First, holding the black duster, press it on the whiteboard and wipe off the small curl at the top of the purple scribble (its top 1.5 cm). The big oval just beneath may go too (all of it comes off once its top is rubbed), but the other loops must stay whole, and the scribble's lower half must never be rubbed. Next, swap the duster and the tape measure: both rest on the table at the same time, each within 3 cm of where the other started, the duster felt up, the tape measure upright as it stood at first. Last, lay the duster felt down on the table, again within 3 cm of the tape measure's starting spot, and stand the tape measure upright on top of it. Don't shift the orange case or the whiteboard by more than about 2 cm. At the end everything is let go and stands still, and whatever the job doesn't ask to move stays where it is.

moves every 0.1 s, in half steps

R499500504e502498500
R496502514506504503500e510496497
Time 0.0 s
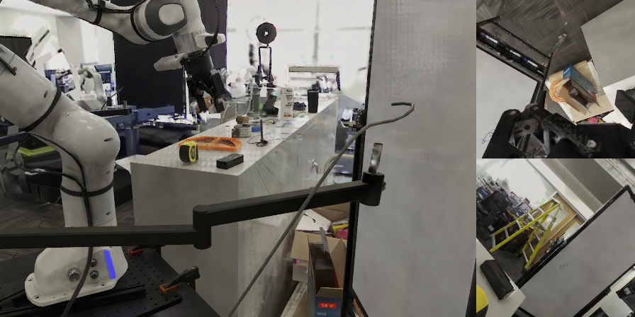C516 R483542515525596507441509580087e380474427

R492504529511508508500e523490495
R487508549520514515500e539484493
R483512570527520522500e557476494
R480516586532526529500e573470496
R479518600534534535500e589466502
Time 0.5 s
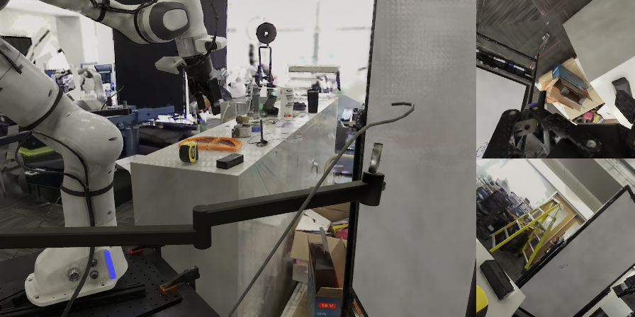C516 R480544524518597518450493586087e386472426

R477520612535540541500e601462512
R478520622534548547500e612460523
R479524628531554553500e618460536
R480530633527562558500e621462548
R484538633522568561500e621464565
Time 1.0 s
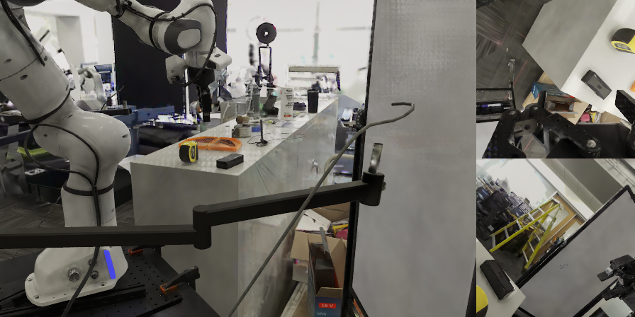C516 R474549544498593536485464592087e403467428

R488546632516574563500e616470580
R495556628510580564500e609474593
R502566623504584563500e597480606
R508574618498588560500e585486618
R515582611492592557500e570492626
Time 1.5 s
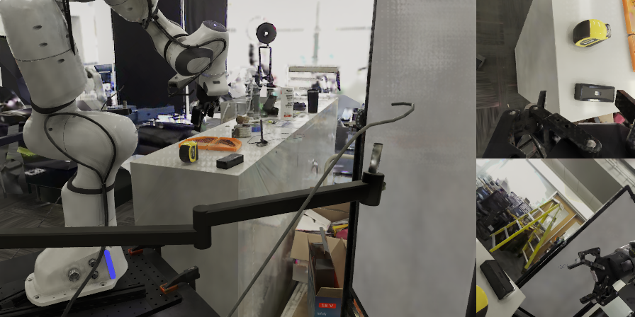C516 R472560565483586548546464581087e420463442

R522586604489596553500e553498634
R530588595486596547500e534504638
R537586586485598540500e514510637
R542580576486596532500e498514635
R550572567488596527500e483518629
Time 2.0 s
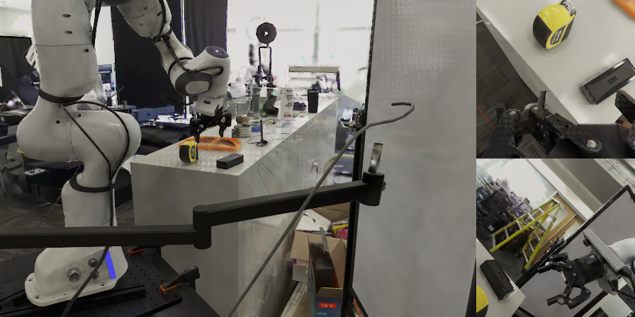C516 R475576578489586550591489540087e425463462

R552562561491594521500e472522621
R553548556496590516500e461524612
R554530552499586510500e446526604
R554514550503582504500e435528594
R552498545506574501500e431528582
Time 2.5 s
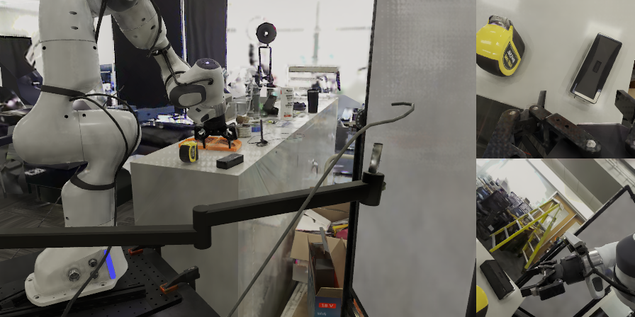C516 R482584585504587549600499493087e421466478

R549488541508568497500e432528572
R546480534511560495500e435526560
R540474532513550496500e441524549
R533472527513542496500e448522539
R527474522511532495500e458518531
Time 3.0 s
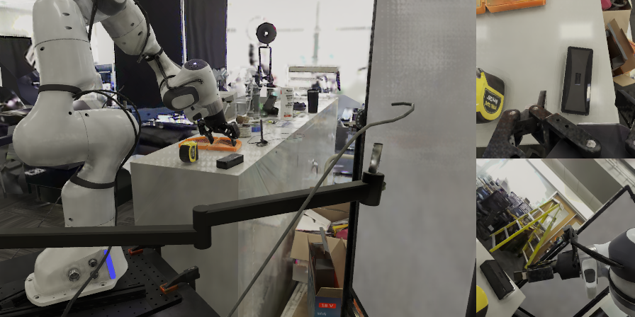C516 R488582590523584549591499458087e410470487

R522478517508524497500e469514522
R514484514506516499500e480510515
R511486510504510499500
R509488507504506499500
R507488507504506499500
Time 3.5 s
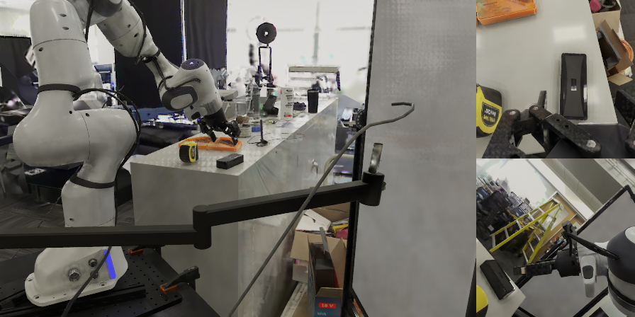C516 R490581591527583549588499452087e407471489

R507490507504504501500
R505492507
R503494504
hold
hold
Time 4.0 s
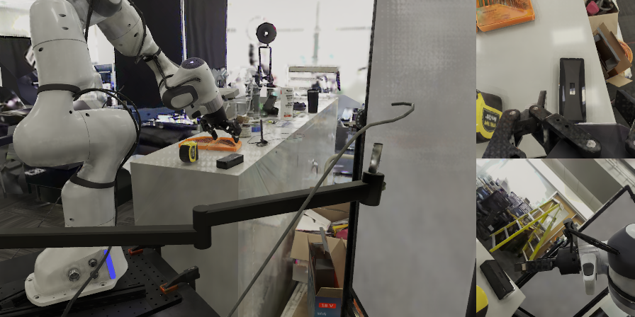C516 R491579592528582550587500451087e407472490

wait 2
R501532504506502497492
R505548509511502493492
R507558507509502491494
R515564508510500489500
R520562513512500487500
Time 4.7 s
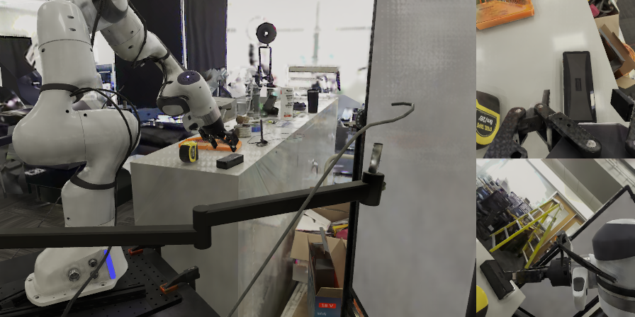C516 R490588592531578555585503448079e408475495

R522564517514500484500
R520558519512498485500
R522550519508498485500
R520534515504498486500
R515524512501498490500
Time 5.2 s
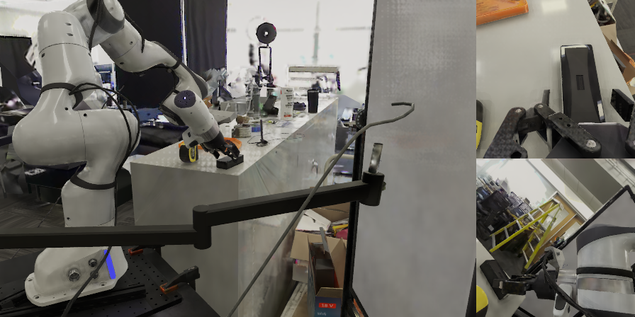C516 R491598594536572560584502447079e403483505

R509512507501496492500
R508504503501496494500
R508500501501496496460
R506498499498498498460
R506498499498498498460
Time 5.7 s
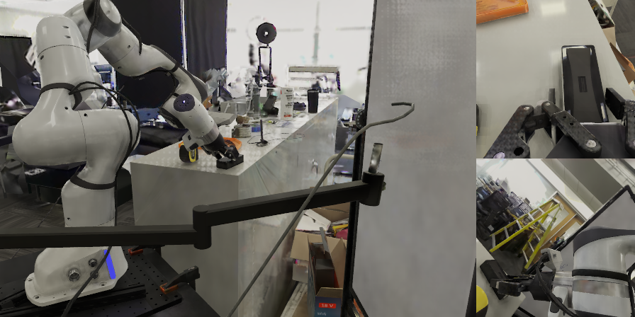C516 R492599595537571560585501447062e401485507

R504498497498498498460
R504500497498498498460
R505500495498498500460
R504502497498498500460
R503502496500500500460
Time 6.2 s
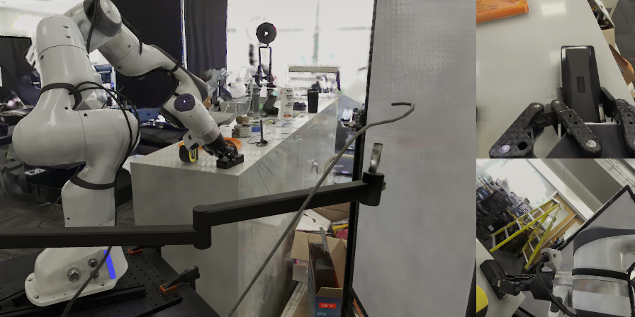C516 R493598595537570560585500448049e401485507

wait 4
R498496500
R498492500
R498478500
R498466500
R498444500
R498426498
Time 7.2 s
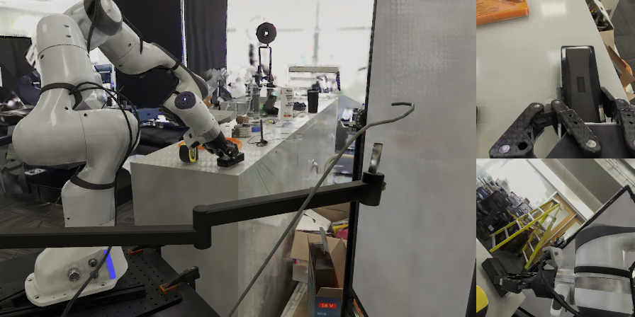C516 R493596595537570560586498449049e402484506

R496434497
R494452497
R493472495
R493488493
R493496491
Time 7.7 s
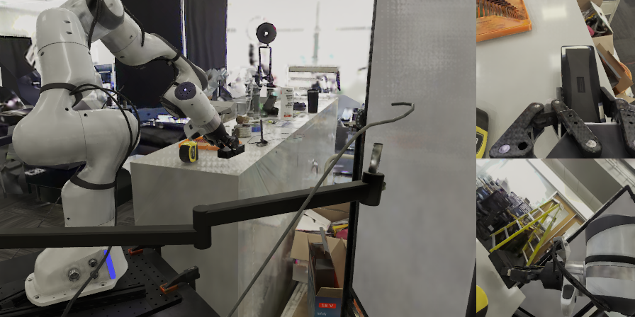C516 R493589596537570561586499449049e404480501

R493498491
R493498493
R495496495
R496496497
hold
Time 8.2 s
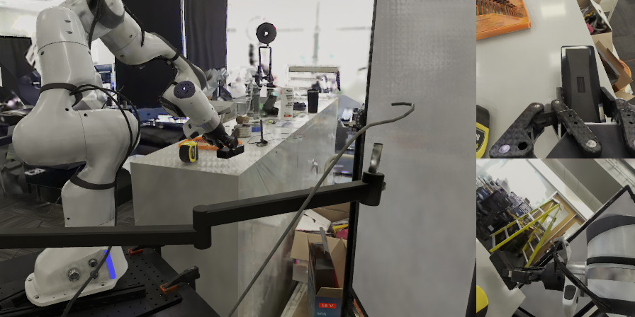C516 R493589595537570560585500448049e405479500

hold
hold
Re502502502
R506502501498498498490e502502502
R512502500496496497490e506502503
R521500497493492495490e512500504
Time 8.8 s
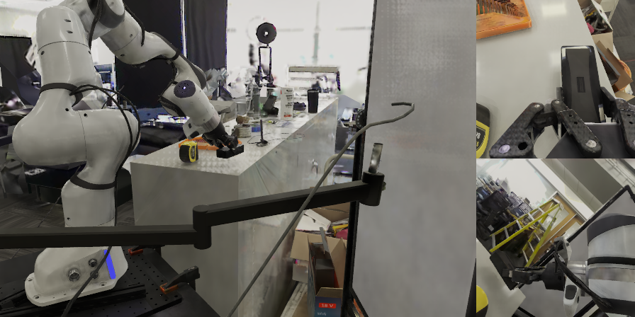C516 R493588594537571560586499449049e405479500

R529498494491490493490e516500502
R535498493491488491490e522498503
R542496491489486490490e526498501
R545494492487484488490e530496500
R552492491486480486490e533496498
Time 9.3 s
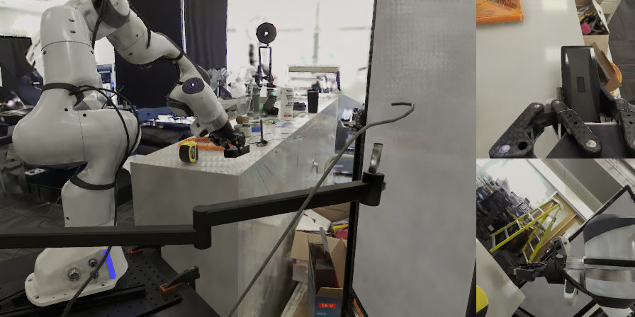C516 R500588592537573557589489457049e409478500

R556492491486478486490e536496499
R560490490484476484490e538496499
R562490490482474483490e541496497
R566490489480472481490e543496496
R568488487480470481490e543498496
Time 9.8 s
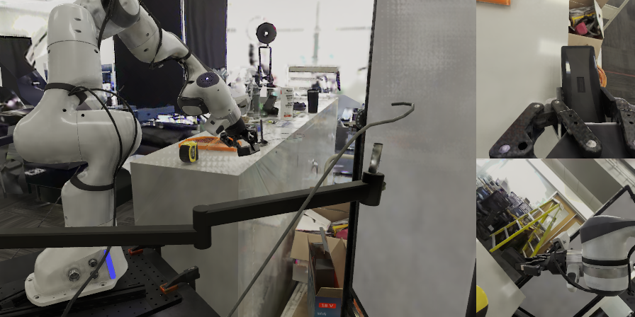C516 R511586589537576553593475472049e416477499

R571490483478468481490e545498494
R571490481476466481490e545498492
R571490479474464480490e548498490
R572492475472462480490e548498488
R570494473472462480490e548498486
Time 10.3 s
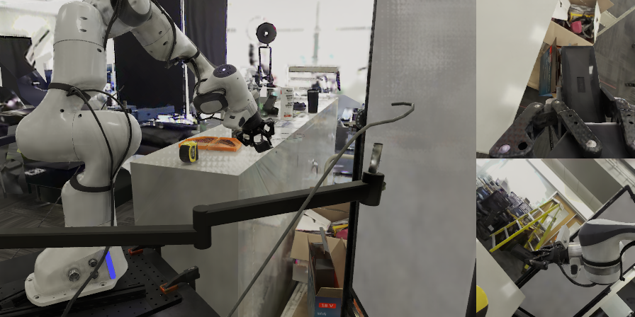C516 R526581584538579548591458497049e424476496

R571496469470460480490e549498484
R569496465468460480490e547498482
R570496459466460479490e547498480
R569498455466460481490e545498478
R567498450464460481490e543498478
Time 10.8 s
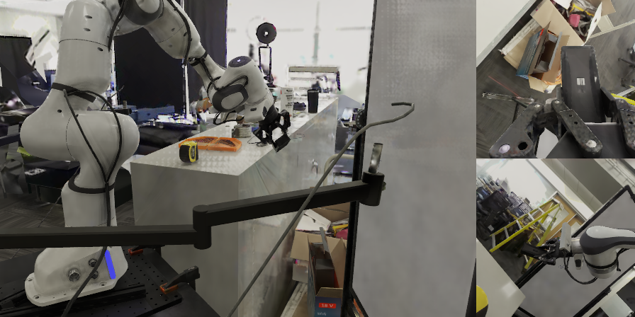C516 R539577578542580543581446523049e432474492

R566500446462460481490e542498475
R562502442460460483490e540498475
R561506438458460482490e538498473
R560506431458462482490e536498473
R560508427456462482490e534498472
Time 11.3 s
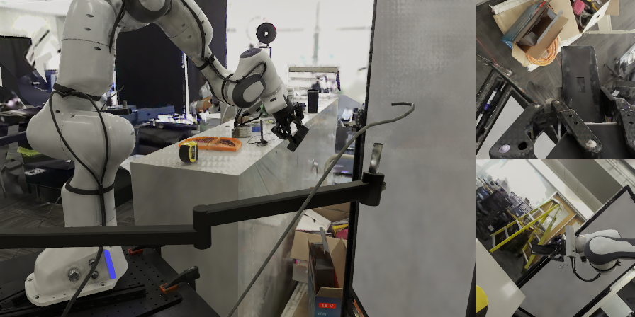C516 R553570568548580535559441555049e439472484

R559508423454464484490e532500472
R557510419454466484490e530500472
R556510415452468483490e528500473
R552510412452470483490e526500473
R550512410452472485490e524500475
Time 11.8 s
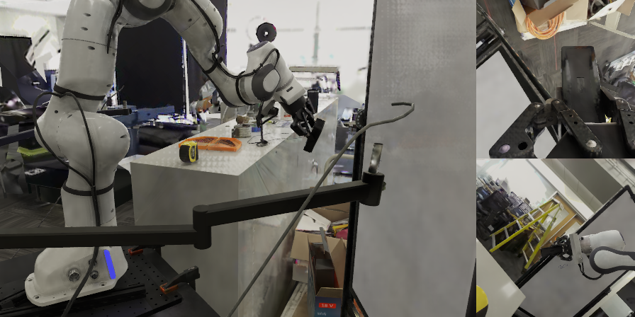C516 R564564555556578527534448579049e443471477

R548512410452474485490e522500475
R548514410452476485490e521502477
R547514407451478487490e519502478
R547516407453480488490e519502480
R544516409455482488490e519502482
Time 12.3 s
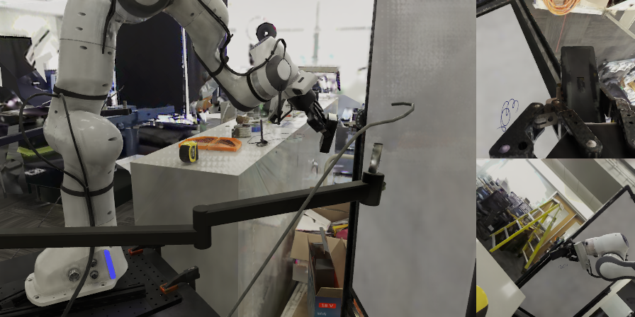C516 R573559541564575519513465593049e445470471

R542516413455484488490e516502484
R540518415457486490490e516504486
R537518420459488492490e516504488
R534518424461490493490e515504490
R532520430465492493490e515504492
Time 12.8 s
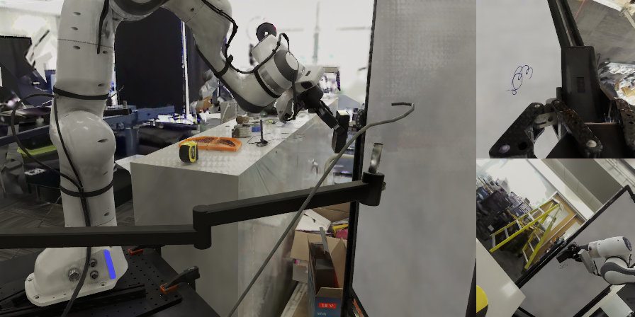C516 R578556531569571513500481598049e445469467

R529522433466494495490e515504494
R526524439470498496490e515506496
R523526447474500499490e514506500
R520528454478500501490e516506502
R517530462482504502490e516508504
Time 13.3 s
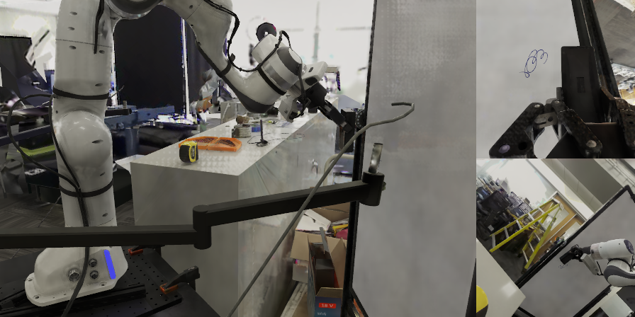C516 R581553523573568509493494600049e445468464

R516534470485504504490e517508506
R514536474487506504490
R513536476489506505490
R513536476489506505490
R513536476489506505490
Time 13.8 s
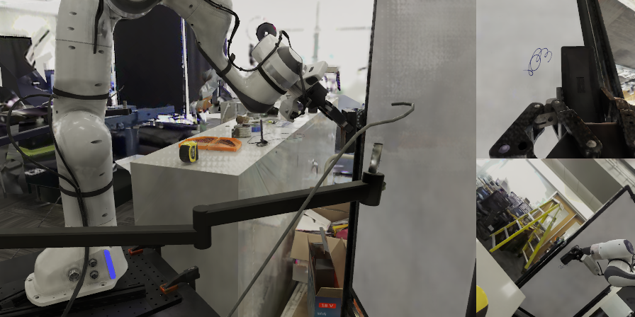C516 R581554522573568507493497600049e445468464

R513534482491506505490
R512528489494502503490
R510518497
R508508501
R506500501
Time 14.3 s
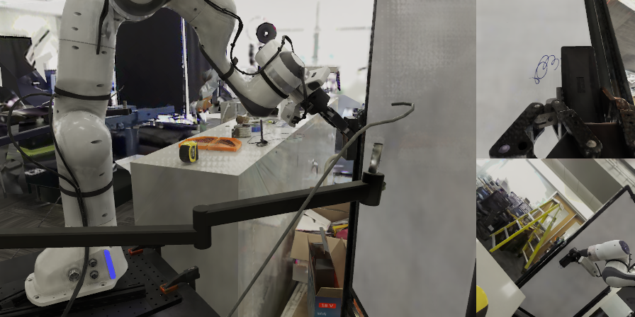C516 R582558520572569504495500600049e447469465

R502496500
R500494498
R498496498
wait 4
R496500499
R496500499
R496500501
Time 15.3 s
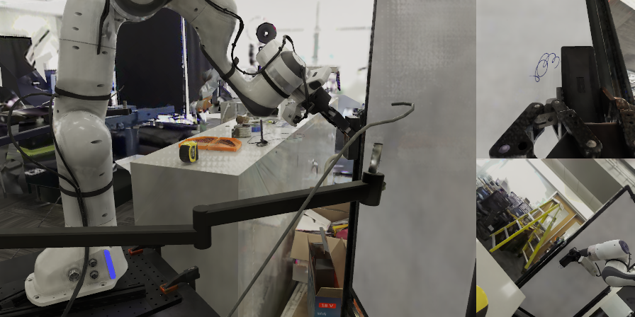C516 R583558520572569504495500600049e447469465

R496500501
R496500501
R496500501
R496500501
R496500501
R496500501
R502496472
R510494443
R514492425
R518490412
R518490408
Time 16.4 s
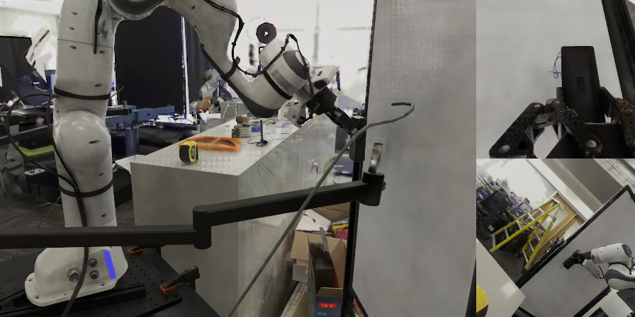C516 R585556509573568503495501600049e446469462

R517492418
R518494424
R519494434
R517496450
R521498460
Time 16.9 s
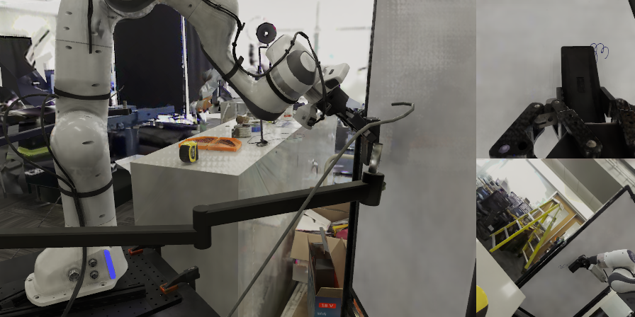C516 R589555495573569503495501600049e446468459

R524498471
R520500483
R525502493
R528506502
R531506506
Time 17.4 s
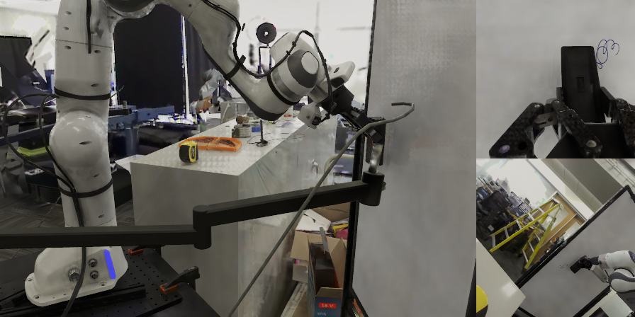C516 R591554492572569503495501600049e447468458

R537506507
R542506506
R544506506
R542506506
R535506507
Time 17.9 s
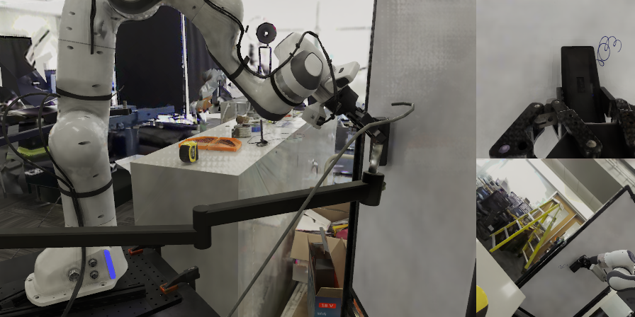C516 R593554492572569503495501600049e449469459

R531506506
R527506506
R524504505
R524504505
R522504505
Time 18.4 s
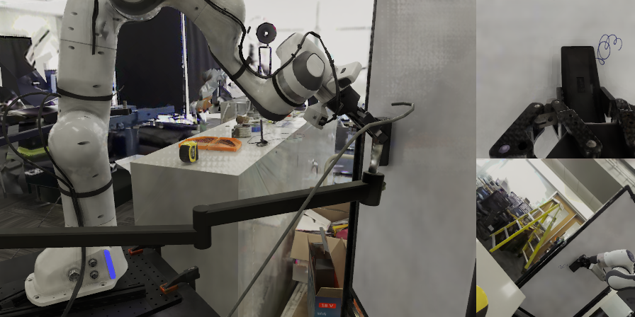C516 R595554492572569503495501600049e450470459

R522504503
R516504502
R512502502
R510500501
R510498501
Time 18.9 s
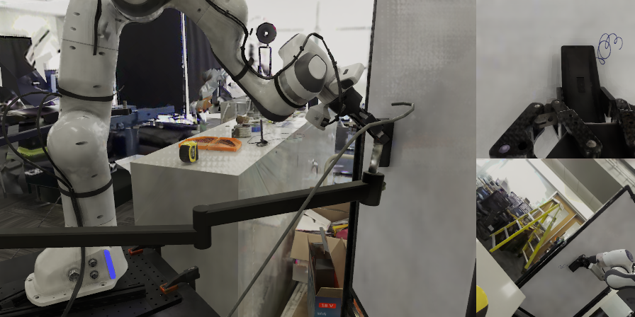C516 R596555493572569504495500600049e451470459

R509498505
R507498511
R507498525
R505498539
R505498551
R504496559
R504494561
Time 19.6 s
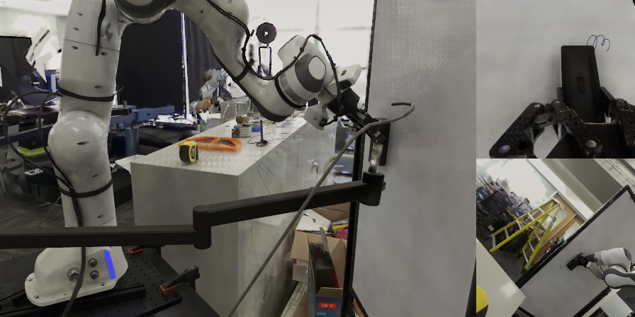C516 R595556499572569506493499600049e452471460

R504492559
R505492555
R505492553
R505492553498506500490
R503492553496506499490
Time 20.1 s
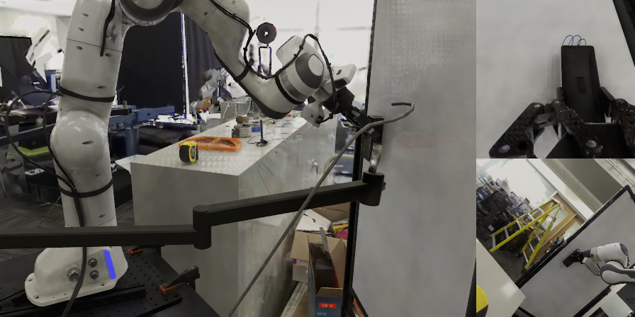C516 R595556509571570506493499600049e453472463

R479488552496506497490
R457484547
R451486532498506498490
R427464533496506499490
R406440536496506499490
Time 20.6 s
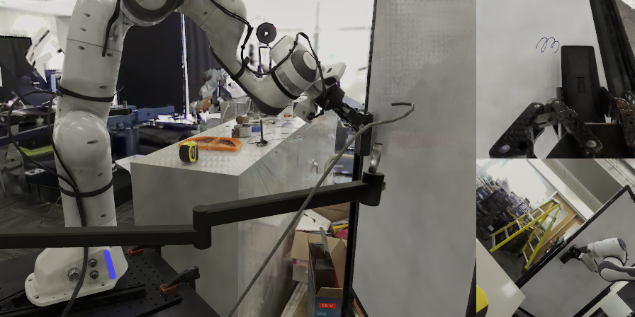C516 R592555520572569507492498600049e452472466

R414444521496506499490
R429458505496508501490
R450480485498508502490
R465496477498508502490
R471504478498508502490
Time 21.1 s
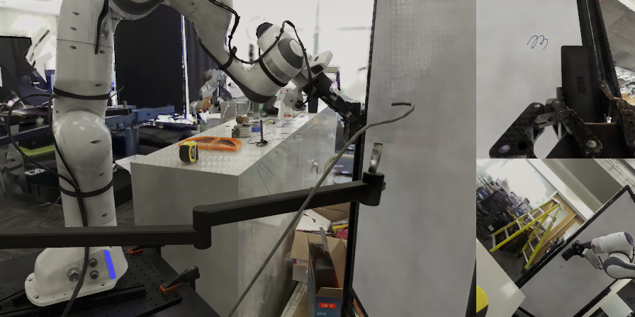C516 R584547525573569506492499600049e445468465

R475504478498506502490
R478498483
R483492488
R489492492
R494496497
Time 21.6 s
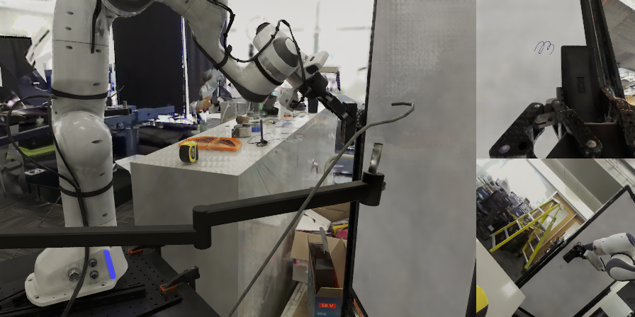C516 R581547522572569504495500600049e442467464

hold
R504504503
R506504503
R505502505
R505502505
R505502505
R506502503
R506502503
R506502503
R506500503
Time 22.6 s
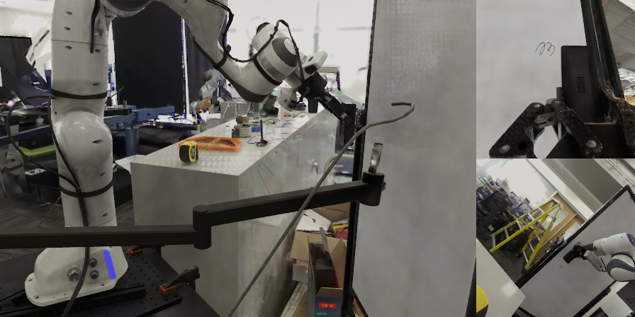C516 R580548522572569503495500600049e442467463

R506498503
R506498503
R506498503
R504498503
hold
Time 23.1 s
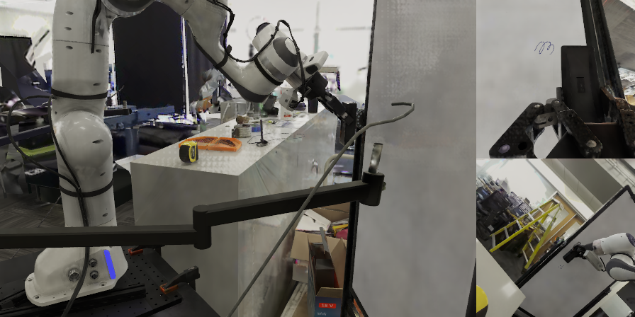C516 R581548522572569504495500600049e442467464

hold
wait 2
R481506524500484500490
R464512546500468500490
R447520564500452502490
R432526570500446502490
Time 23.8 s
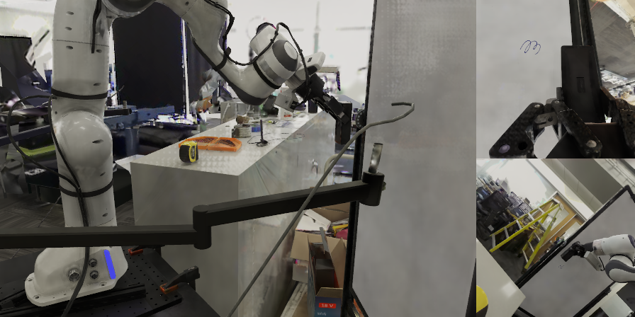C516 R578549529571569514480501598049e442467464

R428528569500444502490
R427524565500444502490
R434520556500450502490
R444514539498460500490
R447512533498462498490
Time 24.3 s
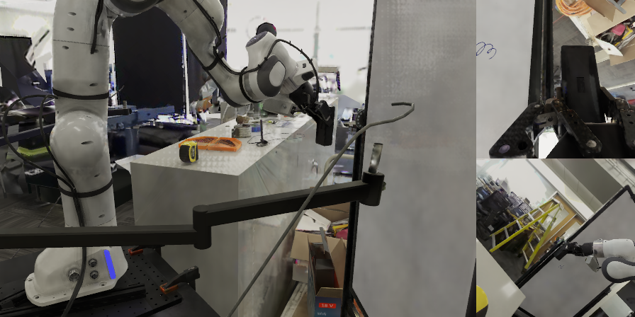C516 R568553543562570536451499587049e442467464

R455510522499468496490
R455512522497468496490
R459512517497470496490
R456516526497466496490
R467514518496472497490
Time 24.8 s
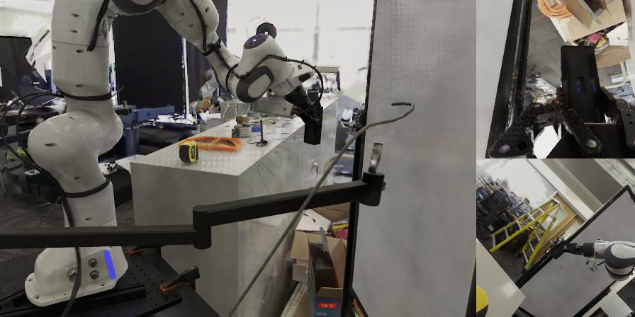C516 R560554550554569547435499576049e443467461

R460520531498466498490
R452524542498458498490
R440530555498450500490
R435532562498444502490
R435532564498442502490
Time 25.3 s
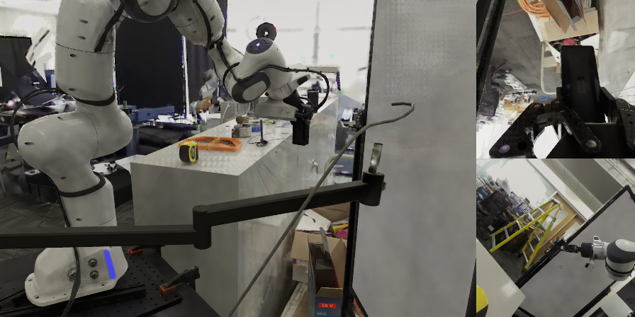C516 R551557559541570559417501556049e450469453

R434528570500440502490
R434524572500440502490
R434522574502440502490
R434520574502438502490
R431520576502438500490
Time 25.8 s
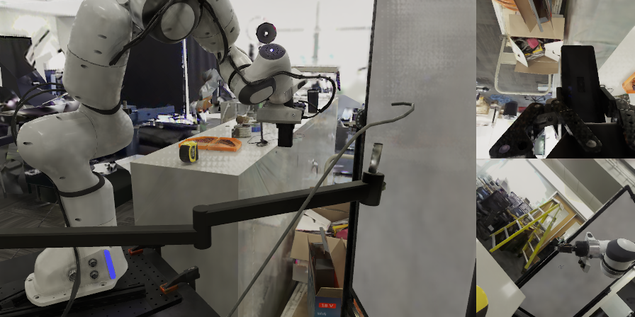C516 R541561571518571568403501524049e461476446

R431522580502438500490
R429522581502438502490
R429522581502438502490
R433524580500438502490
R435526580500440500490
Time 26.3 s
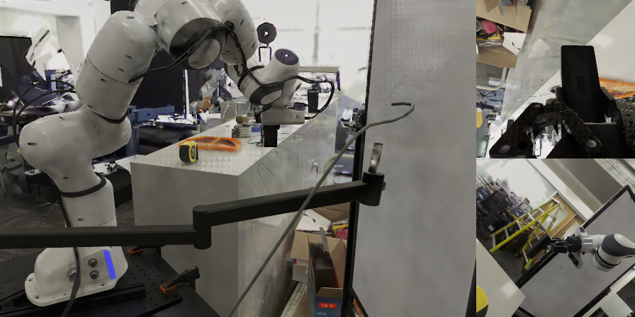C516 R528565585491570570401500488049e474486445

R435528580500440500490
R435528580500440500490
R435526580500438500490
R437526578500438500490
R439524579500438500490
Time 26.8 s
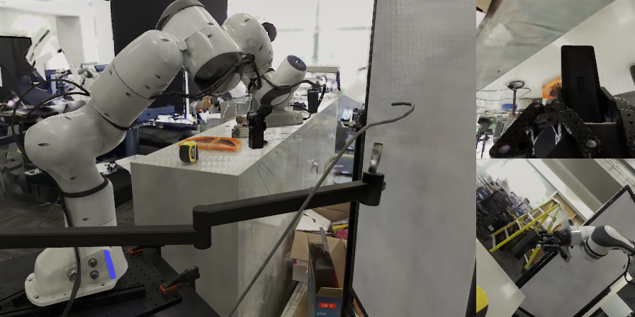C516 R516570598467571562412500453049e483498454

R439524579500440500490
R439524581500440500490
R458516561500456498490
R462514555502460498490
R467512548500462498490
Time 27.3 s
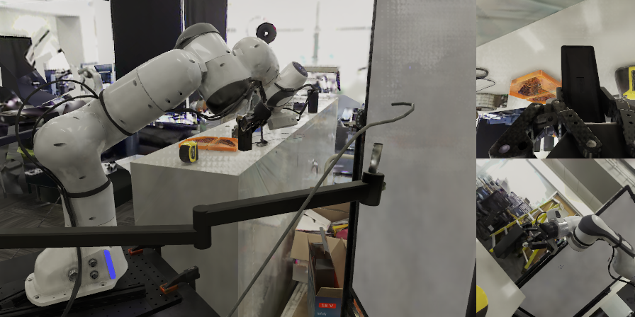C516 R507575609450570550429499430049e488510469

R468510542500462498490
R475504535500470498490
R477504533500474498490
R480504528500476498490
R481502524500476498490
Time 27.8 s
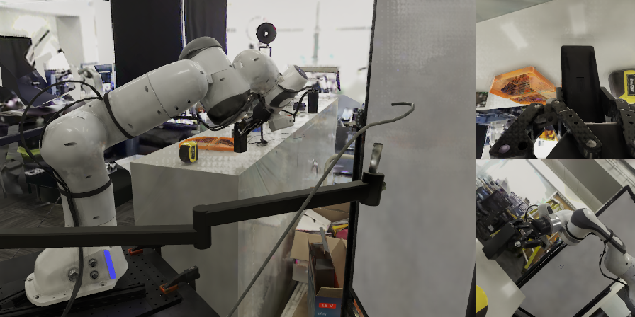C516 R503578614442570541440498420049e488517480

R483502524502478498490
R483500522502480498490
R483500522502482498490
R483498520501482496490
R483496518501482496490
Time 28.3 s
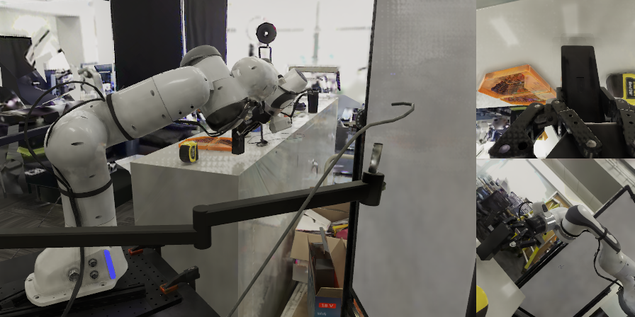C516 R501580617439570536448498415049e486521486

R486492514501486496490
R490490513501490496490
R493488507501492496490
R494486503501492496490
R494486503502492498490
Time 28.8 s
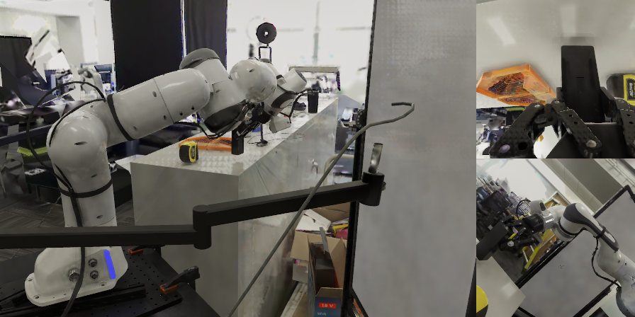C516 R500580618438570535450498414049e485523489

R492486503502492498490
R491488505500494498490
R493492505
R496496501
hold
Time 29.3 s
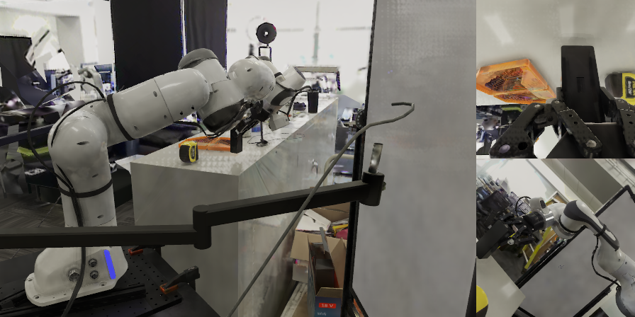C516 R499579619437571533453499412049e484523491

R503500496
R503498494
R501498496
R498498498
R498498498
R498498498
R498498498
R498498498
R498498498
R498498498
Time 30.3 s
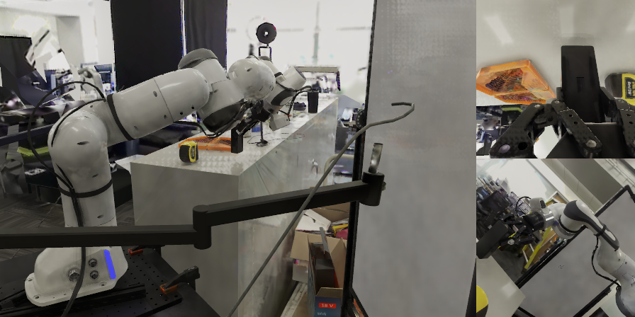C516 R499579619438571533452499412049e484523491

hold
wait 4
R498514498
R498528498
R500534500
R502534502
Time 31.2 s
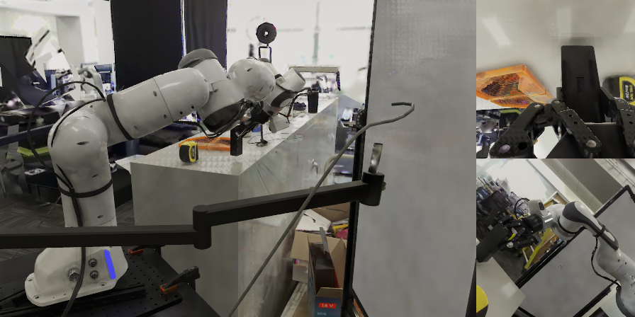C516 R499582617437571531453497412049e484523491

R503526508
R502522512506502501490
R502516514506504501490
R502512516508504501490
R504508517508504501531
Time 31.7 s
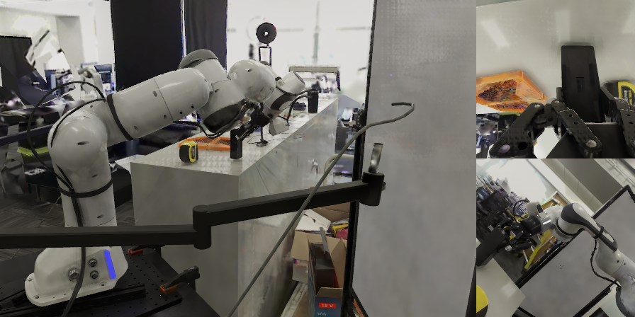C516 R499584617438572531453497412049e485523491

R504506517506502501531
R502504516506502501531
R502504516506502501524
R502504516506502501515
R500504512506502501506
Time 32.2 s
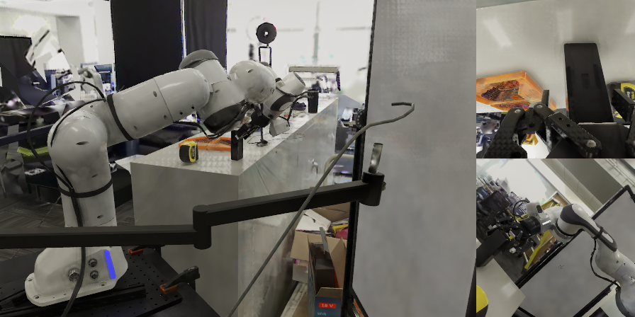C516 R499585618438571532453499412080e485524490

R499502510
R499502506
R500500500
hold
R503500496
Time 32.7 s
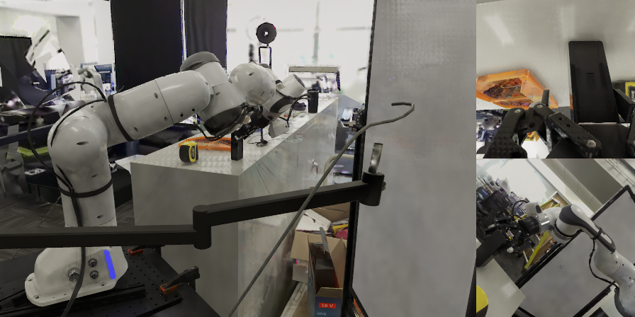C516 R499585619437570534452500412080e485525491

R503500496
R501502496
R503480496492508499500
R503458494488516496500
R505430493481530493500
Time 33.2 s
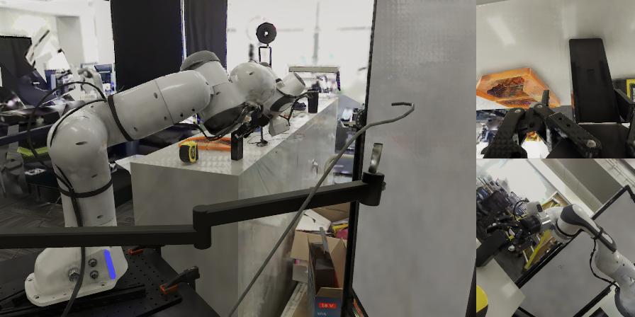C516 R500583620439570536449499414080e485523490

R506412487473538490500
R501404480467544488500
R497404475466546485500
R488408472464548485500
R480414467463548487500
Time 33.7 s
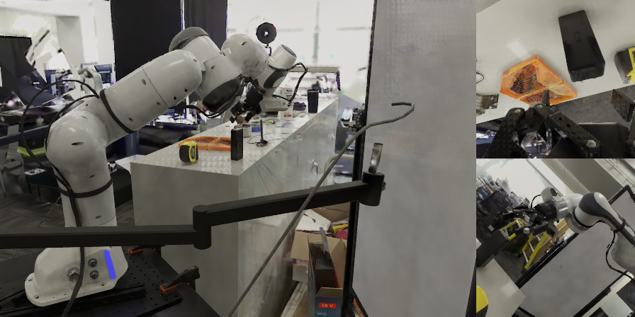C516 R499565619452579538429490431080e481508485

R465428463463550487500
R453440459465552487500
R437468457465552487500
R427492454465554487500
R423518453465554487500
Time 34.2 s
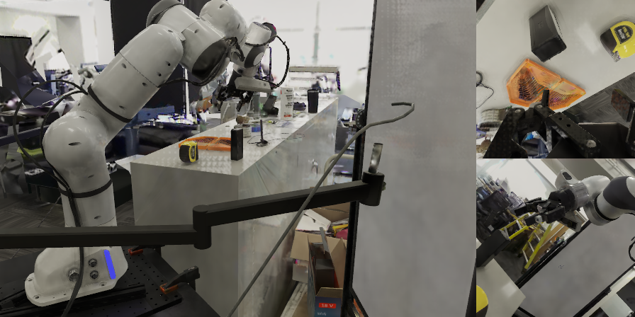C516 R488555617467588535412484455080e472492480

R425534454465554487500
R434546453466556485500
R439550458466556485500
R443550462468556484500
R444546466468556482500
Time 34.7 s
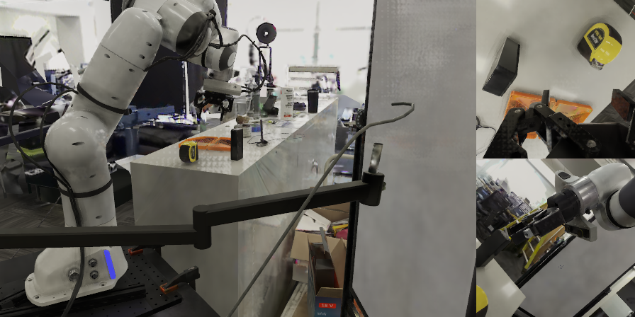C516 R471564612479595524403482486080e460481481

R445544471468556480500
R447542471470556480500
R453536476472552482500
R461530477476548485500
R473522478480542485500
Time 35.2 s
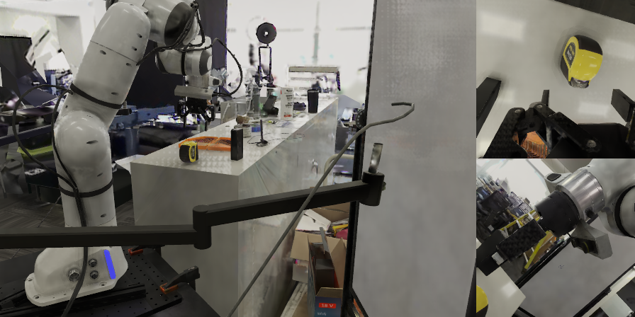C516 R458574609491599512402489516080e451478486

R491510479483530488500
R495506479485526490500
R499502480485524490500
R497502479487522492500
R496500481487520492500
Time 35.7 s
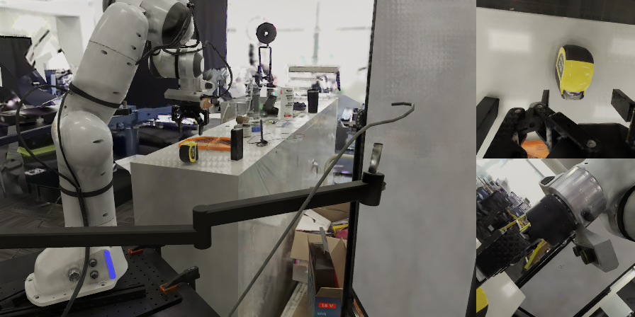C516 R454577608495600506404493528080e448478488

R496498483487518492500
R498498484489518492500
R498498488489518492500
R500498488489518492500
R504494488491514493500
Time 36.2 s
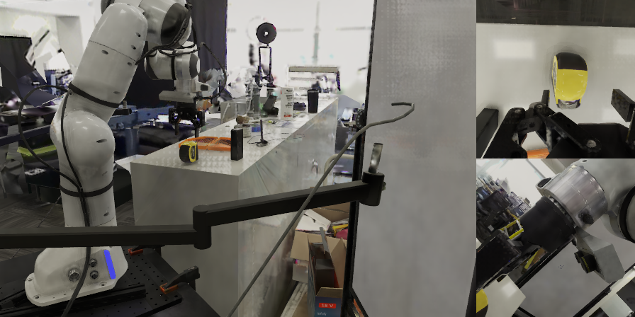C516 R451579606497600502406496534080e447478490

R507490491493510493500
R511488493495508495500
R515488492495508495500
R515488492495508495500
R513488494495508495500
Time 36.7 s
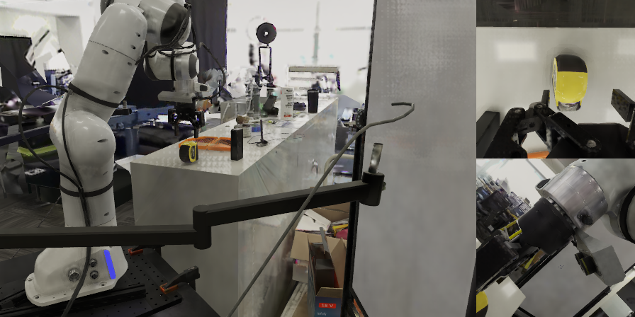C516 R451580606498600501407497536080e446478490

R511486495495506495500
R506488499497504496500
R502492500
hold
hold
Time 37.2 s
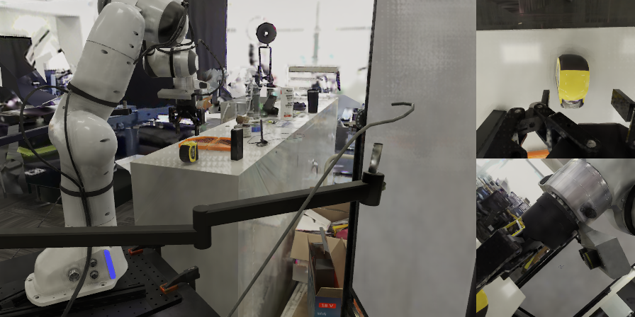C516 R452578605500600499408500538080e445478490

R502504498
R502504498
hold
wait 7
R500530498500504502500
R502556498502508502500
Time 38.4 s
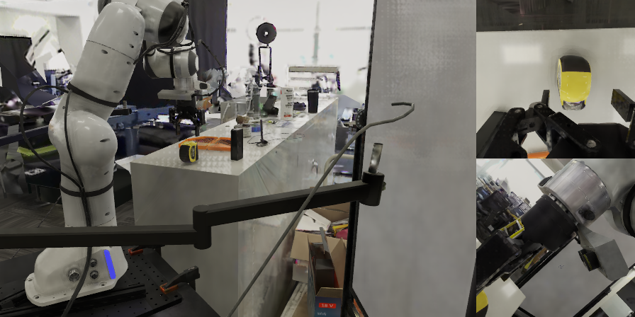C516 R452579605500600499408501539080e445478491

R504572499502510502500
R504578503504510501500
R503566506504508501500
R501550510504508501500
R498532512504506501500
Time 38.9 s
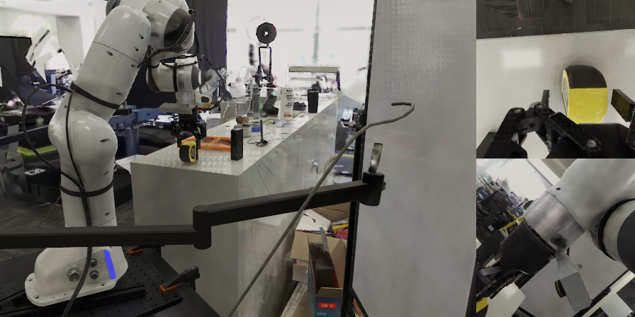C516 R453591603499600497409500542080e449481493

R498522514504506499500
R498512514504504499500
R498508514504504499500
R498504512504504499460
R498504512504504499460
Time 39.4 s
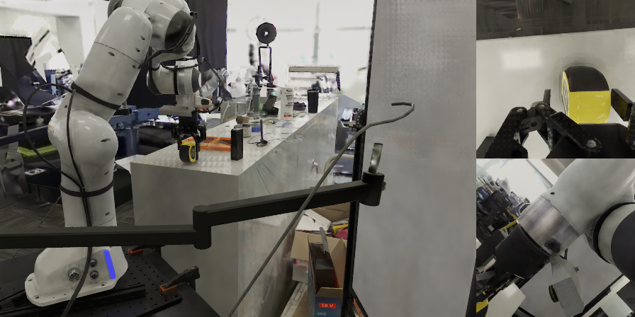C516 R453593603499600497410500543077e449482494

R498504512506504499460
R498502512506502499460
R501504508504502499460
R506504503502502498460
R506504503502502498460
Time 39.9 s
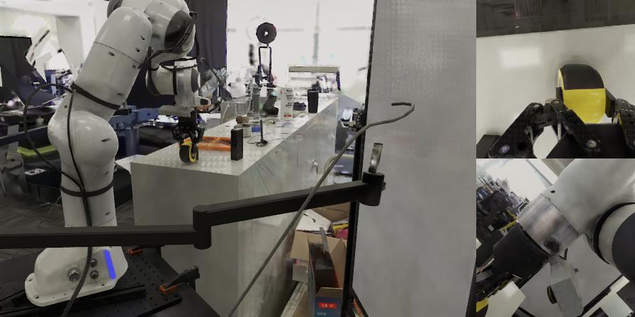C516 R452593604499600499410500544050e449482494

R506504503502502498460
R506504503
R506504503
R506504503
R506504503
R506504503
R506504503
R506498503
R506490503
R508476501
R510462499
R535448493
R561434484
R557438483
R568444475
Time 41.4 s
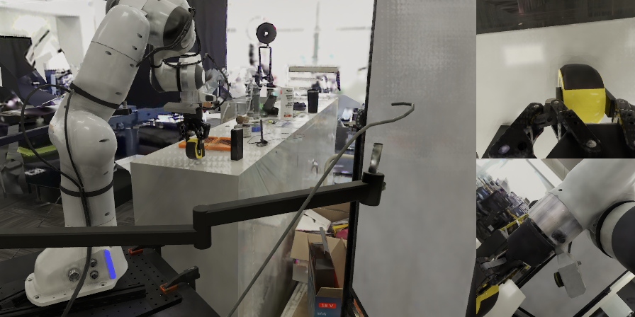C516 R458589604501600501411500545050e449480492

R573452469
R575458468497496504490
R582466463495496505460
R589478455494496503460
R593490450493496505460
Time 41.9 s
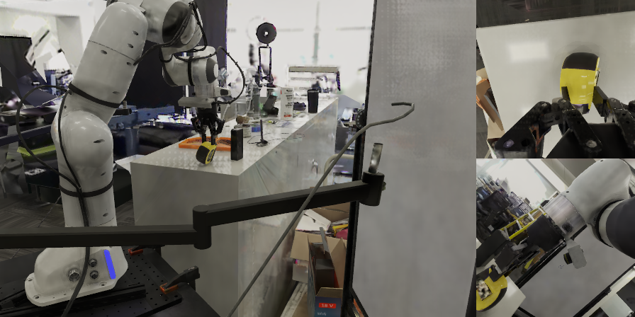C516 R474584600502600502411501545032e450479487

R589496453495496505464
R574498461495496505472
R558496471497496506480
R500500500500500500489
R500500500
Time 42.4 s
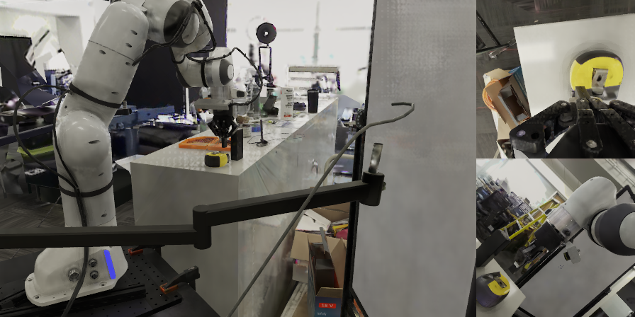C516 R488585594503600500411502546000e453479485

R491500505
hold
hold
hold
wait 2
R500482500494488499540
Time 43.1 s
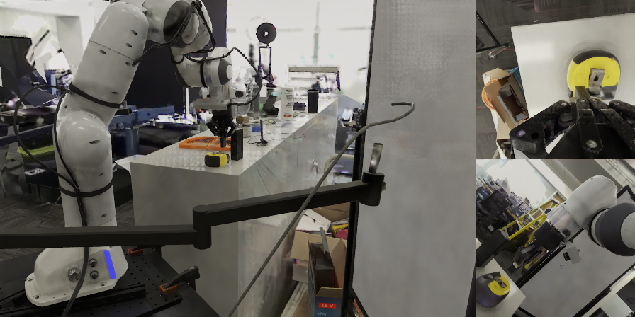C516 R487585594503600500411502545001e453479485

R500466500486476496540
R500454500478464495540
R497446504473456494540
R498448512471452494540
R500452516468450496540
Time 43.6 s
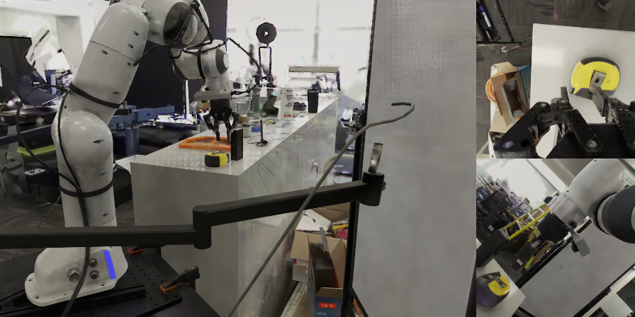C516 R487577594510599489404513524043e451480488

R505460521468448496540
R509464523468448498532
R515468526468450498524
R516470528468450498515
R518472533468450498506
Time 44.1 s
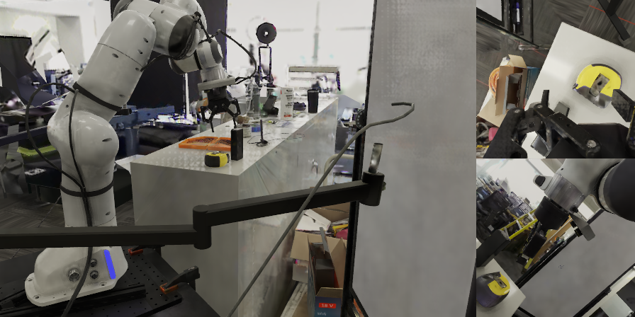C516 R489571597522595477403520490080e451485497

R519474537466450497500
R519478539466452497500
R519482541466452497500
R521486541466452497500
R521488539466452497500
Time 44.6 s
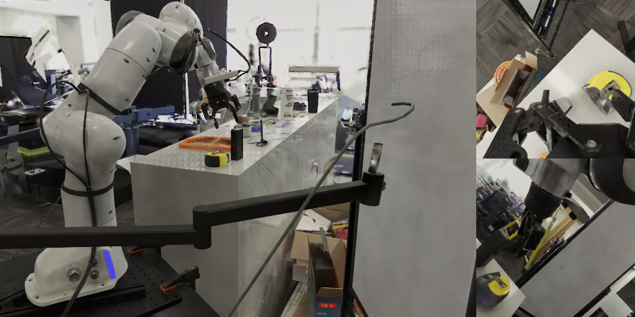C516 R492568602535588469411521460080e449493506

R521490539466454497500
R521490539466454497500
R521492539466454497500
R521492539468454498500
R515494526476468501500
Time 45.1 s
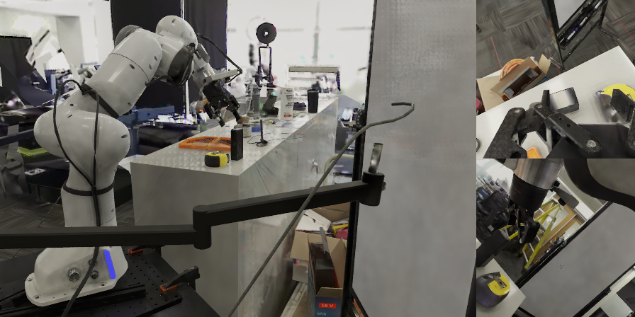C516 R496567610551579467431515430080e445502516

R513496522476472501500
R514494518478474501500
R516494518478474501500
R510496513482480502500
R509502511484480500500
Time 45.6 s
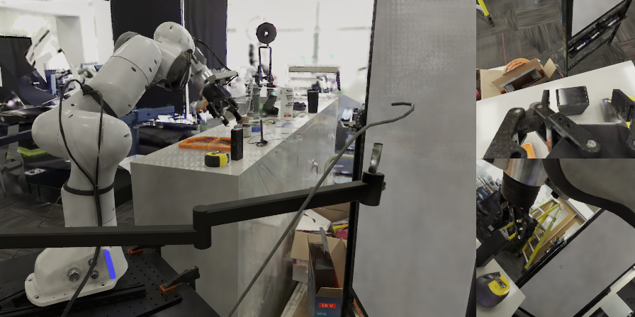C516 R498566614558575467443508418080e443506519

R507506509482480500500
R509508511482476500500
R509510511482476500500
R507508509488482500500
R505506507492490501500
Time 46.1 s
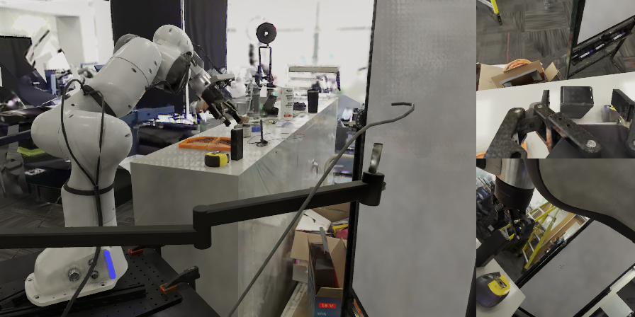C516 R499568616563571468453502412080e442507520

R503502504496494501500
R504500503496496501500
R504500503
hold
hold
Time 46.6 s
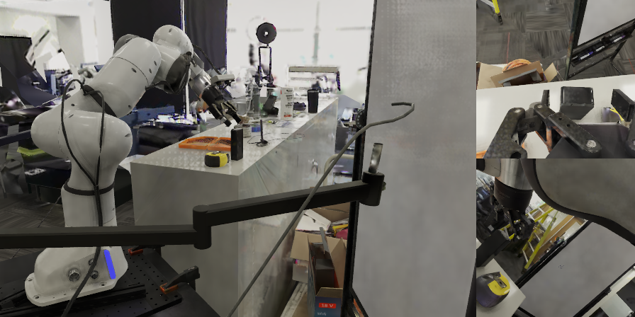C516 R499568615563570468455500411080e442507520

R501498504
R499498504
R499500504
hold
hold
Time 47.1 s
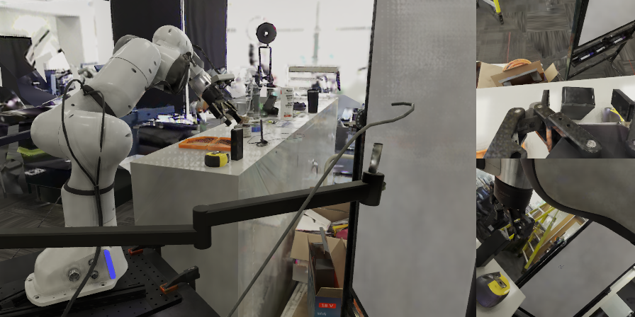C516 R499568616563570468455500411080e442507520

hold
hold
hold
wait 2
R499528496500504500500
R499558494500508500500
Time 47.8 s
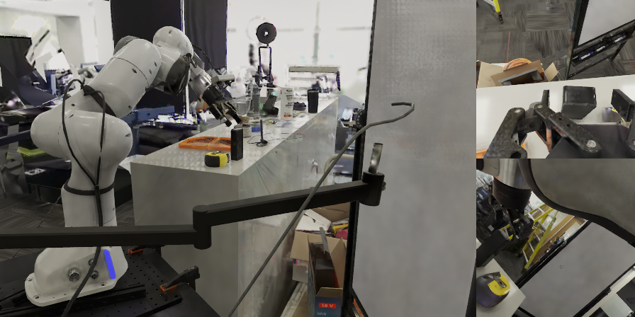C516 R499569616563571468455499411080e442509521

R499562494500508500500
R499572496502508500500
R498572500504508501500
R500560502504508499500
R498550502504508499500
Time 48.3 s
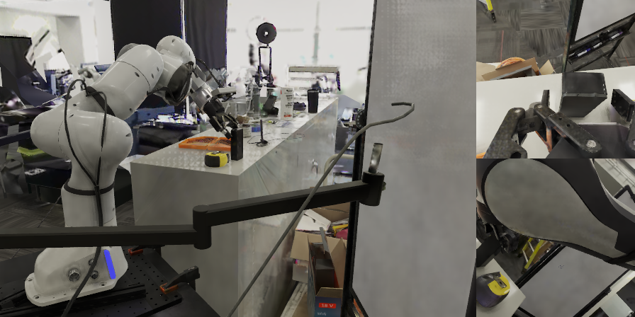C516 R500581615562570464452498412080e442513523

R497536504504506499500
R497524506506504499500
R499514506506504499500
R499506504506502499500
R500504502504502499460
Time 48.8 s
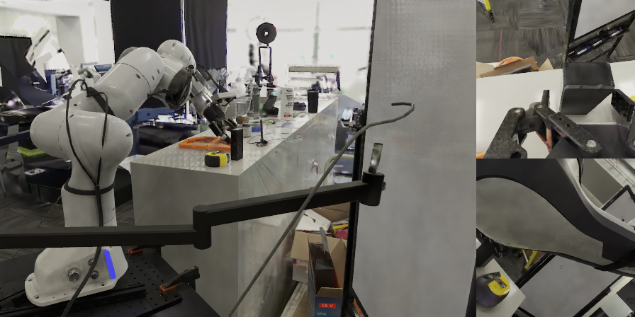C516 R499585615562570464451498413079e442515523

R500502502504502501460
R500502502504502501460
R500502502504502501460
R500502502504502501460
R500502500502502500460
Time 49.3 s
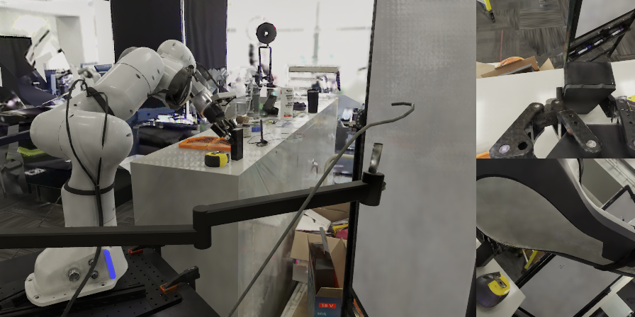C516 R499585616562570465451499413049e442515523

R500504500502502500460
R500504498502502500460
R498504498
hold
R498504498
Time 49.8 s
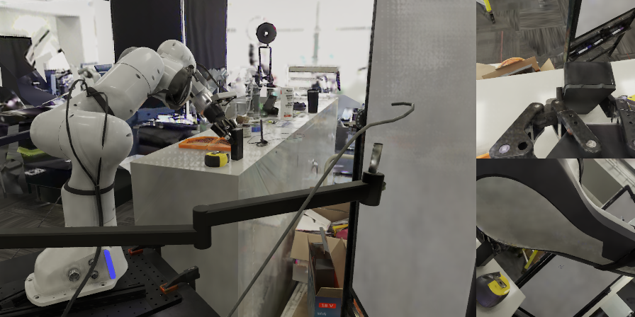C516 R500585616562570465450500413049e442515523

R498504498
R498494498502502502490
R498486498506504501490
R498470500516512502490
R496454499524520501490
R497436496532528502490
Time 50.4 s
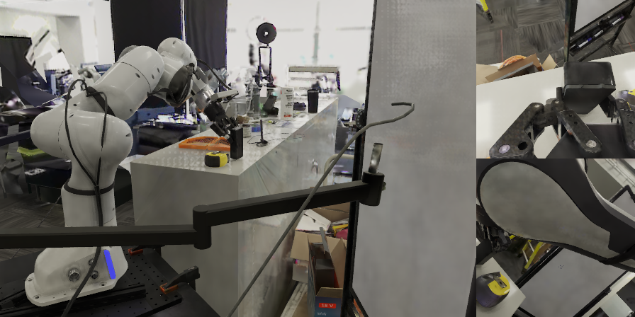C516 R499583616558574467444507418049e443513522

R495424493536530503490
R491418491540532503490
R488418486540532501490
R480422481538534501490
R475426478538534499490
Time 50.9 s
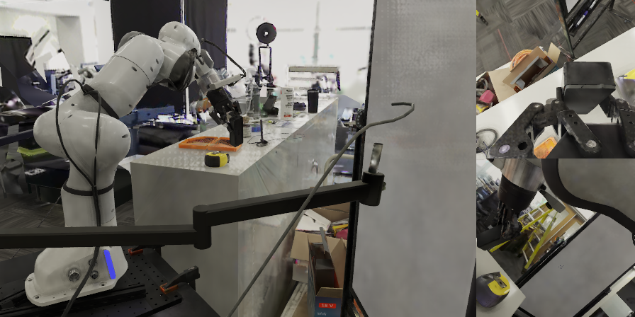C516 R498571618549584476426525437049e446504516

R465432475536534499490
R457438472536532499490
R448450467536532499490
R443462462536532499490
R439480458537532497490
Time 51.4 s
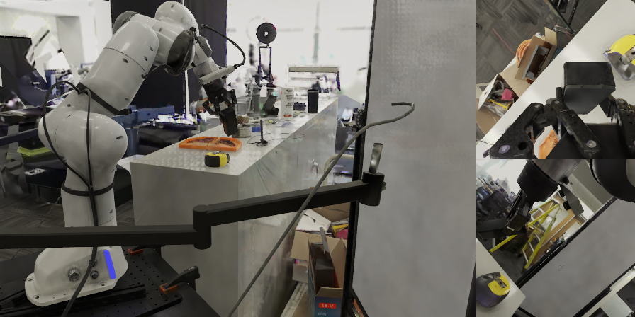C516 R491563618542590489414536465049e447492507

R436494453537534497490
R436506451535534497490
R438514449535534497490
R442520450535532495490
R444524450535532495490
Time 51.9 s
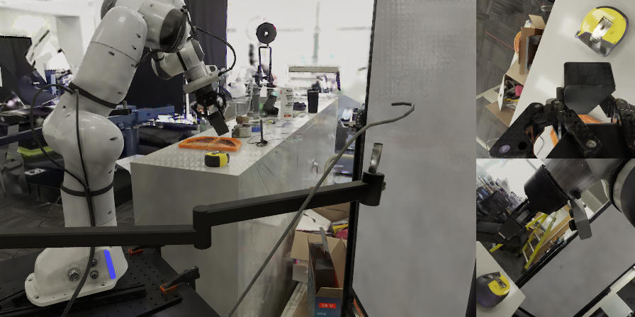C516 R480566616539592504408540497049e444481496

R446528448535532495490
R446528450535532497490
R448528451535532497490
R452526453535532495490
R455526456535532493490
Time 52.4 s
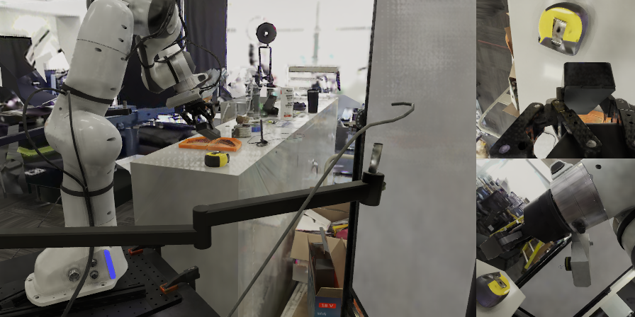C516 R470574613539591518410533528049e439475489

R457528458536532491490
R459528460538532491490
R457528462538532491490
R454528464538530491490
R454528466538530491490
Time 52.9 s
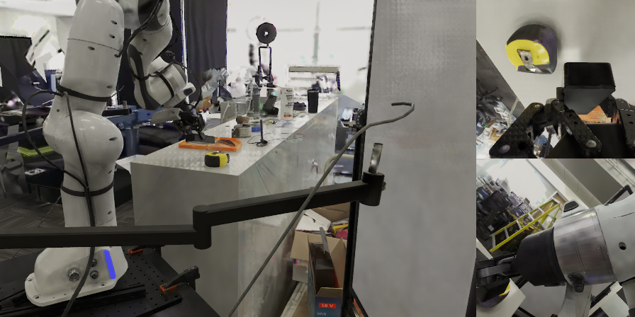C516 R462582609544585531420521556049e434472486

R456528470538530491490
R455528472537532493490
R459526474537530493490
R464522479535526493490
R474516482527520492490
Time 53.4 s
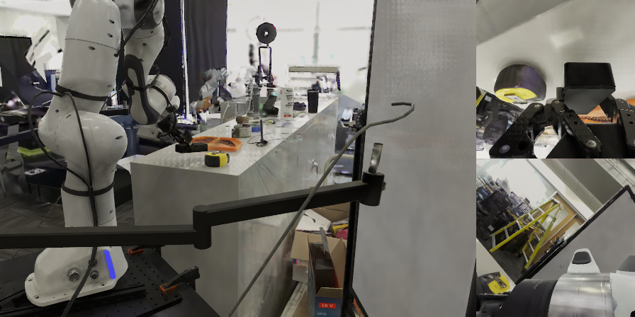C516 R453589606550577539435504576049e431471487

R487514488517512490490
R497512492510506489490
R503510496506502487490
R504512499504500486490
R504514501502498486490
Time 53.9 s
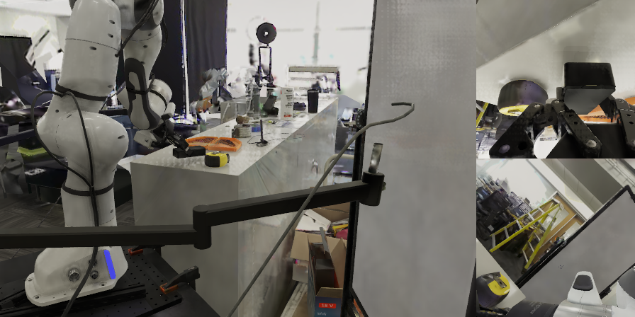C516 R451593604553574542440497580049e431472488

R502516500502498488490
R502516502502498488490
R502508502500498488490
R501502504500496488490
R501496504500494486490
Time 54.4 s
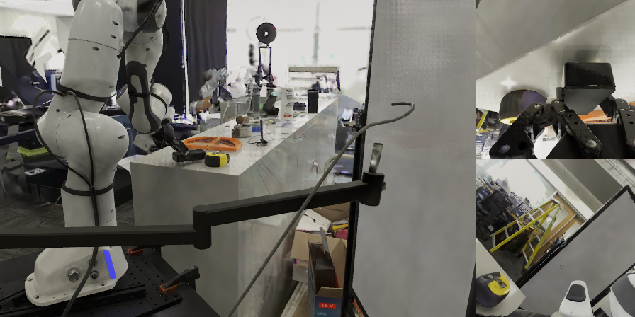C516 R451596603553574541442496581049e431473490

R503492506500494486490
R503492506500494486490
R503492504498494486490
R501494504499496490490
R499496504499498494490
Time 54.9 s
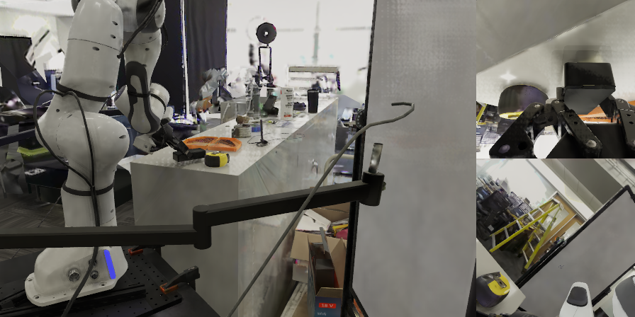C516 R451595604556572542440499580049e431473490

hold
hold
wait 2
R500508502
R496516499
R496522497
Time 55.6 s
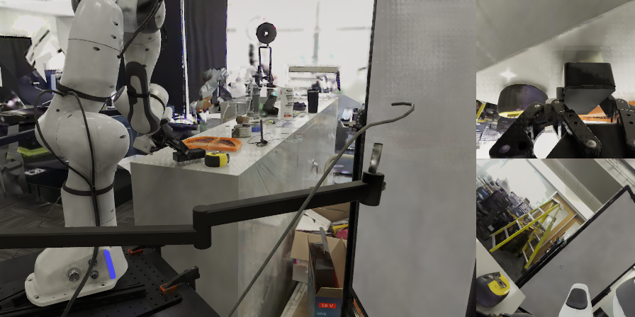C516 R451596604556571542440500580049e431473490

R494522497
R494520497
R494514499
R496508499
R498504500
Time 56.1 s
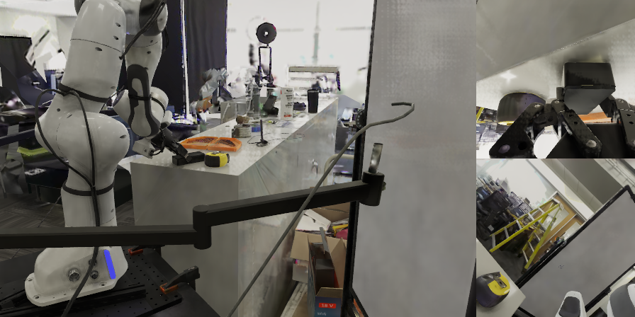C516 R451599603556571542440500580049e432474492

R498500502502500500539
R498500502502500500539
R498500500502500500539
R498502500500500500531
R498502500500500500522
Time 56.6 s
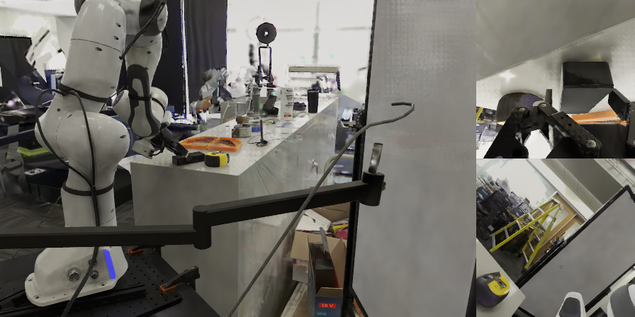C516 R451599604556571543440500580078e432474492

R500502498500500500513
R500502498500500500505
hold
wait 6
R495486493499506510500
R491474489500510518500
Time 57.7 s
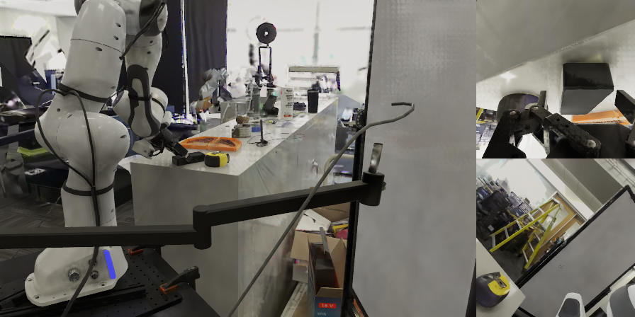C516 R450599603556572542441499581087e432474492

R494460485498518532500
R500448482499520540500
R515444480498520544500
R525448479498520546500
R529458476498520548500
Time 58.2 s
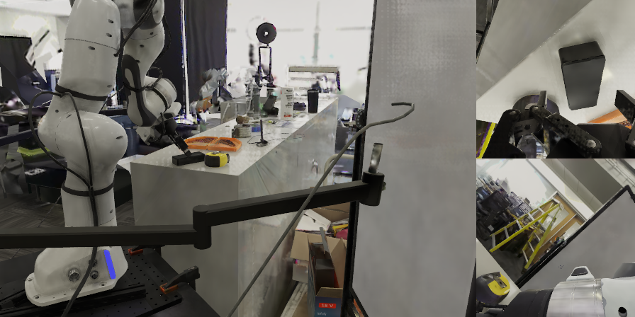C516 R452593601542585533456487589087e431471486

R532466474500520548500
R534472474500520546500
R533476476500522546500
R535478478500522546500
R535480480502522547500
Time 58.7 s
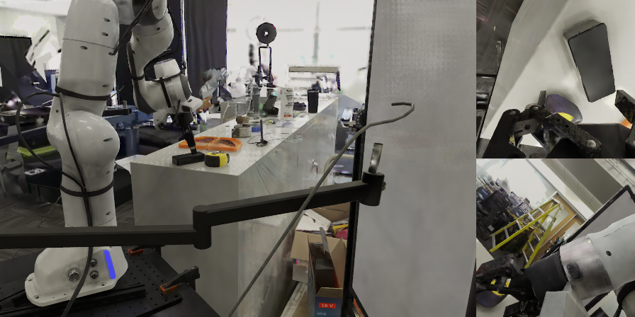C516 R459590598519595526477479595087e435470481

R538480485502522545500
R542480487502522545500
R542482489500522546500
R539484495500522548500
R538486499499522550500
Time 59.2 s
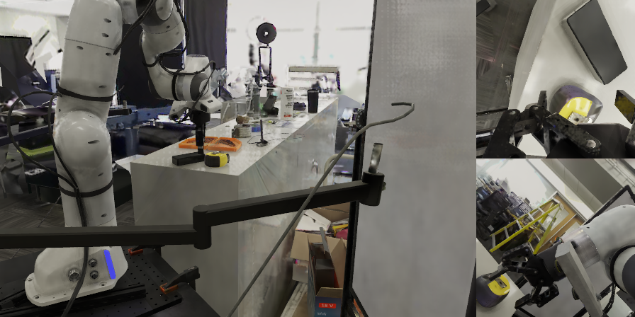C516 R467588594497597524500476597087e440470478

R538486503499522552500
R538486505501522553500
R539484507503522553500
R539484507503522553500
R539482507503524555500
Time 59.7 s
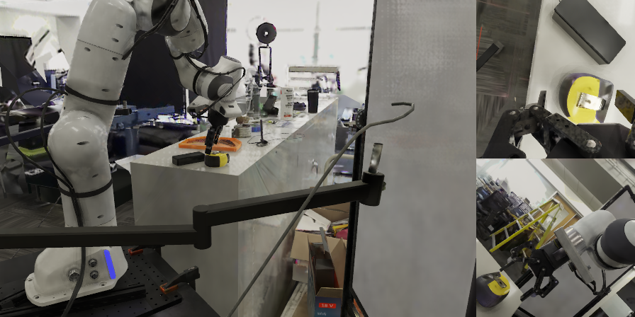C516 R475588591474593524523482596087e451474477

R539482507505524555500
R539480509505524555500
R529480512507516541500
R526480514507514537500
R522480513507514535500
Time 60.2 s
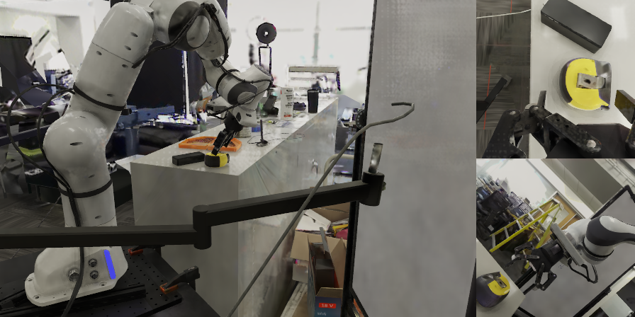C516 R482589590455585528539490592087e462481475

R520478513506514533500
R519478511504512527500
R519482509505512525500
R517484508505514525500
R517486508502514527500
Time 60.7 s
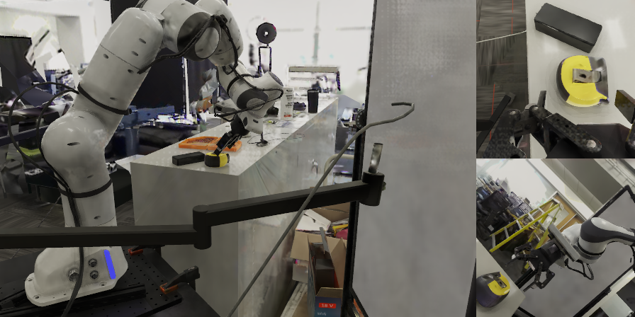C516 R484589590446578532546495589087e468485475

R521488507502514527500
R521486507503514525500
R517484508504510519500
R513480508504508513500
R509476509505504509500
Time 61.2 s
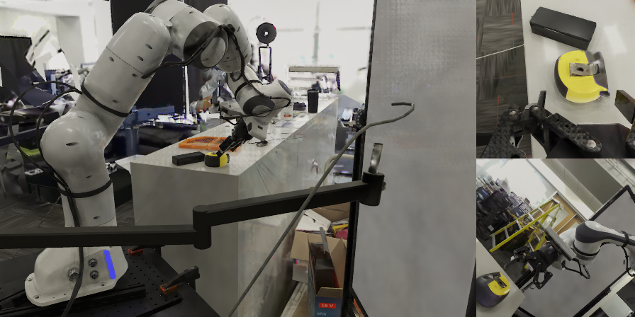C516 R486591590441573534550500586087e472489474

R507474509505504507500
R507474507503504506500
R505478505503504506500
R504484503
R502492500
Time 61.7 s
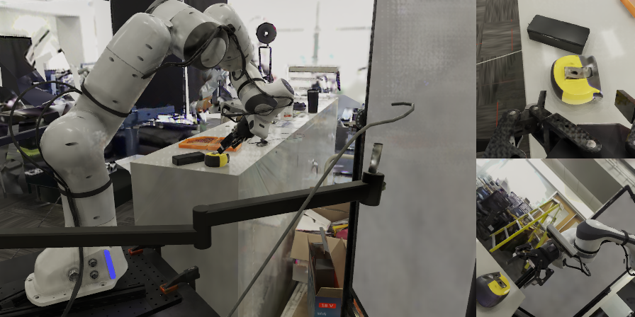C516 R487588591439570537552500585087e472489474

hold
hold
R496502501
R496502499
hold
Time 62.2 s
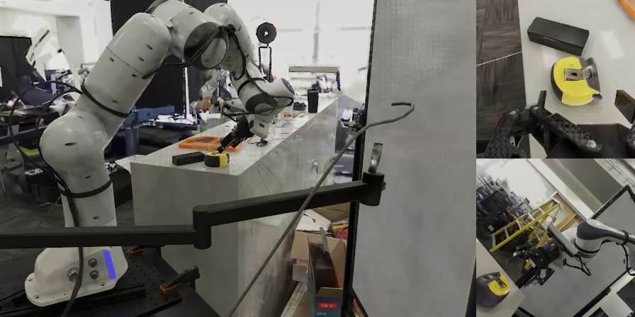C516 R487587591439570537552500585087e472489473

hold
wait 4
R489514507
R478526513
R471536520
R470542526
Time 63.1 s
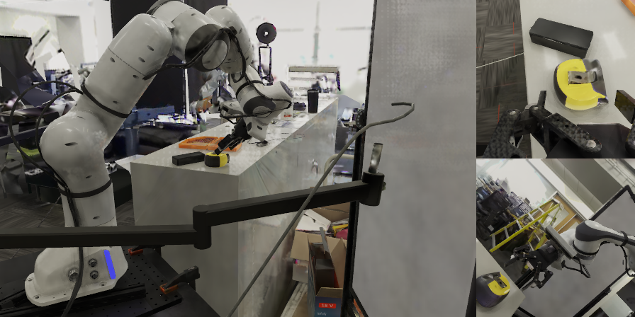C516 R484590591437569536551501586087e473490474

R472544529
R474542529501504494500
R485530522501504494500
R487526518501502494500
R492522517
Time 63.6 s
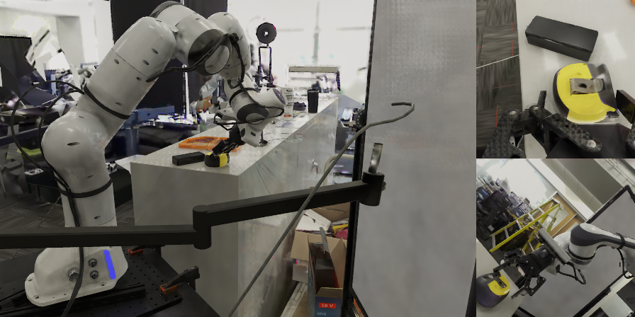C516 R480595594438569537552501586087e474491476

R492522517
R490524517
R490526517
R492524515
R492524515
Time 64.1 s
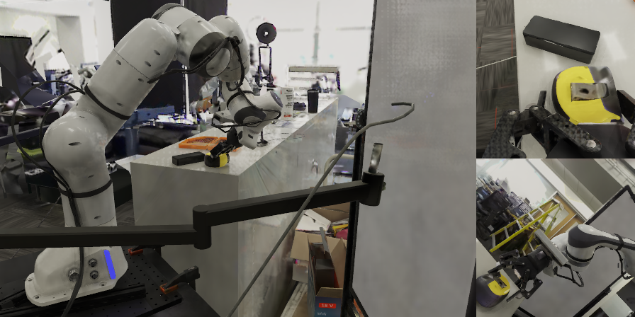C516 R477597596438569537552501586087e474493477

R494524513
R496520512
R501516510
R503514508499502494460
R503512506499502494460
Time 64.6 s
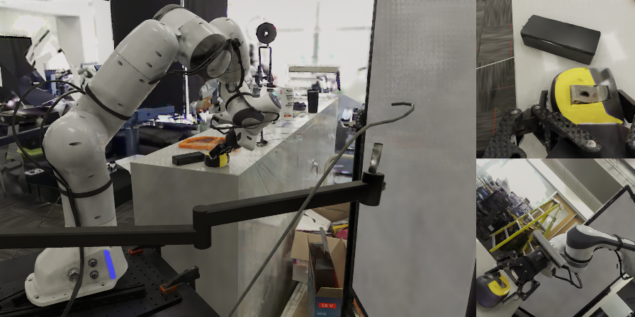C516 R477598597438569538552501585082e475493478

R501512506499502496460
R499512504499500496460
R499512504499500496460
R499512504499500496460
R499512504
R499512504
R499512504
R499512504
R499512504
R499512504
R499512504
R499512504
R499512504
R499512504
R499512504
R499512504
R499512504
R499512504
R500500502
R500486502
R500476502
R500466502
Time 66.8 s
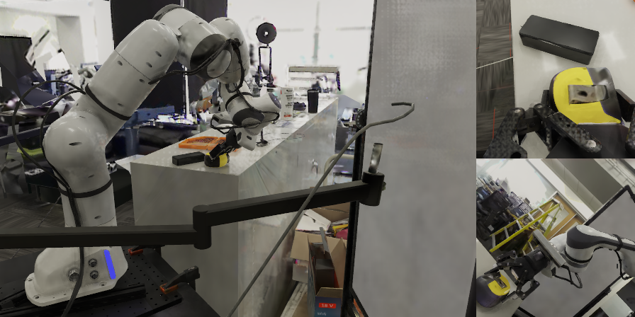C516 R477598597438569538552500585080e474493478

R500452502
R502440500
R504434497490500483490
R507430495482498469490
R511438491476496456490
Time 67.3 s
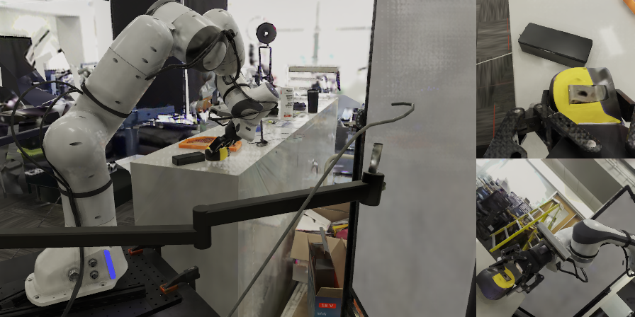C516 R477592598443574536553500585080e470489478

R512446489470496450490
R516458488469496445490
R524466485469496443490
R532472484471496444490
R538474487471498444490
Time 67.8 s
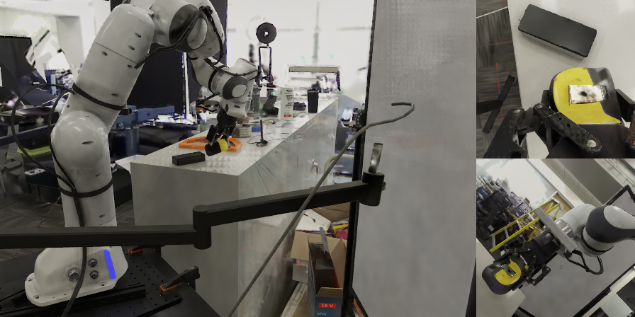C516 R478588598467593519550500587080e458481483

R544476490473498446490
R545476492473498446490
R547476496473498446490
R547476496473498446490
R547476498473498446490
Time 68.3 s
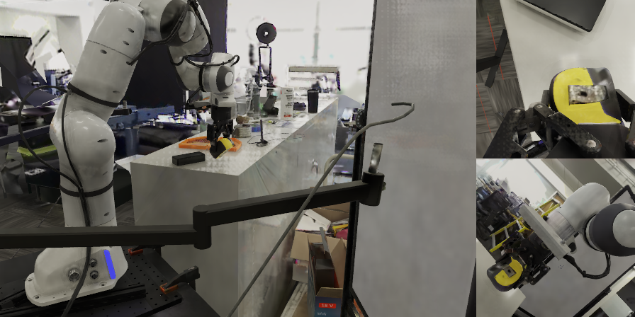C516 R483589596495600504549499587080e451479488

R546476500473496448490
R546476502475496448490
R546478506475496448490
R543484510475496448490
R541488512475496448490
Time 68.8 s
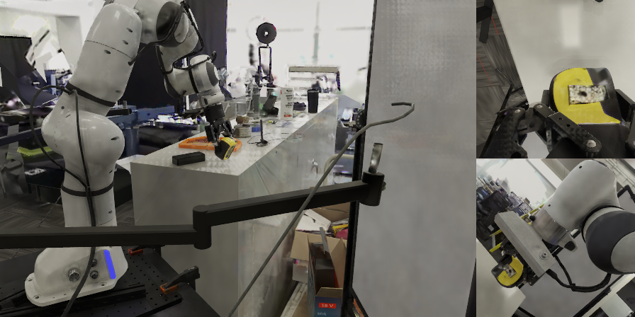C516 R489589593529595485547499588080e445481495

R538490515473496448490
R536490515473496448490
R532490516473496448490
R530490518475496448490
R524492519483498461490
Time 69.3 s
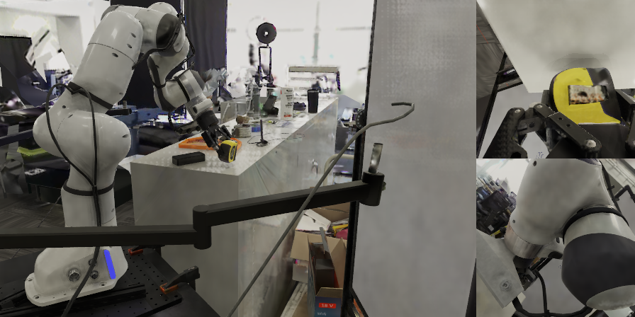C516 R492592593555579472545501589080e441486504

R521492521489498474490
R522486519494498485490
R524476517497498492490
R522472515497498492490
R518470515499498494490
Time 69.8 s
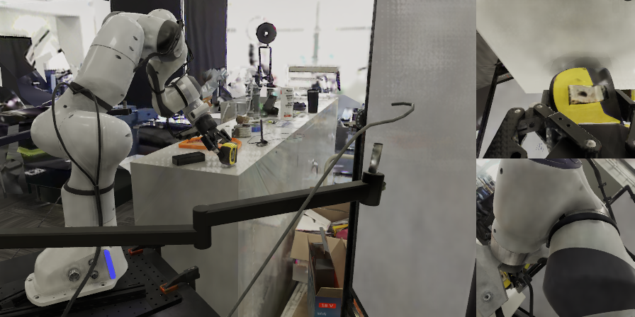C516 R493594594559575469545500589080e440489508

R514472514497498494490
R515474512497496494490
R511478512497496496490
R507486509
R503494504
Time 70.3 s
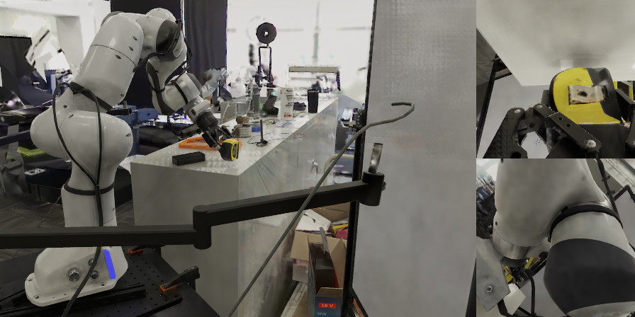C516 R494591595561573470545500589080e439489508

hold
hold
hold
hold
hold
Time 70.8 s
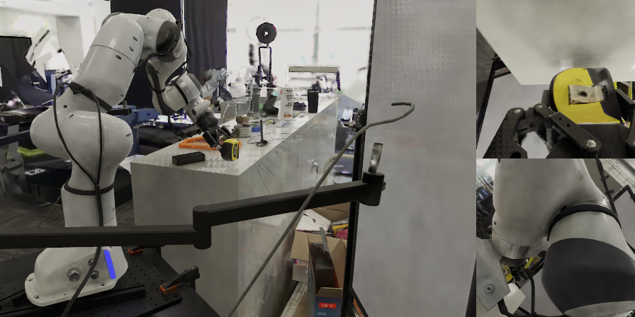C516 R495591595562572469544501590080e439490509

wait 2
R500510500
R500520502
R500526502
R501528504
R501526504
R501522506
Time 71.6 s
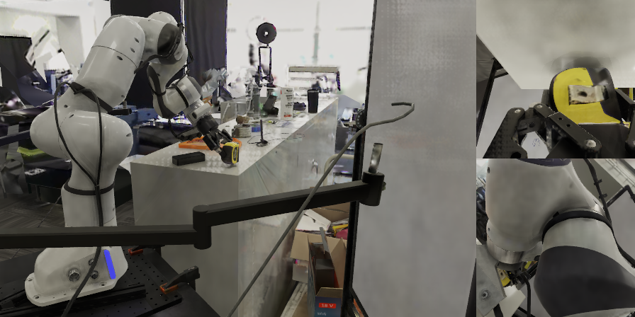C516 R495594594561572468544503590080e440491510

R501518508
R501514510506502499490
R501514510506502499490
R501514508506502499490
R501514508506502499490
R499512508506502499490
R499512508506500501514
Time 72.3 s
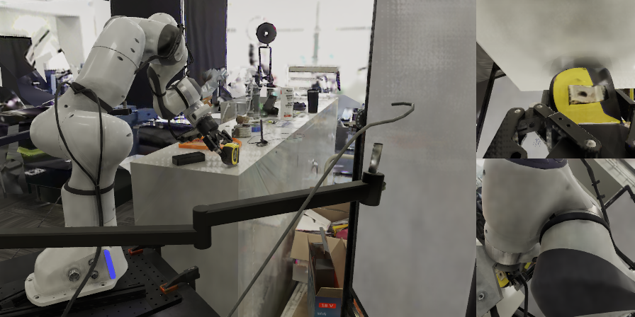C516 R495595595562572468545501589080e440492510

R499512506504500501507
R501512506504500501507
R499512506
R497512504
R497512504
R497512504
R497512504
R497512504
R497512504
R497512504
R493506505
R487500508
R478488513
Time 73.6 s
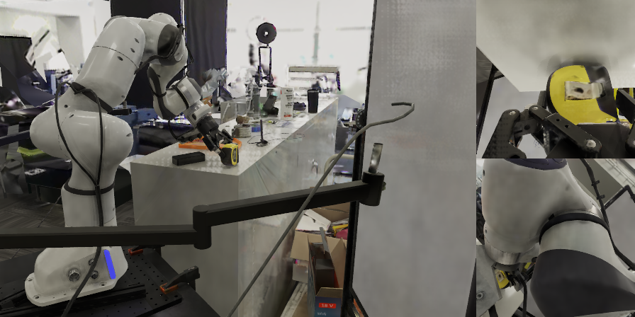C516 R495595595562572469545500589088e439492510

R467476518
R457462520
R451452520
R456454510501488510500
R462460501502474516500
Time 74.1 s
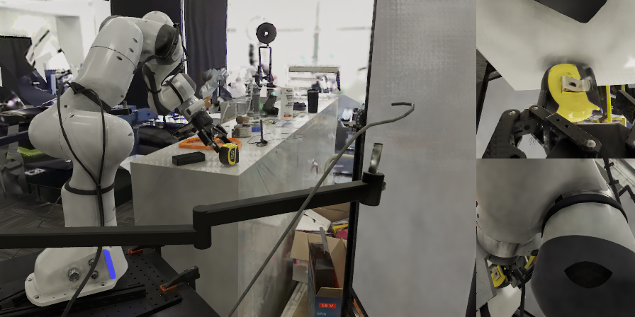C516 R489590602564573474541497591087e437491510

R467468492501460522500
R470474480501452524500
R470476470499448524500
R466478465497446522500
R460478464496444516500
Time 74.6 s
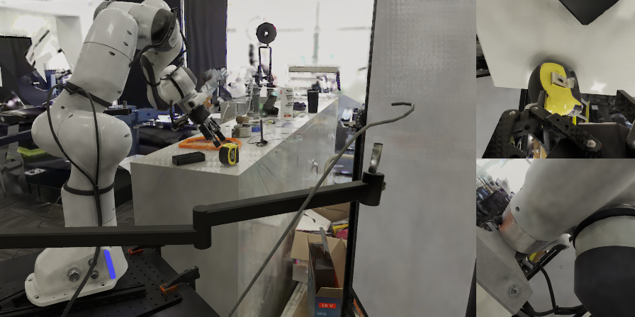C516 R486586606559581495513497599087e437483502

R454480464494444511500
R450480465493442505486
R450482465494442499486
R448482467495442491489
R448484467498444488500
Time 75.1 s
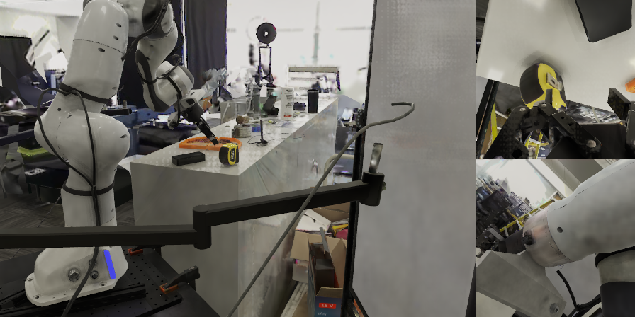C516 R478584608556581515478497597073e435476493

R440486466498446484500
R432486465500446482500
R418490465503452480500
R410494464504458482500
R410496464504468484500
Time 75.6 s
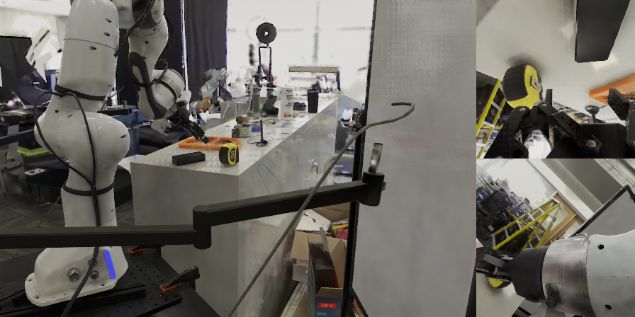C516 R466583608557574536448498585073e430472487

R422506465503478490500
R440514468501488492500
R456518470501494496500
R465520473
R473518476
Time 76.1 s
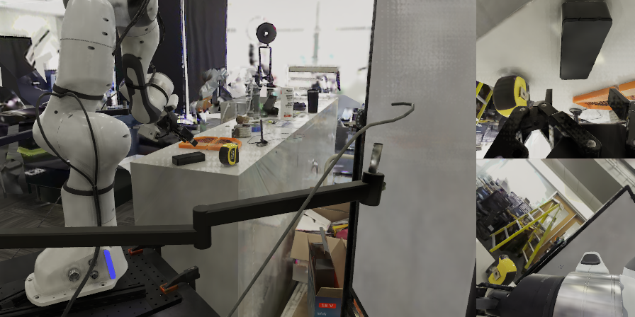C516 R456585607556572542441499581073e428471486

R477516477
R481516479499500496500
R483518480
R483518480
R485518478
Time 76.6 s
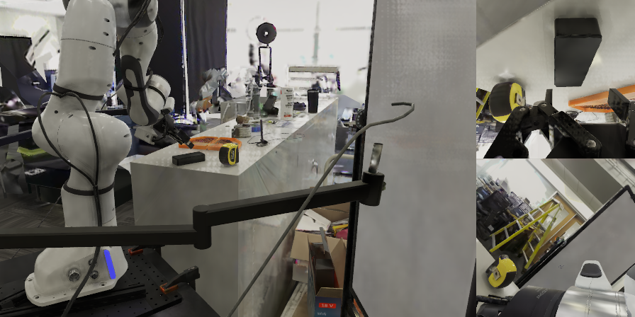C516 R452587607555572543440498580073e427471487

R489514478
R495508479
R499506480
R501504480
R501504480
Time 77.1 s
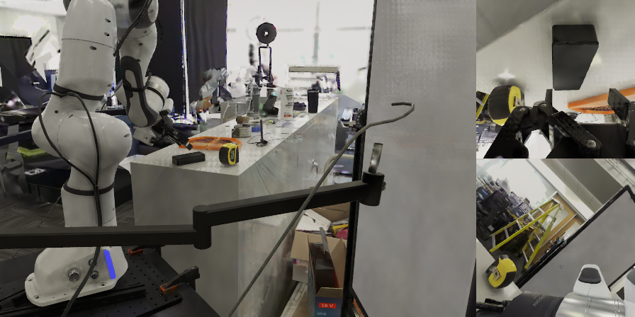C516 R451588607555572543440498580073e427471488

R501504480
R498502482
R500500484
R501496490
R503494492
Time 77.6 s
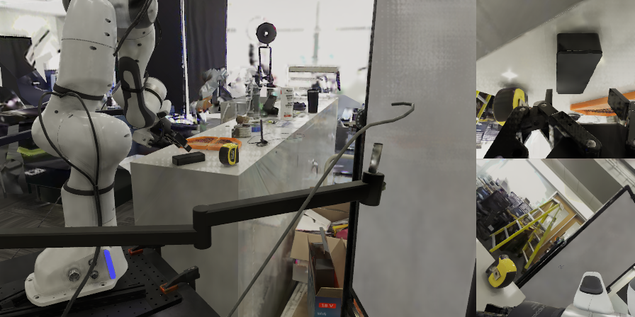C516 R450590605557571541441500581073e427471488

R505492495
R504492497
R502494498
hold
hold
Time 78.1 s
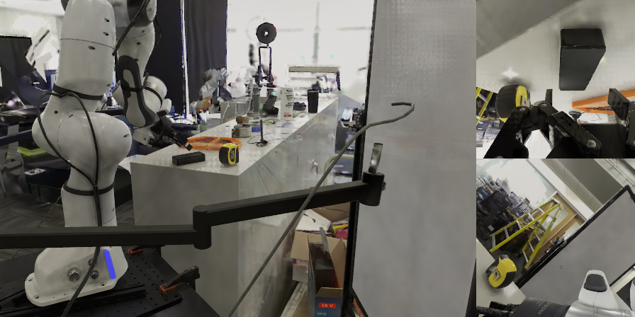C516 R451588604557571541441500581073e427471487

hold
R498504502
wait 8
R500522502
R502542502
R502552502500498502500
R504554503
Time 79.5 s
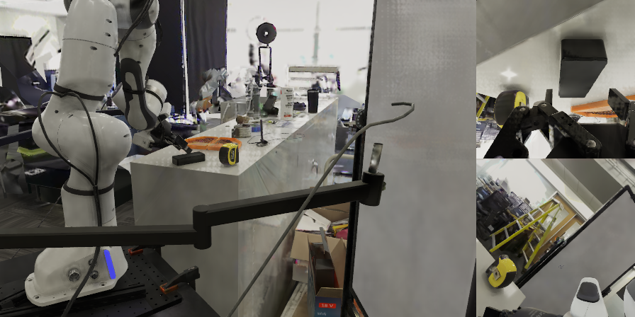C516 R451593604557571542440501580073e428472489

R507544505
R507534507
R507522511
R506516513
R506508515
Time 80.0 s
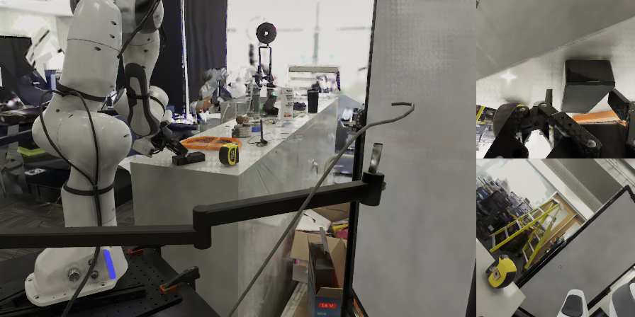C516 R451598603556572542440501580073e430474491

R506504513
R506502513502502498460
R506502513502500498460
R507502511502500498460
R505502511502502500460
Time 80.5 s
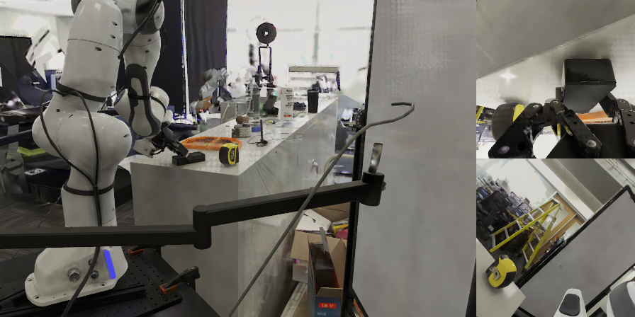C516 R452598604556571542440500580050e430474492

R503502508502502500460
R499502504500500500460
R498502502500500500460
R496504499500500500460
R496504497
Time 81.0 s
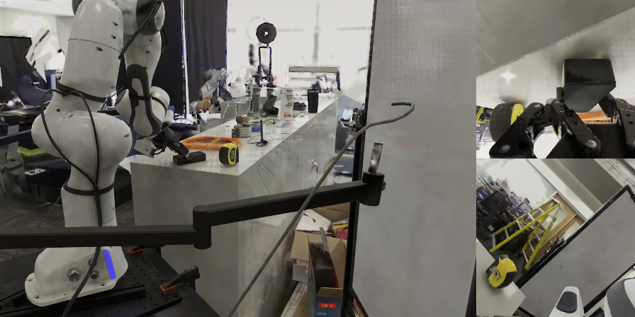C516 R452598605556571542440500580049e430474493

R498504498
R498504498
R498504498
R499494496498500502490
R499486496497502506490
R499474496489504519490
R499462494481506534490
R501450494478506545490
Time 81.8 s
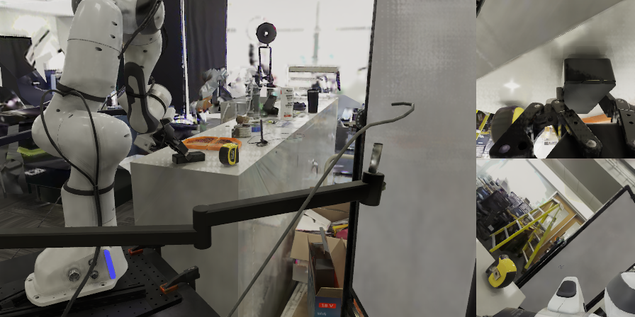C516 R451597605551578536444499583049e430474492

R505442493477506549490
R510438489479504550490
R510436489479504548490
R512436489479502548490
R516438486478504547490
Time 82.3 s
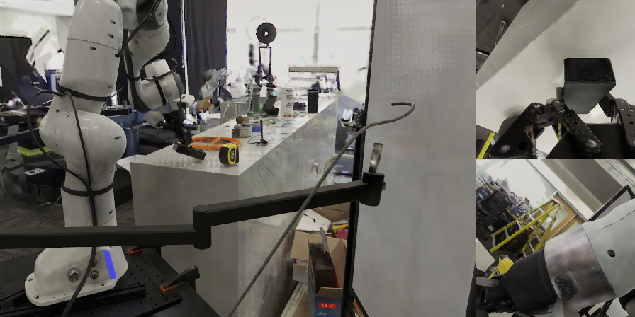C516 R453590603524595521451493587049e434472487

R521444481476504547490
R523448481475504549490
R525456481477504551490
R524464483477504553490
R526474485478504556490
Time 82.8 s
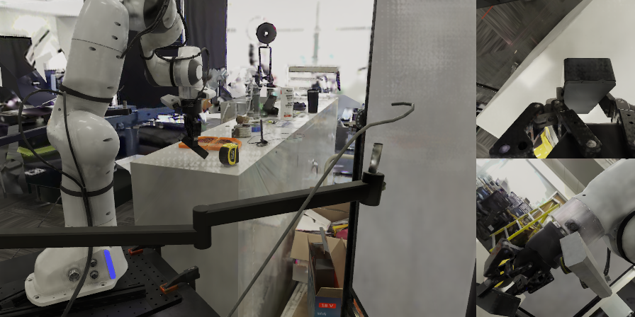C516 R458583598496600504459495591049e440474486

R526478487478504556490
R526482489480504558490
R525482491480506560490
R527480494480506560490
R529478496482508560490
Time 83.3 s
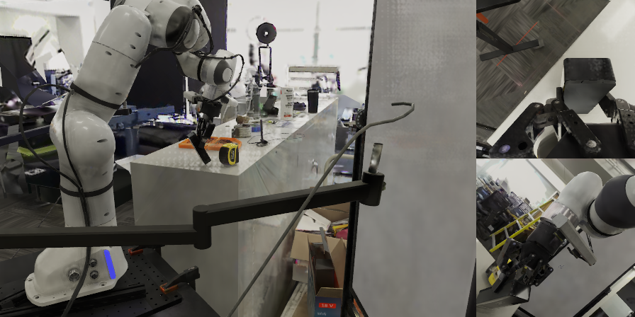C516 R464584592466593489466499594049e454483491

R531478496482508560490
R531478498484508556490
R524476503490504545490
R519480509493504539490
R513480508495502534490
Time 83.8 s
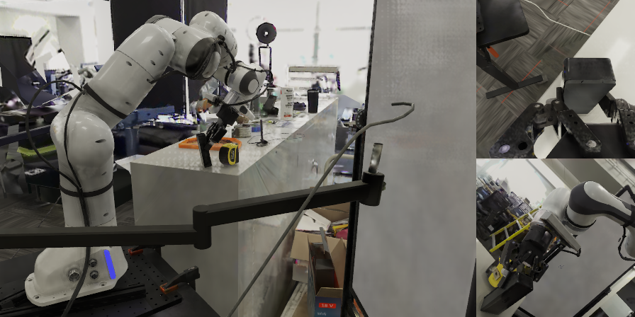C516 R469585590441579481471501596049e466497496

R511484506494504529490
R510486503497502526490
R507492505498502518490
R503498506500502512490
R501502506501500506490
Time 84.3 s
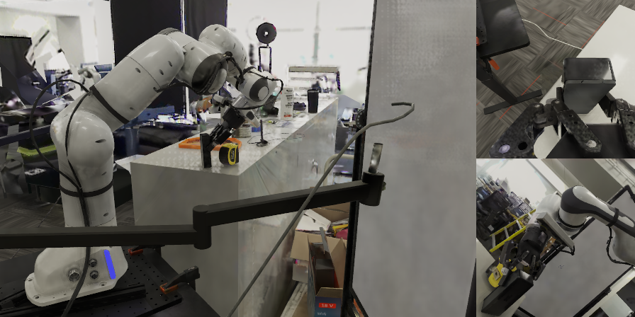C516 R471585590433571480473501596049e470505499

R499502506
R499502506
R499502506
R499502506
R499502506
R499502506
R499502506
R499502506
R497502506
R497502506502500502539
R497502506502500502539
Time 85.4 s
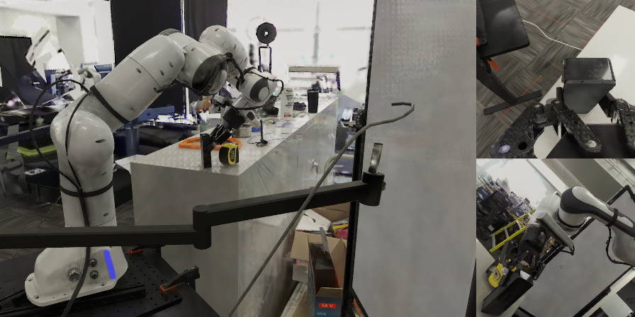C516 R471586590432571480473501596052e470505499

R497502506502500502539
R499496506502500502531
R505486507504500501522
R507478509504500499514
R507480507504500499505
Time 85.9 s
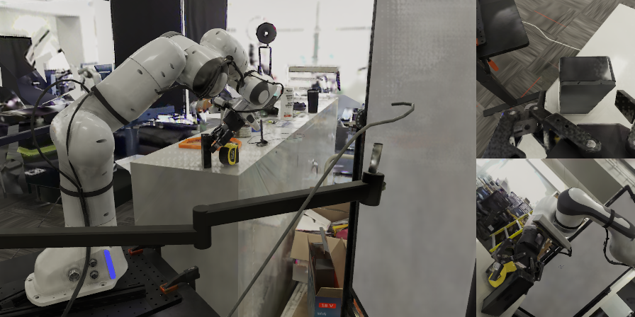C516 R471587590432570480473501596087e470507500

R502484502
R498488498
R497492494
R497496494
R497498492
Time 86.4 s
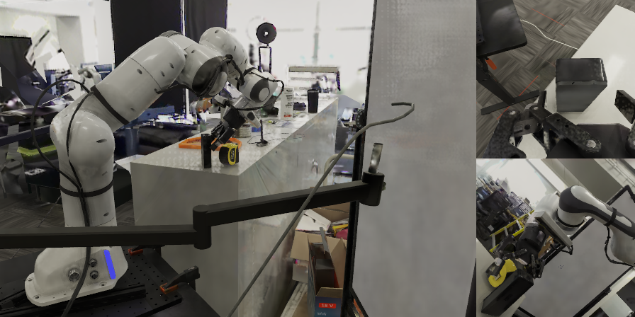C516 R471586591432571481473500596087e470506500

R497500492
R497500492
R499496494504500488500
R501492496507500475500
R503492496512500459500
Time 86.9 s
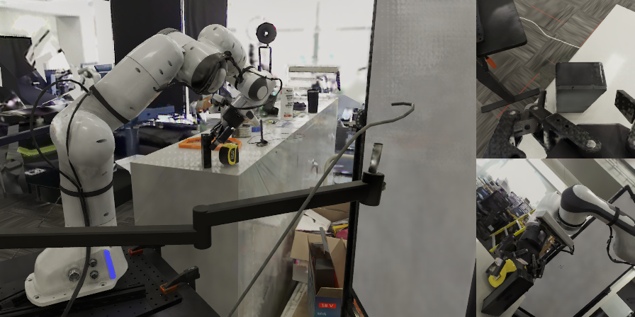C516 R470585592435573482473499596087e468503499

R505492493513500447500
R506494485514500439500
R507498481514500437500
R507500477514502437500
R505502474514504437500
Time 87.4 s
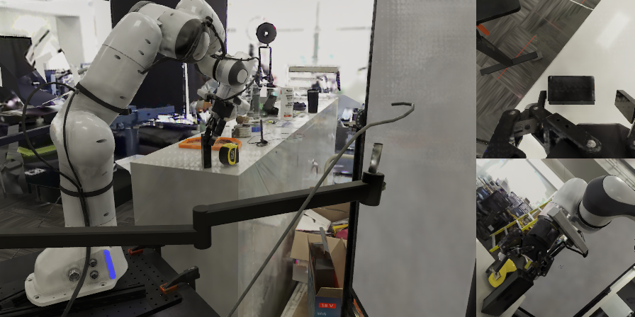C516 R471582593461592490471498596087e457486492

R505504476514504437500
R505502478514504437500
R500500482514502437500
R498498486514502437500
R498496488516500438500
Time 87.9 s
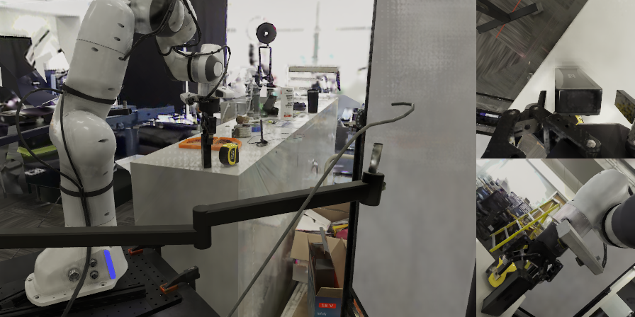C516 R472582592496600499472500596087e443474485

R497496490518500438500
R495494491518500440500
R493494493518500442500
R490494497520500444500
R488494500520498444500
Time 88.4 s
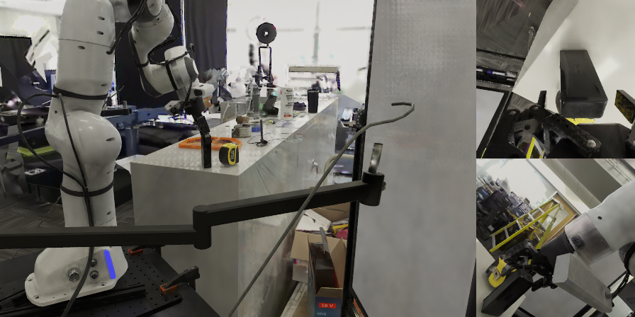C516 R473581590533594507474502596087e432469480

R486494502521496446500
R483494504521496446500
R481494506521496448500
R479494507521494448500
R479498505515496464500
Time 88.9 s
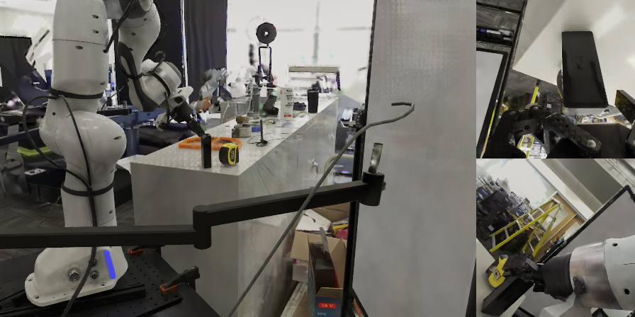C516 R473579590563576516474501597087e426467479

R479500505509496479500
R483500508505496491500
R487500508503494496500
R487502508502494498500
R485504510502494498500
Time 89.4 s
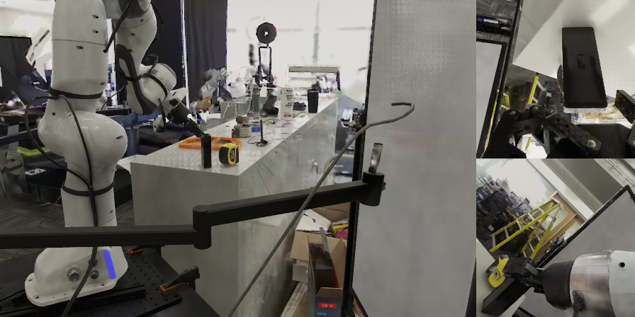C516 R473578589568572517475501597087e425467479

R483506508
R485508508
R487506504
R493504505
R497504504
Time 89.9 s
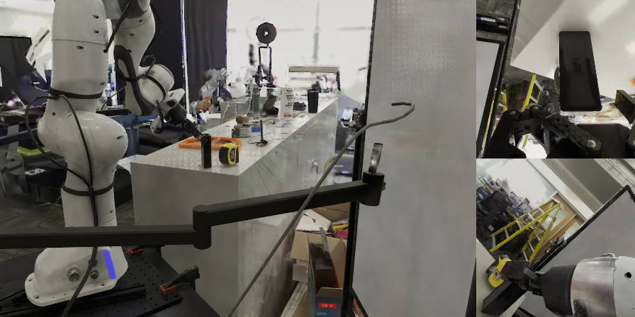C516 R471579590568571519473500596087e425467479

R499504504
R502504502
R502502502
R504502503
R504502501
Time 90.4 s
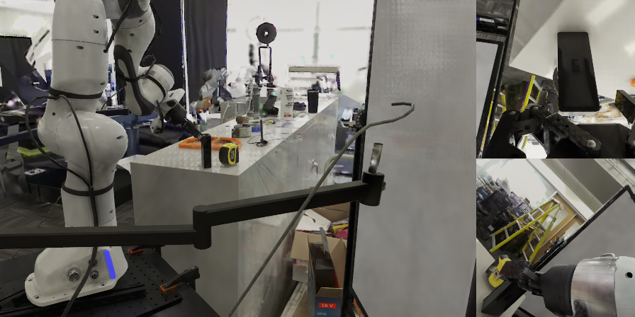C516 R471579590568571520472500596087e425467479

R504502501
hold
hold
hold
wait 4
R500514500500500500493
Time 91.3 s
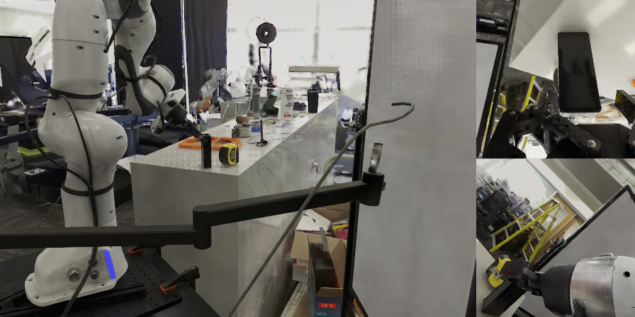C516 R471579590568571520472500596086e425467479

R500528498500500500493
R499534496500502500494
R499536494
R499528494
R501520494
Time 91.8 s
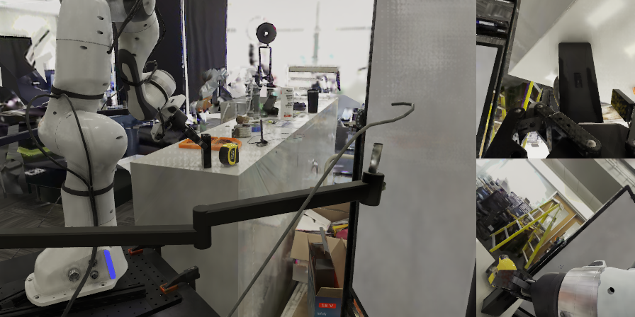C516 R471584590567571519472500596080e427468482

R501510496
R501504496
R503500496500502498460
R503498496500502498460
R503498496500502498460
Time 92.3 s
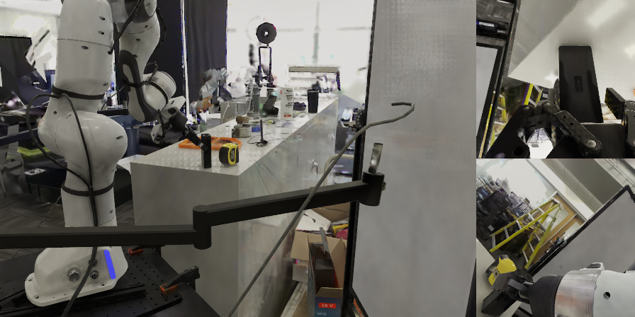C516 R471585590567572519472500596062e428469482

R503500496500502498460
R503500496500502498460
R501500496500502498460
R501500496500502498460
R501500496500500498460
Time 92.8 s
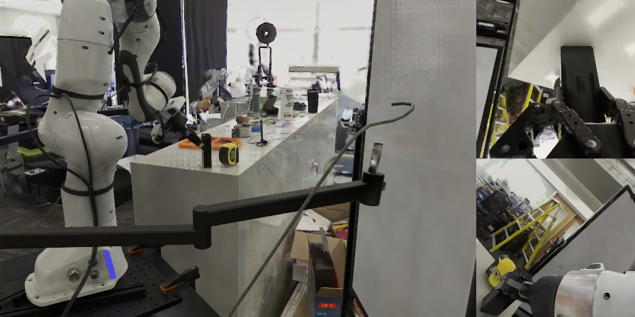C516 R471585590567571520473499596049e428469482

hold
hold
hold
hold
R499492496497500506490
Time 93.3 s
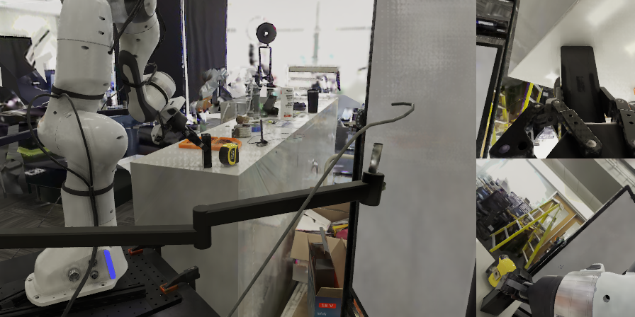C516 R471585590568571520473500596049e428469482

R499484496496500512490
R494478499490500527490
R491470507487496541490
R485472518485494550490
R486474530485492554490
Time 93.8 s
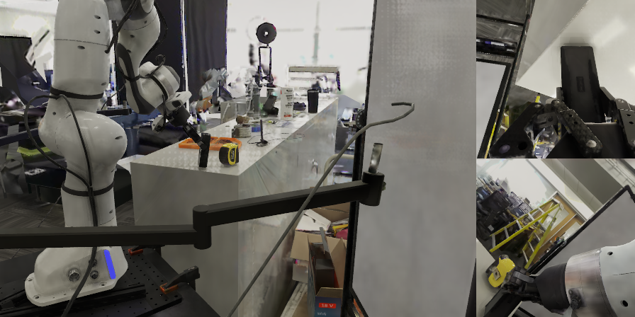C516 R469584588554583511475503597049e427468480

R483484538487490555490
R478492543486490557490
R476502547486490557490
R476508547486492559490
R476512547484492558490
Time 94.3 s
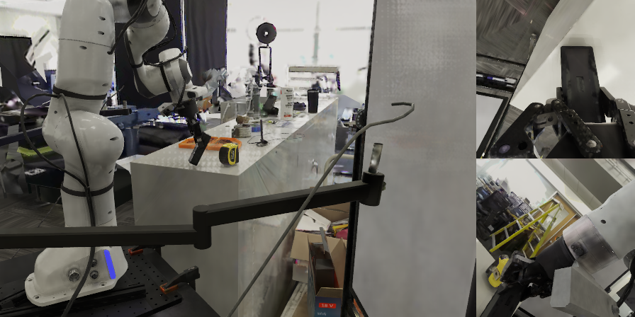C516 R465584591524597503471504596049e432470482

R477512549486492561490
R477510549486492561490
R479508552486494563490
R479508552488494563490
R479506554487494565490
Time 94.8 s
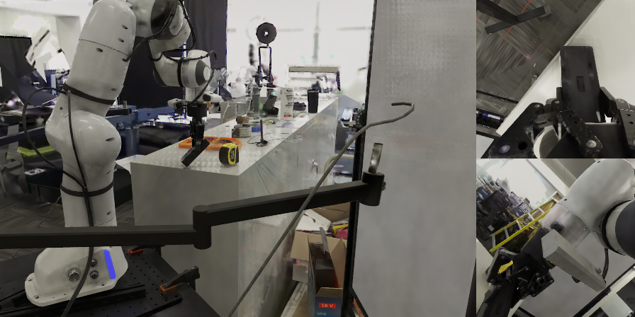C516 R461588593492599490468507594049e444478490

R478504556489496565490
R478502556489496565490
R480500556489498565490
R482500556489498567490
R484498558491498567490
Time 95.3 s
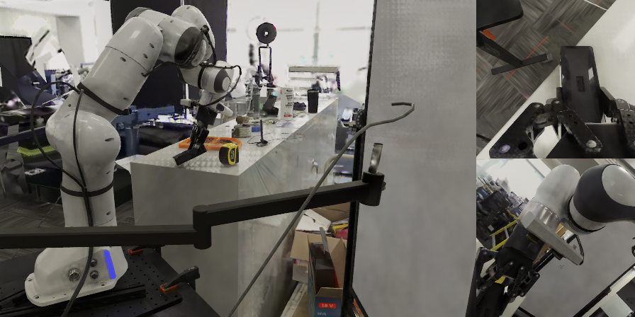C516 R456591596460589477464508593049e456493500

R486498559491498565490
R491496555497500550490
R495498550501502536490
R498496544504502527490
R501490536505502521490
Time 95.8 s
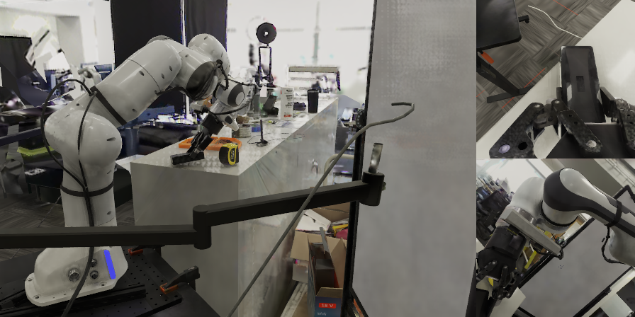C516 R453596600441576471462506592049e463510509

R502488533506502519490
R504490531508502519490
R504490529508502517490
R506488527508502515490
R507482525508502513490
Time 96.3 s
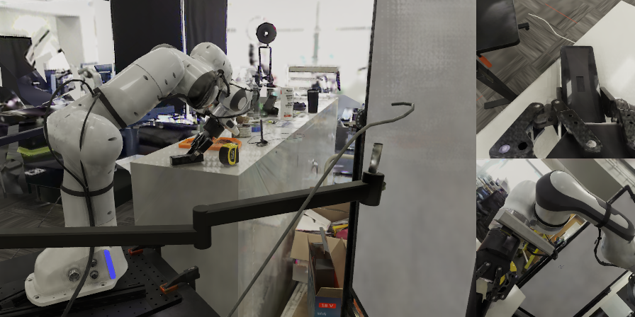C516 R453597601437572470462505592049e464515511

R507480525509502511490
R507480525509502509490
R507480523509502509490
R508482519507502507490
R508486513505502505490
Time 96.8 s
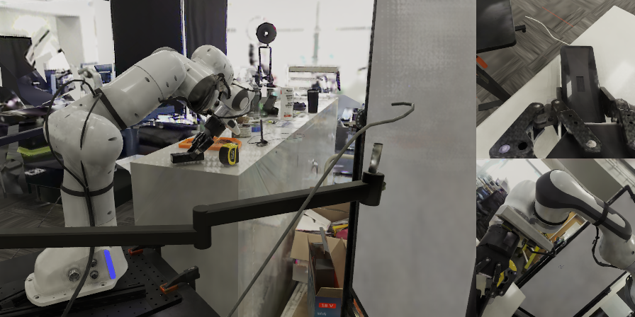C516 R453596603435571472462501592049e464517512

R505492509
R501496504
hold
hold
hold
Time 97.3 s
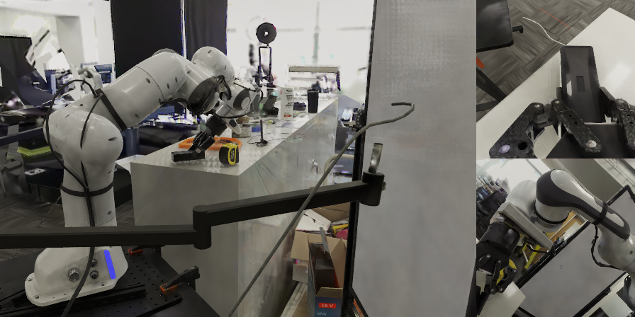C516 R454595604434570474462500593049e464518512

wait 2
R502508498
R506514499
R508518499
R510520499
R512516502
R512512502
R512508502500500498525
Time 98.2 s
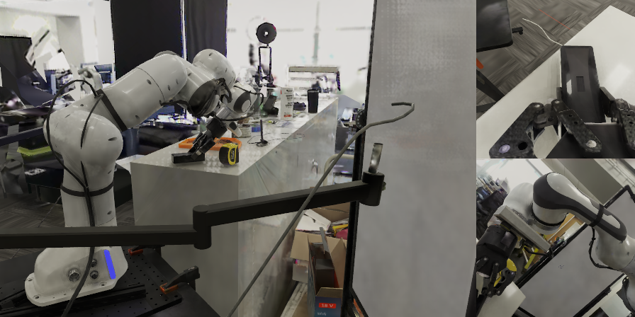C516 R454597604433569473463500593049e464520513

R510506499501500496525
R510506499501500496525
R508506499501500496518
R508506499501500496510
R508506499
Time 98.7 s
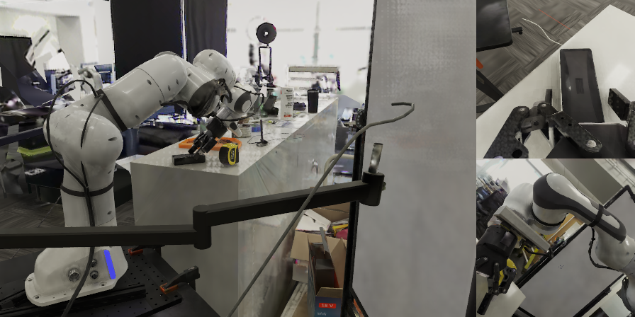C516 R454597604433569474463500593074e464520513

R508504499
R506504501
hold
hold
hold
hold
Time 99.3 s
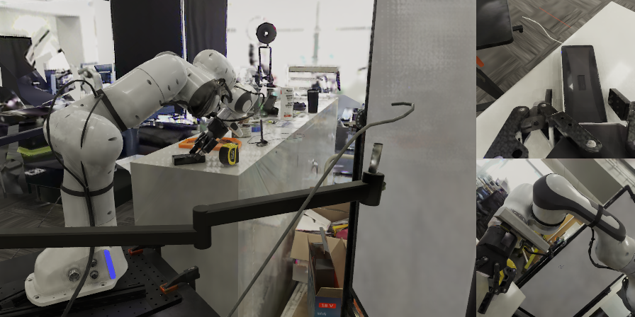C516 R455598604434570474463500593074e464520513

R504480503505494495500
R508460503510488489500
R516436504517478480500
R522420503522472475500
R526414499524468471500
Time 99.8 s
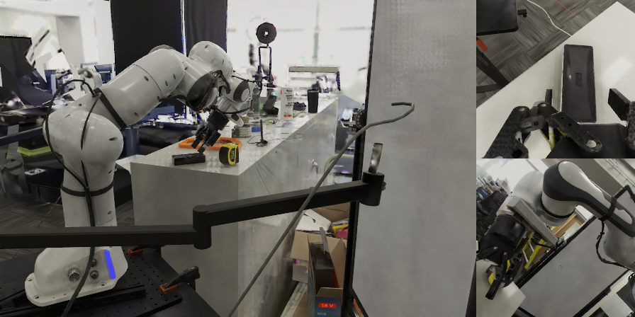C516 R459590606443578474454496589074e462514512

R531416492524466469500
R541428483524466469500
R550440474524464469500
R559460466524464469500
R568474459524464471500
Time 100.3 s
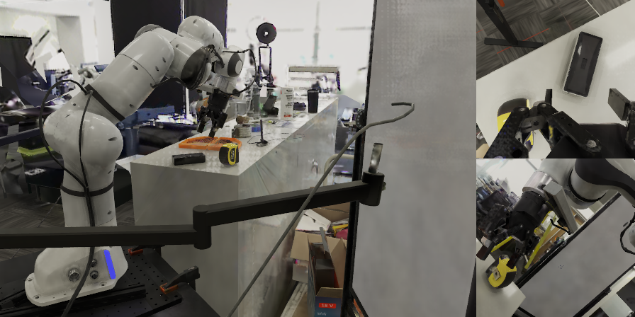C516 R469577606466592480435493575074e458501506

R571492451524466471500
R572504447524466471500
R564512444522466473500
R552514444519470476500
R537512448515474480500
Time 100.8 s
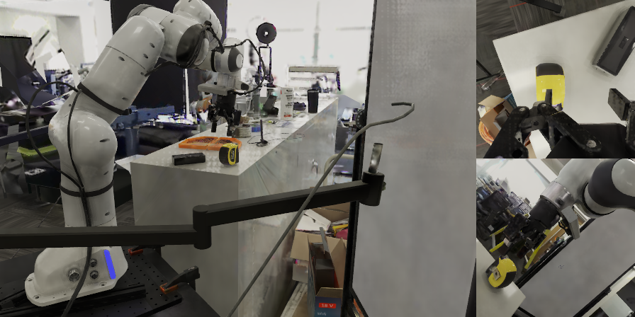C516 R485576602486599491420495560074e458489496

R518510458510482487500
R511508465508484489500
R508508471508486489500
R507508475507488491500
R507508475507488491500
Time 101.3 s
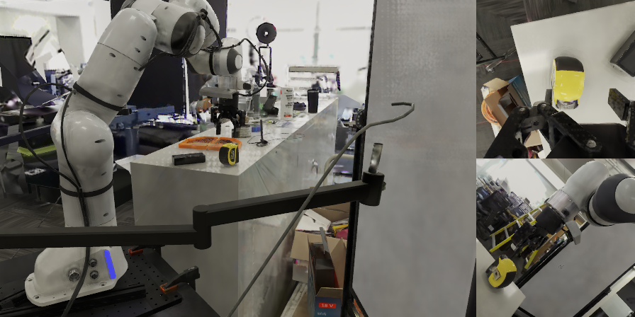C516 R490577599495600496415498553074e456484490

R507506475505490493500
R505506476505490493500
R505506476505490495500
R501506480505492495500
R496506481503494496500
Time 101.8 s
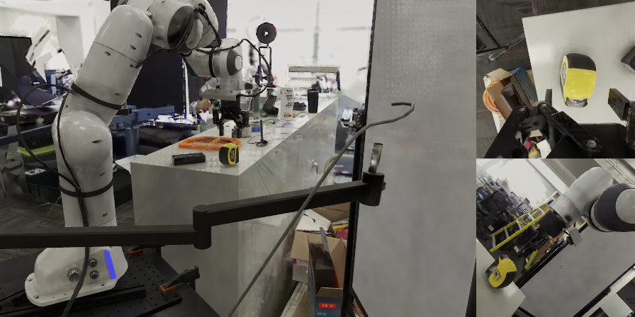C516 R493578597499600499412500548074e455481487

R492504485
R488504486
R487504488
R487504488
R491504489
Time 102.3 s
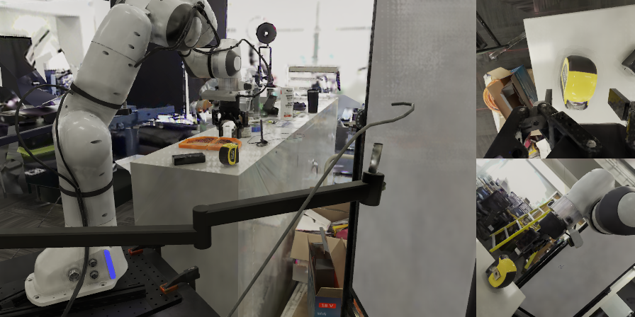C516 R493578596500600500412500547074e454480486

R495502491
R499500496
hold
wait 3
R494504513500510502500
R489508523500520502500
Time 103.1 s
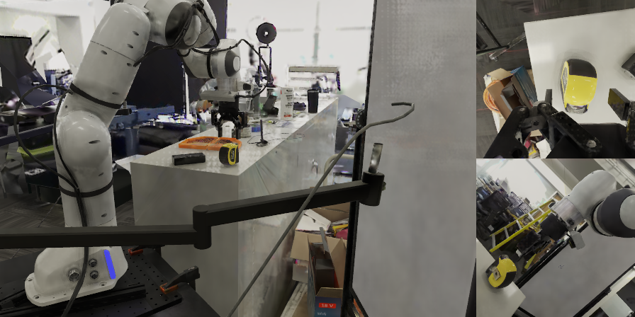C516 R492578595500600500412500548074e454480486

R487534522500524502500
R489554523500522502500
R493568519500518500500
R500564514500514500500
R502558512500512500500
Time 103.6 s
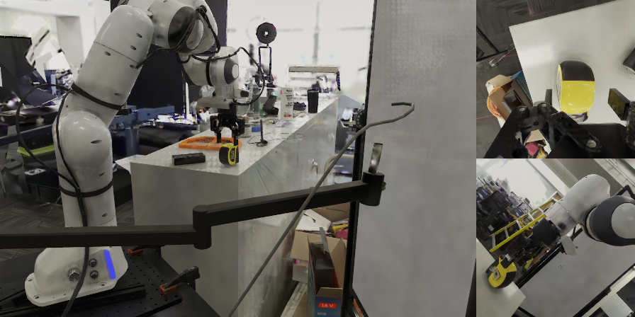C516 R490585596500600500417500556074e456482487

R503548510500508500500
R503540510500506500500
R501536510
R501532510
R501532510
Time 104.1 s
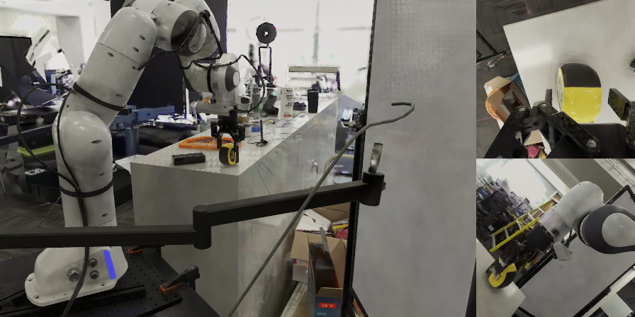C516 R490590596499600501418499557074e457483488

R501530510
R501530510
R501528510
R501524510
R501520510
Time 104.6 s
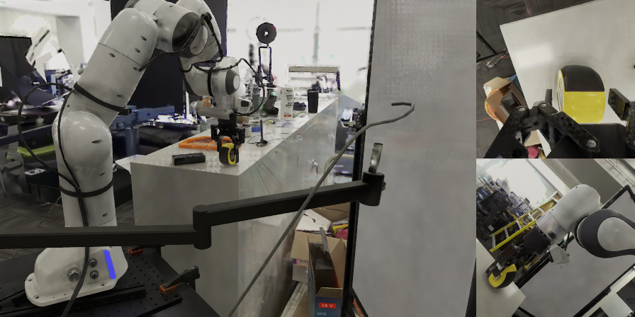C516 R490593596499600501418499557074e458484489

R501516510498506500460
R501514510498506500460
R501510510498504500460
R503506510500502500460
R501502510500502500460
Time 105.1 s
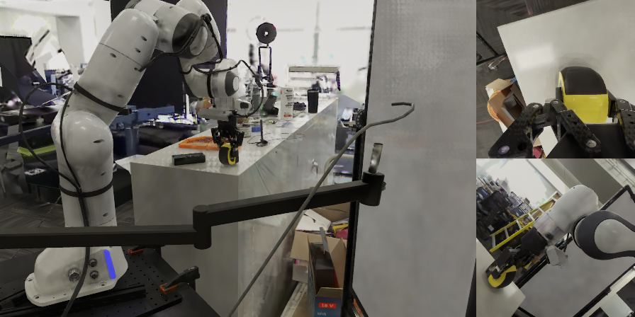C516 R490595597500600500419500558051e458485490

R501502510500500502460
R501502508500500502460
R501502508
R501502508
R501502508
R501502508
R501502508
R501502508
R501502508
R501502508
R501502508
R501502508
R501502508
R501502508
R501502508
R501502508
R501492508
R501484508
R499464508500506502490
R497444508500512502490
R475414509500524502490
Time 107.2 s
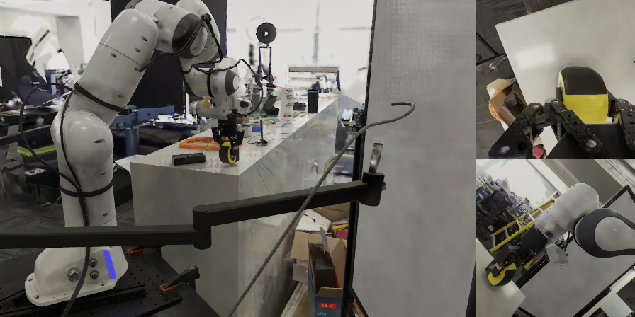C516 R491593598500600501421500561051e457484490

R453388506500534502490
R423392502498538502490
R405404499496536501490
R400426495496534501490
R396452490496534501490
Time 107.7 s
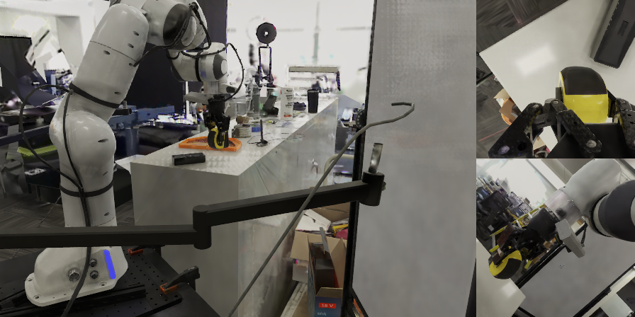C516 R478580603500600502436499577051e450480490

R397472486496534501490
R401480483496534501490
R407484484498532502490
R417484485498528502490
R429484486500526502490
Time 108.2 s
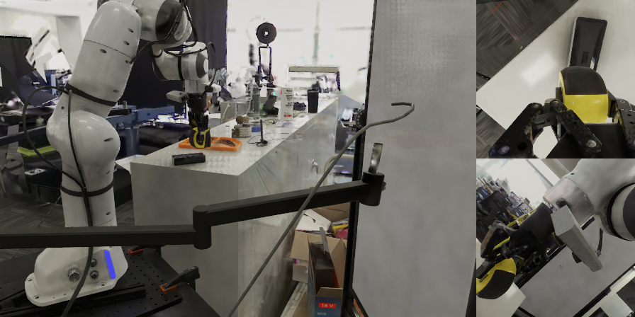C516 R461580604500600500452500588051e444478491

R441484488500522502490
R451482489502518502490
R463488489502514500490
R473492488502510500490
R480496487500508500490
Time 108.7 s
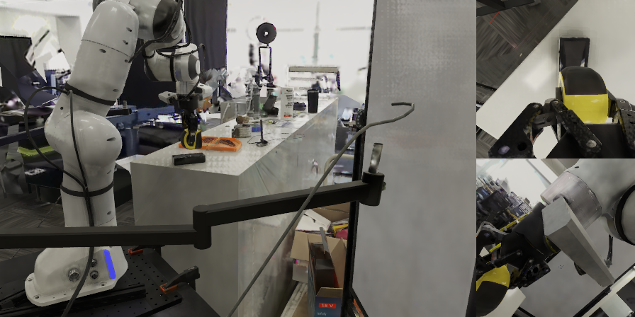C516 R454582604500600500461500592051e442477491

R484498486500506500490
R485498488
R487498490502506500490
R489498492
R493494491
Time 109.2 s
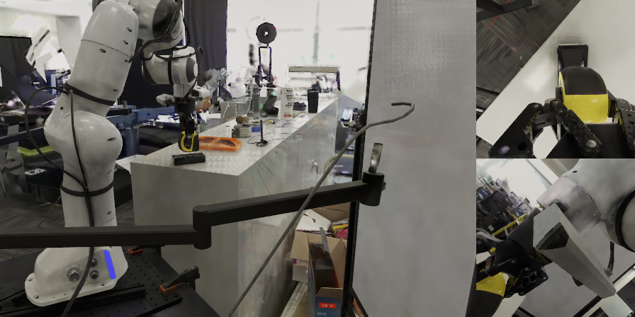C516 R451584604499600500463500593051e441477492

R495490491
R499488492
R499486492
R499486492
R499486492
R499486492
R499490492
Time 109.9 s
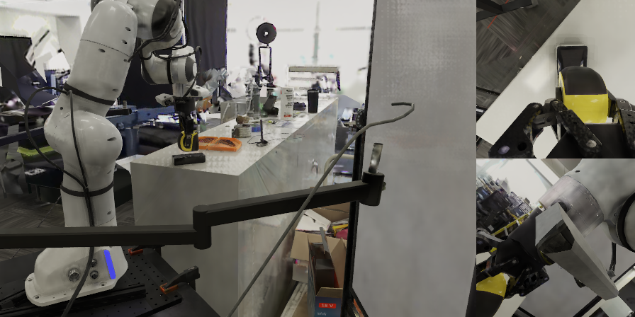C516 R451583604500600500464500593051e441476491

R499494492
R501498494
R503500496
hold
hold
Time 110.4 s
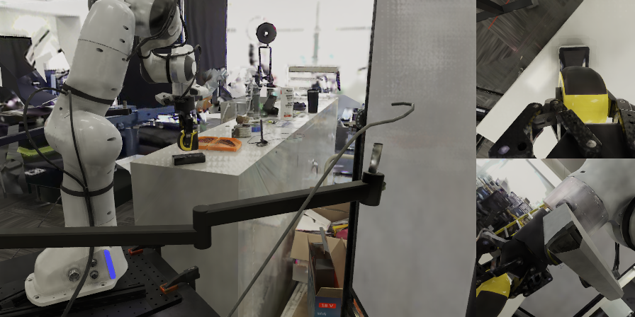C516 R451582603500600500465500594051e440476490

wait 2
R497502504
R497502504
R497502504
R497502504
R497502504
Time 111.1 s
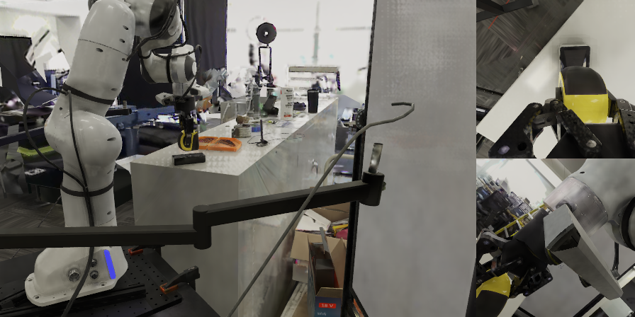C516 R451582603500600500464500593051e440476490

R497502504
R497502504
R497502504
R497502504
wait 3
R501498504
R501498504
R501508506
R501522506
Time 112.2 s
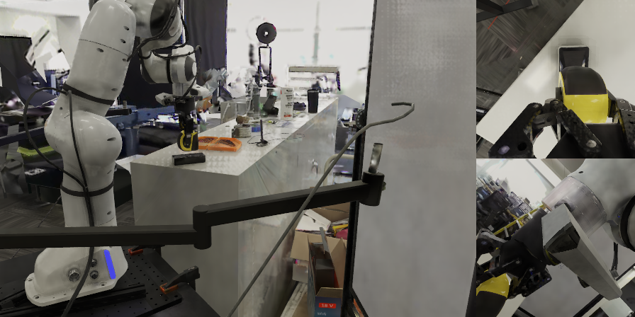C516 R451583603499600500464500593051e440476490

R501528506
R503530506
R505524505
R507518505
R510510503
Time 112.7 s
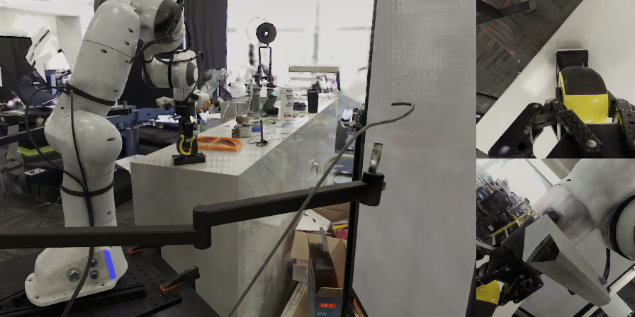C516 R450587604497600500464499593051e442478492

R510506503499500494490
R510504501499500494536
R510504501499500494536
R508504499499500494536
R508506497499500494529
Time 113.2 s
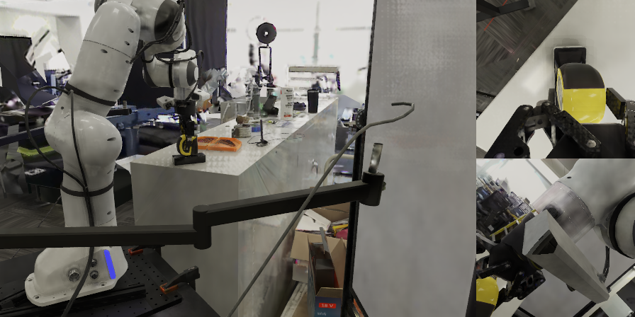C516 R451586605498600501463498593072e442478492

R505510495497502496520
R503510494496502497511
R501510494
R501508494
R501504494
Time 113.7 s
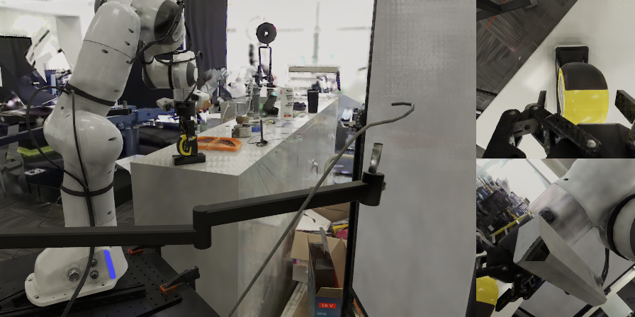C516 R451588605499600500464500593087e442478493

R501500496
hold
hold
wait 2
R498480498
R498460500
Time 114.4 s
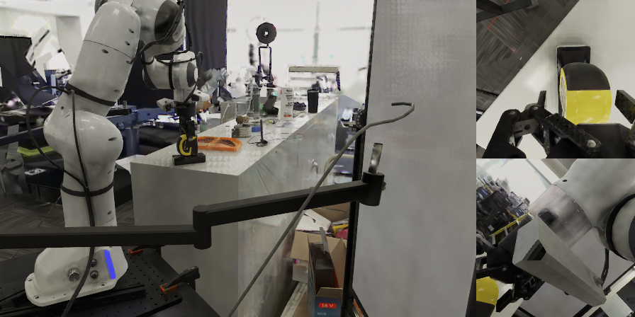C516 R452587604499600499464500593087e442478493

R498424500
R496394499
R492380497
R493378495
R493414493
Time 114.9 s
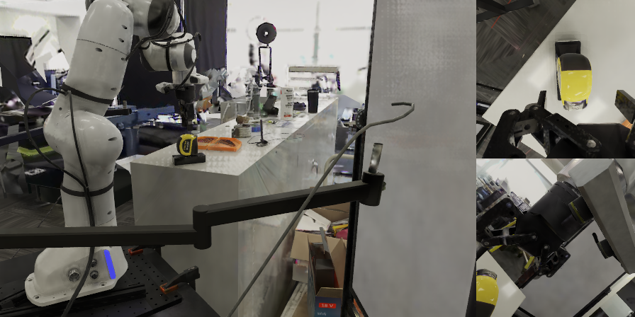C516 R452570605502600499466501594087e438475490

R495450493
R495482493501496504500
R495498493501496506500
R495502495501496506500
R495502495501496506500
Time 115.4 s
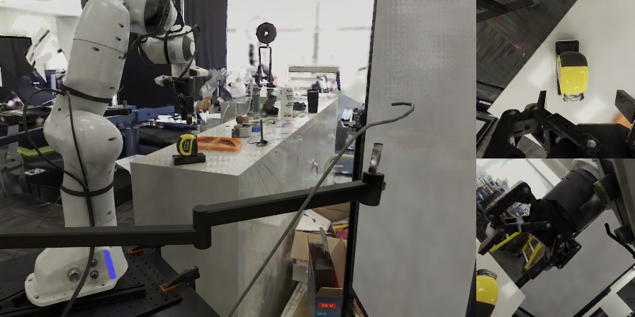C516 R452566605501600499465501594087e437474488

R497502496501496506500
R497502496
hold
hold
hold
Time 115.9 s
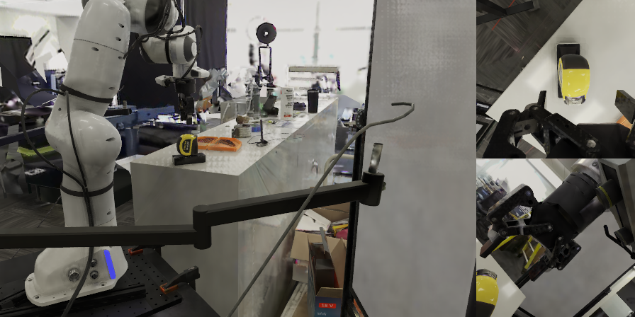C516 R451566604499600499464500593087e437473488

hold
hold
hold
hold
hold
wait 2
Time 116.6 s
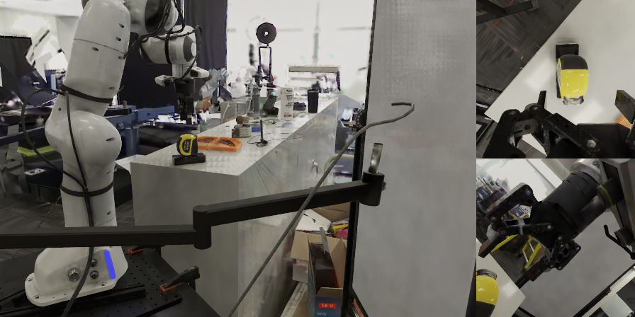C516 R451566604499600500464500593087e437473488

hold
hold
hold
hold
hold
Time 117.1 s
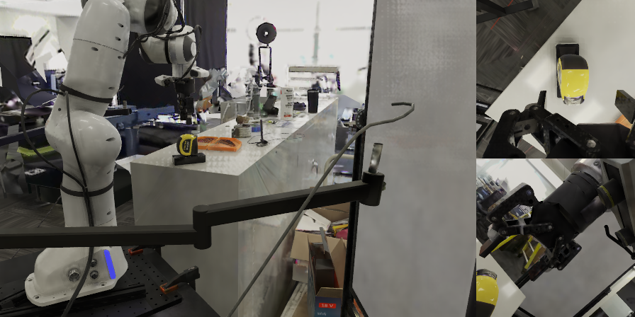C516 R451566604499600500464500593087e437473487

hold
hold
hold
hold
hold
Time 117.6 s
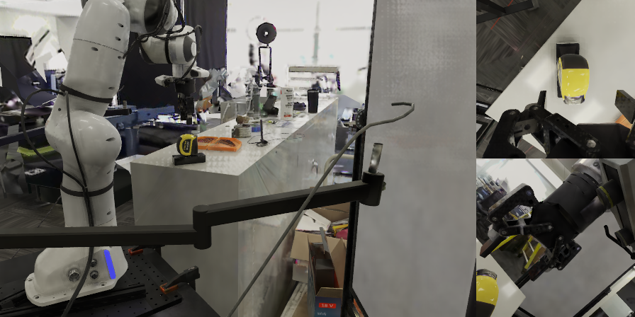C516 R451566604499600500464500593087e437473487

hold
hold
hold
hold
hold
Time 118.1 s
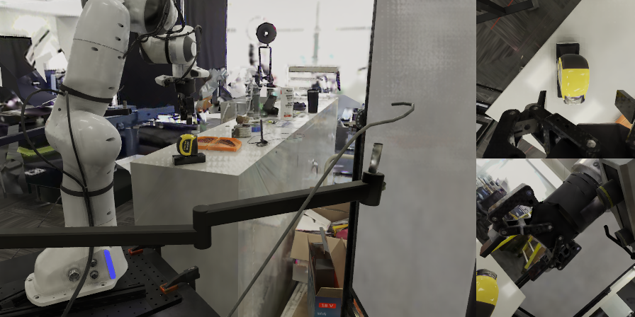C516 R451566604499600500464500593087e437473487

done
